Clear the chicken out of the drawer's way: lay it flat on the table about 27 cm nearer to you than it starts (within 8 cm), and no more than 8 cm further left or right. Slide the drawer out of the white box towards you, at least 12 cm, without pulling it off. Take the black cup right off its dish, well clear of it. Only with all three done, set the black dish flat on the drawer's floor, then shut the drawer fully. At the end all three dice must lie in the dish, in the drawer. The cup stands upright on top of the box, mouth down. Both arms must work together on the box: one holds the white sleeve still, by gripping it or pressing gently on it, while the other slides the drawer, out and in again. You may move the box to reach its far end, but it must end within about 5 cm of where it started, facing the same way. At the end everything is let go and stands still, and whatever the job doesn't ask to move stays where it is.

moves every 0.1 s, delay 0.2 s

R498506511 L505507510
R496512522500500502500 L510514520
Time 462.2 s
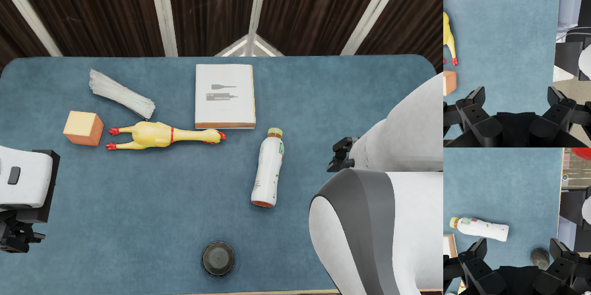C568 R552632282499600500501500400085e556549164 L426634276499600498502498400085e431549159

R494520534 L515522530499500501500
R491526542498500504500 L520530536
R489530547497500505500 L524534540496499501500
R489524537497500505500 L520527532496499500500
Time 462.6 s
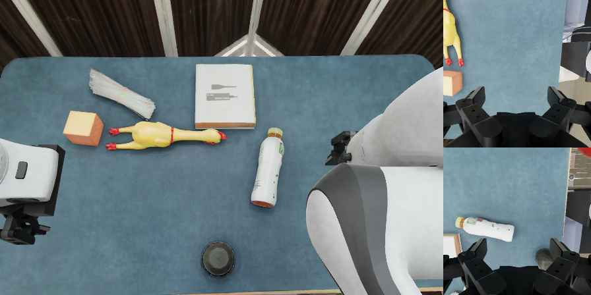C568 R552634287499600503500503400085e556547168 L428636280498600501502501400085e431547162

R489523538497499505500 L520526533496499500500
R488522539497499505500 L520525535497499500500
R487523544498499506500 L522527538
R489521537498499505500 L519523532497499500500
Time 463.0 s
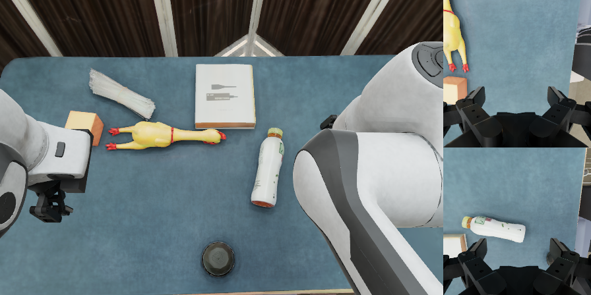C568 R550641298497600501500502400085e556542182 L432644289497600500502500400085e431542176

R489523539498499505500 L520526533497499500500
R489525541498499505500 L520527536497499500500
R488526545499499506500 L521530539
R490522538499499505500 L518526533
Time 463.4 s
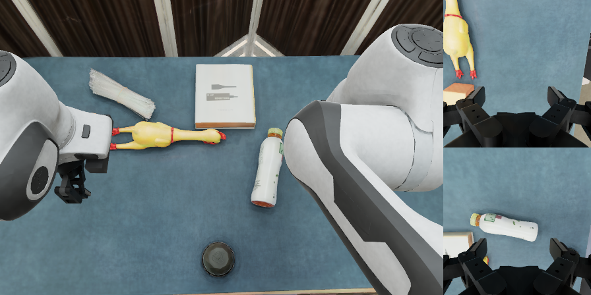C568 R548646308494600501500501400085e555540195 L437650298496600499502499400085e432540189

R490524539498499505500 L518528534497499501500
R489525541498500505500 L518528536497499502500
R488526545499500505500 L519530540498500502500
R490523539499500505500 L516526534498500502500
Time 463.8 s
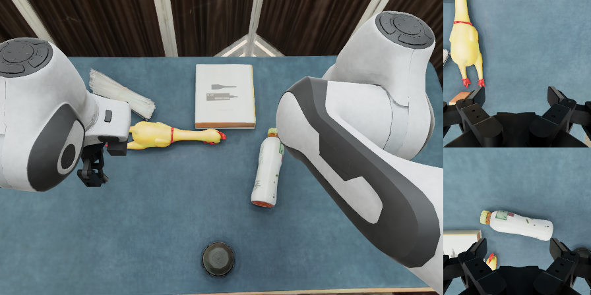C568 R546652318491600500501501400085e555541209 L442656307497600498503498400085e432541202

R490525540499499505500 L516528535498500503500
R490525542499499505500 L516529537498500503500
R490527546500499505500 L518531541499500503500
R491523539500500504500 L516527534
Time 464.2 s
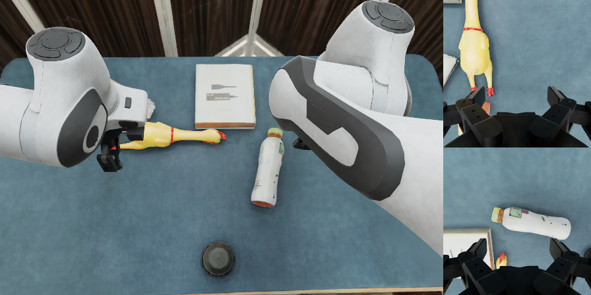C568 R544658328488599500501500400085e554543221 L446663316496600497503497400085e433543215

R490525540499500504500 L516528535
R489526542499499504500 L516529536
R488527546500499505500 L518530539499500503500
R489523539500499504500 L515526533
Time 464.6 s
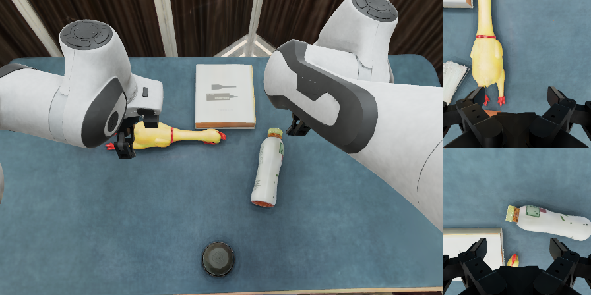C568 R542663339485599500501500400085e553547233 L451669326496600496503496400085e434547227

R489525540500499505500 L514524530
R488526542500500505500 L512522527
R487527546500500505500 L510521526
R489523539500500504500 L508517521
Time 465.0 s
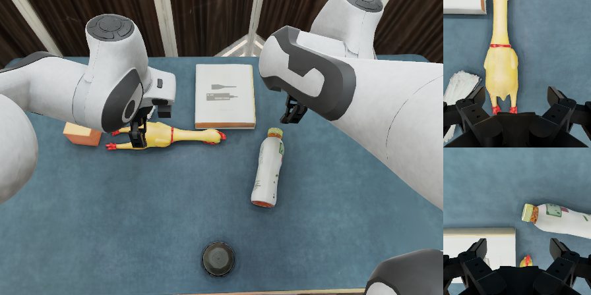C568 R540669349483598500501500400085e552553244 L455675334495600496503496400085e435552237

R490524540499499505500 L505513515
R490524539499499505500 L502510509
R490522537499499506500 L500507505498500503500
R491520533499499505500 L499505503498500503500
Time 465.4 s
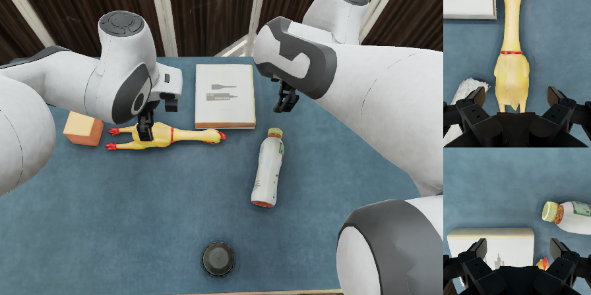C568 R538675360481598501501501400085e551560253 L457679339495600496503496400085e435556242

R492516525498499505500 L499504502498500503500
R493513521498499505500 L499505502
R493511518499499505500 L500505501
R494509516499500504500 L500504501
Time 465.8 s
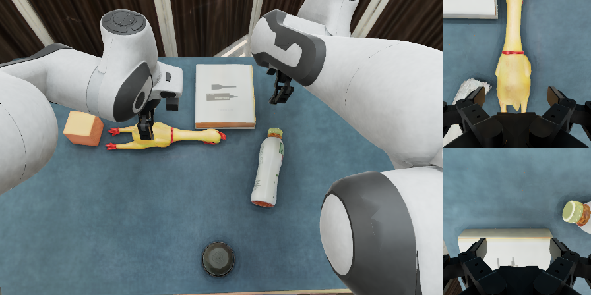C568 R536680368479598500501501400085e551567260 L457679340494600496503496400085e436556243

R494509514499500504500 L500503501
R494509512498500504500
R493509511498500504500
R494509511498500504500 L499498499
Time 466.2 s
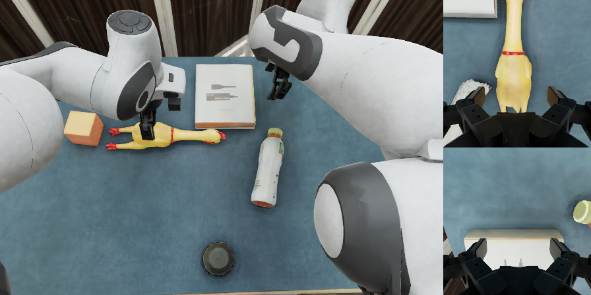C568 R535682373478597501501501400085e551570264 L458681340493600494503494400085e436557245

R494508511499500504500 L499498499
R495507508499500504500 L499499499
R495505505499500504500 L500499499
R495504503499500503500 L500499499
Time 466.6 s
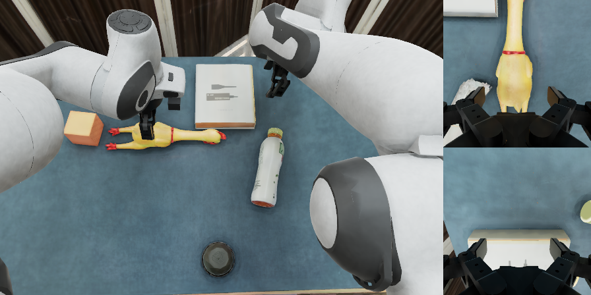C568 R535684375477597500502501400085e551573266 L457681341493600494503494400085e436558245

R495503502498500503500 L500499499
R495503501498500503500 L500499499
R496503501498500503500 L499499499
R497504502 L499499499
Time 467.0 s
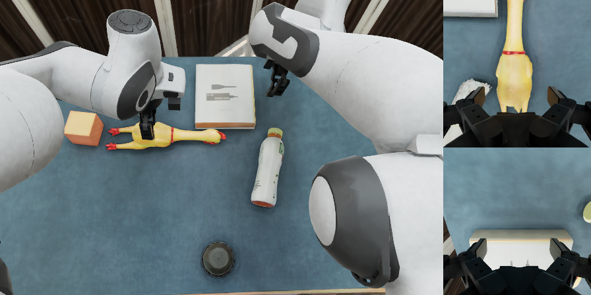C568 R535684376477597500501501400085e551574266 L457681341493600494503494400085e436558245

R498503502 L499499499
R499502501 L500499499
L500499499
L500499499
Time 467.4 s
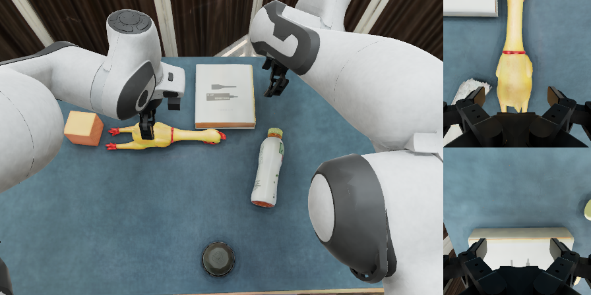C568 R534685376475597499501499400085e552575267 L457681341493600494503494400085e436558245

L500499499
L500499499
L500499499
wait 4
L500500498
L497509500499500499500
L495519503498501498500
L495528502
L496534503
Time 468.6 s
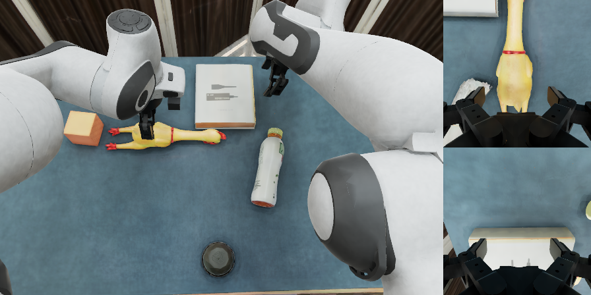C568 R534685376474597499501499400085e552576268 L457681340492600494504494400085e436558245

L498533505
L500531506
L500526506
L500522507
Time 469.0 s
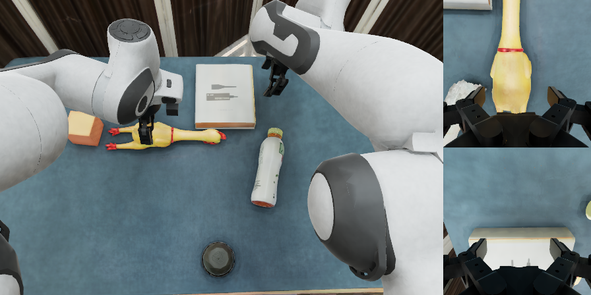C568 R534685376474597499501499400085e552576268 L456687339492599492503492400085e436560247

L500519507
L499517507
L499517507
L499518506
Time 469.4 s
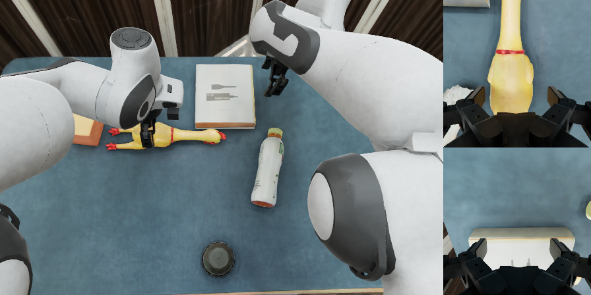C568 R534685376474597499501499400085e552576268 L456692339493599491504492400085e436562250

L499519506
L500517506
L500514506
L500511507
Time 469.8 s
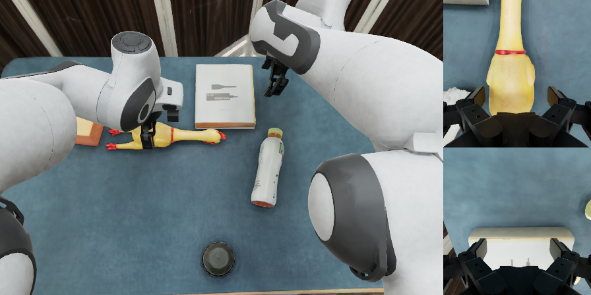C568 R534685376474597499502499400085e552575267 L455694339493599491504492400085e436563251

L500509507
L500508507
L500508507
L499508506
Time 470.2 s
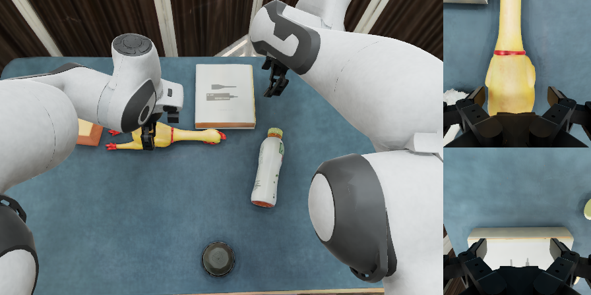C568 R534685376474597499502499400085e552575267 L455695339493599492503492400085e436563251

L499506504
L499503503
L500500503
L501498503
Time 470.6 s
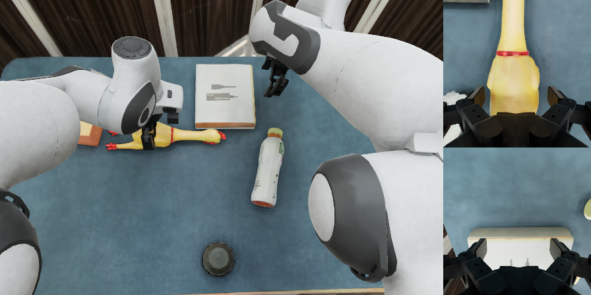C568 R534685376474597499502499400085e552575267 L455697340494600493503493400085e436564252

L501498503
L502499502
hold
hold
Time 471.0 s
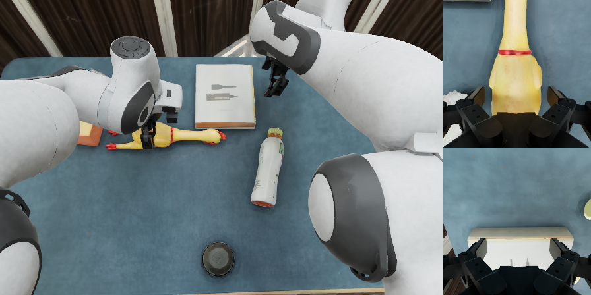C568 R534685376474597499502499400085e552575267 L455697341494600493502493400085e436564252

hold
hold
hold
hold
hold
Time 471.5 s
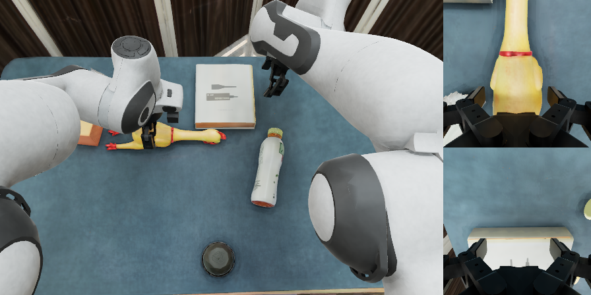C568 R534685376474597499502499400085e552575267 L455698341494600493502493400085e436565253

hold
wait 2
L499499499500499500460
L500499499500499500460
L500499499500500500460
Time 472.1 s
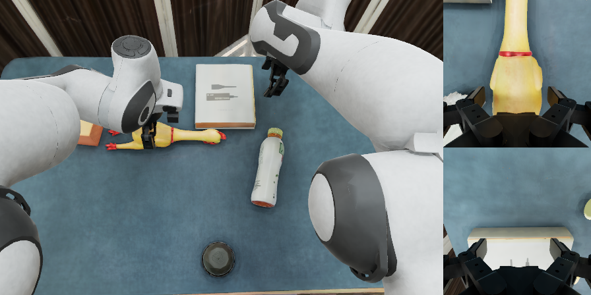C568 R534685376474597499502499400085e552575267 L455698341494600493502493400084e436565253

L500499499500500500460
L500500499500500500460
L500500499500500500460
L500500499500500500460
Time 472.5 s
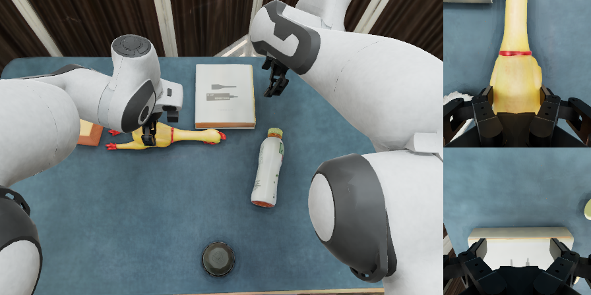C568 R534685376474597499501499400085e552575267 L455697341494600493502493400058e436565253

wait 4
L500488499
L500477499
L500456499
L500438499
L500425497
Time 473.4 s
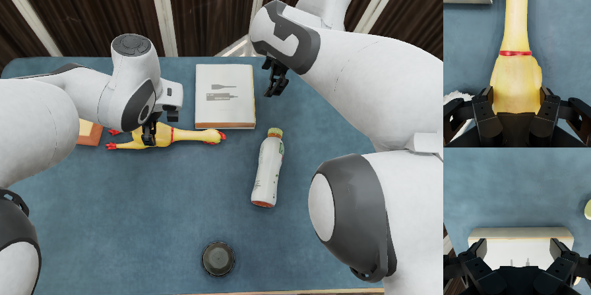C568 R534685376474597499501499400085e552575267 L455696341494600492502493400058e436564252

L500420494501499499490
L500430483501497498490
L501443473500496497490
L501464459499494496490
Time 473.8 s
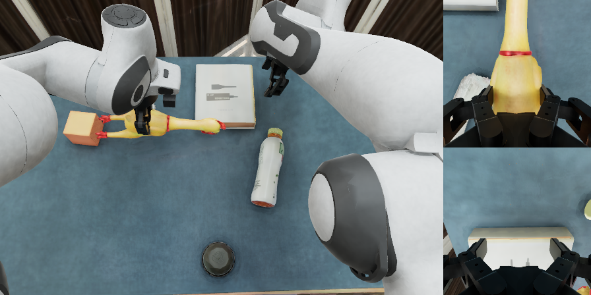C568 R534685376474597499501499400085e552575267 L454677341492599493503494400058e435557244

L500479448499492496490
L500488447499492497490
L499493444500491497490
L500494445501490497490
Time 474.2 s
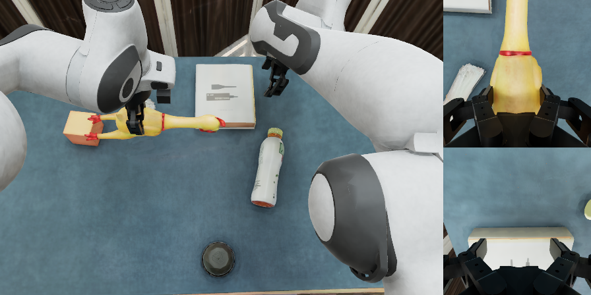C568 R534685376474597499501499400085e552575267 L454665333492599493507493400058e435550233

L500494444502490496490
L501494456502492496490
L500494456503492496490
L500494454503491497490
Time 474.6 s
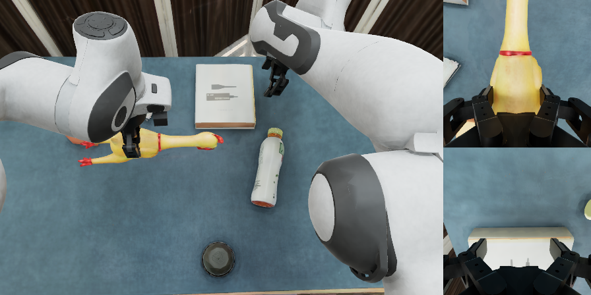C568 R534685376474597499501499400085e552575267 L453665319492599490514491401058e434545223

L501495449503490497490
L502495458503491497490
L502494457503491496490
L502494455503491496490
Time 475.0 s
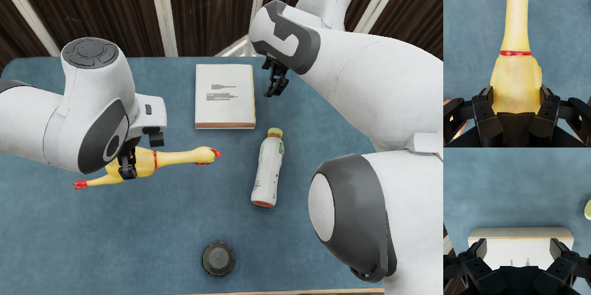C568 R534685376474597499501499400085e552575267 L452665307492599490520491402058e434542213

L501495450503490496490
L502495459503492496490
L503496457504492497490
L504497455504491497490
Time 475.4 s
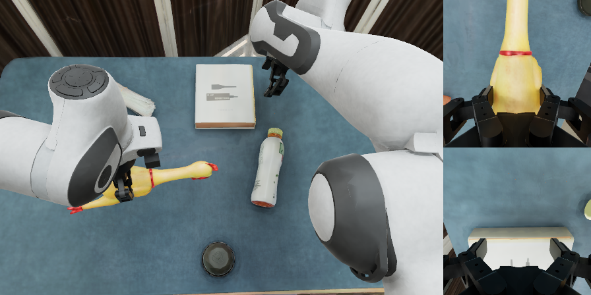C568 R534685376474597499501499400085e552575267 L450665295493599489526491404058e434541202

L504499452504490496490
L504508452504491496490
L503516454504491496490
L503528463504492496490
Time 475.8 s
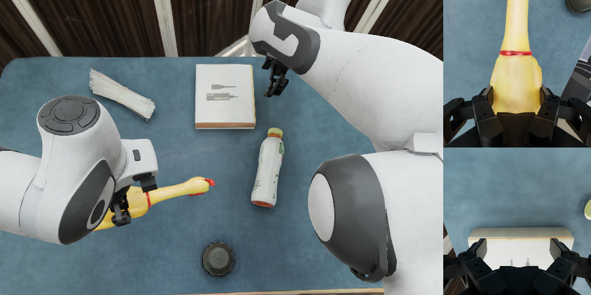C568 R534685376474597499501499400085e552575267 L450665283493599488533491406058e434540192

L504537473504494496490
L506532483503495496490
L507536490502496497490
L509538496501497497490
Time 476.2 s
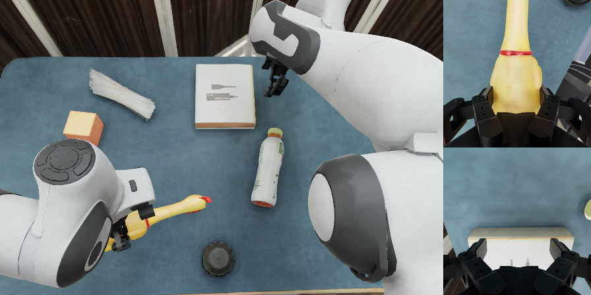C568 R534685376474597499501499400085e552575267 L449673273494599490537493407058e433541186

L509537499501497497490
L508537500500497497490
L506533501500497497490
L504529501500497498490
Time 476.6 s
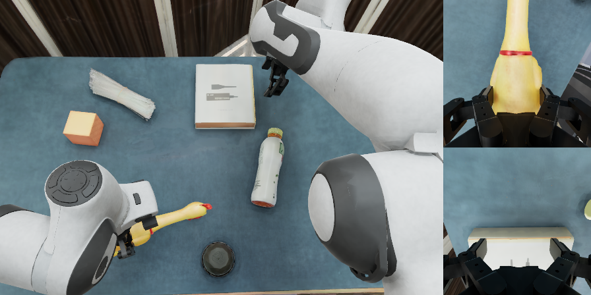C568 R534685376474597499501499400085e552575267 L449683271495600492538494408058e434540192

L503524502500497498490
L502518502
L501514503
L501512504
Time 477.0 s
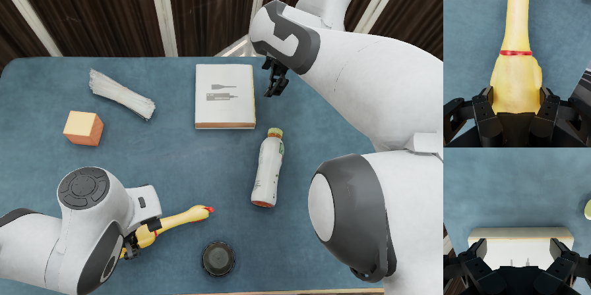C568 R534685376474597499501499400085e552575267 L450691271497600491538493408058e435541202

L501512504
L501512504
L500513504
L500511504
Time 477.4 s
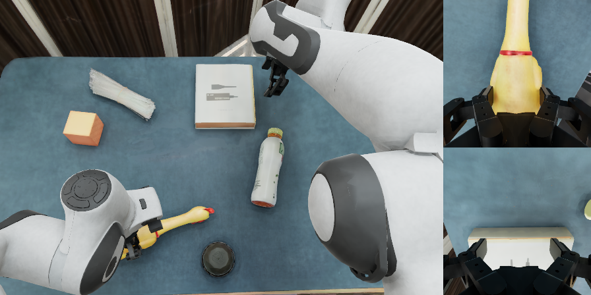C568 R534685376474597499501499400085e552575267 L450694271497600491539492408058e435541207

L500508504
L501505504
L501503505
L501502505
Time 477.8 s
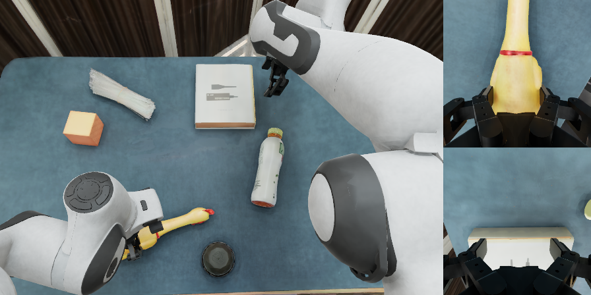C568 R534685376474597499501499400085e552575267 L450696270497599490539492408058e435542210

L500502504
L500502503
L500501502
hold
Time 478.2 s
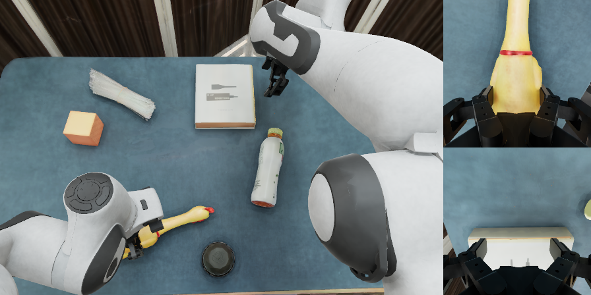C568 R534685376474597499501499400085e552575267 L450696271498600491540493408058e435542210

hold
hold
L500500500500500500527
L500500500500500500527
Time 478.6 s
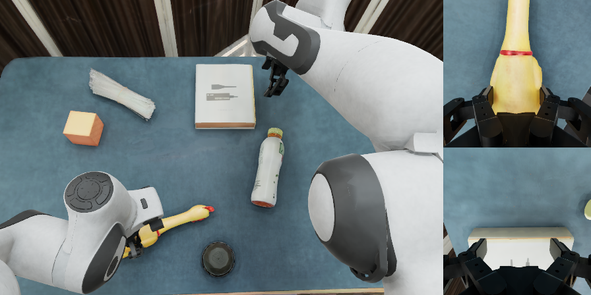C568 R534685376474597499501499400085e552575267 L451697272498600491540493409058e435542211

L500500500500500500527
L500500500500500500520
L500500499500500500508
hold
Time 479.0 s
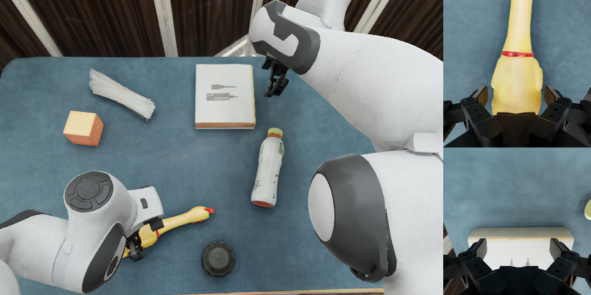C568 R534685376474597499501499400085e552575267 L451697272498600492540493409081e435542211

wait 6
L500488500
L500476501
L501456502
L501437504
L503427507
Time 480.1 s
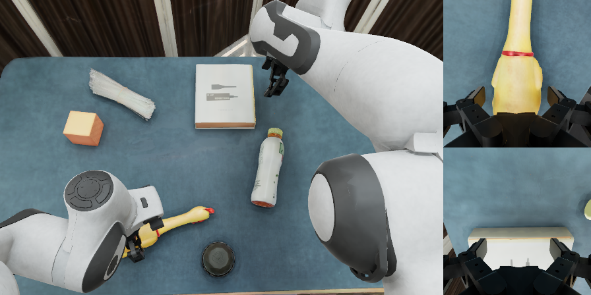C568 R534685376474597499501499400085e552575267 L450695272497600491540493409085e435542209

L506424508502501498500
L510438514502503496500
L513452520501504494500
L516473529500505493500
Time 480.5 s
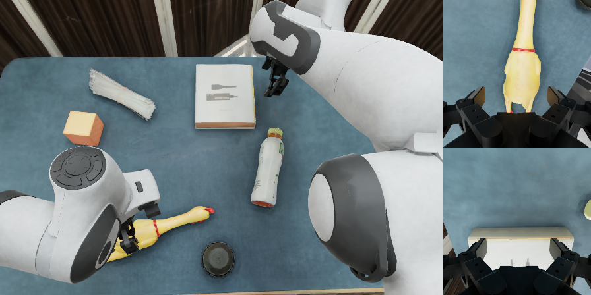C568 R534685376474597499501499400085e552575267 L450678276495600492541495409085e434540194

L519489535499506492500
L520499536498506492500
L521506540498506492500
L522509544498506492500
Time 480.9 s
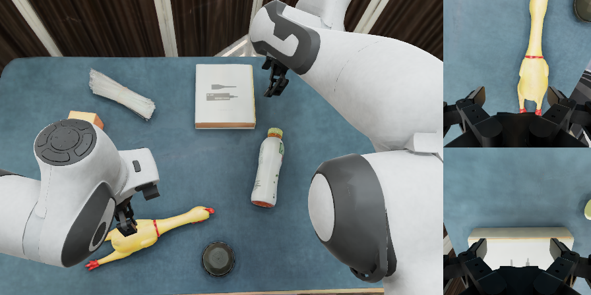C568 R534685376474597499501499400085e552575267 L452668285497600496537498407085e434540191

L522510548499506492500
L518508537499505493500
L517507538499505493500
L517506540499505492500
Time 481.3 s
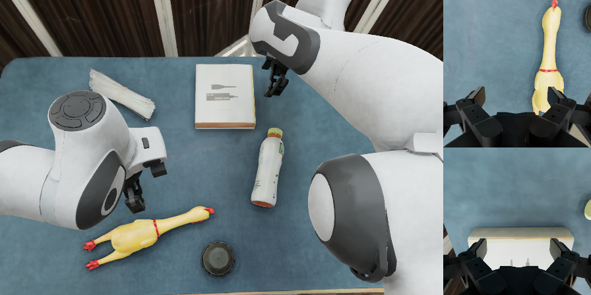C568 R534685376474597499501499400085e552575267 L456670297500600496532497405085e434541204

L518505545500506492500
L515503536500504493500
L516504538500504493500
L517504540500505493500
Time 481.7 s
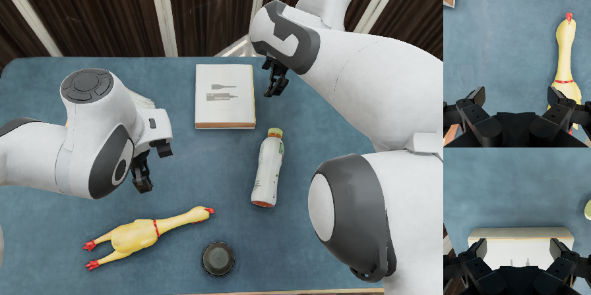C568 R534685376474597499501499400085e552575267 L459673308504600497528496404085e435543215

L518504546501506492500
L515503537501505493500
L516504539501505493500
L516504542501505493500
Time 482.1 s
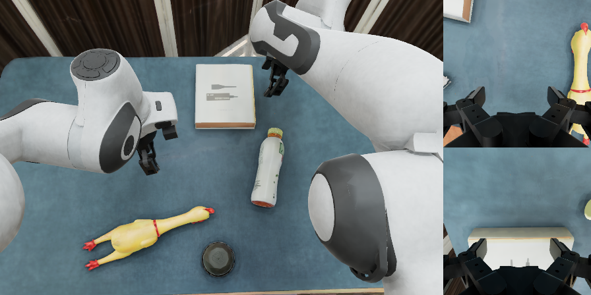C568 R534685376474597499501499400085e552575267 L462675319507600498524496403085e435546225

L518503547501506492500
L515502538501505493500
L516502539500505493500
L517502541500505493500
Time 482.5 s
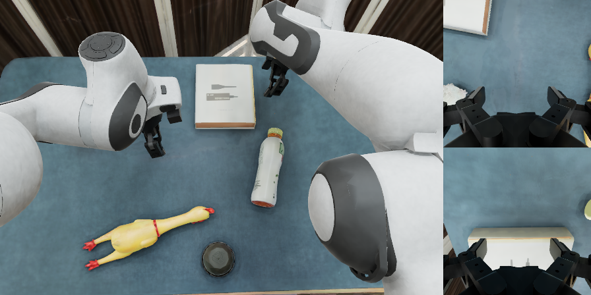C568 R534685376474597499501499400085e552575267 L464677330510600499520497402085e435550234

L519502546500506492500
L517500536499505493500
L518500537499505493500
L519500539499506492500
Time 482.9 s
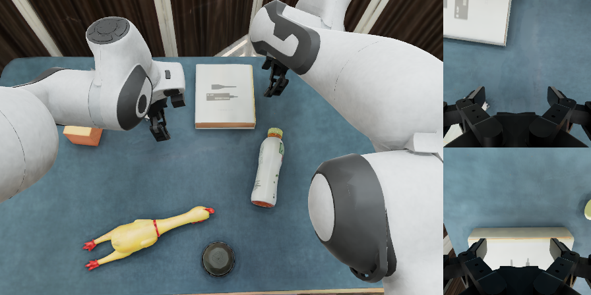C568 R534685376474597499501499400085e552575267 L467679342513599501516499401085e435556242

L521499544500507492500
L519498535500506493500
L519499537500506492500
L519498535499506492500
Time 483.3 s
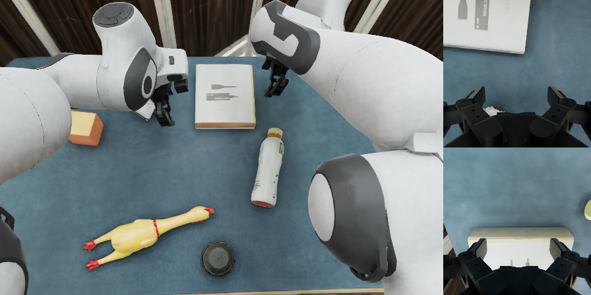C568 R534685376474597499501499400085e552575267 L469681352516599501512499401085e436562250

L519497535499506492500
L519496533499505493500
L518495526499505493500
L517494521500505493500
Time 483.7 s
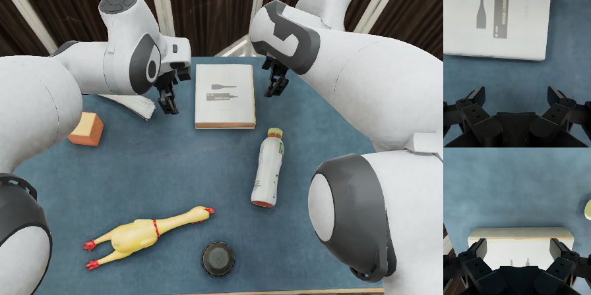C568 R534685376474597499501499400085e552575267 L471683362518598501509500400085e436569257

L516493517500505494500
L515491515499504494500
L514490513499504494500
L514490512499504494500
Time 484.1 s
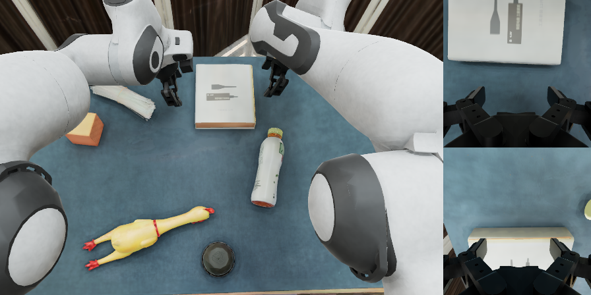C568 R534685376474597499501499400085e552575267 L473685368520598502507500400085e436575261

L514491512500504494500
L514491511500504494500
L514491509499504495500
L513490506499504495500
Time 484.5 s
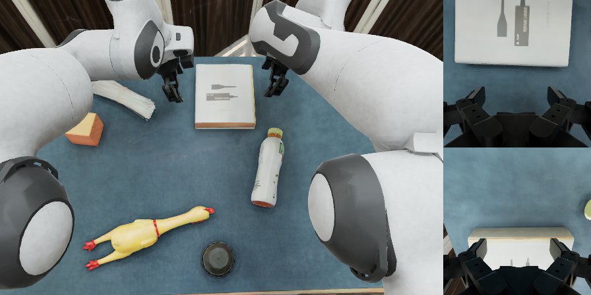C568 R534685376474597499501499400085e552575267 L474685371521598502506501400085e436578263

L512489504499504495500
L512489503499504495500
L511488502499504495500
L511488501499503495500
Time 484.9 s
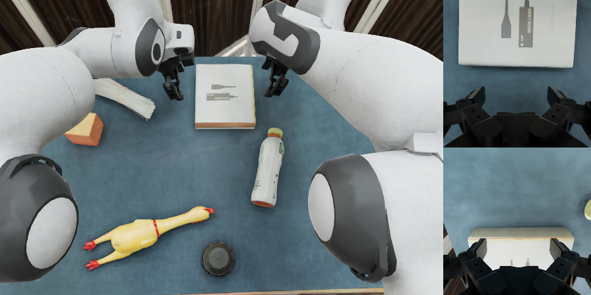C568 R534685376474597499501499400085e552575267 L474686373522598502505501400085e436579264

L509490501500502496500
L506494501
L503497499
hold
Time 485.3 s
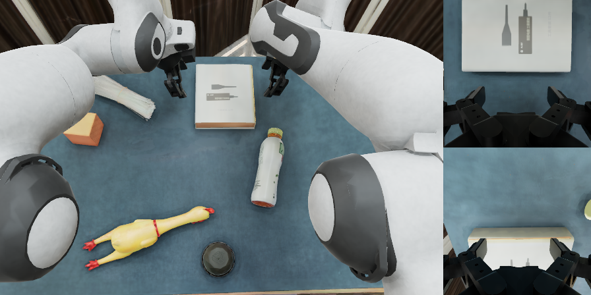C568 R534685376474597499501499400085e552575267 L477683374525597501503500400085e436580264

hold
hold
hold
R500510499 L499510499
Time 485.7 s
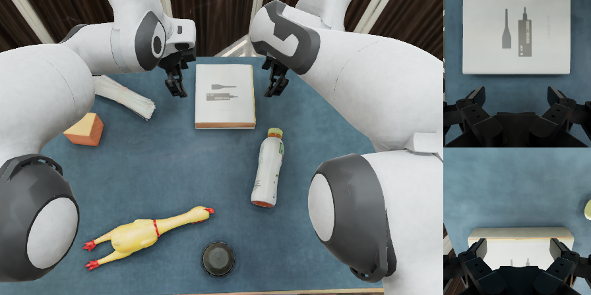C568 R534685376474597499501499400085e552576268 L477683374526597501503500400085e436580264

R500519499 L500520499
R500531497 L500533499
R500537496 L501540501
R499530496 L501533503
R497525496 L501530504
R496519497 L502525505
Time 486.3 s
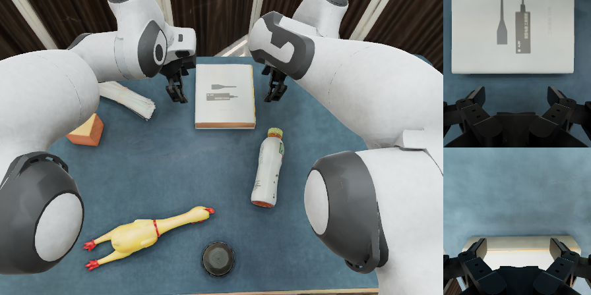C568 R535693376475597499501499400085e552578269 L477691372526597499502498400085e436583266

R495516497 L502521506
R495511498 L502515506
R493508498 L505512507
R490506498 L508510507
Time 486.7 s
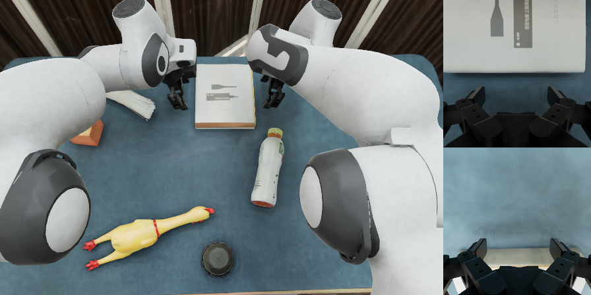C568 R535700375476597499501499400085e551582271 L477698372526596499503498400085e436586268

R489505498 L510509507
R490503498 L509508507
R489502498 L510506507
R489501498 L510505507
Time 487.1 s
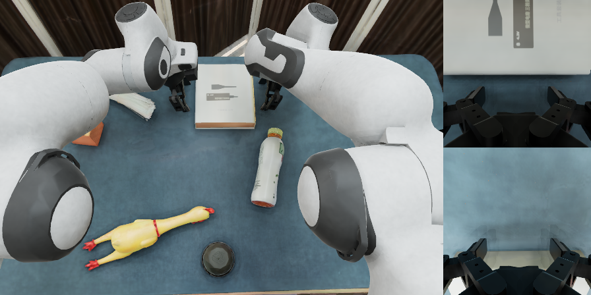C568 R533702375476597499502499400085e551583272 L478701372527596499502498400085e437588269

R487501499 L512504507
R488501499 L511504507
R490500499 L509504507
R493500499 L506504507
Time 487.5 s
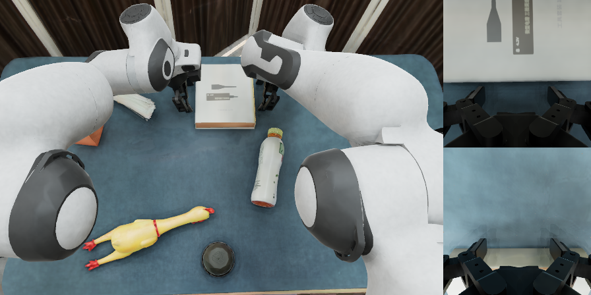C568 R531703375476597499503499400085e550583272 L480702372527596498501498400085e438589269

R495500499 L504504507
R496499499 L503504507
R496499499 L503503506
R496499499 L502502504
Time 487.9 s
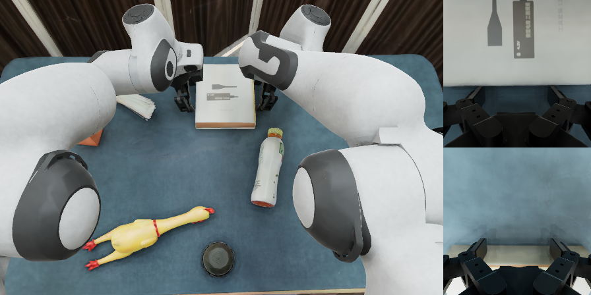C568 R530703375476597499503499400085e550583272 L481702372527596499501499400085e438589269

R496500498 L500502502
R496500498
R497500498
R497500498
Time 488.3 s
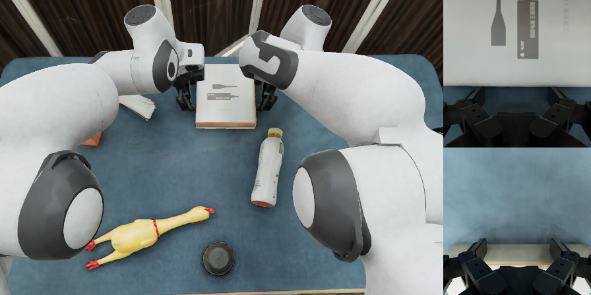C568 R530703375475597499502500400085e550583272 L482702373526596501503500400085e439590269

R497500498
R497500498
R497500498
R497500498
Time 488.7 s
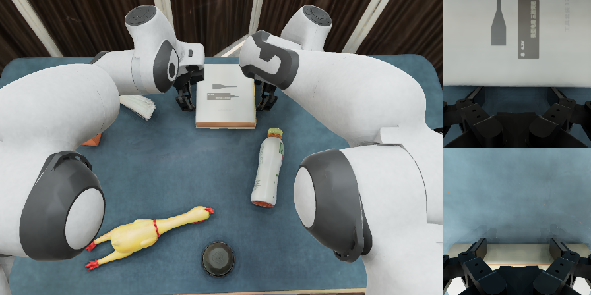C568 R530703375475597499501499400085e550583272 L482703374526597501503500400085e439590269

R497500498
R495498494500502500500 L500499500500503500500
R493495490500504500500 L498498500500506500500
R491494484500508500500 L497498500500509500500
R490492480500510500500 L495498499499512500500
R489491476500512500500 L495498498498514500500
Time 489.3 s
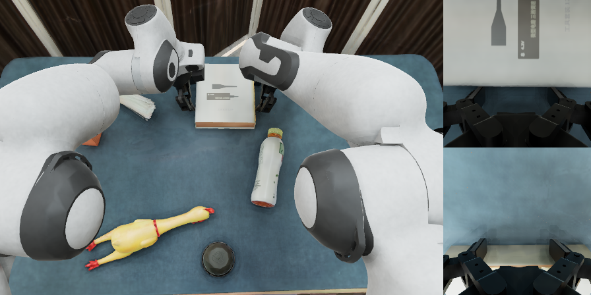C568 R530704374474597500499500400085e550582272 L481703374525597501501501400085e439590269

R488490473500512500500 L495498497498515499500
R487490472500514499500 L495498496498517499500
R487490470500514499500 L496498495498518498500
R486490470500515499500 L497498494497518498500
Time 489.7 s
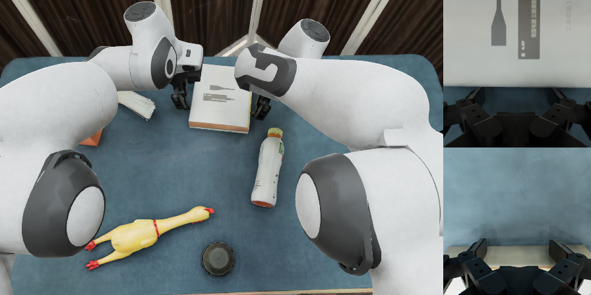C568 R527704369473596503487500401085e549578269 L479703375524597499490502401085e439592270

R486490469500516499500 L498498494497519498500
R486490470500516499500 L498497494497519497500
R485490470500516499500 L499497494497520497500
R485489472500516499500 L499497493497520497500
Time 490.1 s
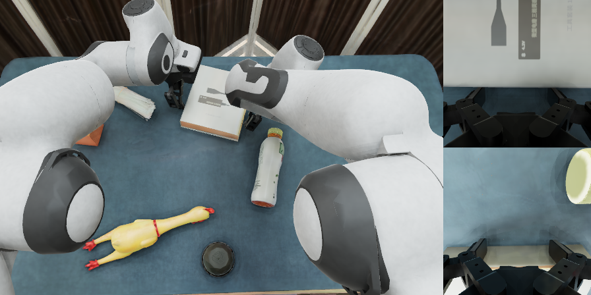C568 R523704360474596507471499404085e546572264 L477703375522597495474501403085e438594271

R485489473501517498500 L499497492497520498500
R486489475501516498500 L500496492497519498500
R486490477501516498500 L500496491496519498500
R486490479501515499500 L501496490496518498500
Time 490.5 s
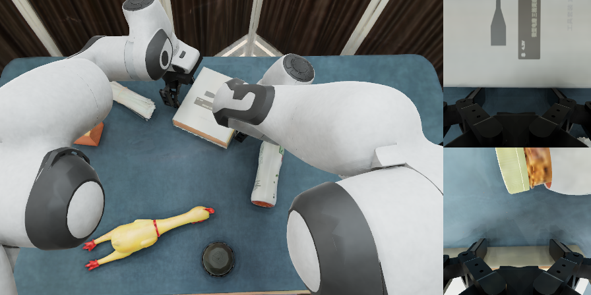C568 R518704351476596511455498411085e543567260 L476703375521597492458502409085e437596272

R487491483501514499500 L501496490496517497500
R492491490502509499500 L500496490496513497500
R493491493502508499500 L500496490496513498500
R495491496502508499500 L499496489496512498500
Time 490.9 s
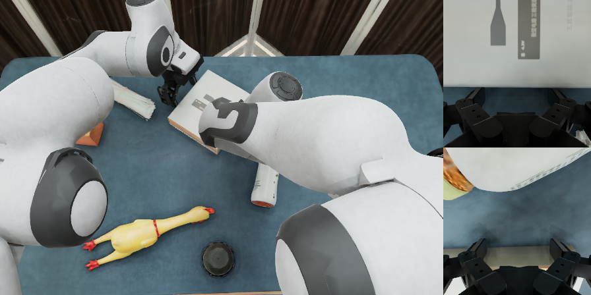C568 R513704343478597514441498419085e539564256 L476703375520597489445501417085e437599273

R495491497501507499500 L498496490496511498500
R496492498501506499500 L498497489496510498500
R496493500502505499500 L497498490496510498500
R497494501502505499500 L497498490496510499500
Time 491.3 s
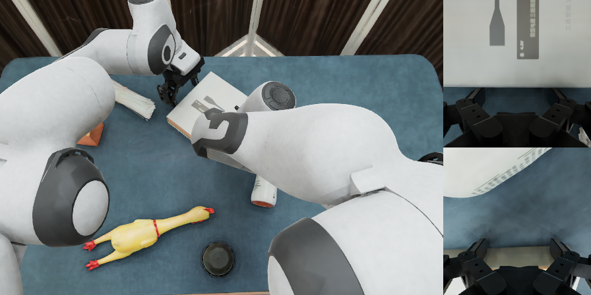C568 R511704339480597515435498424085e537562254 L477703374519597487439501421085e437600273

R498494502502504499500 L497498490496509499500
R500495504502502499500 L496500490496507499500
R502495506 L495502491496506499500
R503494507 L495502491497505499500
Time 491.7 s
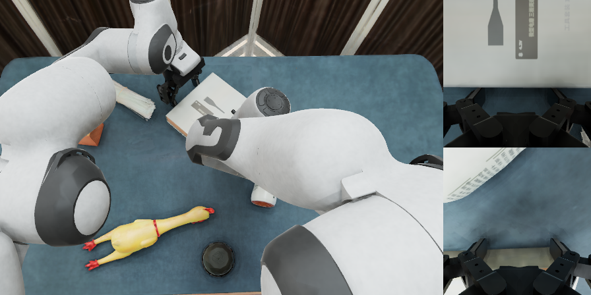C568 R509705337480597516431498427085e536562253 L477703374518597486435501424085e437601273

R503494508 L495500492497505499500
R503494508 L496498493497505499500
R503494508 L496497493497505499500
R503494508 L496496493497505499500
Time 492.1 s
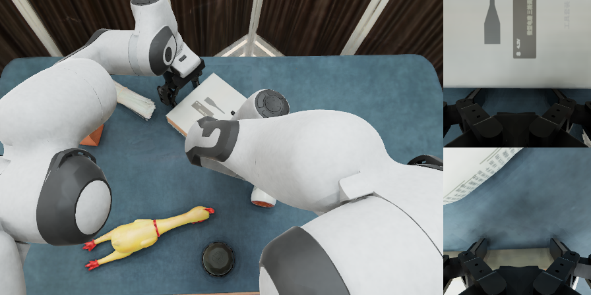C568 R509705337481597516431498428085e536562253 L477705373518597485434501425085e437602273

R503494508 L496496493497505499500
R503494508 L496496493497504499500
R503494508 L496497493497503499500
R502494507 L498498493498502499500
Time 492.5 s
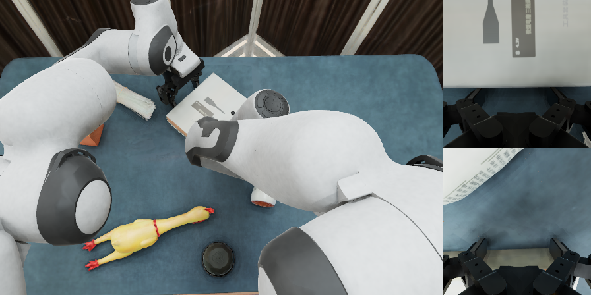C568 R509705337481597516431499428085e535562253 L476704374518597485433501426085e437602274

R500494507 L501500493
R499495506 L503500493
R499497505 L504501493
R498497504 L504501493
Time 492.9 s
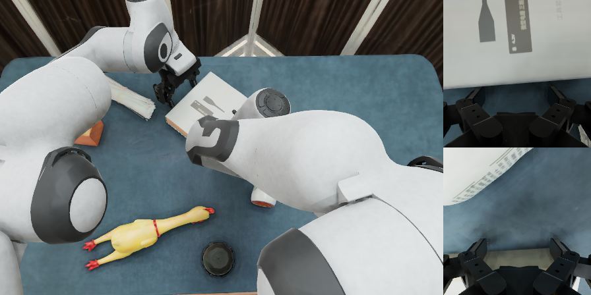C568 R510705337482597517431500428085e535562252 L475704374519597484432501427085e436602274

R498497504 L504501493
R498497504 L504501493
R499497504 L504501493
R499497504 L504501493
R499497504 L504501493
R499497504 L504501493
R499497504 L504501493
R499497504 L504501493
R506496499 L497499498
R513494493 L490498504
R516488492 L488492507
R518482492500498501500 L488486511499498500500
R516471494499495501500 L494472514502495500500
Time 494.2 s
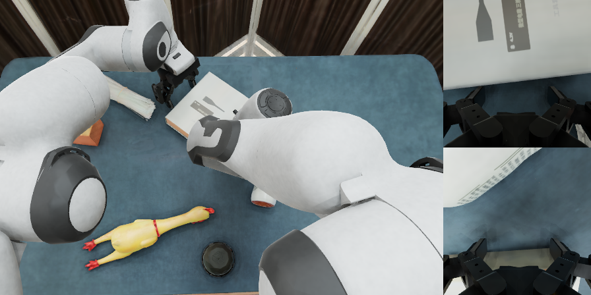C568 R512704338482597518431501428085e536561251 L473703373519596481431499428085e436602274

R514463495497492501500 L499460515503492500500
R512464501492494504470 L504456509503491500500
R510468507488495507470 L506455503503490500500
R509481515483499511471 L510465490502491500500
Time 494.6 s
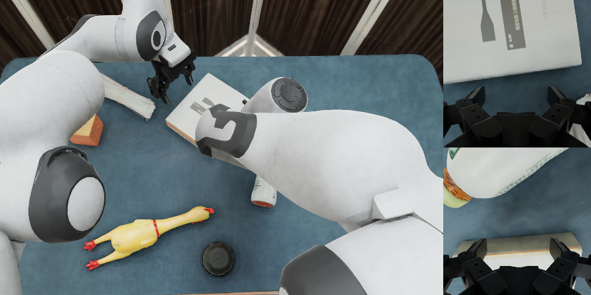C568 R516694341480596520432501427085e539557248 L472697374519596480431498427085e435602274

R509494522480502513487 L513476478502492500500
R509506527478505514500 L516489467501493500500
R506515531477507514500 L517496462502493499500
R502521533477508515500 L511505467502493499500
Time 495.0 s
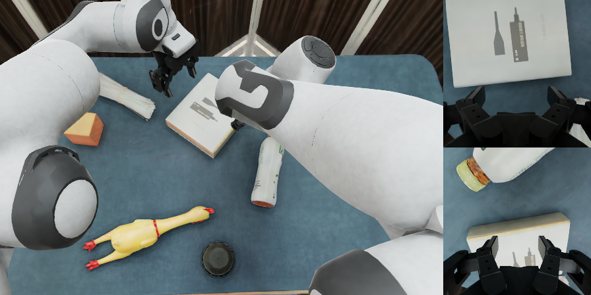C568 R517682346468595508432483428055e544555247 L476688372519596481433498426085e435594271

R499524535477509516500 L505512474502493499500
R498523536476509517500 L499517485502493499500
R498520536476509518500 L496521494503492499500
R498518537477509518500 L495519501503492499500
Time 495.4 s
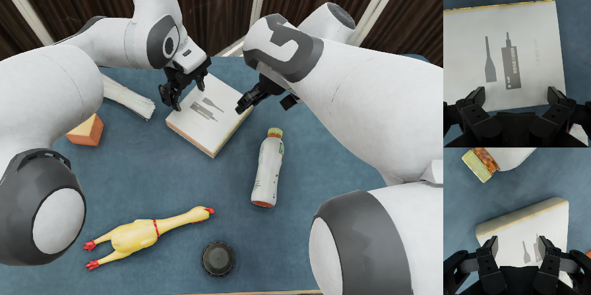C568 R519681355455589493431460440055e548564257 L481691362518596480433497426085e436587268

R499516538477510518500 L495516504503492499500
R499518536478509518500 L495510507503492499500
R499519534478509518500 L495506509504493499500
R499526527482507515500 L495505508504493499500
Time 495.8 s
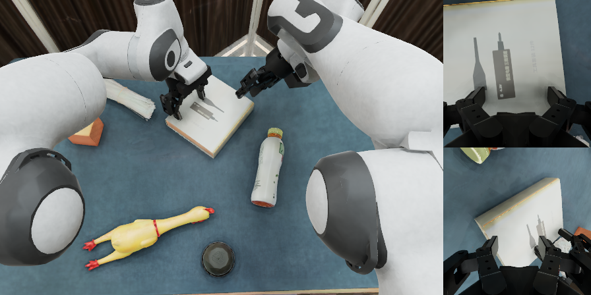C568 R519682365441578480433439458055e553579270 L481696360518596479433497426085e435586268

R499531519486506512500 L495505508504493499500
R499531512489504509500 L494505508504493499500
R498527504492502507500 L494505508504493499500
R498522500494501505500 L494504508503493500500
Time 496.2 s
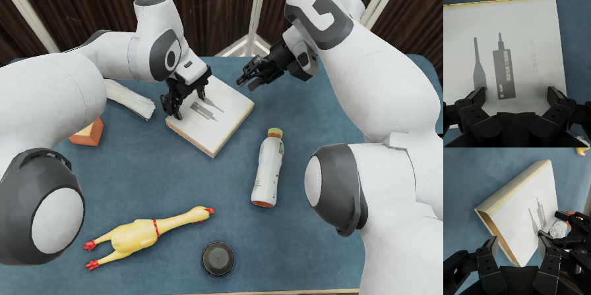C568 R519686373430567474439426472055e558598278 L482696360519596480433497426085e435586268

R499518497495501504500 L494503507503495500500
R501515495495501504500 L494503506503496500500
R502515494496501504500 L494503506503496500500
R502517493496501504500 L494503506503497501500
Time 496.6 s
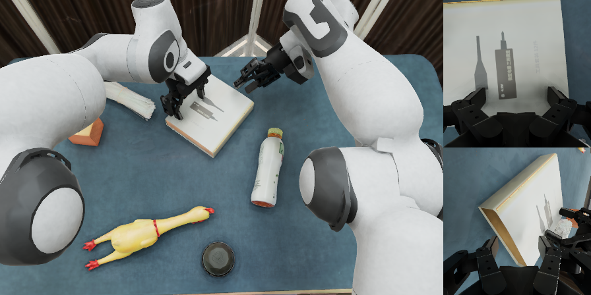C568 R517691375429565473440424474055e558606280 L482696360520596481435498424085e435586268

R501518493496501504500 L494503506503497501500
R502516494496501504500 L494503506503497501500
R502514495496501504500 L494503506503497501500
R502512496497501503500 L494503505503497501500
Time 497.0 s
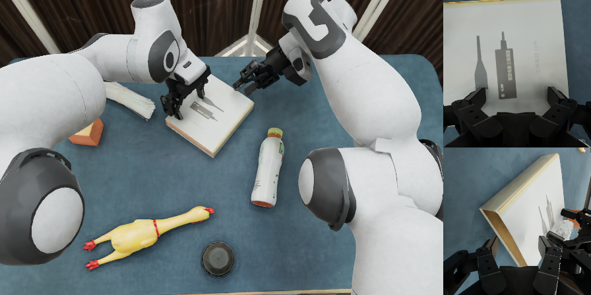C568 R517693374429565472440424475055e558607281 L482696360520596481436498423085e435586268

R502511496497501503500 L495503505502498501500
R503510496497501503500 L495503505502498501500
R503510496497501503500 L495503504
R503509496497501503500 L495503504
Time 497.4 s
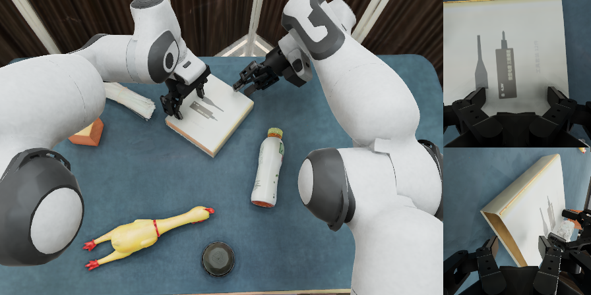C568 R517693374429564472441423475055e558608281 L481696361520596482437499423085e435586268

R502506497498501503500 L495503504
R501503498 L495503504
R500499499 L495503504
R499497500 L495503504
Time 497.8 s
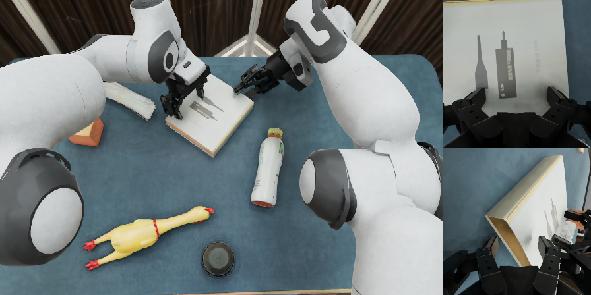C568 R518696373427562472442422478055e560610281 L481696361520596482437499423085e435586268

R499497500 L495503504
R499498500 L495503504
L495503504
L495503504
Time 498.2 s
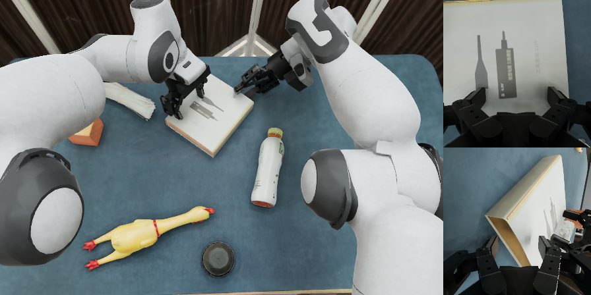C568 R518696373426561472443421478055e560610281 L481696361520596482437499423085e435586268

L495503504
L495503504
L495503504
L495503504
R495502497 L497503502
R490504496 L500503500
R488503492 L499503500
R487503489 L499503500
R489501488 L500503500
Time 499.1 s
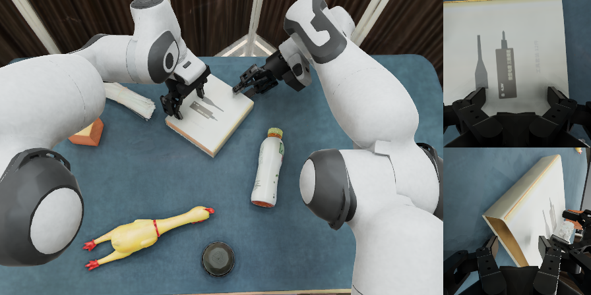C568 R516696373426561471443421478055e559610281 L481696361520596482437499423085e435586268

R492498488 L500503500
R493497487 L500503500
R493497487 L500503500
R494497487 L500503500
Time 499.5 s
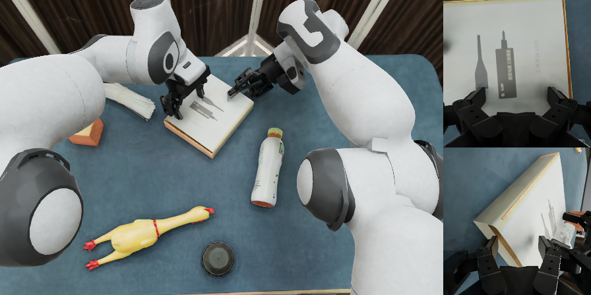C568 R513697371427561470443421479055e558608281 L481696361520596482437499423085e435586268

R494497488 L500503500
R495497490 L500503500
R497497492 L500503500
R499497494 L500503500
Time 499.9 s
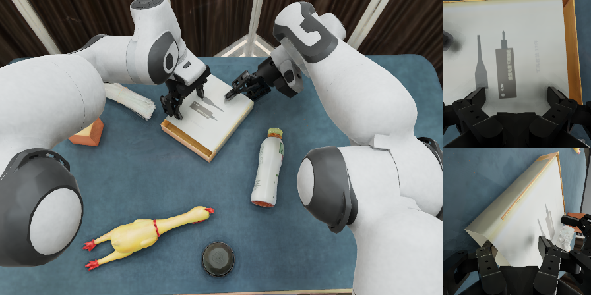C568 R511697368427561470442421480055e557604280 L481696361520596482437499423085e435586268

R499498496 L500503500
R499497495 L500503500
R499497495 L500503500
R499498495 L500503500
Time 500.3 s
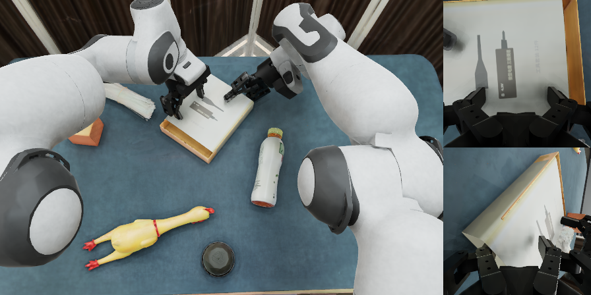C568 R511697367427561471442421479055e557602280 L481696361520596482437499423085e435586268

R499498495 L500503500
R499498496 L500503500
R499498498 L500503500
L500503500
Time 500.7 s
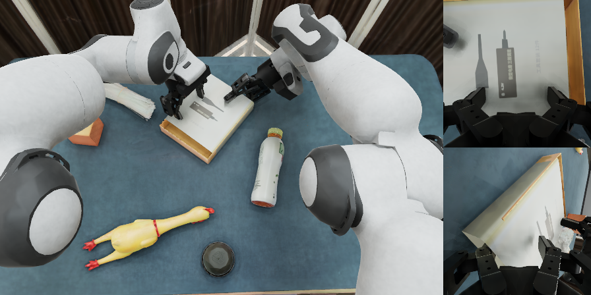C568 R511697366427562472442421478055e557600279 L481696361520596482437499423085e435586268

L500503500
L500503500
L500503500
L500503500
L500503500
L500503500
L500503500
L500503500
R506501509 L500503500
R513500517499501500500 L500503500
R519499525499502500500 L500503500
R524500530499503500500 L500503500
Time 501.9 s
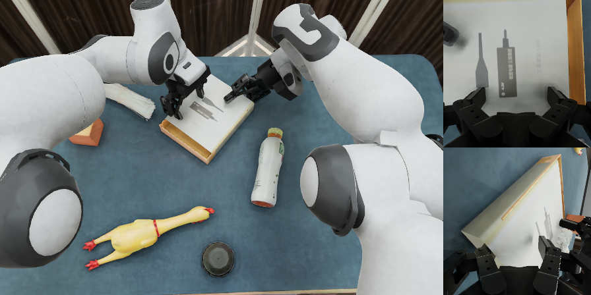C568 R511696366427562472442421477055e557600279 L481696361520596483437499422085e435585267

R523495528 L500503499
R520489522 L500503499
R514481511502500496530 L500492499
R509476502504498494530 L500481499
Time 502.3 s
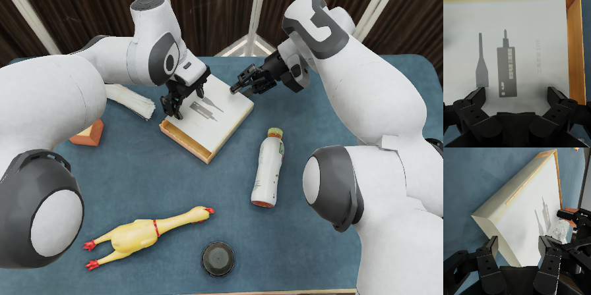C568 R515693372425560473443420479055e559604280 L481696361520597484437500422085e436585267

R506480489508495489529 L498472501
R506485477512492485516 L497463503
R507495466516490480500 L492464511
R509501458518489478500 L487468519
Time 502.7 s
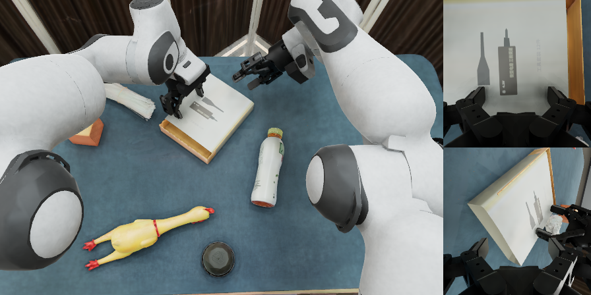C568 R516686375426563476443422474083e559600279 L481695361520597484438500421085e436584267

R511504454518488478500 L482475530
R514505453518488479500 L479483539499500498500
R516504461513491483500 L485490536
R517504463514491483500 L488500534499501497500
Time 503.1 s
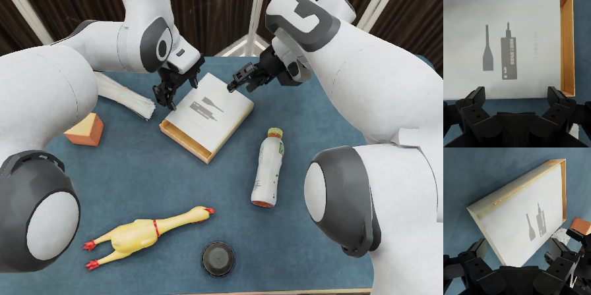C568 R514685367438577483435438456085e553582271 L476688365518597485439499421085e435584267

R517504464516490481500 L491507531499502497500
R516504463518489480500 L494517524499502497500
R512501461519488479500 L497525519499503498500
R511499460520487479500 L500528512499503498500
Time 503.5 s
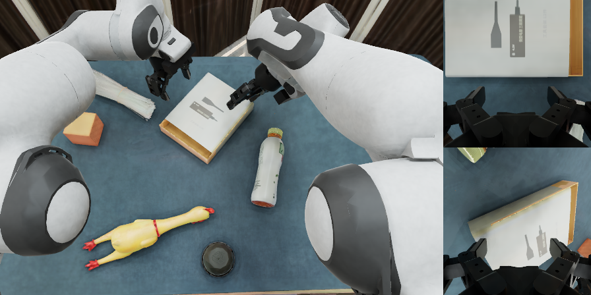C568 R515687358450586491432454443085e549569262 L471690373519597485441499419085e435592270

R511497460520487479500 L503527509500503499500
R512500463519488481500 L507517505501503499500
R512503467517488482500 L511507503502503499500
R511514476513490486500 L513497501502503500500
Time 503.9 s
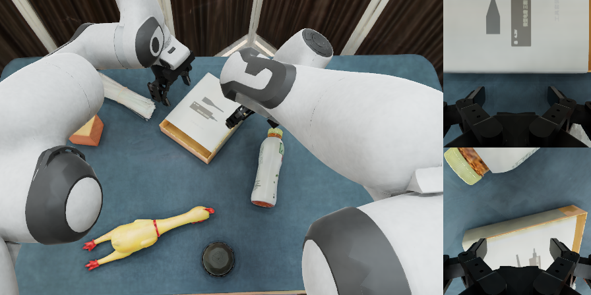C568 R515688348466594504432479429085e544560252 L471702374520596483441498419085e435600273

R510523485510492489500 L513492498
R509519495506495493500 L509490499
R506521503504496495500 L504488499
R503523509503497497500 L500487500
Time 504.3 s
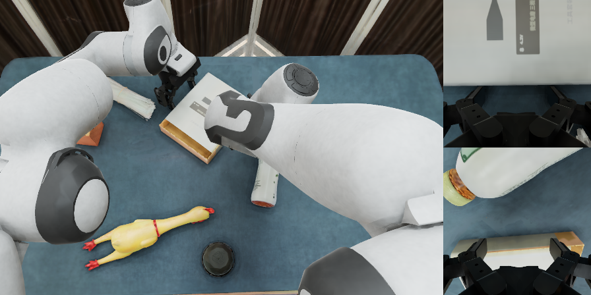C568 R516693339477596513436495423085e542556247 L475706373520597484440499420085e436602274

R502525512503498497500 L499486501
R501521513503498498500 L498486501
R497517517503499499500 L498486501
R494512520503499500500 L498487500
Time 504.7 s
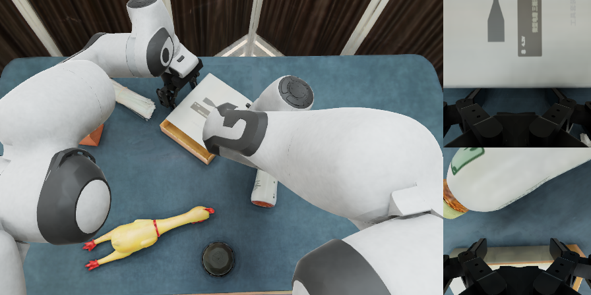C568 R517698337479597514438497422085e541557249 L476706373520597484439500420085e437602274

R493509522503499500500 L498490499
R494507522503499500500 L498495497
R494507522503499500500 L498499497
R493506522 L499501498
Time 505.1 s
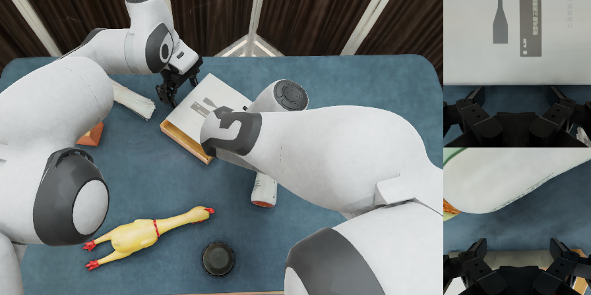C568 R516701337479597514438498422085e540559251 L476703374520597485439501421085e437600273

R492506522 L500502499
R491506521
R493506519
R495506517 L501501502
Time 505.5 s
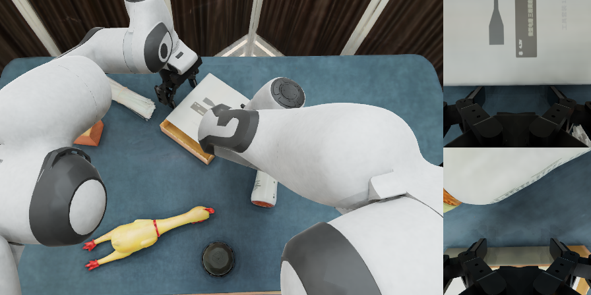C568 R514702339479597514438498421085e540560252 L475702373520597484439500421085e436599273

R496505515 L500501502
R497504514 L500501502
R498504512 L500501502
R499504509 L500501502
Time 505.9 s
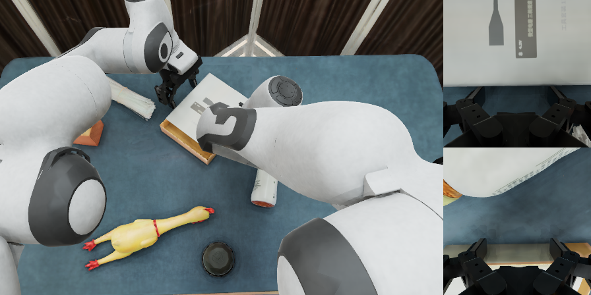C568 R513702341479597515439498421085e539562253 L475702373520597484438500421085e436599273

R500502506 L501501501
R500501504 L502501501
R500499502 L503501501
L503501501
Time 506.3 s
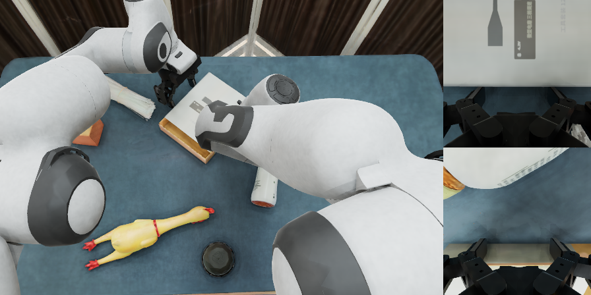C568 R513703343479597515438499421085e539563255 L475702373520597484439500421085e436599273

L503501500
L503501500
L503501500
L503501500
L503501500
L503501500
R501498504500497500500 L503500500499497499500
R503498508500495500500 L502500500499495499500
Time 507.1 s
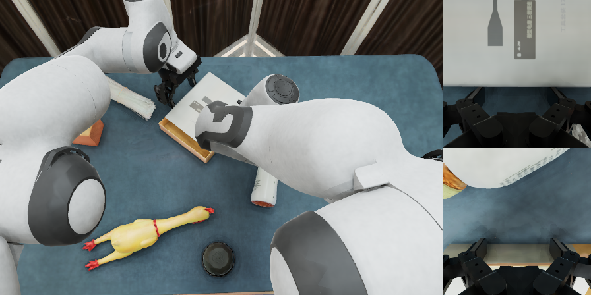C568 R513703344479597516438500421085e538563255 L475702373520597484439500421085e436600273

R506498513500491500500 L502500500500492499500
R507498516499489500500 L501500499500489499500
R509499519499486501500 L501500499500486499500
R509499520498485501500 L500500498500485499500
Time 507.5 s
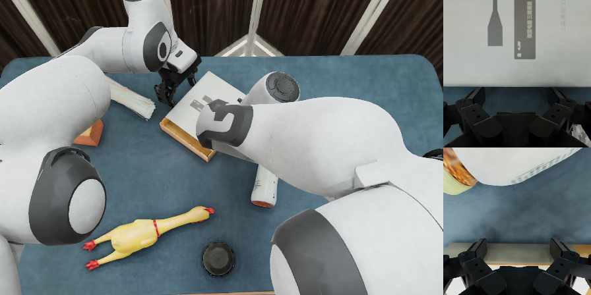C568 R514703346480597516441501419085e539564256 L475702374520597485442499419085e436600273

R509500521498483501500 L500499496500483498500
R509501522498483502500 L500499495500483498500
R508501522498481502500 L499498493500482498500
R507502522498481502500 L499497492500481498500
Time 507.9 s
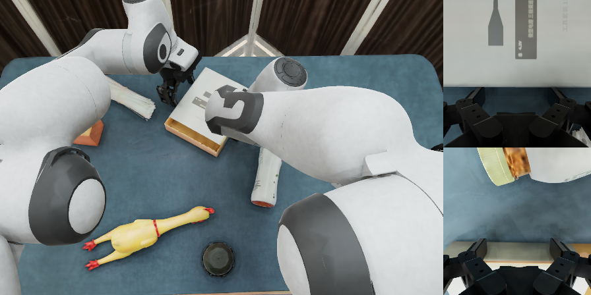C568 R518702352479597514452502412085e541566259 L475703375521597488453499412085e436600273

R505503522498480502500 L499495491500481498500
R504503522498480502500 L498494491500480499500
R502503522498480502500 L499494491500481499500
R502504522498481503500 L499493491500481499500
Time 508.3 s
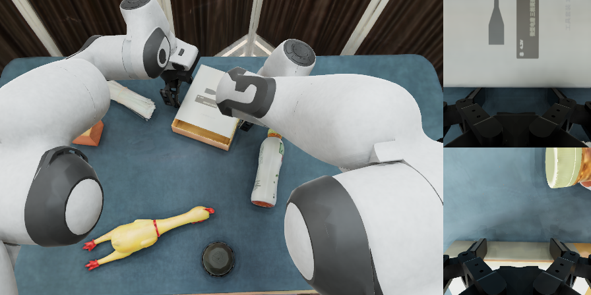C568 R521702360478597510468502405085e544570263 L476704376523597491468499405085e436598273

R500504521498481503500 L500493491501481499500
R500504519497482503500 L500493491501482499500
R498504512497486503500 L500492492501487499500
R496503510497488503500 L500492492501488499500
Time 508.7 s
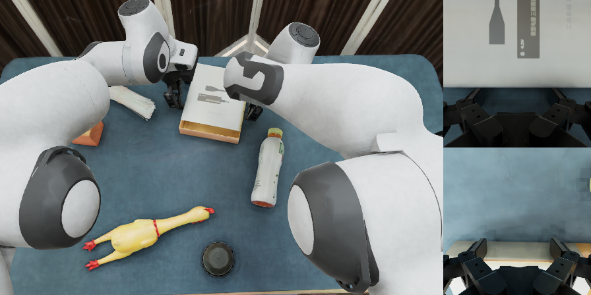C568 R524702368477597506484502401085e546575267 L476704375525597495484499401085e436595272

R496503508498489503500 L499492493501489499500
R495503506498489503500 L499492494501489499500
R495503505498490503500 L500493494501490499500
R495504504497490503500 L500494494502490499500
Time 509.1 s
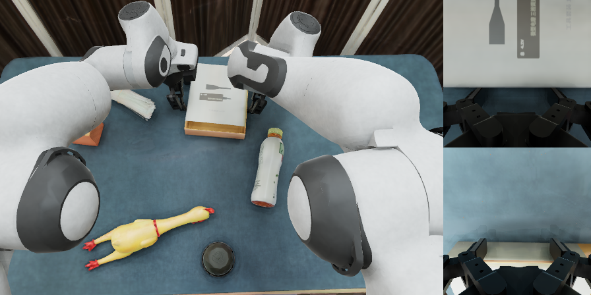C568 R525702373477597504493502400085e547580270 L477704374525597497494498400085e436593271

R495504503497490503500 L500494494502490499500
R495506500497492504500 L499496495502492499500
R495508497497494504500 L498498495502494499500
R494508494497495504500 L497498495502495499500
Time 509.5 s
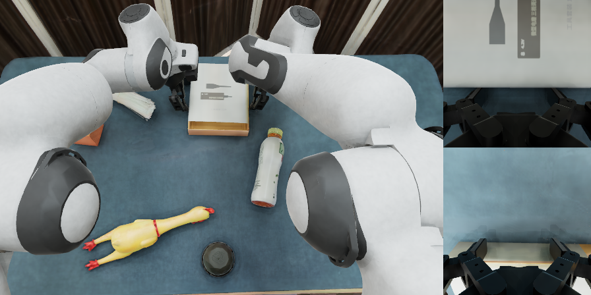C568 R526702376477597502499502400085e548583272 L477704374525597498500498400085e437592270

R494506493497496504500 L497498495501496499500
R494505492497496504500 L497497495501496500500
R494504492497496503500 L497497496501496500500
R494503492497496503500 L497496496501496500500
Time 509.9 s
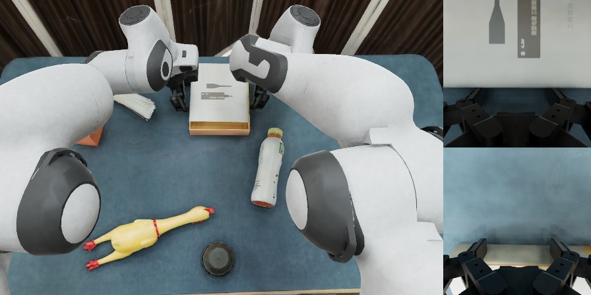C568 R526704377477597502501502400085e548584273 L477705374525597499502499400085e437592270

R494503492497496503500 L497496496501496499500
R494503492497497503500 L497496496502497499500
R494503491497497503500 L497497496
R494503491497497503500 L498497496
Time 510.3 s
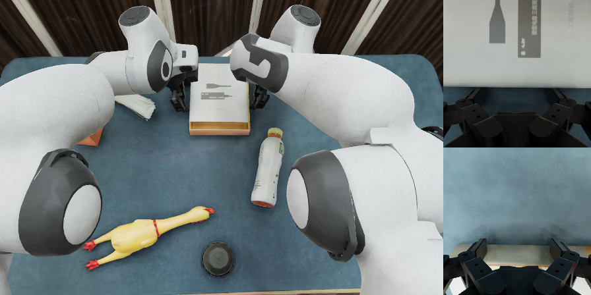C568 R526704377477597501502502400085e548585273 L477705374526597500503499400085e438591270

R495503492498498502500 L499497498
R496502494 L500497500
R497502495 L500498501
R498501495
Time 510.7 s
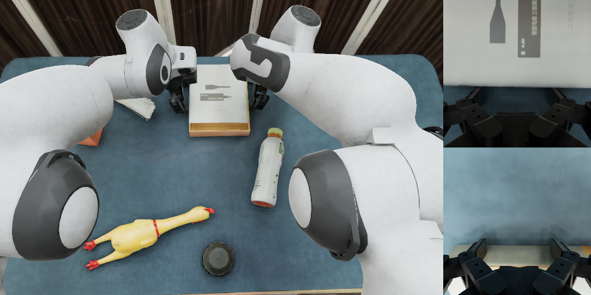C568 R525704376475597500504501400085e549585273 L476704372526597501505500400085e438589269

R498501495 L501500502
R498501496 L501500502
R498501496 L501500502
R498501496 L501500502
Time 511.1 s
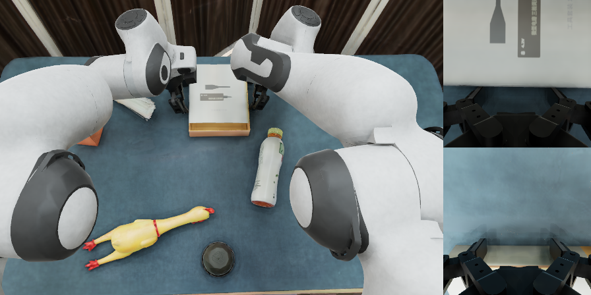C568 R525704376475597500504501400085e549585273 L476704372526597501505500400085e438588269

R498501496 L501500502
R498501496 L501500502
R498501496 L501500502
R498501496 L501500502
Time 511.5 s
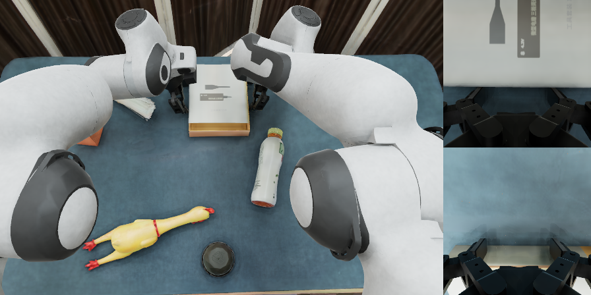C568 R525704376475597500504500400085e549585273 L476704372526597501504500400085e438588269

R498501496 L501500502
R498501496 L501500502
R508499496 L492499502
R517498496 L483498502
R521490497 L480492502
R524482500 L477486501
R523462503 L482474498
R520444504 L487462496498502502500
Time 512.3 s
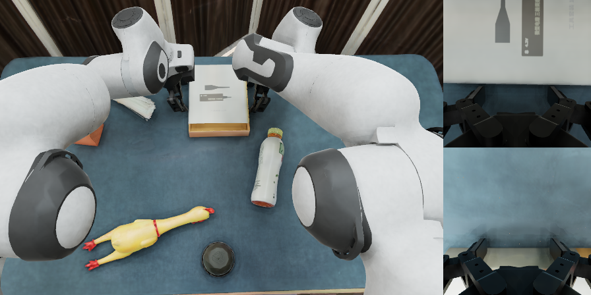C568 R525705374474596497505498400085e550584273 L475702374527596502506501400085e437588269

R516427500 L495458493497503501500
R514418495502500499500 L499458492497503500500
R512427482502498498500 L508471492498502496500
R511440470502497497500 L515485493498501492500
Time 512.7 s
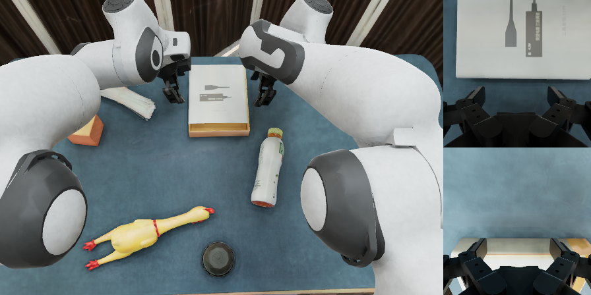C568 R527694375473596497506498400085e551580270 L475692375528596503505502400085e436584267

R512461470502498497500 L510498492498501493500
R510476462502495496500 L508506492497501493500
R508484456502493496500 L508510494498501492500
R507487452503492496500 L511512495498501491500
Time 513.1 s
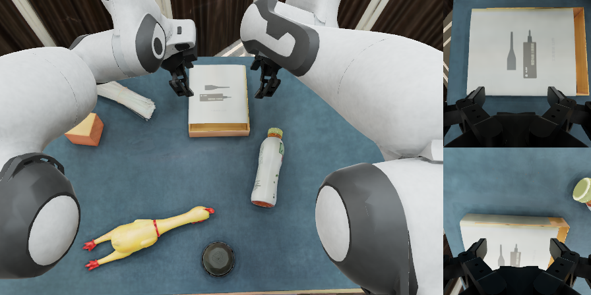C568 R525678370472596496510499401085e551569263 L482684375535594503505502400085e436581265

R506487450504491496500 L507517496499501493500
R506486449505491496500 L502521498500501496500
R506486449505491496500 L499523499500501497500
R509486461505494496500 L496520499
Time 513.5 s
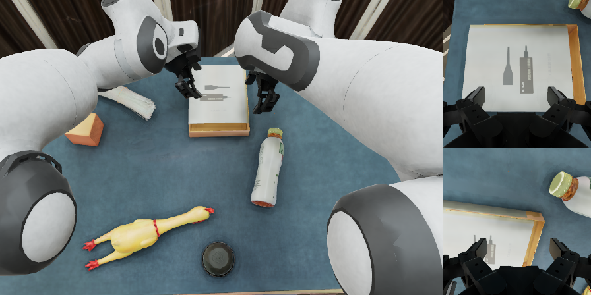C568 R522677356473596491520497402085e551562256 L488685374543590502504500400085e435582266

R509487461505494496500 L494520500
R508488460505493496500 L492521500
R506489456506492496500 L491523501
R508489465506494496500 L491520501
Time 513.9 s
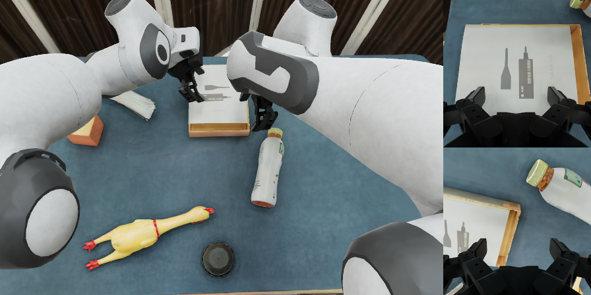C568 R519676343475596489530497405085e550556248 L489689374545589502504500400085e435584267

R507488463506494496500 L492519501
R507488461506493496500 L492517502
R505488457506492497500 L492517502
R507489465506494497500 L492514502
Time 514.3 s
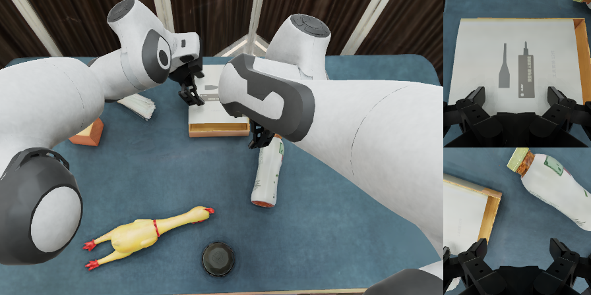C568 R517676332477596487538497408085e550551241 L489693373545589502504500400085e435586268

R506488464506494497500 L492512502
R505488462506493497500 L492510502
R504489458506492498500 L492508502
R505489467506494498500 L492508502
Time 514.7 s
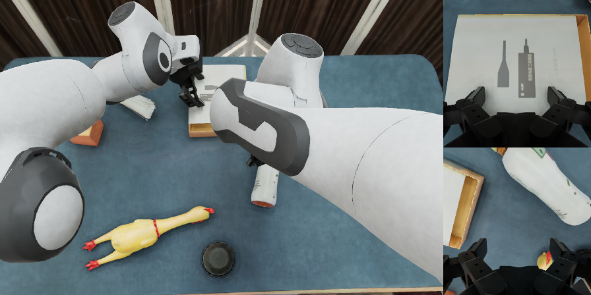C568 R514676320479597486547497412085e549547233 L489695373545589502504500400085e435587269

R504489465506494498500 L493508502
R503489463506494499500 L495506501
R501489459506493499500 L497504501
R503489467506495500500 L497504500
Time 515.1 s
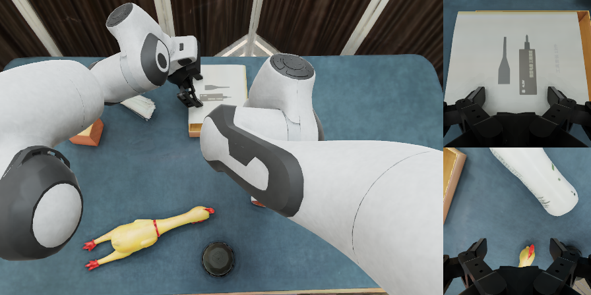C568 R512675308482597484556496417085e548544225 L488696374546589502504500400085e434588269

R501489466507495500500 L497504500
R499489464507495501500 L497504500
R497489459506494501500 L497504500
R498489467506496501500 L497504500
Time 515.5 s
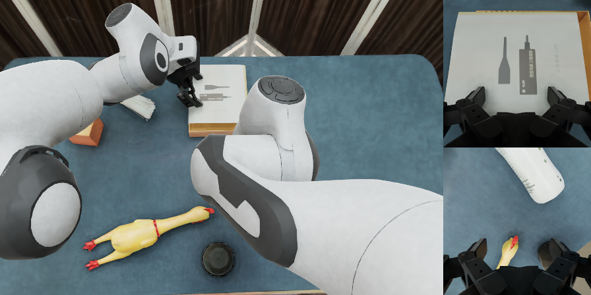C568 R510675296486597483564496423085e548542216 L488696374546589502504500400085e433588269

R498489466506495502500 L497504500
R497489465506495502500 L497504500
R495489460506494502500 L497504500
R497490468506496502500 L497504500
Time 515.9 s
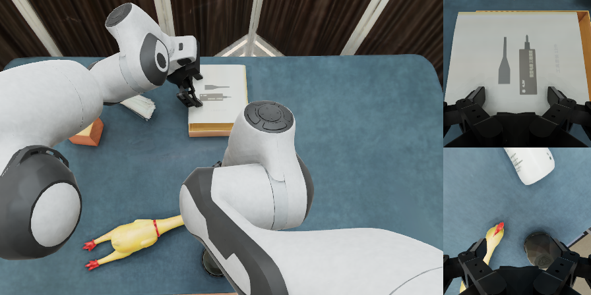C568 R508675284489598482571495429085e548541207 L488696374546589502504500400085e433588269

R496490465506495503500 L497504500
R496490464506495503500 L497504500
R496491464505495503500 L497504500
R497496468505496503500 L497504500
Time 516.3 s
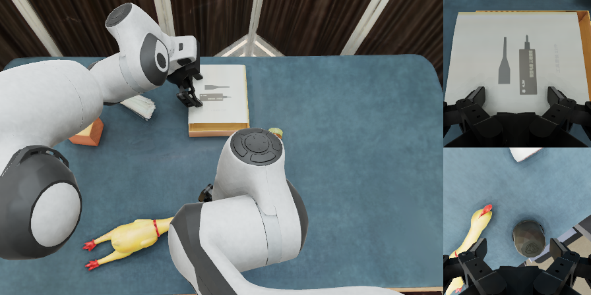C568 R505674273491598482577495436085e549540198 L488696374546589502504500400085e433588269

R498501474505497503500 L497504500
R500504481504498503500 L497504500
R501507491504500503500 L497504500
R501507498504502504500 L497504500
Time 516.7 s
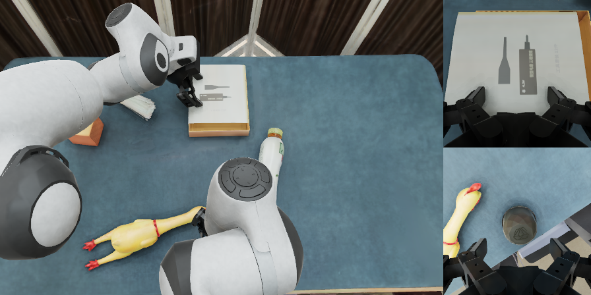C568 R503675262493598482581495442085e550541191 L488696374546589502504500400085e433588269

R501507503505503504500 L497504500
R500508504504503504500 L497504500
R499509504503503504500 L497504500
R498510504503503504500 L497504500
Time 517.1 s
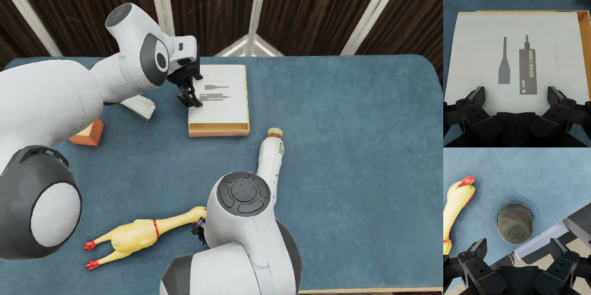C568 R503678260494598483583495444085e550541190 L488696374546589502504500400085e433588269

R498511504503503504500 L497504500
R498509504502503504500 L497504500
R498506505502503503500 L497504500
R498503506502504503500 L497504500
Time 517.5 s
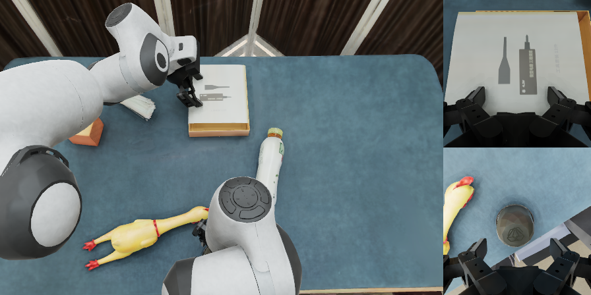C568 R504680259493598484583496444085e550541191 L488696374546589502504500400085e433588269

R498502506503504503500 L497504500
R498501507503504503500 L497504500
R498501506503504503500 L497504500
R499501504502503503500 L497504500
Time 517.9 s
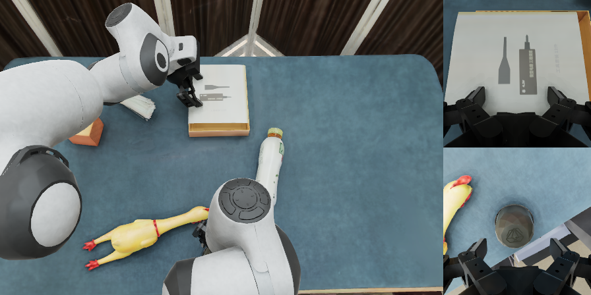C568 R503681259493598484583497444085e550541193 L488696374546589502504500400085e433588269

R500501502 L497504500
L497504500
L497504500
L497504500
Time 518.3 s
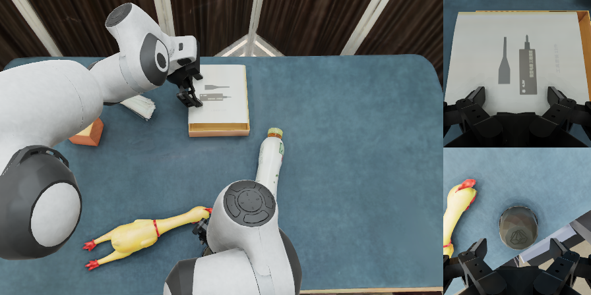C568 R503682260490599486581500441085e550541193 L488696374546589502504500400085e433588269

L497504500
L497504500
L497504500
R500509499 L497504500
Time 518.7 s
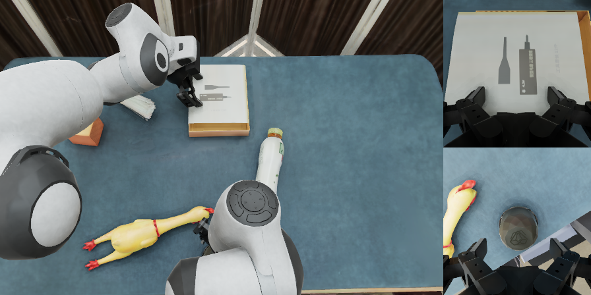C568 R503682260490598486581500441085e550541193 L488696374546589502504500400085e433588269

R499519497 L497504500
R499528495 L497504500
R498532494 L497504500
R497527495 L497504500
R496523496 L497504500
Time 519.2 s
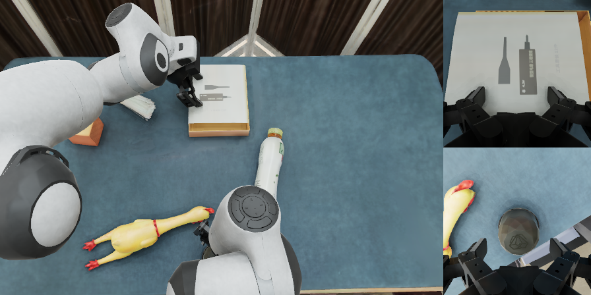C568 R503686260489599487581501441085e549540197 L488696374546589502504500400085e433588269

R495519498 L497504500
R494515499 L497504500
R494512499 L497504500
R494508500 L497504500
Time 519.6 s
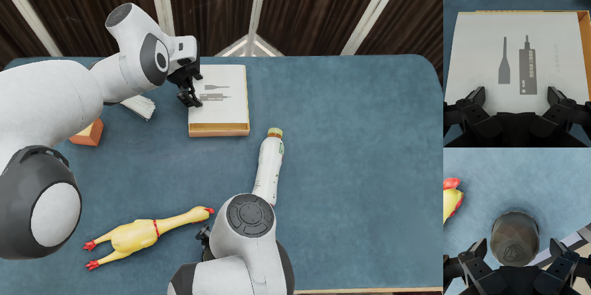C568 R504693258490599486581500441085e545541206 L488696374546589502504500400085e433588269

R493507500 L497504500
R493507501 L497504500
R492508501 L497504500
R492509500 L497504500
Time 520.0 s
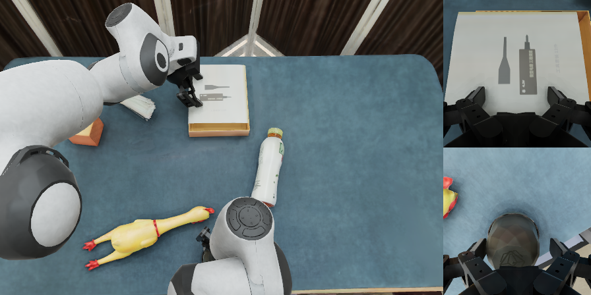C568 R504696258490599486581500441085e543541210 L488696374546589502504500400085e433588269

R492507501 L497504500
R491504501 L497504500
R491502502 L497504500
R491500502 L497504500
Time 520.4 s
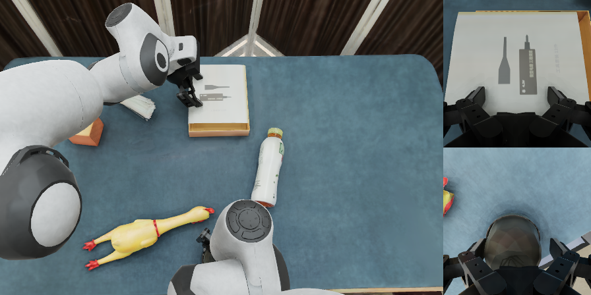C568 R504699257490599486581500441085e542542212 L488696374546589502504500400085e433588269

R492499502 L497504500
R492499502 L497504500
R493499502 L497504500
R496500501 L497504500
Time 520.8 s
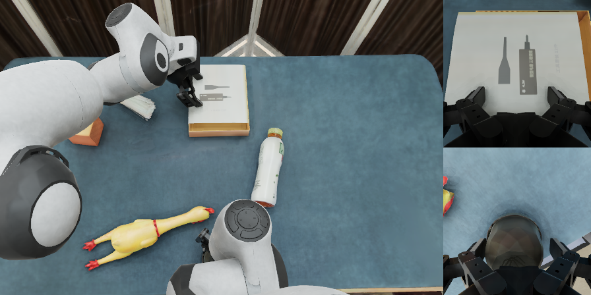C568 R503699257490599486581500441085e542542213 L488696374546589502504500400085e433588269

L497504500
L497504500
L497504500
L497504500
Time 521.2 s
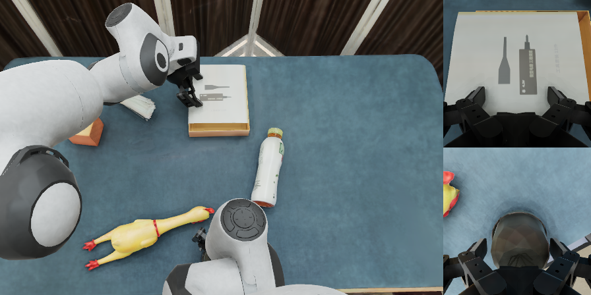C568 R501699258490599486581500442085e541542213 L488696374546589502504500400085e433588269

L497504500
L497504500
L497504500
L497504500
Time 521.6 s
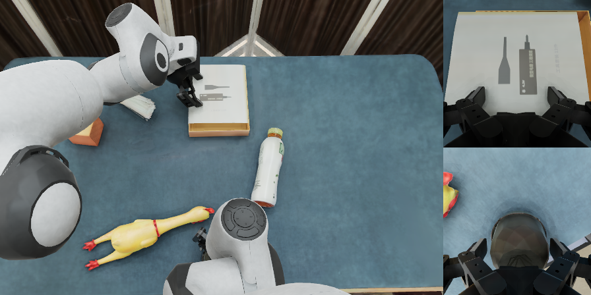C568 R502699258490599486581500441085e541542214 L488696374546589502504500400085e433588269

L497504500
R500499500499500500460 L497504500
R500499500499500500460 L497504500
R500499500500500500460 L497504500
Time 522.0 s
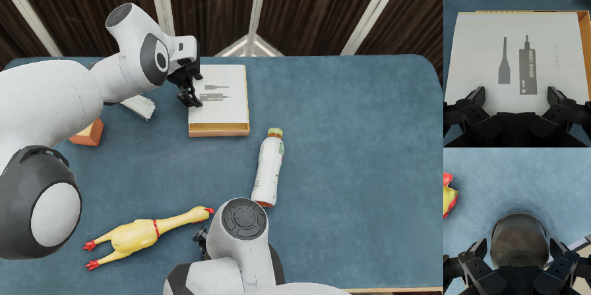C568 R502699258490598486581500441084e541542214 L488696374546589502504500400085e433588269

R500500500500500500460 L497504500
R500500499500499500460 L497504500
R500500499500499500460 L497504500
L497504500
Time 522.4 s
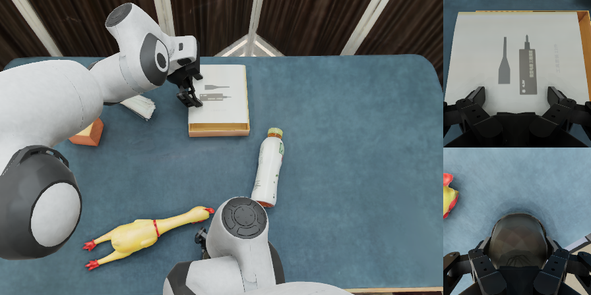C568 R502699258490598486581500441069e541542214 L488696374546589502504500400085e433588269

L497504500
L497504500
L497504500
R500489500 L497504500
R500478500 L497504500
R501460500 L497504500
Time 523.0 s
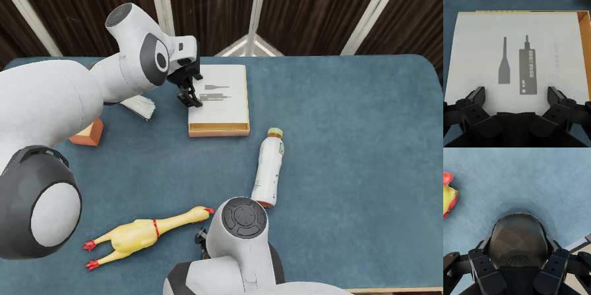C568 R502699258490598485581500442069e542542213 L488696374546589502504500400085e433588269

R502443502 L497504500
R506431508503502499490 L497504500
R509425513504504498490 L497504500
R512434524505506498490 L497504500
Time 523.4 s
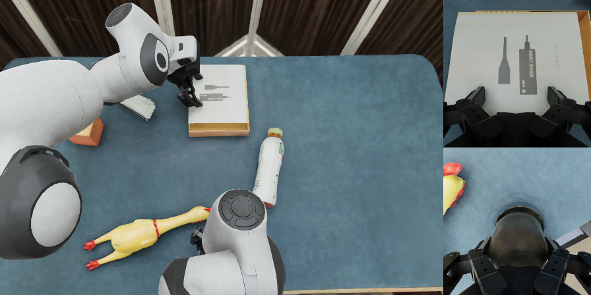C568 R499691257488598481582499443069e545541205 L488696374546589502504500400085e433588269

R513446533505508497490 L497504500
R514467542503510497490 L497504500
R513484547501512497490 L497504500
R511495550500512497490 L497504500
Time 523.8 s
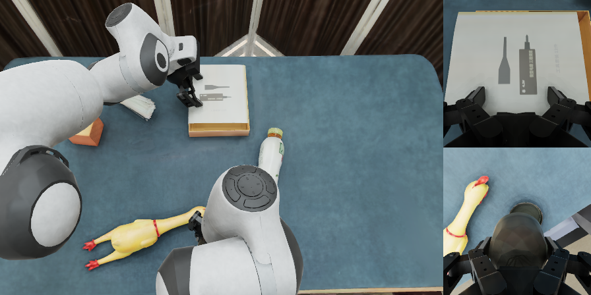C568 R499672264487598485580501439069e551541189 L488696374546589502504500400085e433588269

R509502552499512497490 L497504500
R506506553498512497490 L497504500
R505508555498512497490 L497504500
R504508545499510497490 L497504500
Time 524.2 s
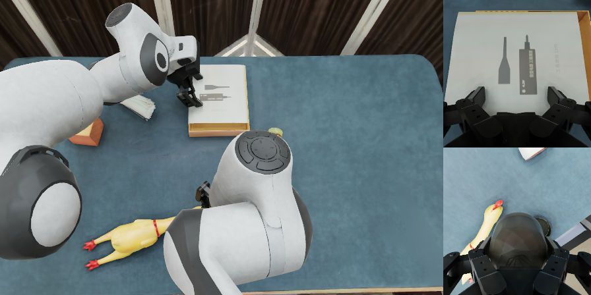C568 R502668277486598488573502431069e550541194 L488696374546589502504500400085e433588269

R504508546500510497490 L497504500
R504507548501510497490 L497504500
R505506552501511497490 L497504500
R505505544501509497490 L497504500
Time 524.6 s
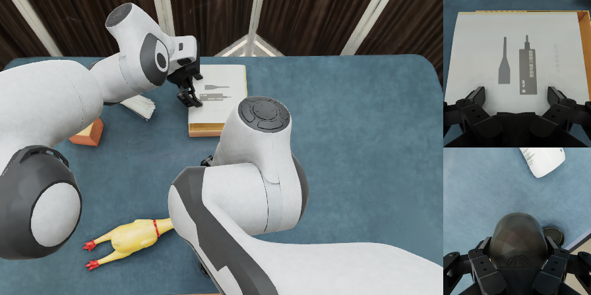C568 R502669289485598487566501425069e548541206 L488696374546589502504500400085e433588269

R506506546501509497490 L497504500
R506506549501510497490 L497504500
R506506553501511497490 L497504500
R505505545501510497490 L497504500
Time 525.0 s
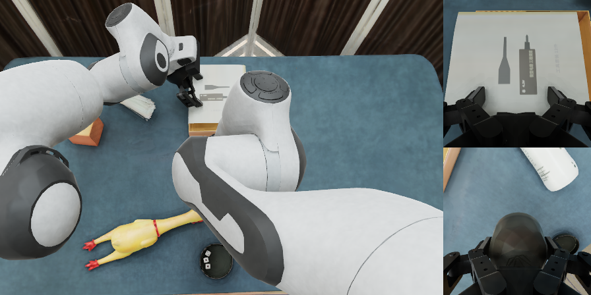C568 R502670301484598489559500419069e547542216 L488696374546589502504500400085e433588269

R506506546501510497490 L497504500
R506506548500510497490 L497504500
R506505553501511497490 L497504500
R506504544500509497490 L497504500
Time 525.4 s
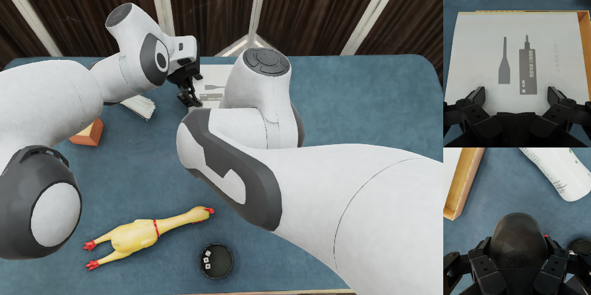C568 R502671313483598490552501414069e546545226 L488696374546589502504500400085e433588269

R507505545500509497490 L497504500
R507505546500510497490 L497504500
R508504551500511496490 L497504500
R507503543499509496490 L497504500
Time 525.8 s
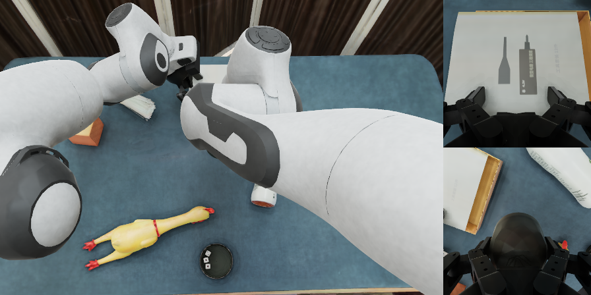C568 R503672326481598492544501410069e546548235 L488696374546589502504500400085e433588269

R507503544499509496490 L497504500
R507503547499510496490 L497504500
R507503552500511496490 L497504500
R507503543500509496490 L497504500
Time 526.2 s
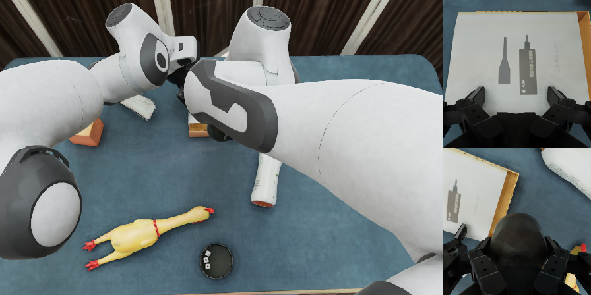C568 R503673338481598493536501407069e546553243 L488696374546589502504500400085e433588269

R507504545500509496490 L497504500
R507504547500510496490 L497504500
R507502552500511496490 L497504500
R506502544500509496490 L497504500
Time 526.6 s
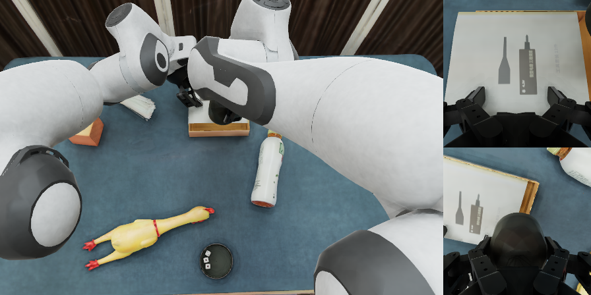C568 R504673350480598494528500404069e545558251 L488696374546589502504500400085e433588269

R506503546500509496490 L497504500
R506503548500510496490 L497504500
R506502552500511495490 L497504500
R506502544501509495490 L497504500
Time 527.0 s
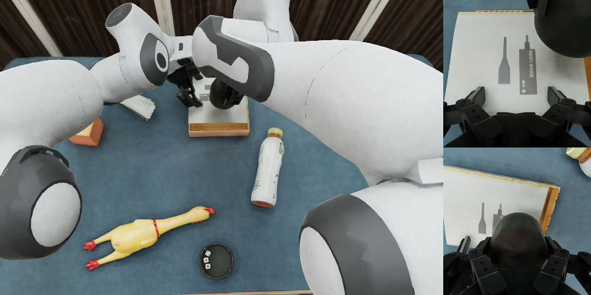C568 R504674362479598496519500402069e545565258 L488696374546589502504500400085e433588269

R505506545501509495490 L497504500
R505510546501510495490 L497504500
R505509540501509495490 L497504500
R505516533501507495490 L497504500
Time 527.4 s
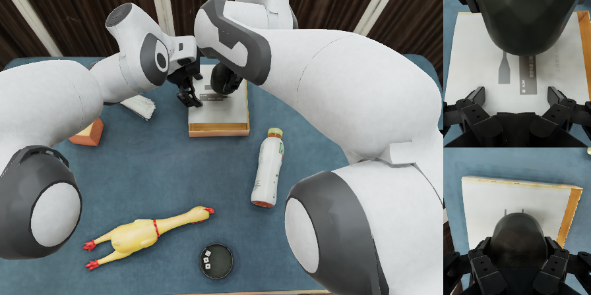C568 R505675373478598497511499401069e544573265 L488696374546589502504500400085e433588269

R505521525501505495490 L497504500
R505517517500504494490 L497504500
R505516512501503494490 L497504500
R505513510501503494490 L497504500
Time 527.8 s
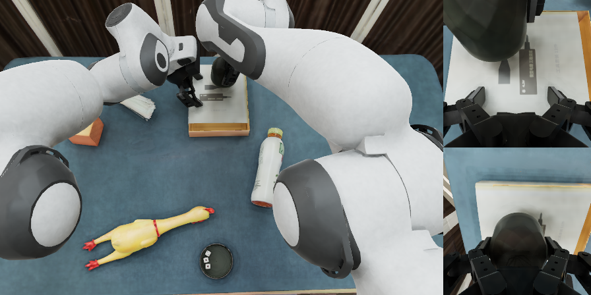C568 R505681381478598498506499400069e543582271 L488696374546589502504500400085e433588269

R505511508501502495490 L497504500
R506509508502502495490 L497504500
R506507508502502495490 L497504500
R506506509503502495490 L497504500
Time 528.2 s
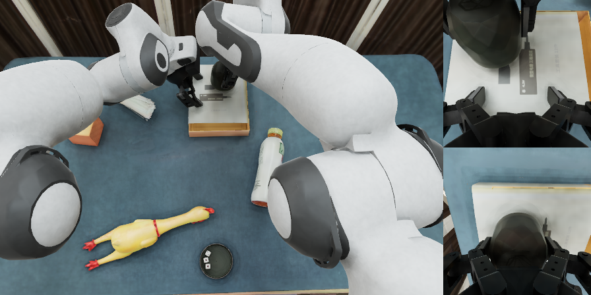C568 R504686382478598496505498400069e542586273 L488696374546589502504500400085e433588269

R506506509503502495490 L497504500
R506507509503502495490 L497504500
R506508509503502495490 L497504500
R506505510503502495490 L497504500
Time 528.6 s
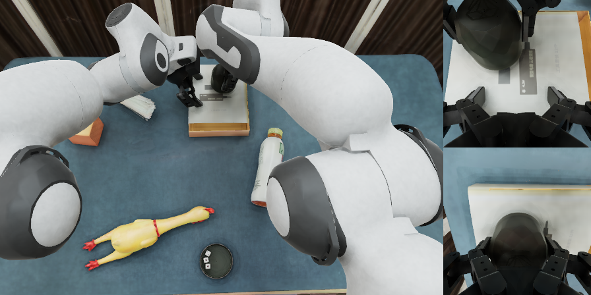C568 R504689381479598496505497400069e542587273 L488696374546589502504500400085e433588269

R505502510503502495490 L497504500
R506502510503502495490 L497504500
R506502509503502495490 L497504500
R506502509503502495490 L497504500
R506502509503502495490 L497504500
R505502508503502496490 L497504500
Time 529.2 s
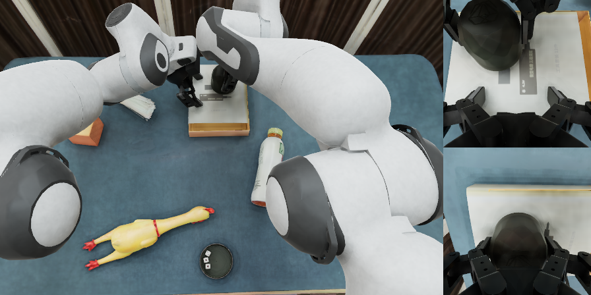C568 R505690382479598496505497400069e542588274 L488696374546589502504500400085e433588269

R503501505502501497490 L497504500
R502501503 L497504500
R501501501 L497504500
L497504500
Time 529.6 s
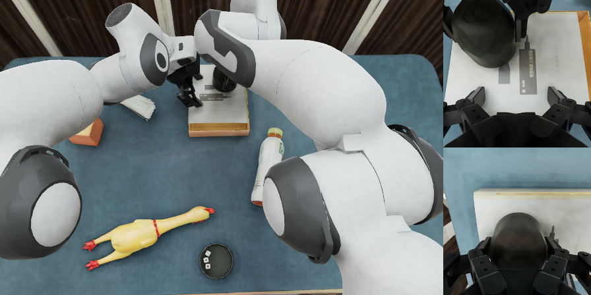C568 R505690383482598499503499400069e541588274 L488696374546589502504500400085e433588269

L497504500
L497504500
R501501500500500500516 L497504500
R501501500500500500516 L497504500
R501501500500500500516 L497504500
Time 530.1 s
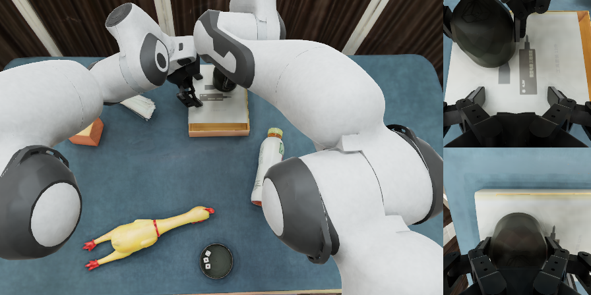C568 R506690384483599499503500400069e541589274 L488696374546589502504500400085e433588269

R501500500500500500512 L497504500
R499498499 L497504500
R497495499 L497504500
R497495499 L497504500
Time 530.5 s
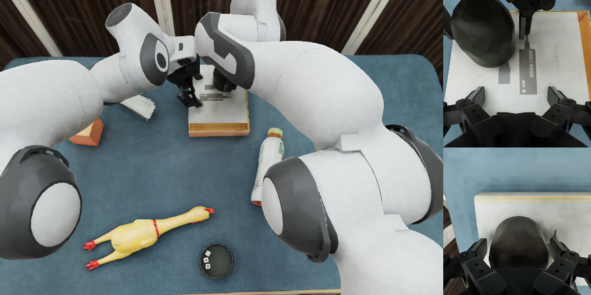C568 R506692384483599499503500400084e541589274 L488696374546589502504500400085e433588269

R497495499 L497504500
R498497498 L497504500
R499497497 L497504500
R499498497 L497504500
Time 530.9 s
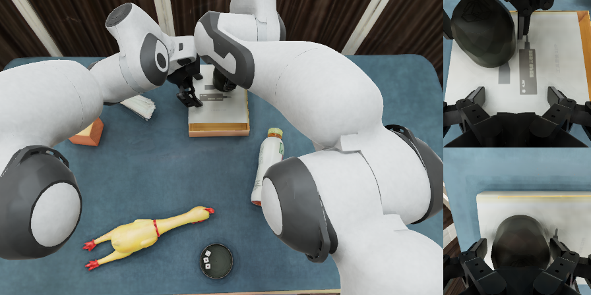C568 R506691385483599500503500400084e541589274 L488696374546589502504500400085e433588269

R501488497 L497504500
R503477497 L497504500
R506464496 L497504500
R509455495 L497504500
R510459488 L497504500
R510466482 L497504500
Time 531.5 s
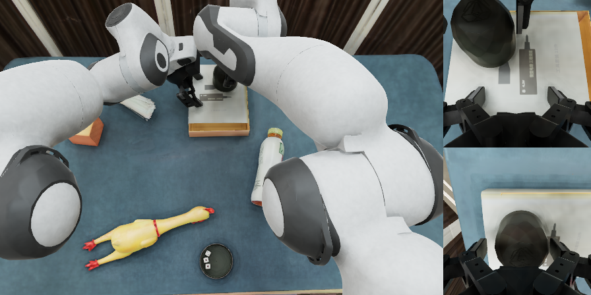C568 R506685385483599500504501400084e541587273 L488696374546589502504500400085e433588269

R508481466 L497504500
R507492452 L497504500
R505498457 L497504500
R504500452 L497504500
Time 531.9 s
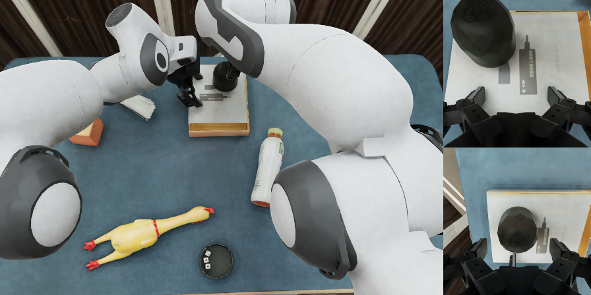C568 R508675382483599500504501400084e542580269 L488696374546589502504500400085e433588269

R503500449 L497504500
R502500447 L497504500
R499504444503501499460 L497504500
R497508443505501497460 L497504500
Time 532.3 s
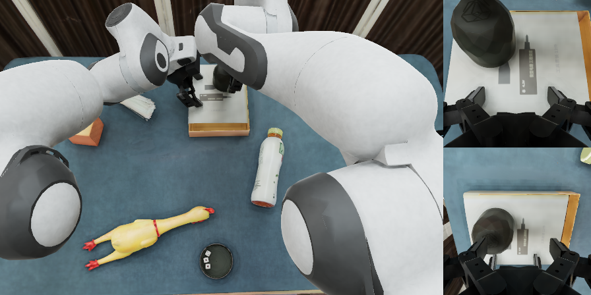C568 R508676371485599499504499400084e543571263 L488696374546589502504500400085e433588269

R496511445505502495460 L497504500
R495514447506501493470 L497504500
R497515454506501493486 L497504500
R499513461507501493495 L497504500
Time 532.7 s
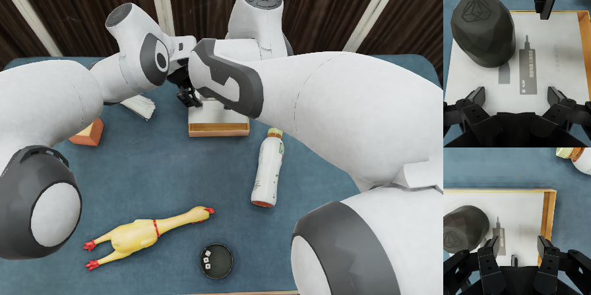C568 R506679358487599502503503400048e542563255 L488696374546589502504500400085e433588269

R502511467506501494500 L497504500
R504506475505501495500 L497504500
R505504480504501496500 L497504500
R506502484504501496500 L497504500
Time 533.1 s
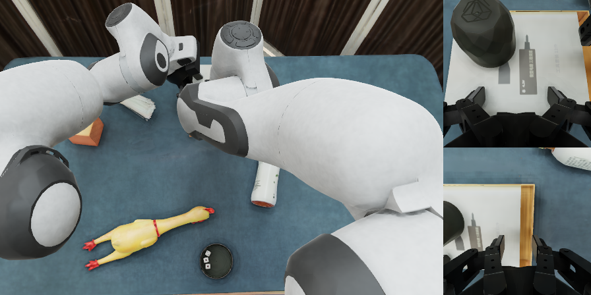C568 R503684348493599508504508400038e540559250 L488696374546589502504500400085e433588269

R506501485503501497500 L497504500
R505502486503501497500 L497504500
R504501486503501497500 L497504500
R504501487503501497500 L497504500
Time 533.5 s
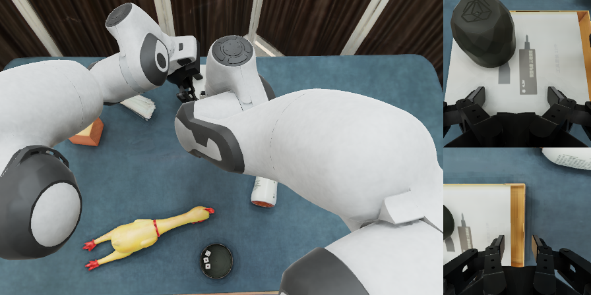C568 R503686344496599510503510401038e538558248 L488696374546589502504500400085e433588269

R503501486503501498500 L497504500
R504500489503500498500 L497504500
R506498491 L497504500
R507497493 L497504500
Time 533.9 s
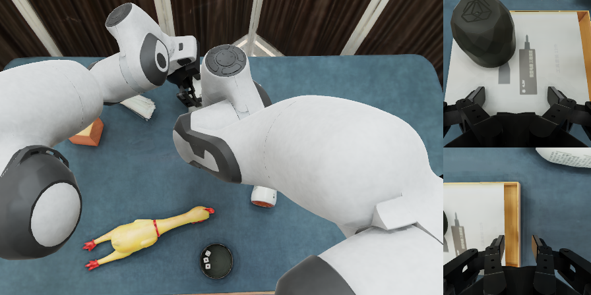C568 R502688342499599512503512401038e537557247 L488696374546589502504500400085e433588269

R507496495 L497504500
R507496495 L497504500
R506496495 L497504500
R505497495 L497504500
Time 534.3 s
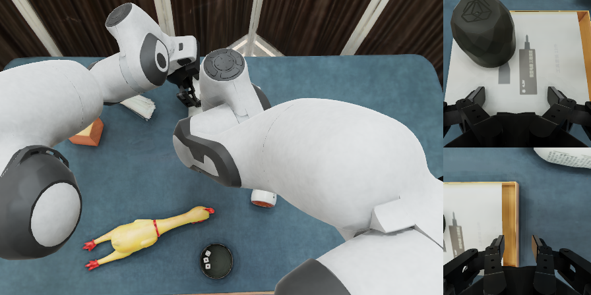C568 R502688341499599512504512401038e537557247 L488696374546589502504500400085e433588269

R503498496 L497504500
R501499497 L497504500
L497504500
L497504500
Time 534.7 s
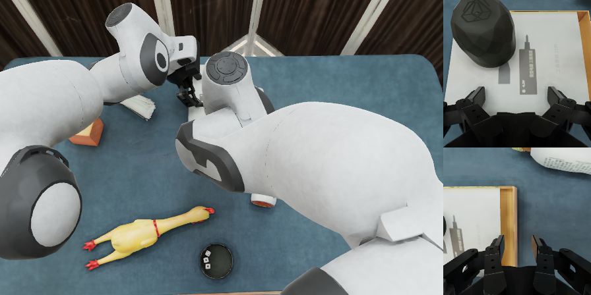C568 R504687340500599514504514401038e537556245 L488696374546589502504500400085e433588269

R500501502 L497504500
R500501502 L497504500
R500501502 L497504500
R499501502 L497504500
R499501502 L497504500
R499501502 L497504500
R499501502 L497504500
R500511502 L497504500
R501521503 L497504500
R502529502 L497504500
R502535501 L497504500
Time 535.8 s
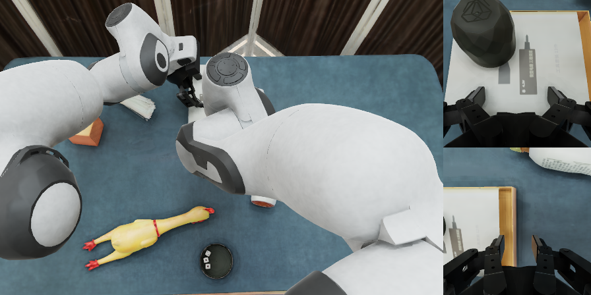C568 R504687340500599514504514401038e537556245 L488696374546589502504500400085e433588269

R502533499 L497504500
R501529498 L497504500
R501519493 L497504500
R501511488 L497504500
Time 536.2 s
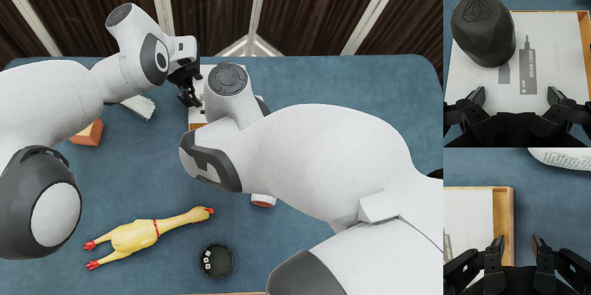C568 R504695339500599514504514401038e536558248 L488696374546589502504500400085e433588269

R501504479497501500500 L497504500
R501501472494501500500 L497504500
R501498465491501500500 L497504500
R501495459489501500500 L497504500
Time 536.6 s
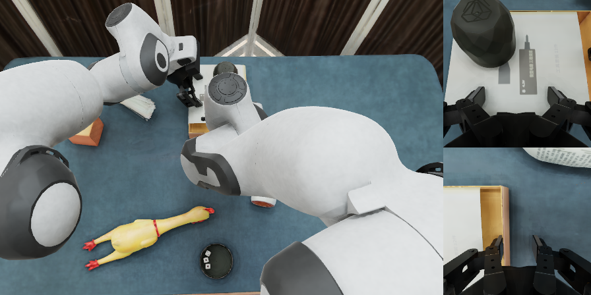C568 R504699337500599513504513401038e535559250 L488696374546589502504500400085e433588269

R500493456487501501500 L497504500
R500492455487501502500 L497504500
R500492465490501503500 L497504500
R500492468490501503500 L497504500
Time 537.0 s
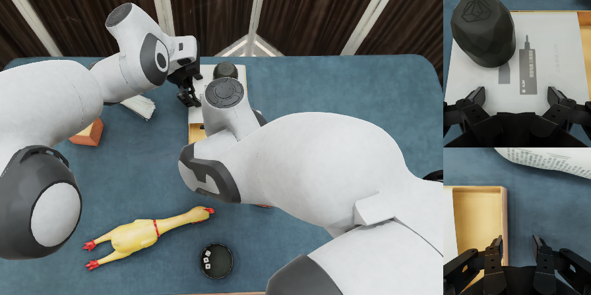C568 R505699328502600505504505400038e536558247 L488696374546589502504500400085e433588269

R500493470490500503500 L497504500
R499494470490500503500 L497504500
R499494476492500503500 L497504500
R499494478493500503500 L497504500
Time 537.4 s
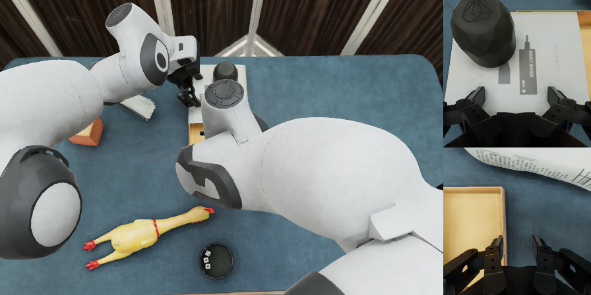C568 R505699321503600497503497400038e537556245 L488696374546589502504500400085e433588269

R499494479493500503500 L497504500
R499494479493500503500 L497504500
R498494479493500504500 L497504500
R498494480494500504500 L497504500
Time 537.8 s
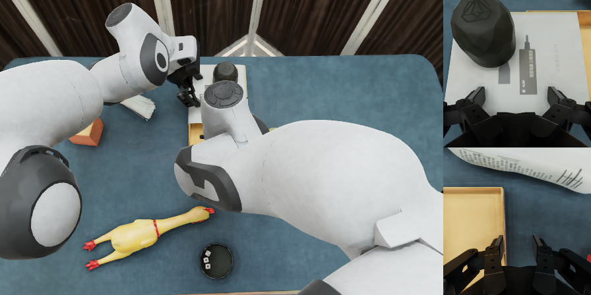C568 R506698317504600493503493400038e538555244 L488696374546589502504500400085e433588269

R498494480494500504500 L497504500
R498494482494500503500 L497504500
R498494485495500503500 L497504500
R498494488496500504500 L497504500
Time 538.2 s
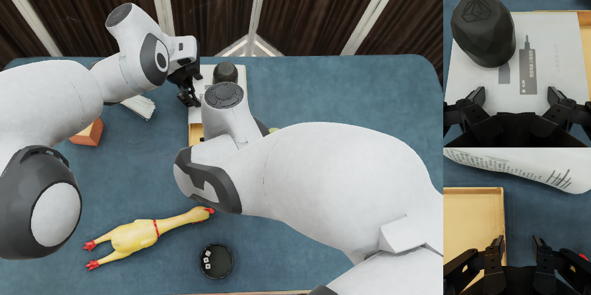C568 R506698314503599490502490401038e538554243 L488696374546589502504500400085e433588269

R498494489496500504500 L497504500
R498495489496500504500 L497504500
R497495490496500504500 L497504500
R498495492497500503500 L497504500
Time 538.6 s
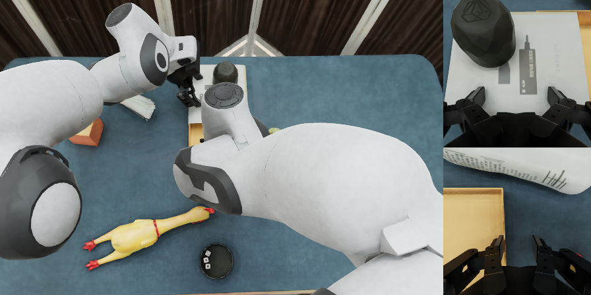C568 R506698313503599489502488401038e538554243 L488696374546589502504500400085e433588269

R498496495 L497504500
R499497497 L497504500
L497504500
L497504500
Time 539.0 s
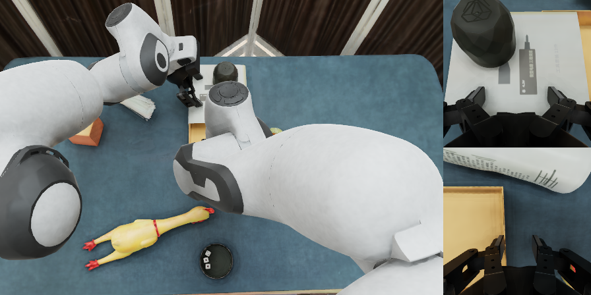C568 R505697310501599486503486401038e539553242 L488696374546589502504500400085e433588269

L497504500
L497504500
L497504500
L497504500
L497504500
L497504500
L497504500
L497504500
R500492505 L497504500
R500483509 L497504500
R499467509 L497504500
R499452508 L497504500
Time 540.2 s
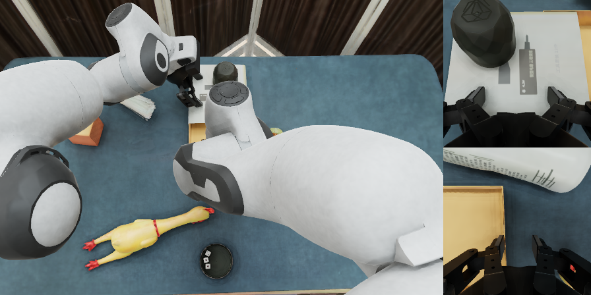C568 R505696310501599485503485401038e539552241 L488696374546589502504500400085e433588269

R499446504 L497504500
R500445499 L497504500
R500457487502503500482 L497504500
R500470477502506500482 L497504500
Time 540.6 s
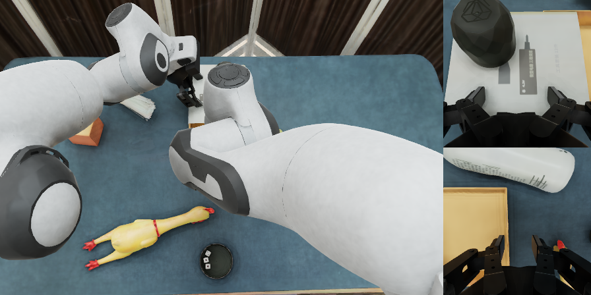C568 R505685312501599485503485401038e541549235 L488696374546589502504500400085e433588269

R500485464502509500483 L497504500
R501494454502512499500 L497504500
R501498453503512499500 L497504500
R500498452504513499500 L497504500
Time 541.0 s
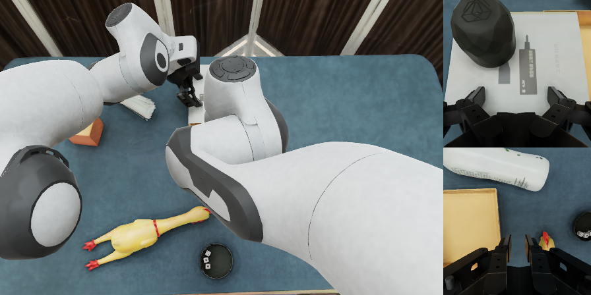C568 R505676306499599485498485401020e544545226 L488696374546589502504500400085e433588269

R500497452505514499500 L497504500
R499496451506514499500 L497504500
R499496465505511500500 L497504500
R499495464505511500500 L497504500
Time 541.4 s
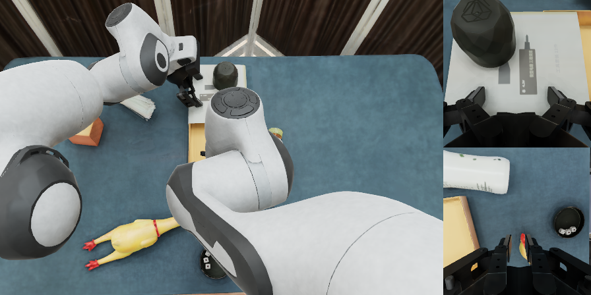C568 R506676292499599485487485402020e546542216 L488696374546589502504500400085e433588269

R499495463505512500500 L497504500
R499496461506513500500 L497504500
R498499461506512500500 L497504500
R499501462506511500500 L497504500
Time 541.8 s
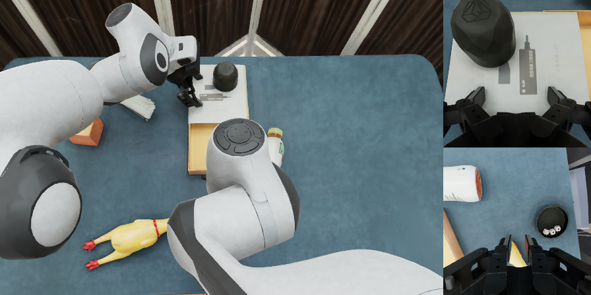C568 R506676280498599486476486404020e549541205 L488696374546589502504500400085e433588269

R499509472505509500500 L497504500
R499515483505506500500 L497504500
R498517492504505500500 L497504500
R497517498503503500500 L497504500
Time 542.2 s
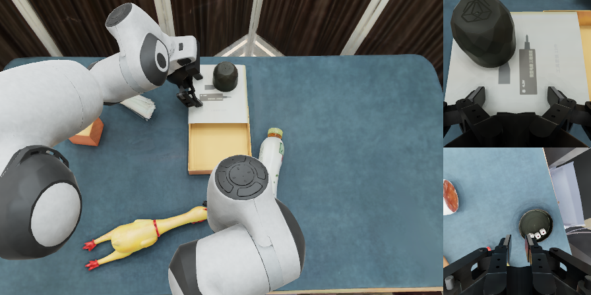C568 R506678269498599489468489406020e552540197 L488696374546589502504500400085e433588269

R495516501502503500500 L497504500
R493516503 L497504500
R492517503 L497504500
R491517503 L497504500
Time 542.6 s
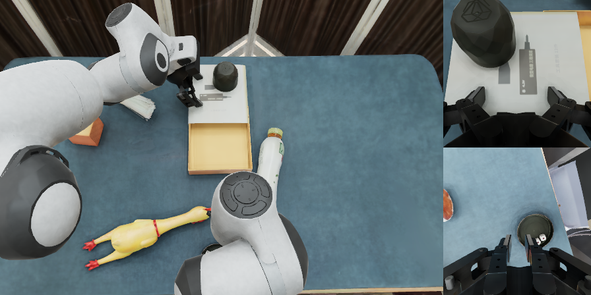C568 R508682267498600491466491406020e551540197 L488696374546589502504500400085e433588269

R491517503 L497504500
R491516503 L497504500
R492513503 L497504500
R492510503 L497504500
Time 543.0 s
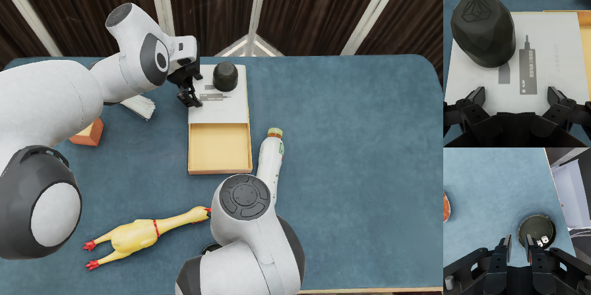C568 R508685267498600491466491406020e550540200 L488696374546589502504500400085e433588269

R492507503 L497504500
R492505503 L497504500
R492505503 L497504500
R492505502 L497504500
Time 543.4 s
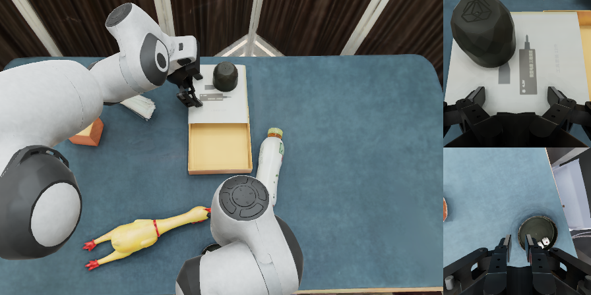C568 R508687267498600491466491407020e549540202 L488696374546589502504500400085e433588269

R494504501 L497504500
R496502501 L497504500
R497500502 L497504500
R499499503 L497504500
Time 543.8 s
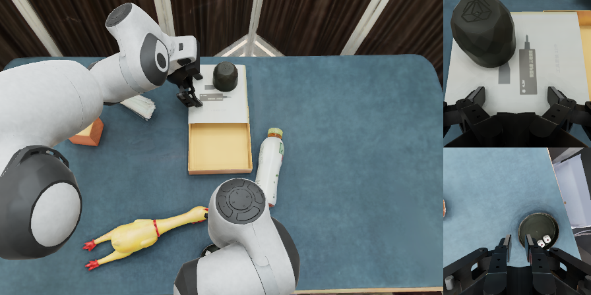C568 R506688267498600492464492407020e548540204 L488696374546589502504500400085e433588269

R499498502 L497504500
L497504500
L497504500
L497504500
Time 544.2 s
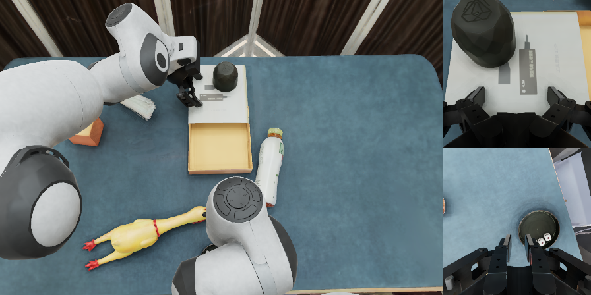C568 R505688268497600492464491407020e548541205 L488696374546589502504500400085e433588269

L497504500
L497504500
L497504500
L497504500
L497504500
L497504500
R501508498 L497504500
R500517496 L497504500
R499524496 L497504500
R498528496 L497504500
R498527496 L497504500
R497521497 L497504500
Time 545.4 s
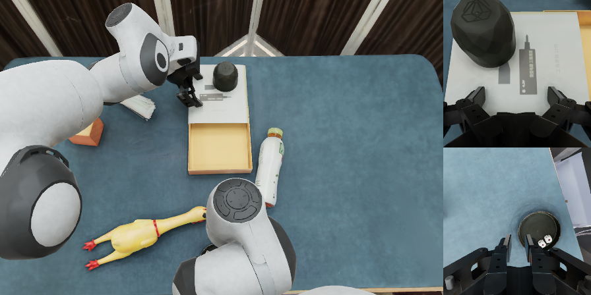C568 R506691267498600491464491407020e546541208 L488696374546589502504500400085e433588269

R497517498 L497504500
R497513499 L497504500
R496512500 L497504500
R496510501 L497504500
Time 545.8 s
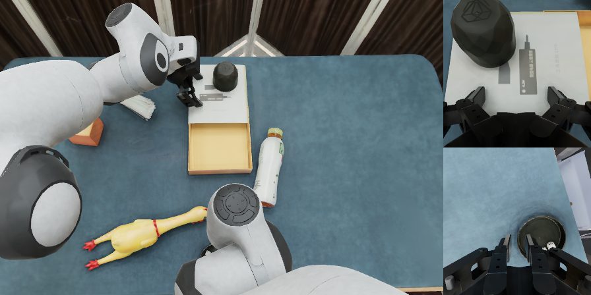C568 R506697266498600490464490407020e543542215 L488696374546589502504500400085e433588269

R496511501 L497504500
R496511501 L497504500
R496511501 L497504500
R496508501 L497504500
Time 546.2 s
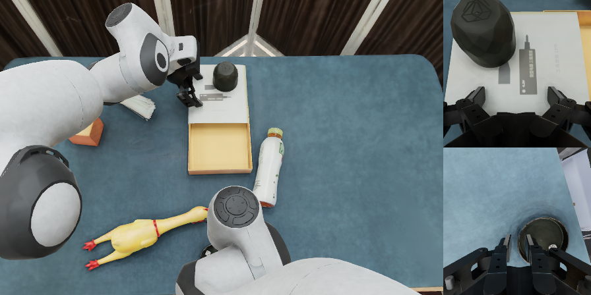C568 R506699266498600490464490407020e542543217 L488696374546589502504500400085e433588269

R496506501 L497504500
R495504502 L497504500
R495503503 L497504500
R495502503 L497504500
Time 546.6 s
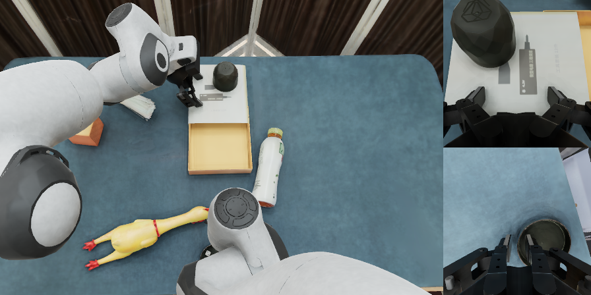C568 R506701266498600490464490407020e541544219 L488696374546589502504500400085e433588269

R496502502 L497504500
R496502501 L497504500
R498502500 L497504500
R499502500 L497504500
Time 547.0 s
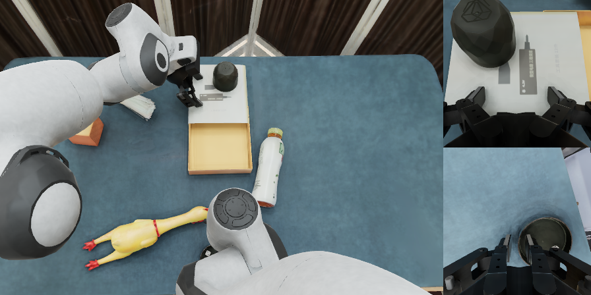C568 R505701266498600491464491407020e541544220 L488696374546589502504500400085e433588269

L497504500
L497504500
L497504500
L497504500
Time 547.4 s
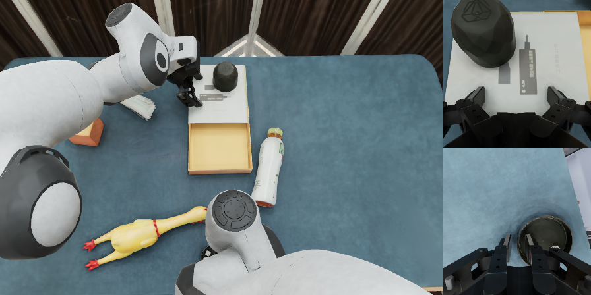C568 R505702266497600492464491407020e540544221 L488696374546589502504500400085e433588269

L497504500
R500499501500500500487 L497504500
R500499501500500500487 L497504500
R500499501500500500488 L497504500
L497504500
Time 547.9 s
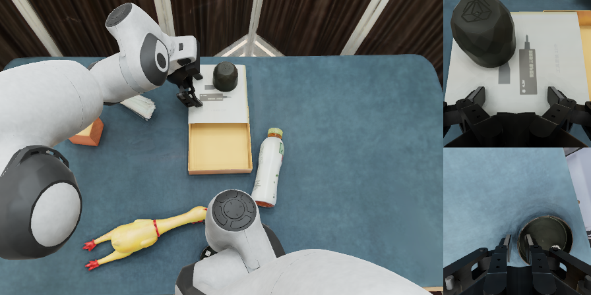C568 R505702266497600492464491407014e540544221 L488696374546589502504500400085e433588269

R500499500500500500493 L497504500
R500499500500500500493 L497504500
R500499500500499500493 L497504500
L497504500
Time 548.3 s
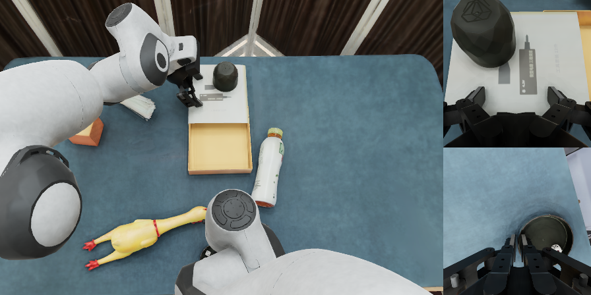C568 R505702266497600492464491407006e540544221 L488696374546589502504500400085e433588269

L497504500
L497504500
L497504500
L497504500
L497504500
L497504500
R501491500 L497504500
R501484500 L497504500
R501469500 L497504500
R502456500 L497504500
R503440503 L497504500
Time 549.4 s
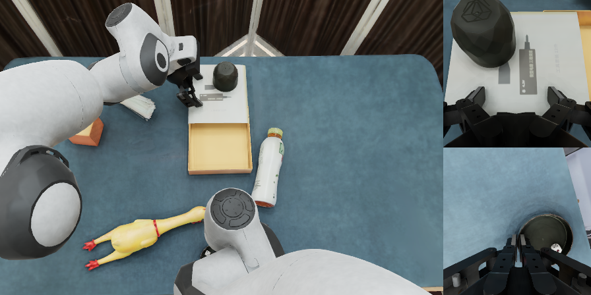C568 R504701266497600491465491407004e541544219 L488696374546589502504500400085e433588269

R504429505502501501497 L497504500
R506433514503503501497 L497504500
R508442523503505501497 L497504500
R510461534502507500497 L497504500
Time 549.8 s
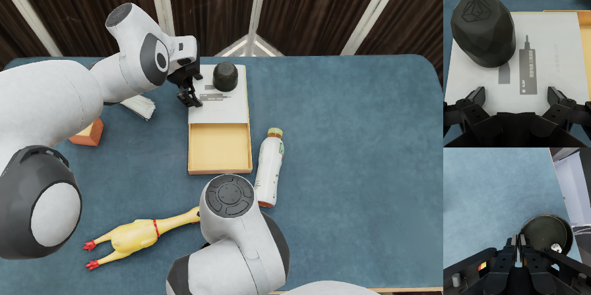C568 R503687268498599490466490407004e547541206 L488696374546589502504500400085e433588269

R511478541500508500497 L497504500
R509491543499509500497 L497504500
R507500545498509500497 L497504500
R505506547497509499497 L497504500
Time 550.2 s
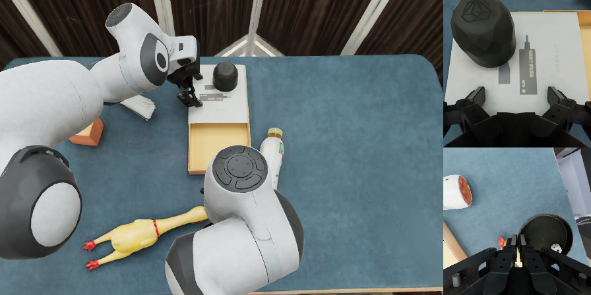C568 R505673278496600494461493408004e551540198 L488696374546589502504500400085e433588269

R504510549497509499497 L497504500
R502510539497507499497 L497504500
R502510541497507500497 L497504500
R502509543497507500497 L497504500
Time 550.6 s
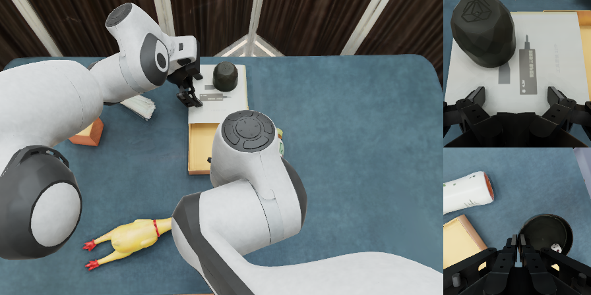C568 R506672291496600495455494411004e549541206 L488696374546589502504500400085e433588269

R503507548498508500497 L497504500
R503506539498507499497 L497504500
R504507540498507499497 L497504500
R503507542497507499497 L497504500
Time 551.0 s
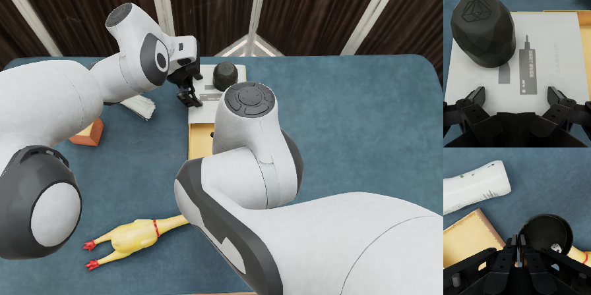C568 R507674303495600495450493414004e547542217 L488696374546589502504500400085e433588269

R504506547498508500497 L497504500
R503506540498507500497 L497504500
R504507542498507499497 L497504500
R504507543498507499497 L497504500
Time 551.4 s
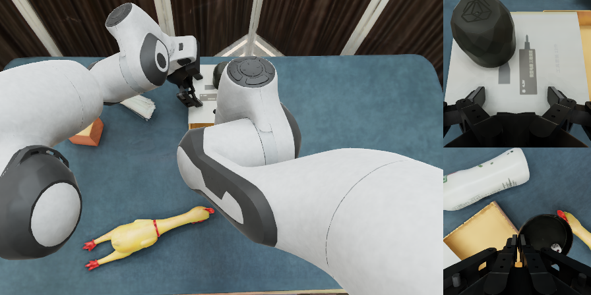C568 R508674314495600495445493417004e546545226 L488696374546589502504500400085e433588269

R503507545498508499497 L497504500
R502506535498506500497 L497504500
R502511531498505500497 L497504500
R502514526498505500497 L497504500
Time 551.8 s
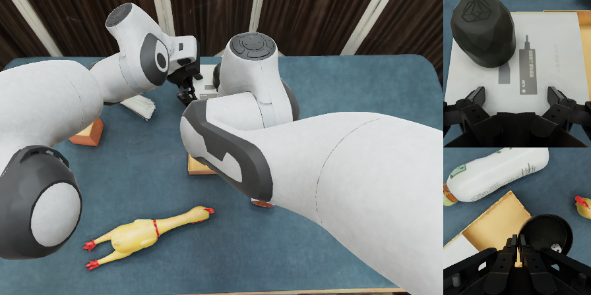C568 R508675326495600495440492421004e544548235 L488696374546589502504500400085e433588269

R502514523499505499497 L497504500
R502512518499504499497 L497504500
R502512513499503499497 L497504500
R501512509 L497504500
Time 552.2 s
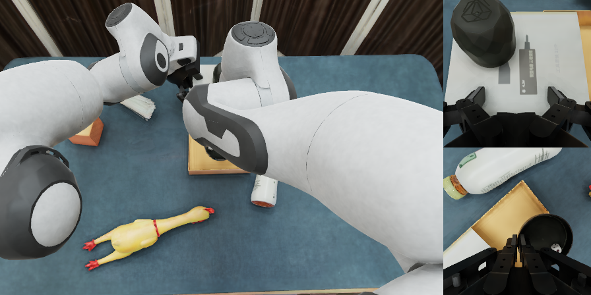C568 R509678333494600494437492423004e544552241 L488696374546589502504500400085e433588269

R501513506 L497504500
R501513506 L497504500
R501513506 L497504500
R501512507 L497504500
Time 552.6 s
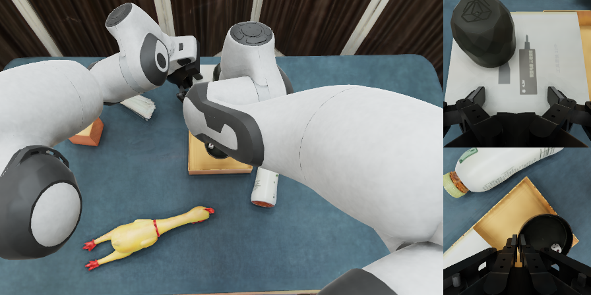C568 R509681335495600493436491423004e543554244 L488696374546589502504500400085e433588269

R501512508 L497504500
R501510507 L497504500
R501507507 L497504500
R501505506 L497504500
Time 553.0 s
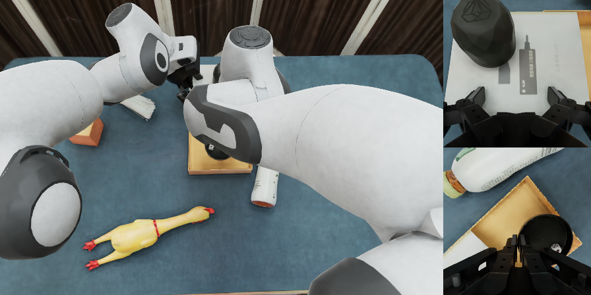C568 R509684335495600492436491423004e543555246 L488696374546589502504500400085e433588269

R501503506 L497504500
R501502506 L497504500
R502502506 L497504500
R501503505 L497504500
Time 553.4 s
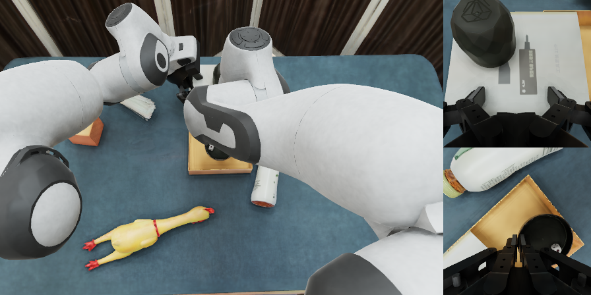C568 R509685335495600492436491424004e542555246 L488696374546589502504500400085e433588269

R501503503 L497504500
R500502502 L497504500
L497504500
L497504500
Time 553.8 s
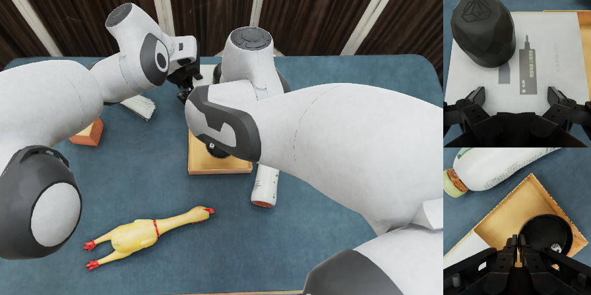C568 R509685336495600493435492424004e542556247 L488696374546589502504500400085e433588269

L497504500
L497504500
L497504500
L497504500
R500509499 L497504500
R500518499 L497504500
R500526499 L497504500
R500529499 L497504500
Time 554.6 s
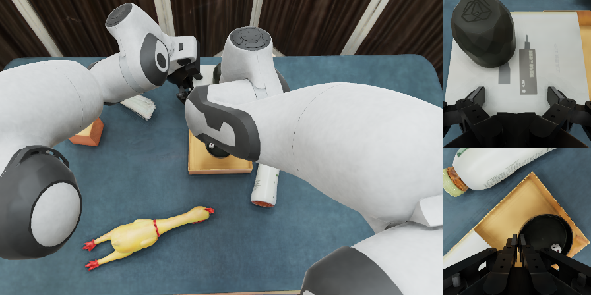C568 R509686337495600494435492424004e542557248 L488696374546589502504500400085e433588269

R500527498 L497504500
R501518499 L497504500
R501513499 L497504500
R501509500 L497504500
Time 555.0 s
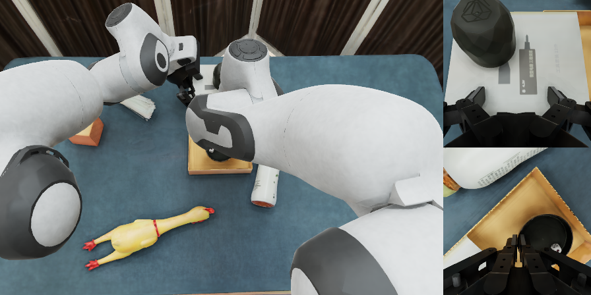C568 R509694337495600493435492424004e541559251 L488696374546589502504500400085e433588269

R500508501 L497504500
R500508500 L497504500
R500509500 L497504500
R500510500 L497504500
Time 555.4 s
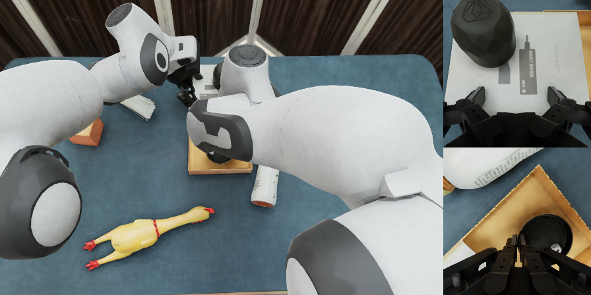C568 R509697336495600493435492424004e541561253 L488696374546589502504500400085e433588269

R501510501 L497504500
R501508501 L497504500
R501505501 L497504500
R500502501 L497504500
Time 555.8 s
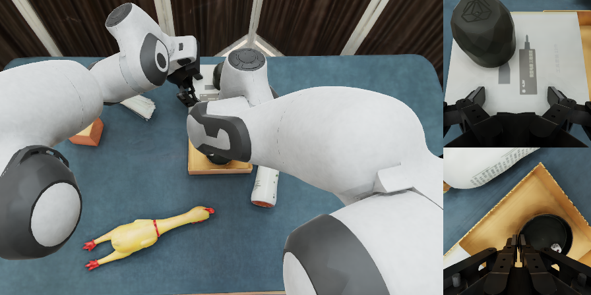C568 R509699336495600493435492424004e541562254 L488696374546589502504500400085e433588269

L497504500
L497504500
L497504500
L497504500
L497504500
L497504500
L497504500
L497504500
L497504500
L497504500
R500500500500500500517 L497504500
R500500500500500500517 L497504500
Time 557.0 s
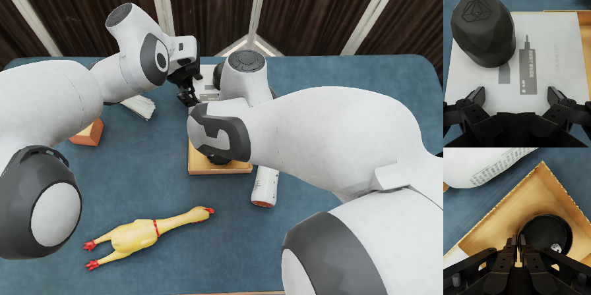C568 R509700336495600494435492424004e540562255 L488696374546589502504500400085e433588269

R500500500500500500517 L497504500
R500500500500500500505 L497504500
L497504500
L497504500
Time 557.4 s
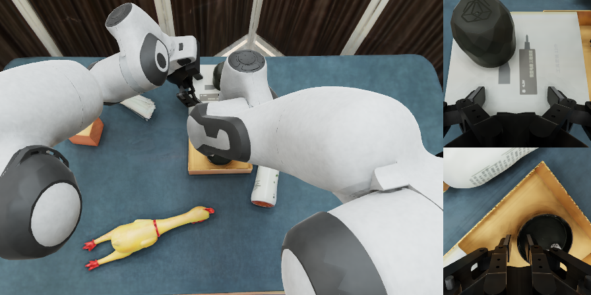C568 R509700337495600494435492424020e540562254 L488696374546589502504500400085e433588269

L497504500
L497504500
L497504500
L497504500
L497504500
R500490500 L497504500
R500479500 L497504500
R500463499 L497504500
R501449496 L497504500
R502445485500495500480 L497504500
R501448476502490500480 L497504500
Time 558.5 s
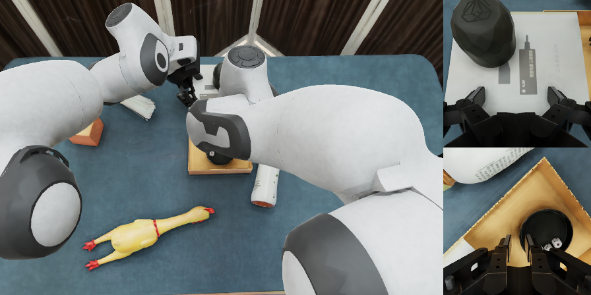C568 R509697339495600495435493424020e541561253 L488696374546589502504500400085e433588269

R501463463504484499481 L497504500
R501478452505479499500 L497504500
R501489445507476499500 L497504500
R501494444508474499500 L497504500
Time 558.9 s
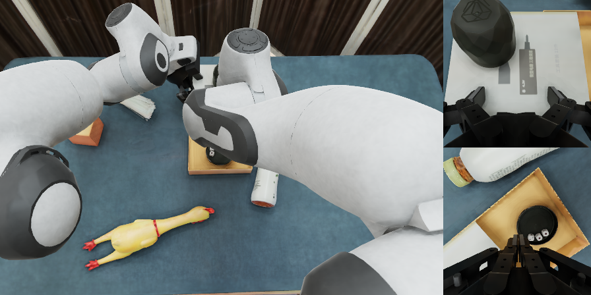C568 R508684337495600498443495418001e542555246 L488696374546589502504500400085e433588269

R502495444509474499500 L497504500
R502494444509474499499 L497504500
R503493446509474499499 L497504500
R504493446510474498499 L497504500
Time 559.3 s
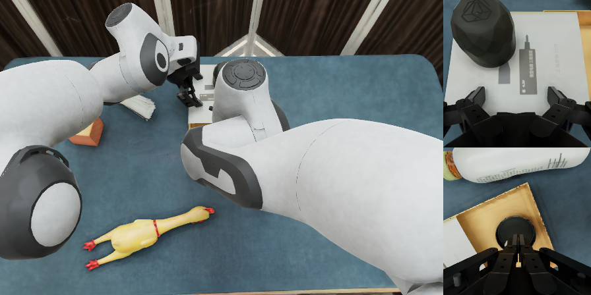C568 R506684325495600504466502406001e543550237 L488696374546589502504500400085e433588269

R505499451509477498499 L497504500
R505506455508479499499 L497504500
R505515467505486499499 L497504500
R506520477503491499499 L497504500
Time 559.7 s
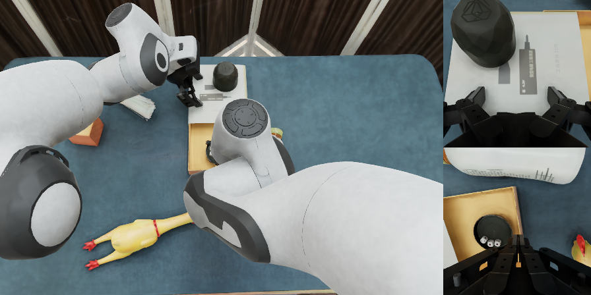C568 R505685313493599512492512401001e544546229 L488696374546589502504500400085e433588269

R506521486502495499499 L497504500
R504518491501497499499 L497504500
R504519494 L497504500
R503518495 L497504500
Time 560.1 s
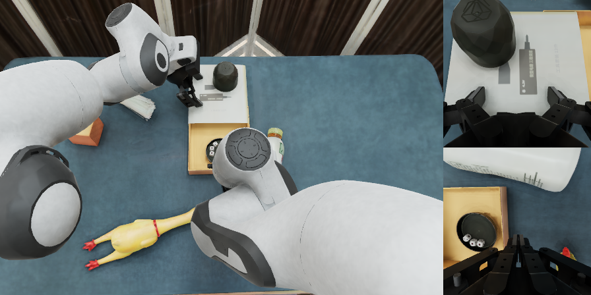C568 R506690307493598516503516401001e544546229 L488696374546589502504500400085e433588269

R502516496 L497504500
R501514497 L497504500
R501513497 L497504500
R501512498 L497504500
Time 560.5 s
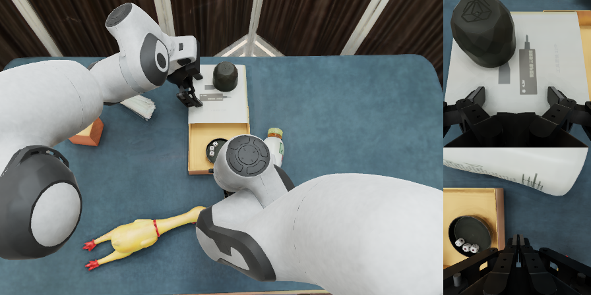C568 R506695307493598516504516401001e543548233 L488696374546589502504500400085e433588269

R501512499 L497504500
R501510500 L497504500
R500507500 L497504500
R500505500 L497504500
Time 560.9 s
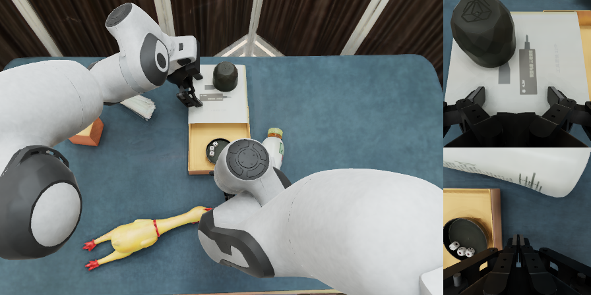C568 R507698306493599516504516401001e542549235 L488696374546589502504500400085e433588269

R500503499 L497504500
R500502499 L497504500
R501502499 L497504500
R501502499 L497504500
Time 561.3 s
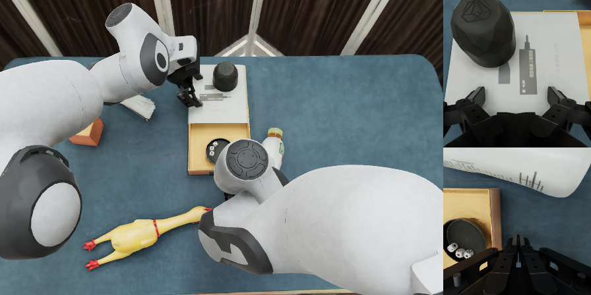C568 R506699306493599516504516401001e541550237 L488696374546589502504500400085e433588269

R501501499 L497504500
L497504500
L497504500
L497504500
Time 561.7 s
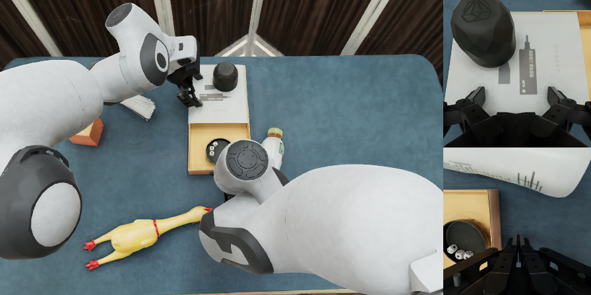C568 R507699306493599516503516401001e541550237 L488696374546589502504500400085e433588269

L497504500
L497504500
L497504500
R500501509503500502499 L497504500
R500503518506500503499 L497504500
R501504528509500503499 L497504500
R501506535511500503499 L497504500
R499506539512500503499 L497504500
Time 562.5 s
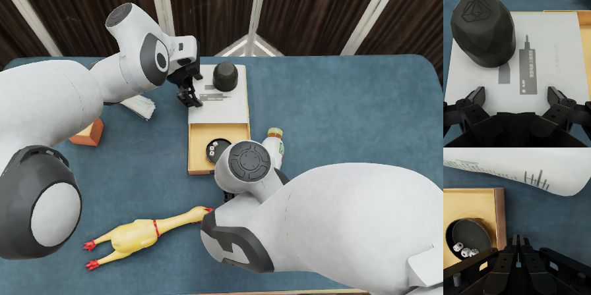C568 R506699309491598520502520402001e541551238 L488696374546589502504500400085e433588269

R497506541512500503499 L497504500
R497506542512500503499 L497504500
R497506543512500503499 L497504500
R498505543512500503499 L497504500
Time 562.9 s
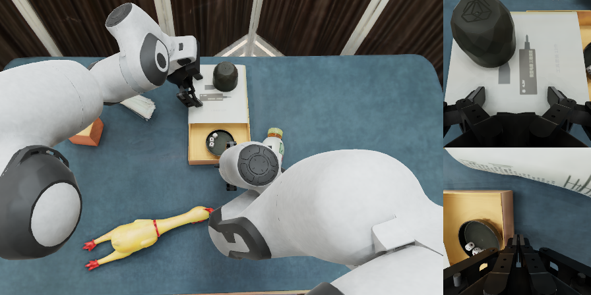C568 R507699320487594532501533405001e538554243 L488696374546589502504500400085e433588269

R498505544512500503499 L497504500
R499505543512500502499 L497504500
R499504540512500502499 L497504500
R500504534510500501499 L497504500
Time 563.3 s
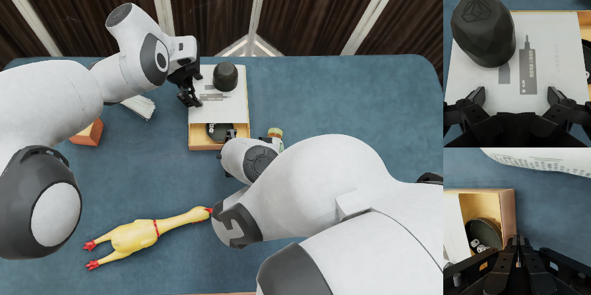C568 R506700331483588544499544410001e534560250 L488696374546589502504500400085e433588269

R500503529508500500499 L497504500
R501502525507500500499 L497504500
R501500523507500500499 L497504500
R501500519506501499499 L497504500
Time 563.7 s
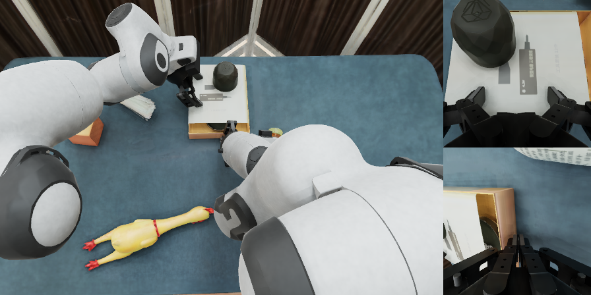C568 R505701339480584551497552415001e532566255 L488696374546589502504500400085e433588269

R502500518506501499499 L497504500
R502499517505501499499 L497504500
R503499517505501499499 L497504500
R503499518505501499499 L497504500
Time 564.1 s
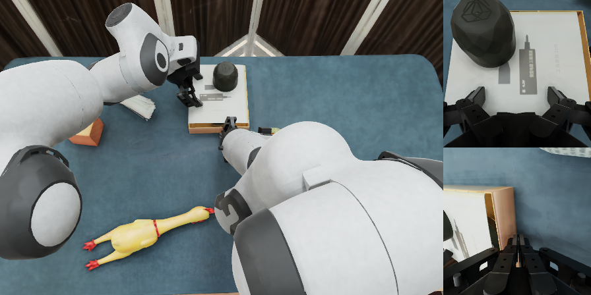C568 R505701343479581555497556417001e531568257 L488696374546589502504500400085e433588269

R504499515505501499499 L497504500
R504499512504501498499 L497504500
R504499510503502498499 L497504500
R505499508502502498499 L497504500
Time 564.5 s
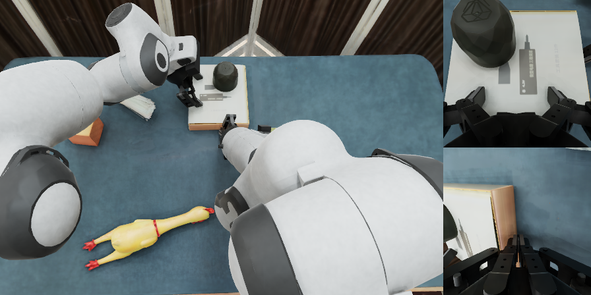C568 R504701345478579557497558419001e530570259 L488696374546589502504500400085e433588269

R504498508502502498499 L497504500
R504498508502501498499 L497504500
R503499506 L497504500
R503499504 L497504500
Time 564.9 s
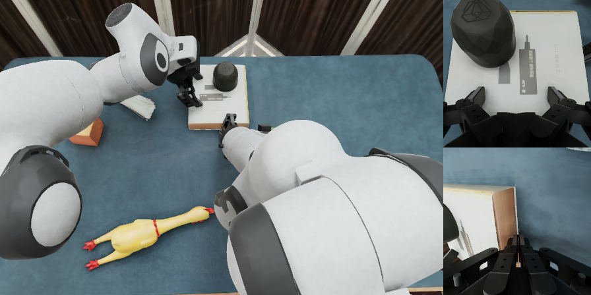C568 R505701346479578558497559419001e530571259 L488696374546589502504500400085e433588269

R502500503 L497504499
R502500502 L497504499
R502500502 L497504499
R502500502 L498504499
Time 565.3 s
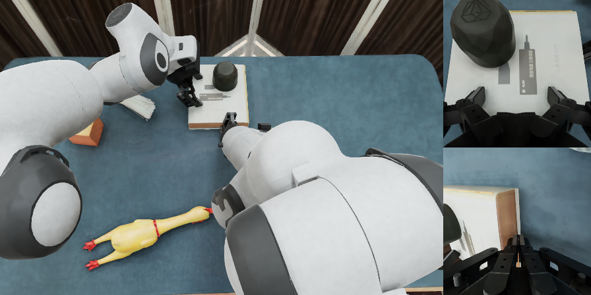C568 R505701347480578559497560420001e529571259 L488696374546589502504500400085e433588269

R502500502 L498504499
R502500502 L498504499
L498504499
L498504499
L498504498
R502496491 L498493498
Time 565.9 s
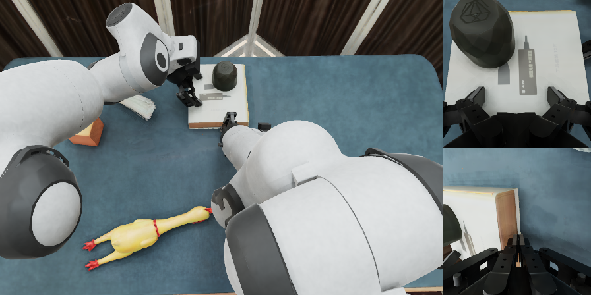C568 R505701348480578560497560420001e529571259 L488696374546589502503500400085e433588269

R503491482 L499483499
R506482472497500499499 L495471496
R508473462495500499499 L491459494
R511457455489500497499 L484445487
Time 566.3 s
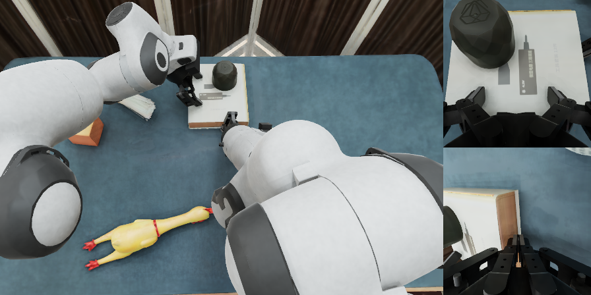C568 R506701347480577560497561421001e530570258 L487695375546589502503501400085e433588269

R514445450484500495499 L478436480
R514441451483500495499 L479440476
R511444453485499496499 L483450473
R510454456487498497499 L490461472
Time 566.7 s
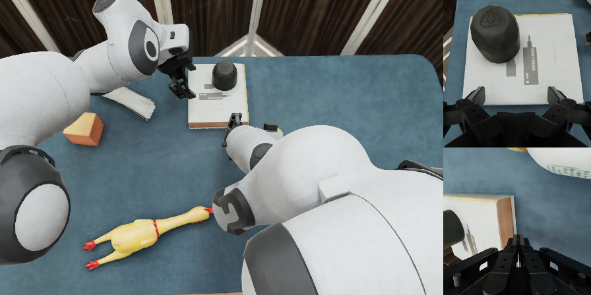C568 R509694342483583554497554416001e534562251 L482686376545589503504502400085e431584267

R509468459489498497499 L496470474
R508480465492498497499 L501476476
R507486470493498497540 L504479479498501498500
R505489472494498497540 L505481481498501498500
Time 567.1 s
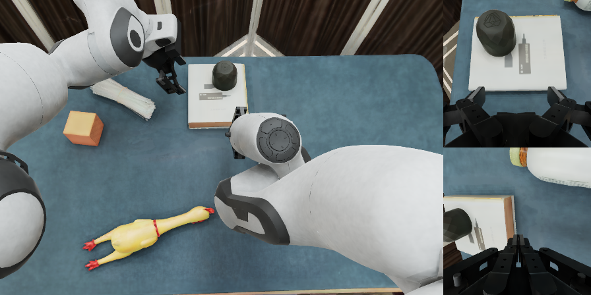C568 R511680335485588544498544410001e545550237 L476678374544590503504502400085e429577263

R504490474494498497540 L505482482498501498500
R506489475495499497540 L505482483
R506488475495499496540 L505481483
R506487474495499496540 L504482485
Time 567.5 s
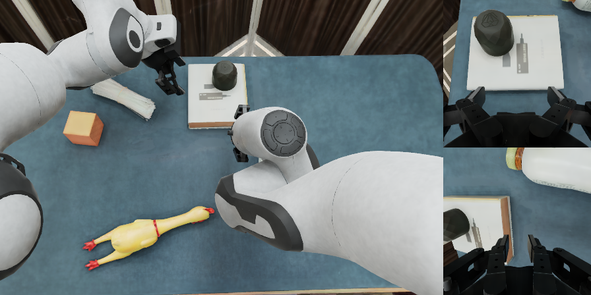C568 R512678333485590540499540409033e548547233 L476678373544590503504501400085e429576262

R506488474495499496533 L503484489
R505490476496499497521 L502489493
R505493478497499497509 L501495497
R506496479498500497500
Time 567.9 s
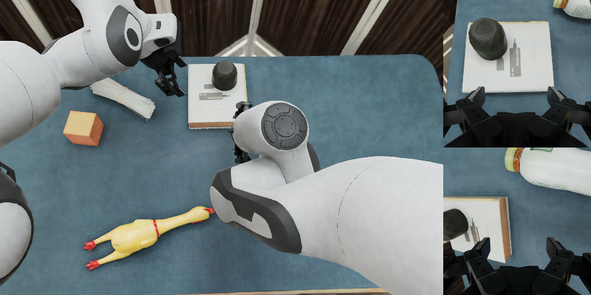C568 R512675332486592537500538407080e549546231 L477674369544590501503500400085e429573260

R506497479498500497500 L501503502
R505497480498500497500 L501504504
R504496483 L501503504
R502494489 L501502505
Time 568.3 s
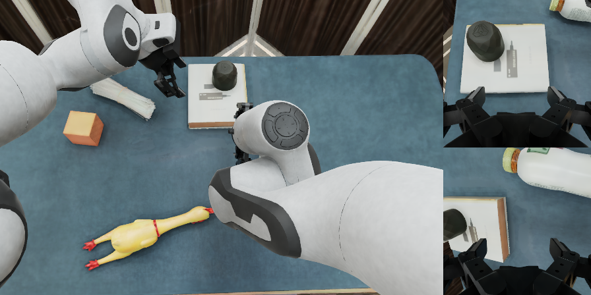C568 R513675330486592536500536407085e549545229 L477673368545589501503499400085e429571259

R500494494 L501502505
R498496498 L501502505
R498499501 L501502505
R498502502 L501502505
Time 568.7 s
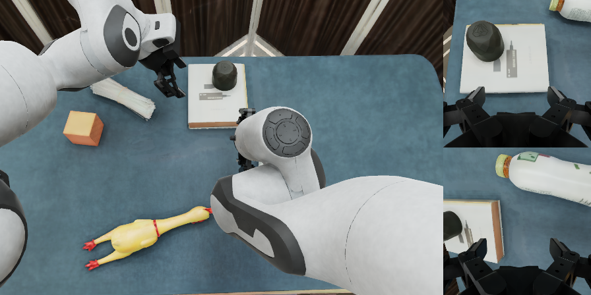C568 R514674326488593535501536407085e549544225 L477673368545589501503499400085e429571259

R499503503 L501501505
R500503503 L501500505
R500503503 L501500504
R500503503 L501500502
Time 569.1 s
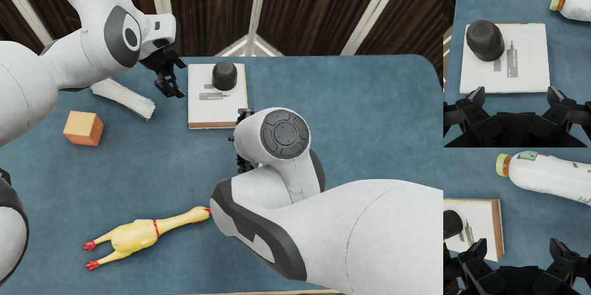C568 R514673325489593536501536407085e548544224 L477674368545589501503499400085e429572259

R499503503
R499503503
R498503503
R498503503
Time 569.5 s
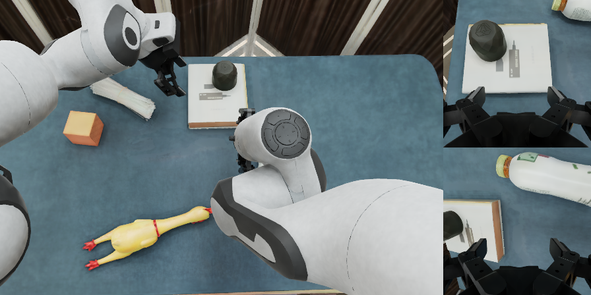C568 R514673325489593536501536407085e549544224 L478674369545589501503500400085e429572260

R498502503
R499501503
R499500503
R500500502
hold
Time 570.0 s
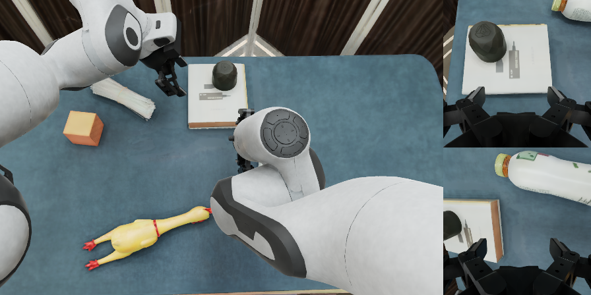C568 R514674326489593535501535406085e548544225 L478673369545589501503500400085e429572260

hold
hold
hold
hold
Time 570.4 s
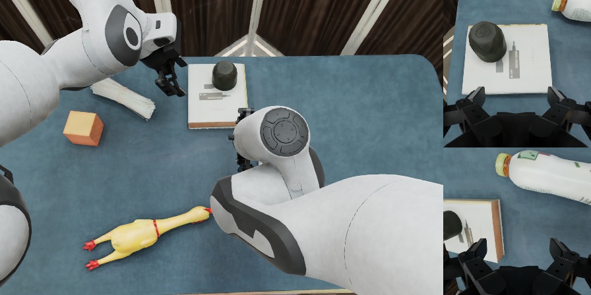C568 R514674326489593535501535406085e549544225 L478673369545589501503500400085e429572260

done
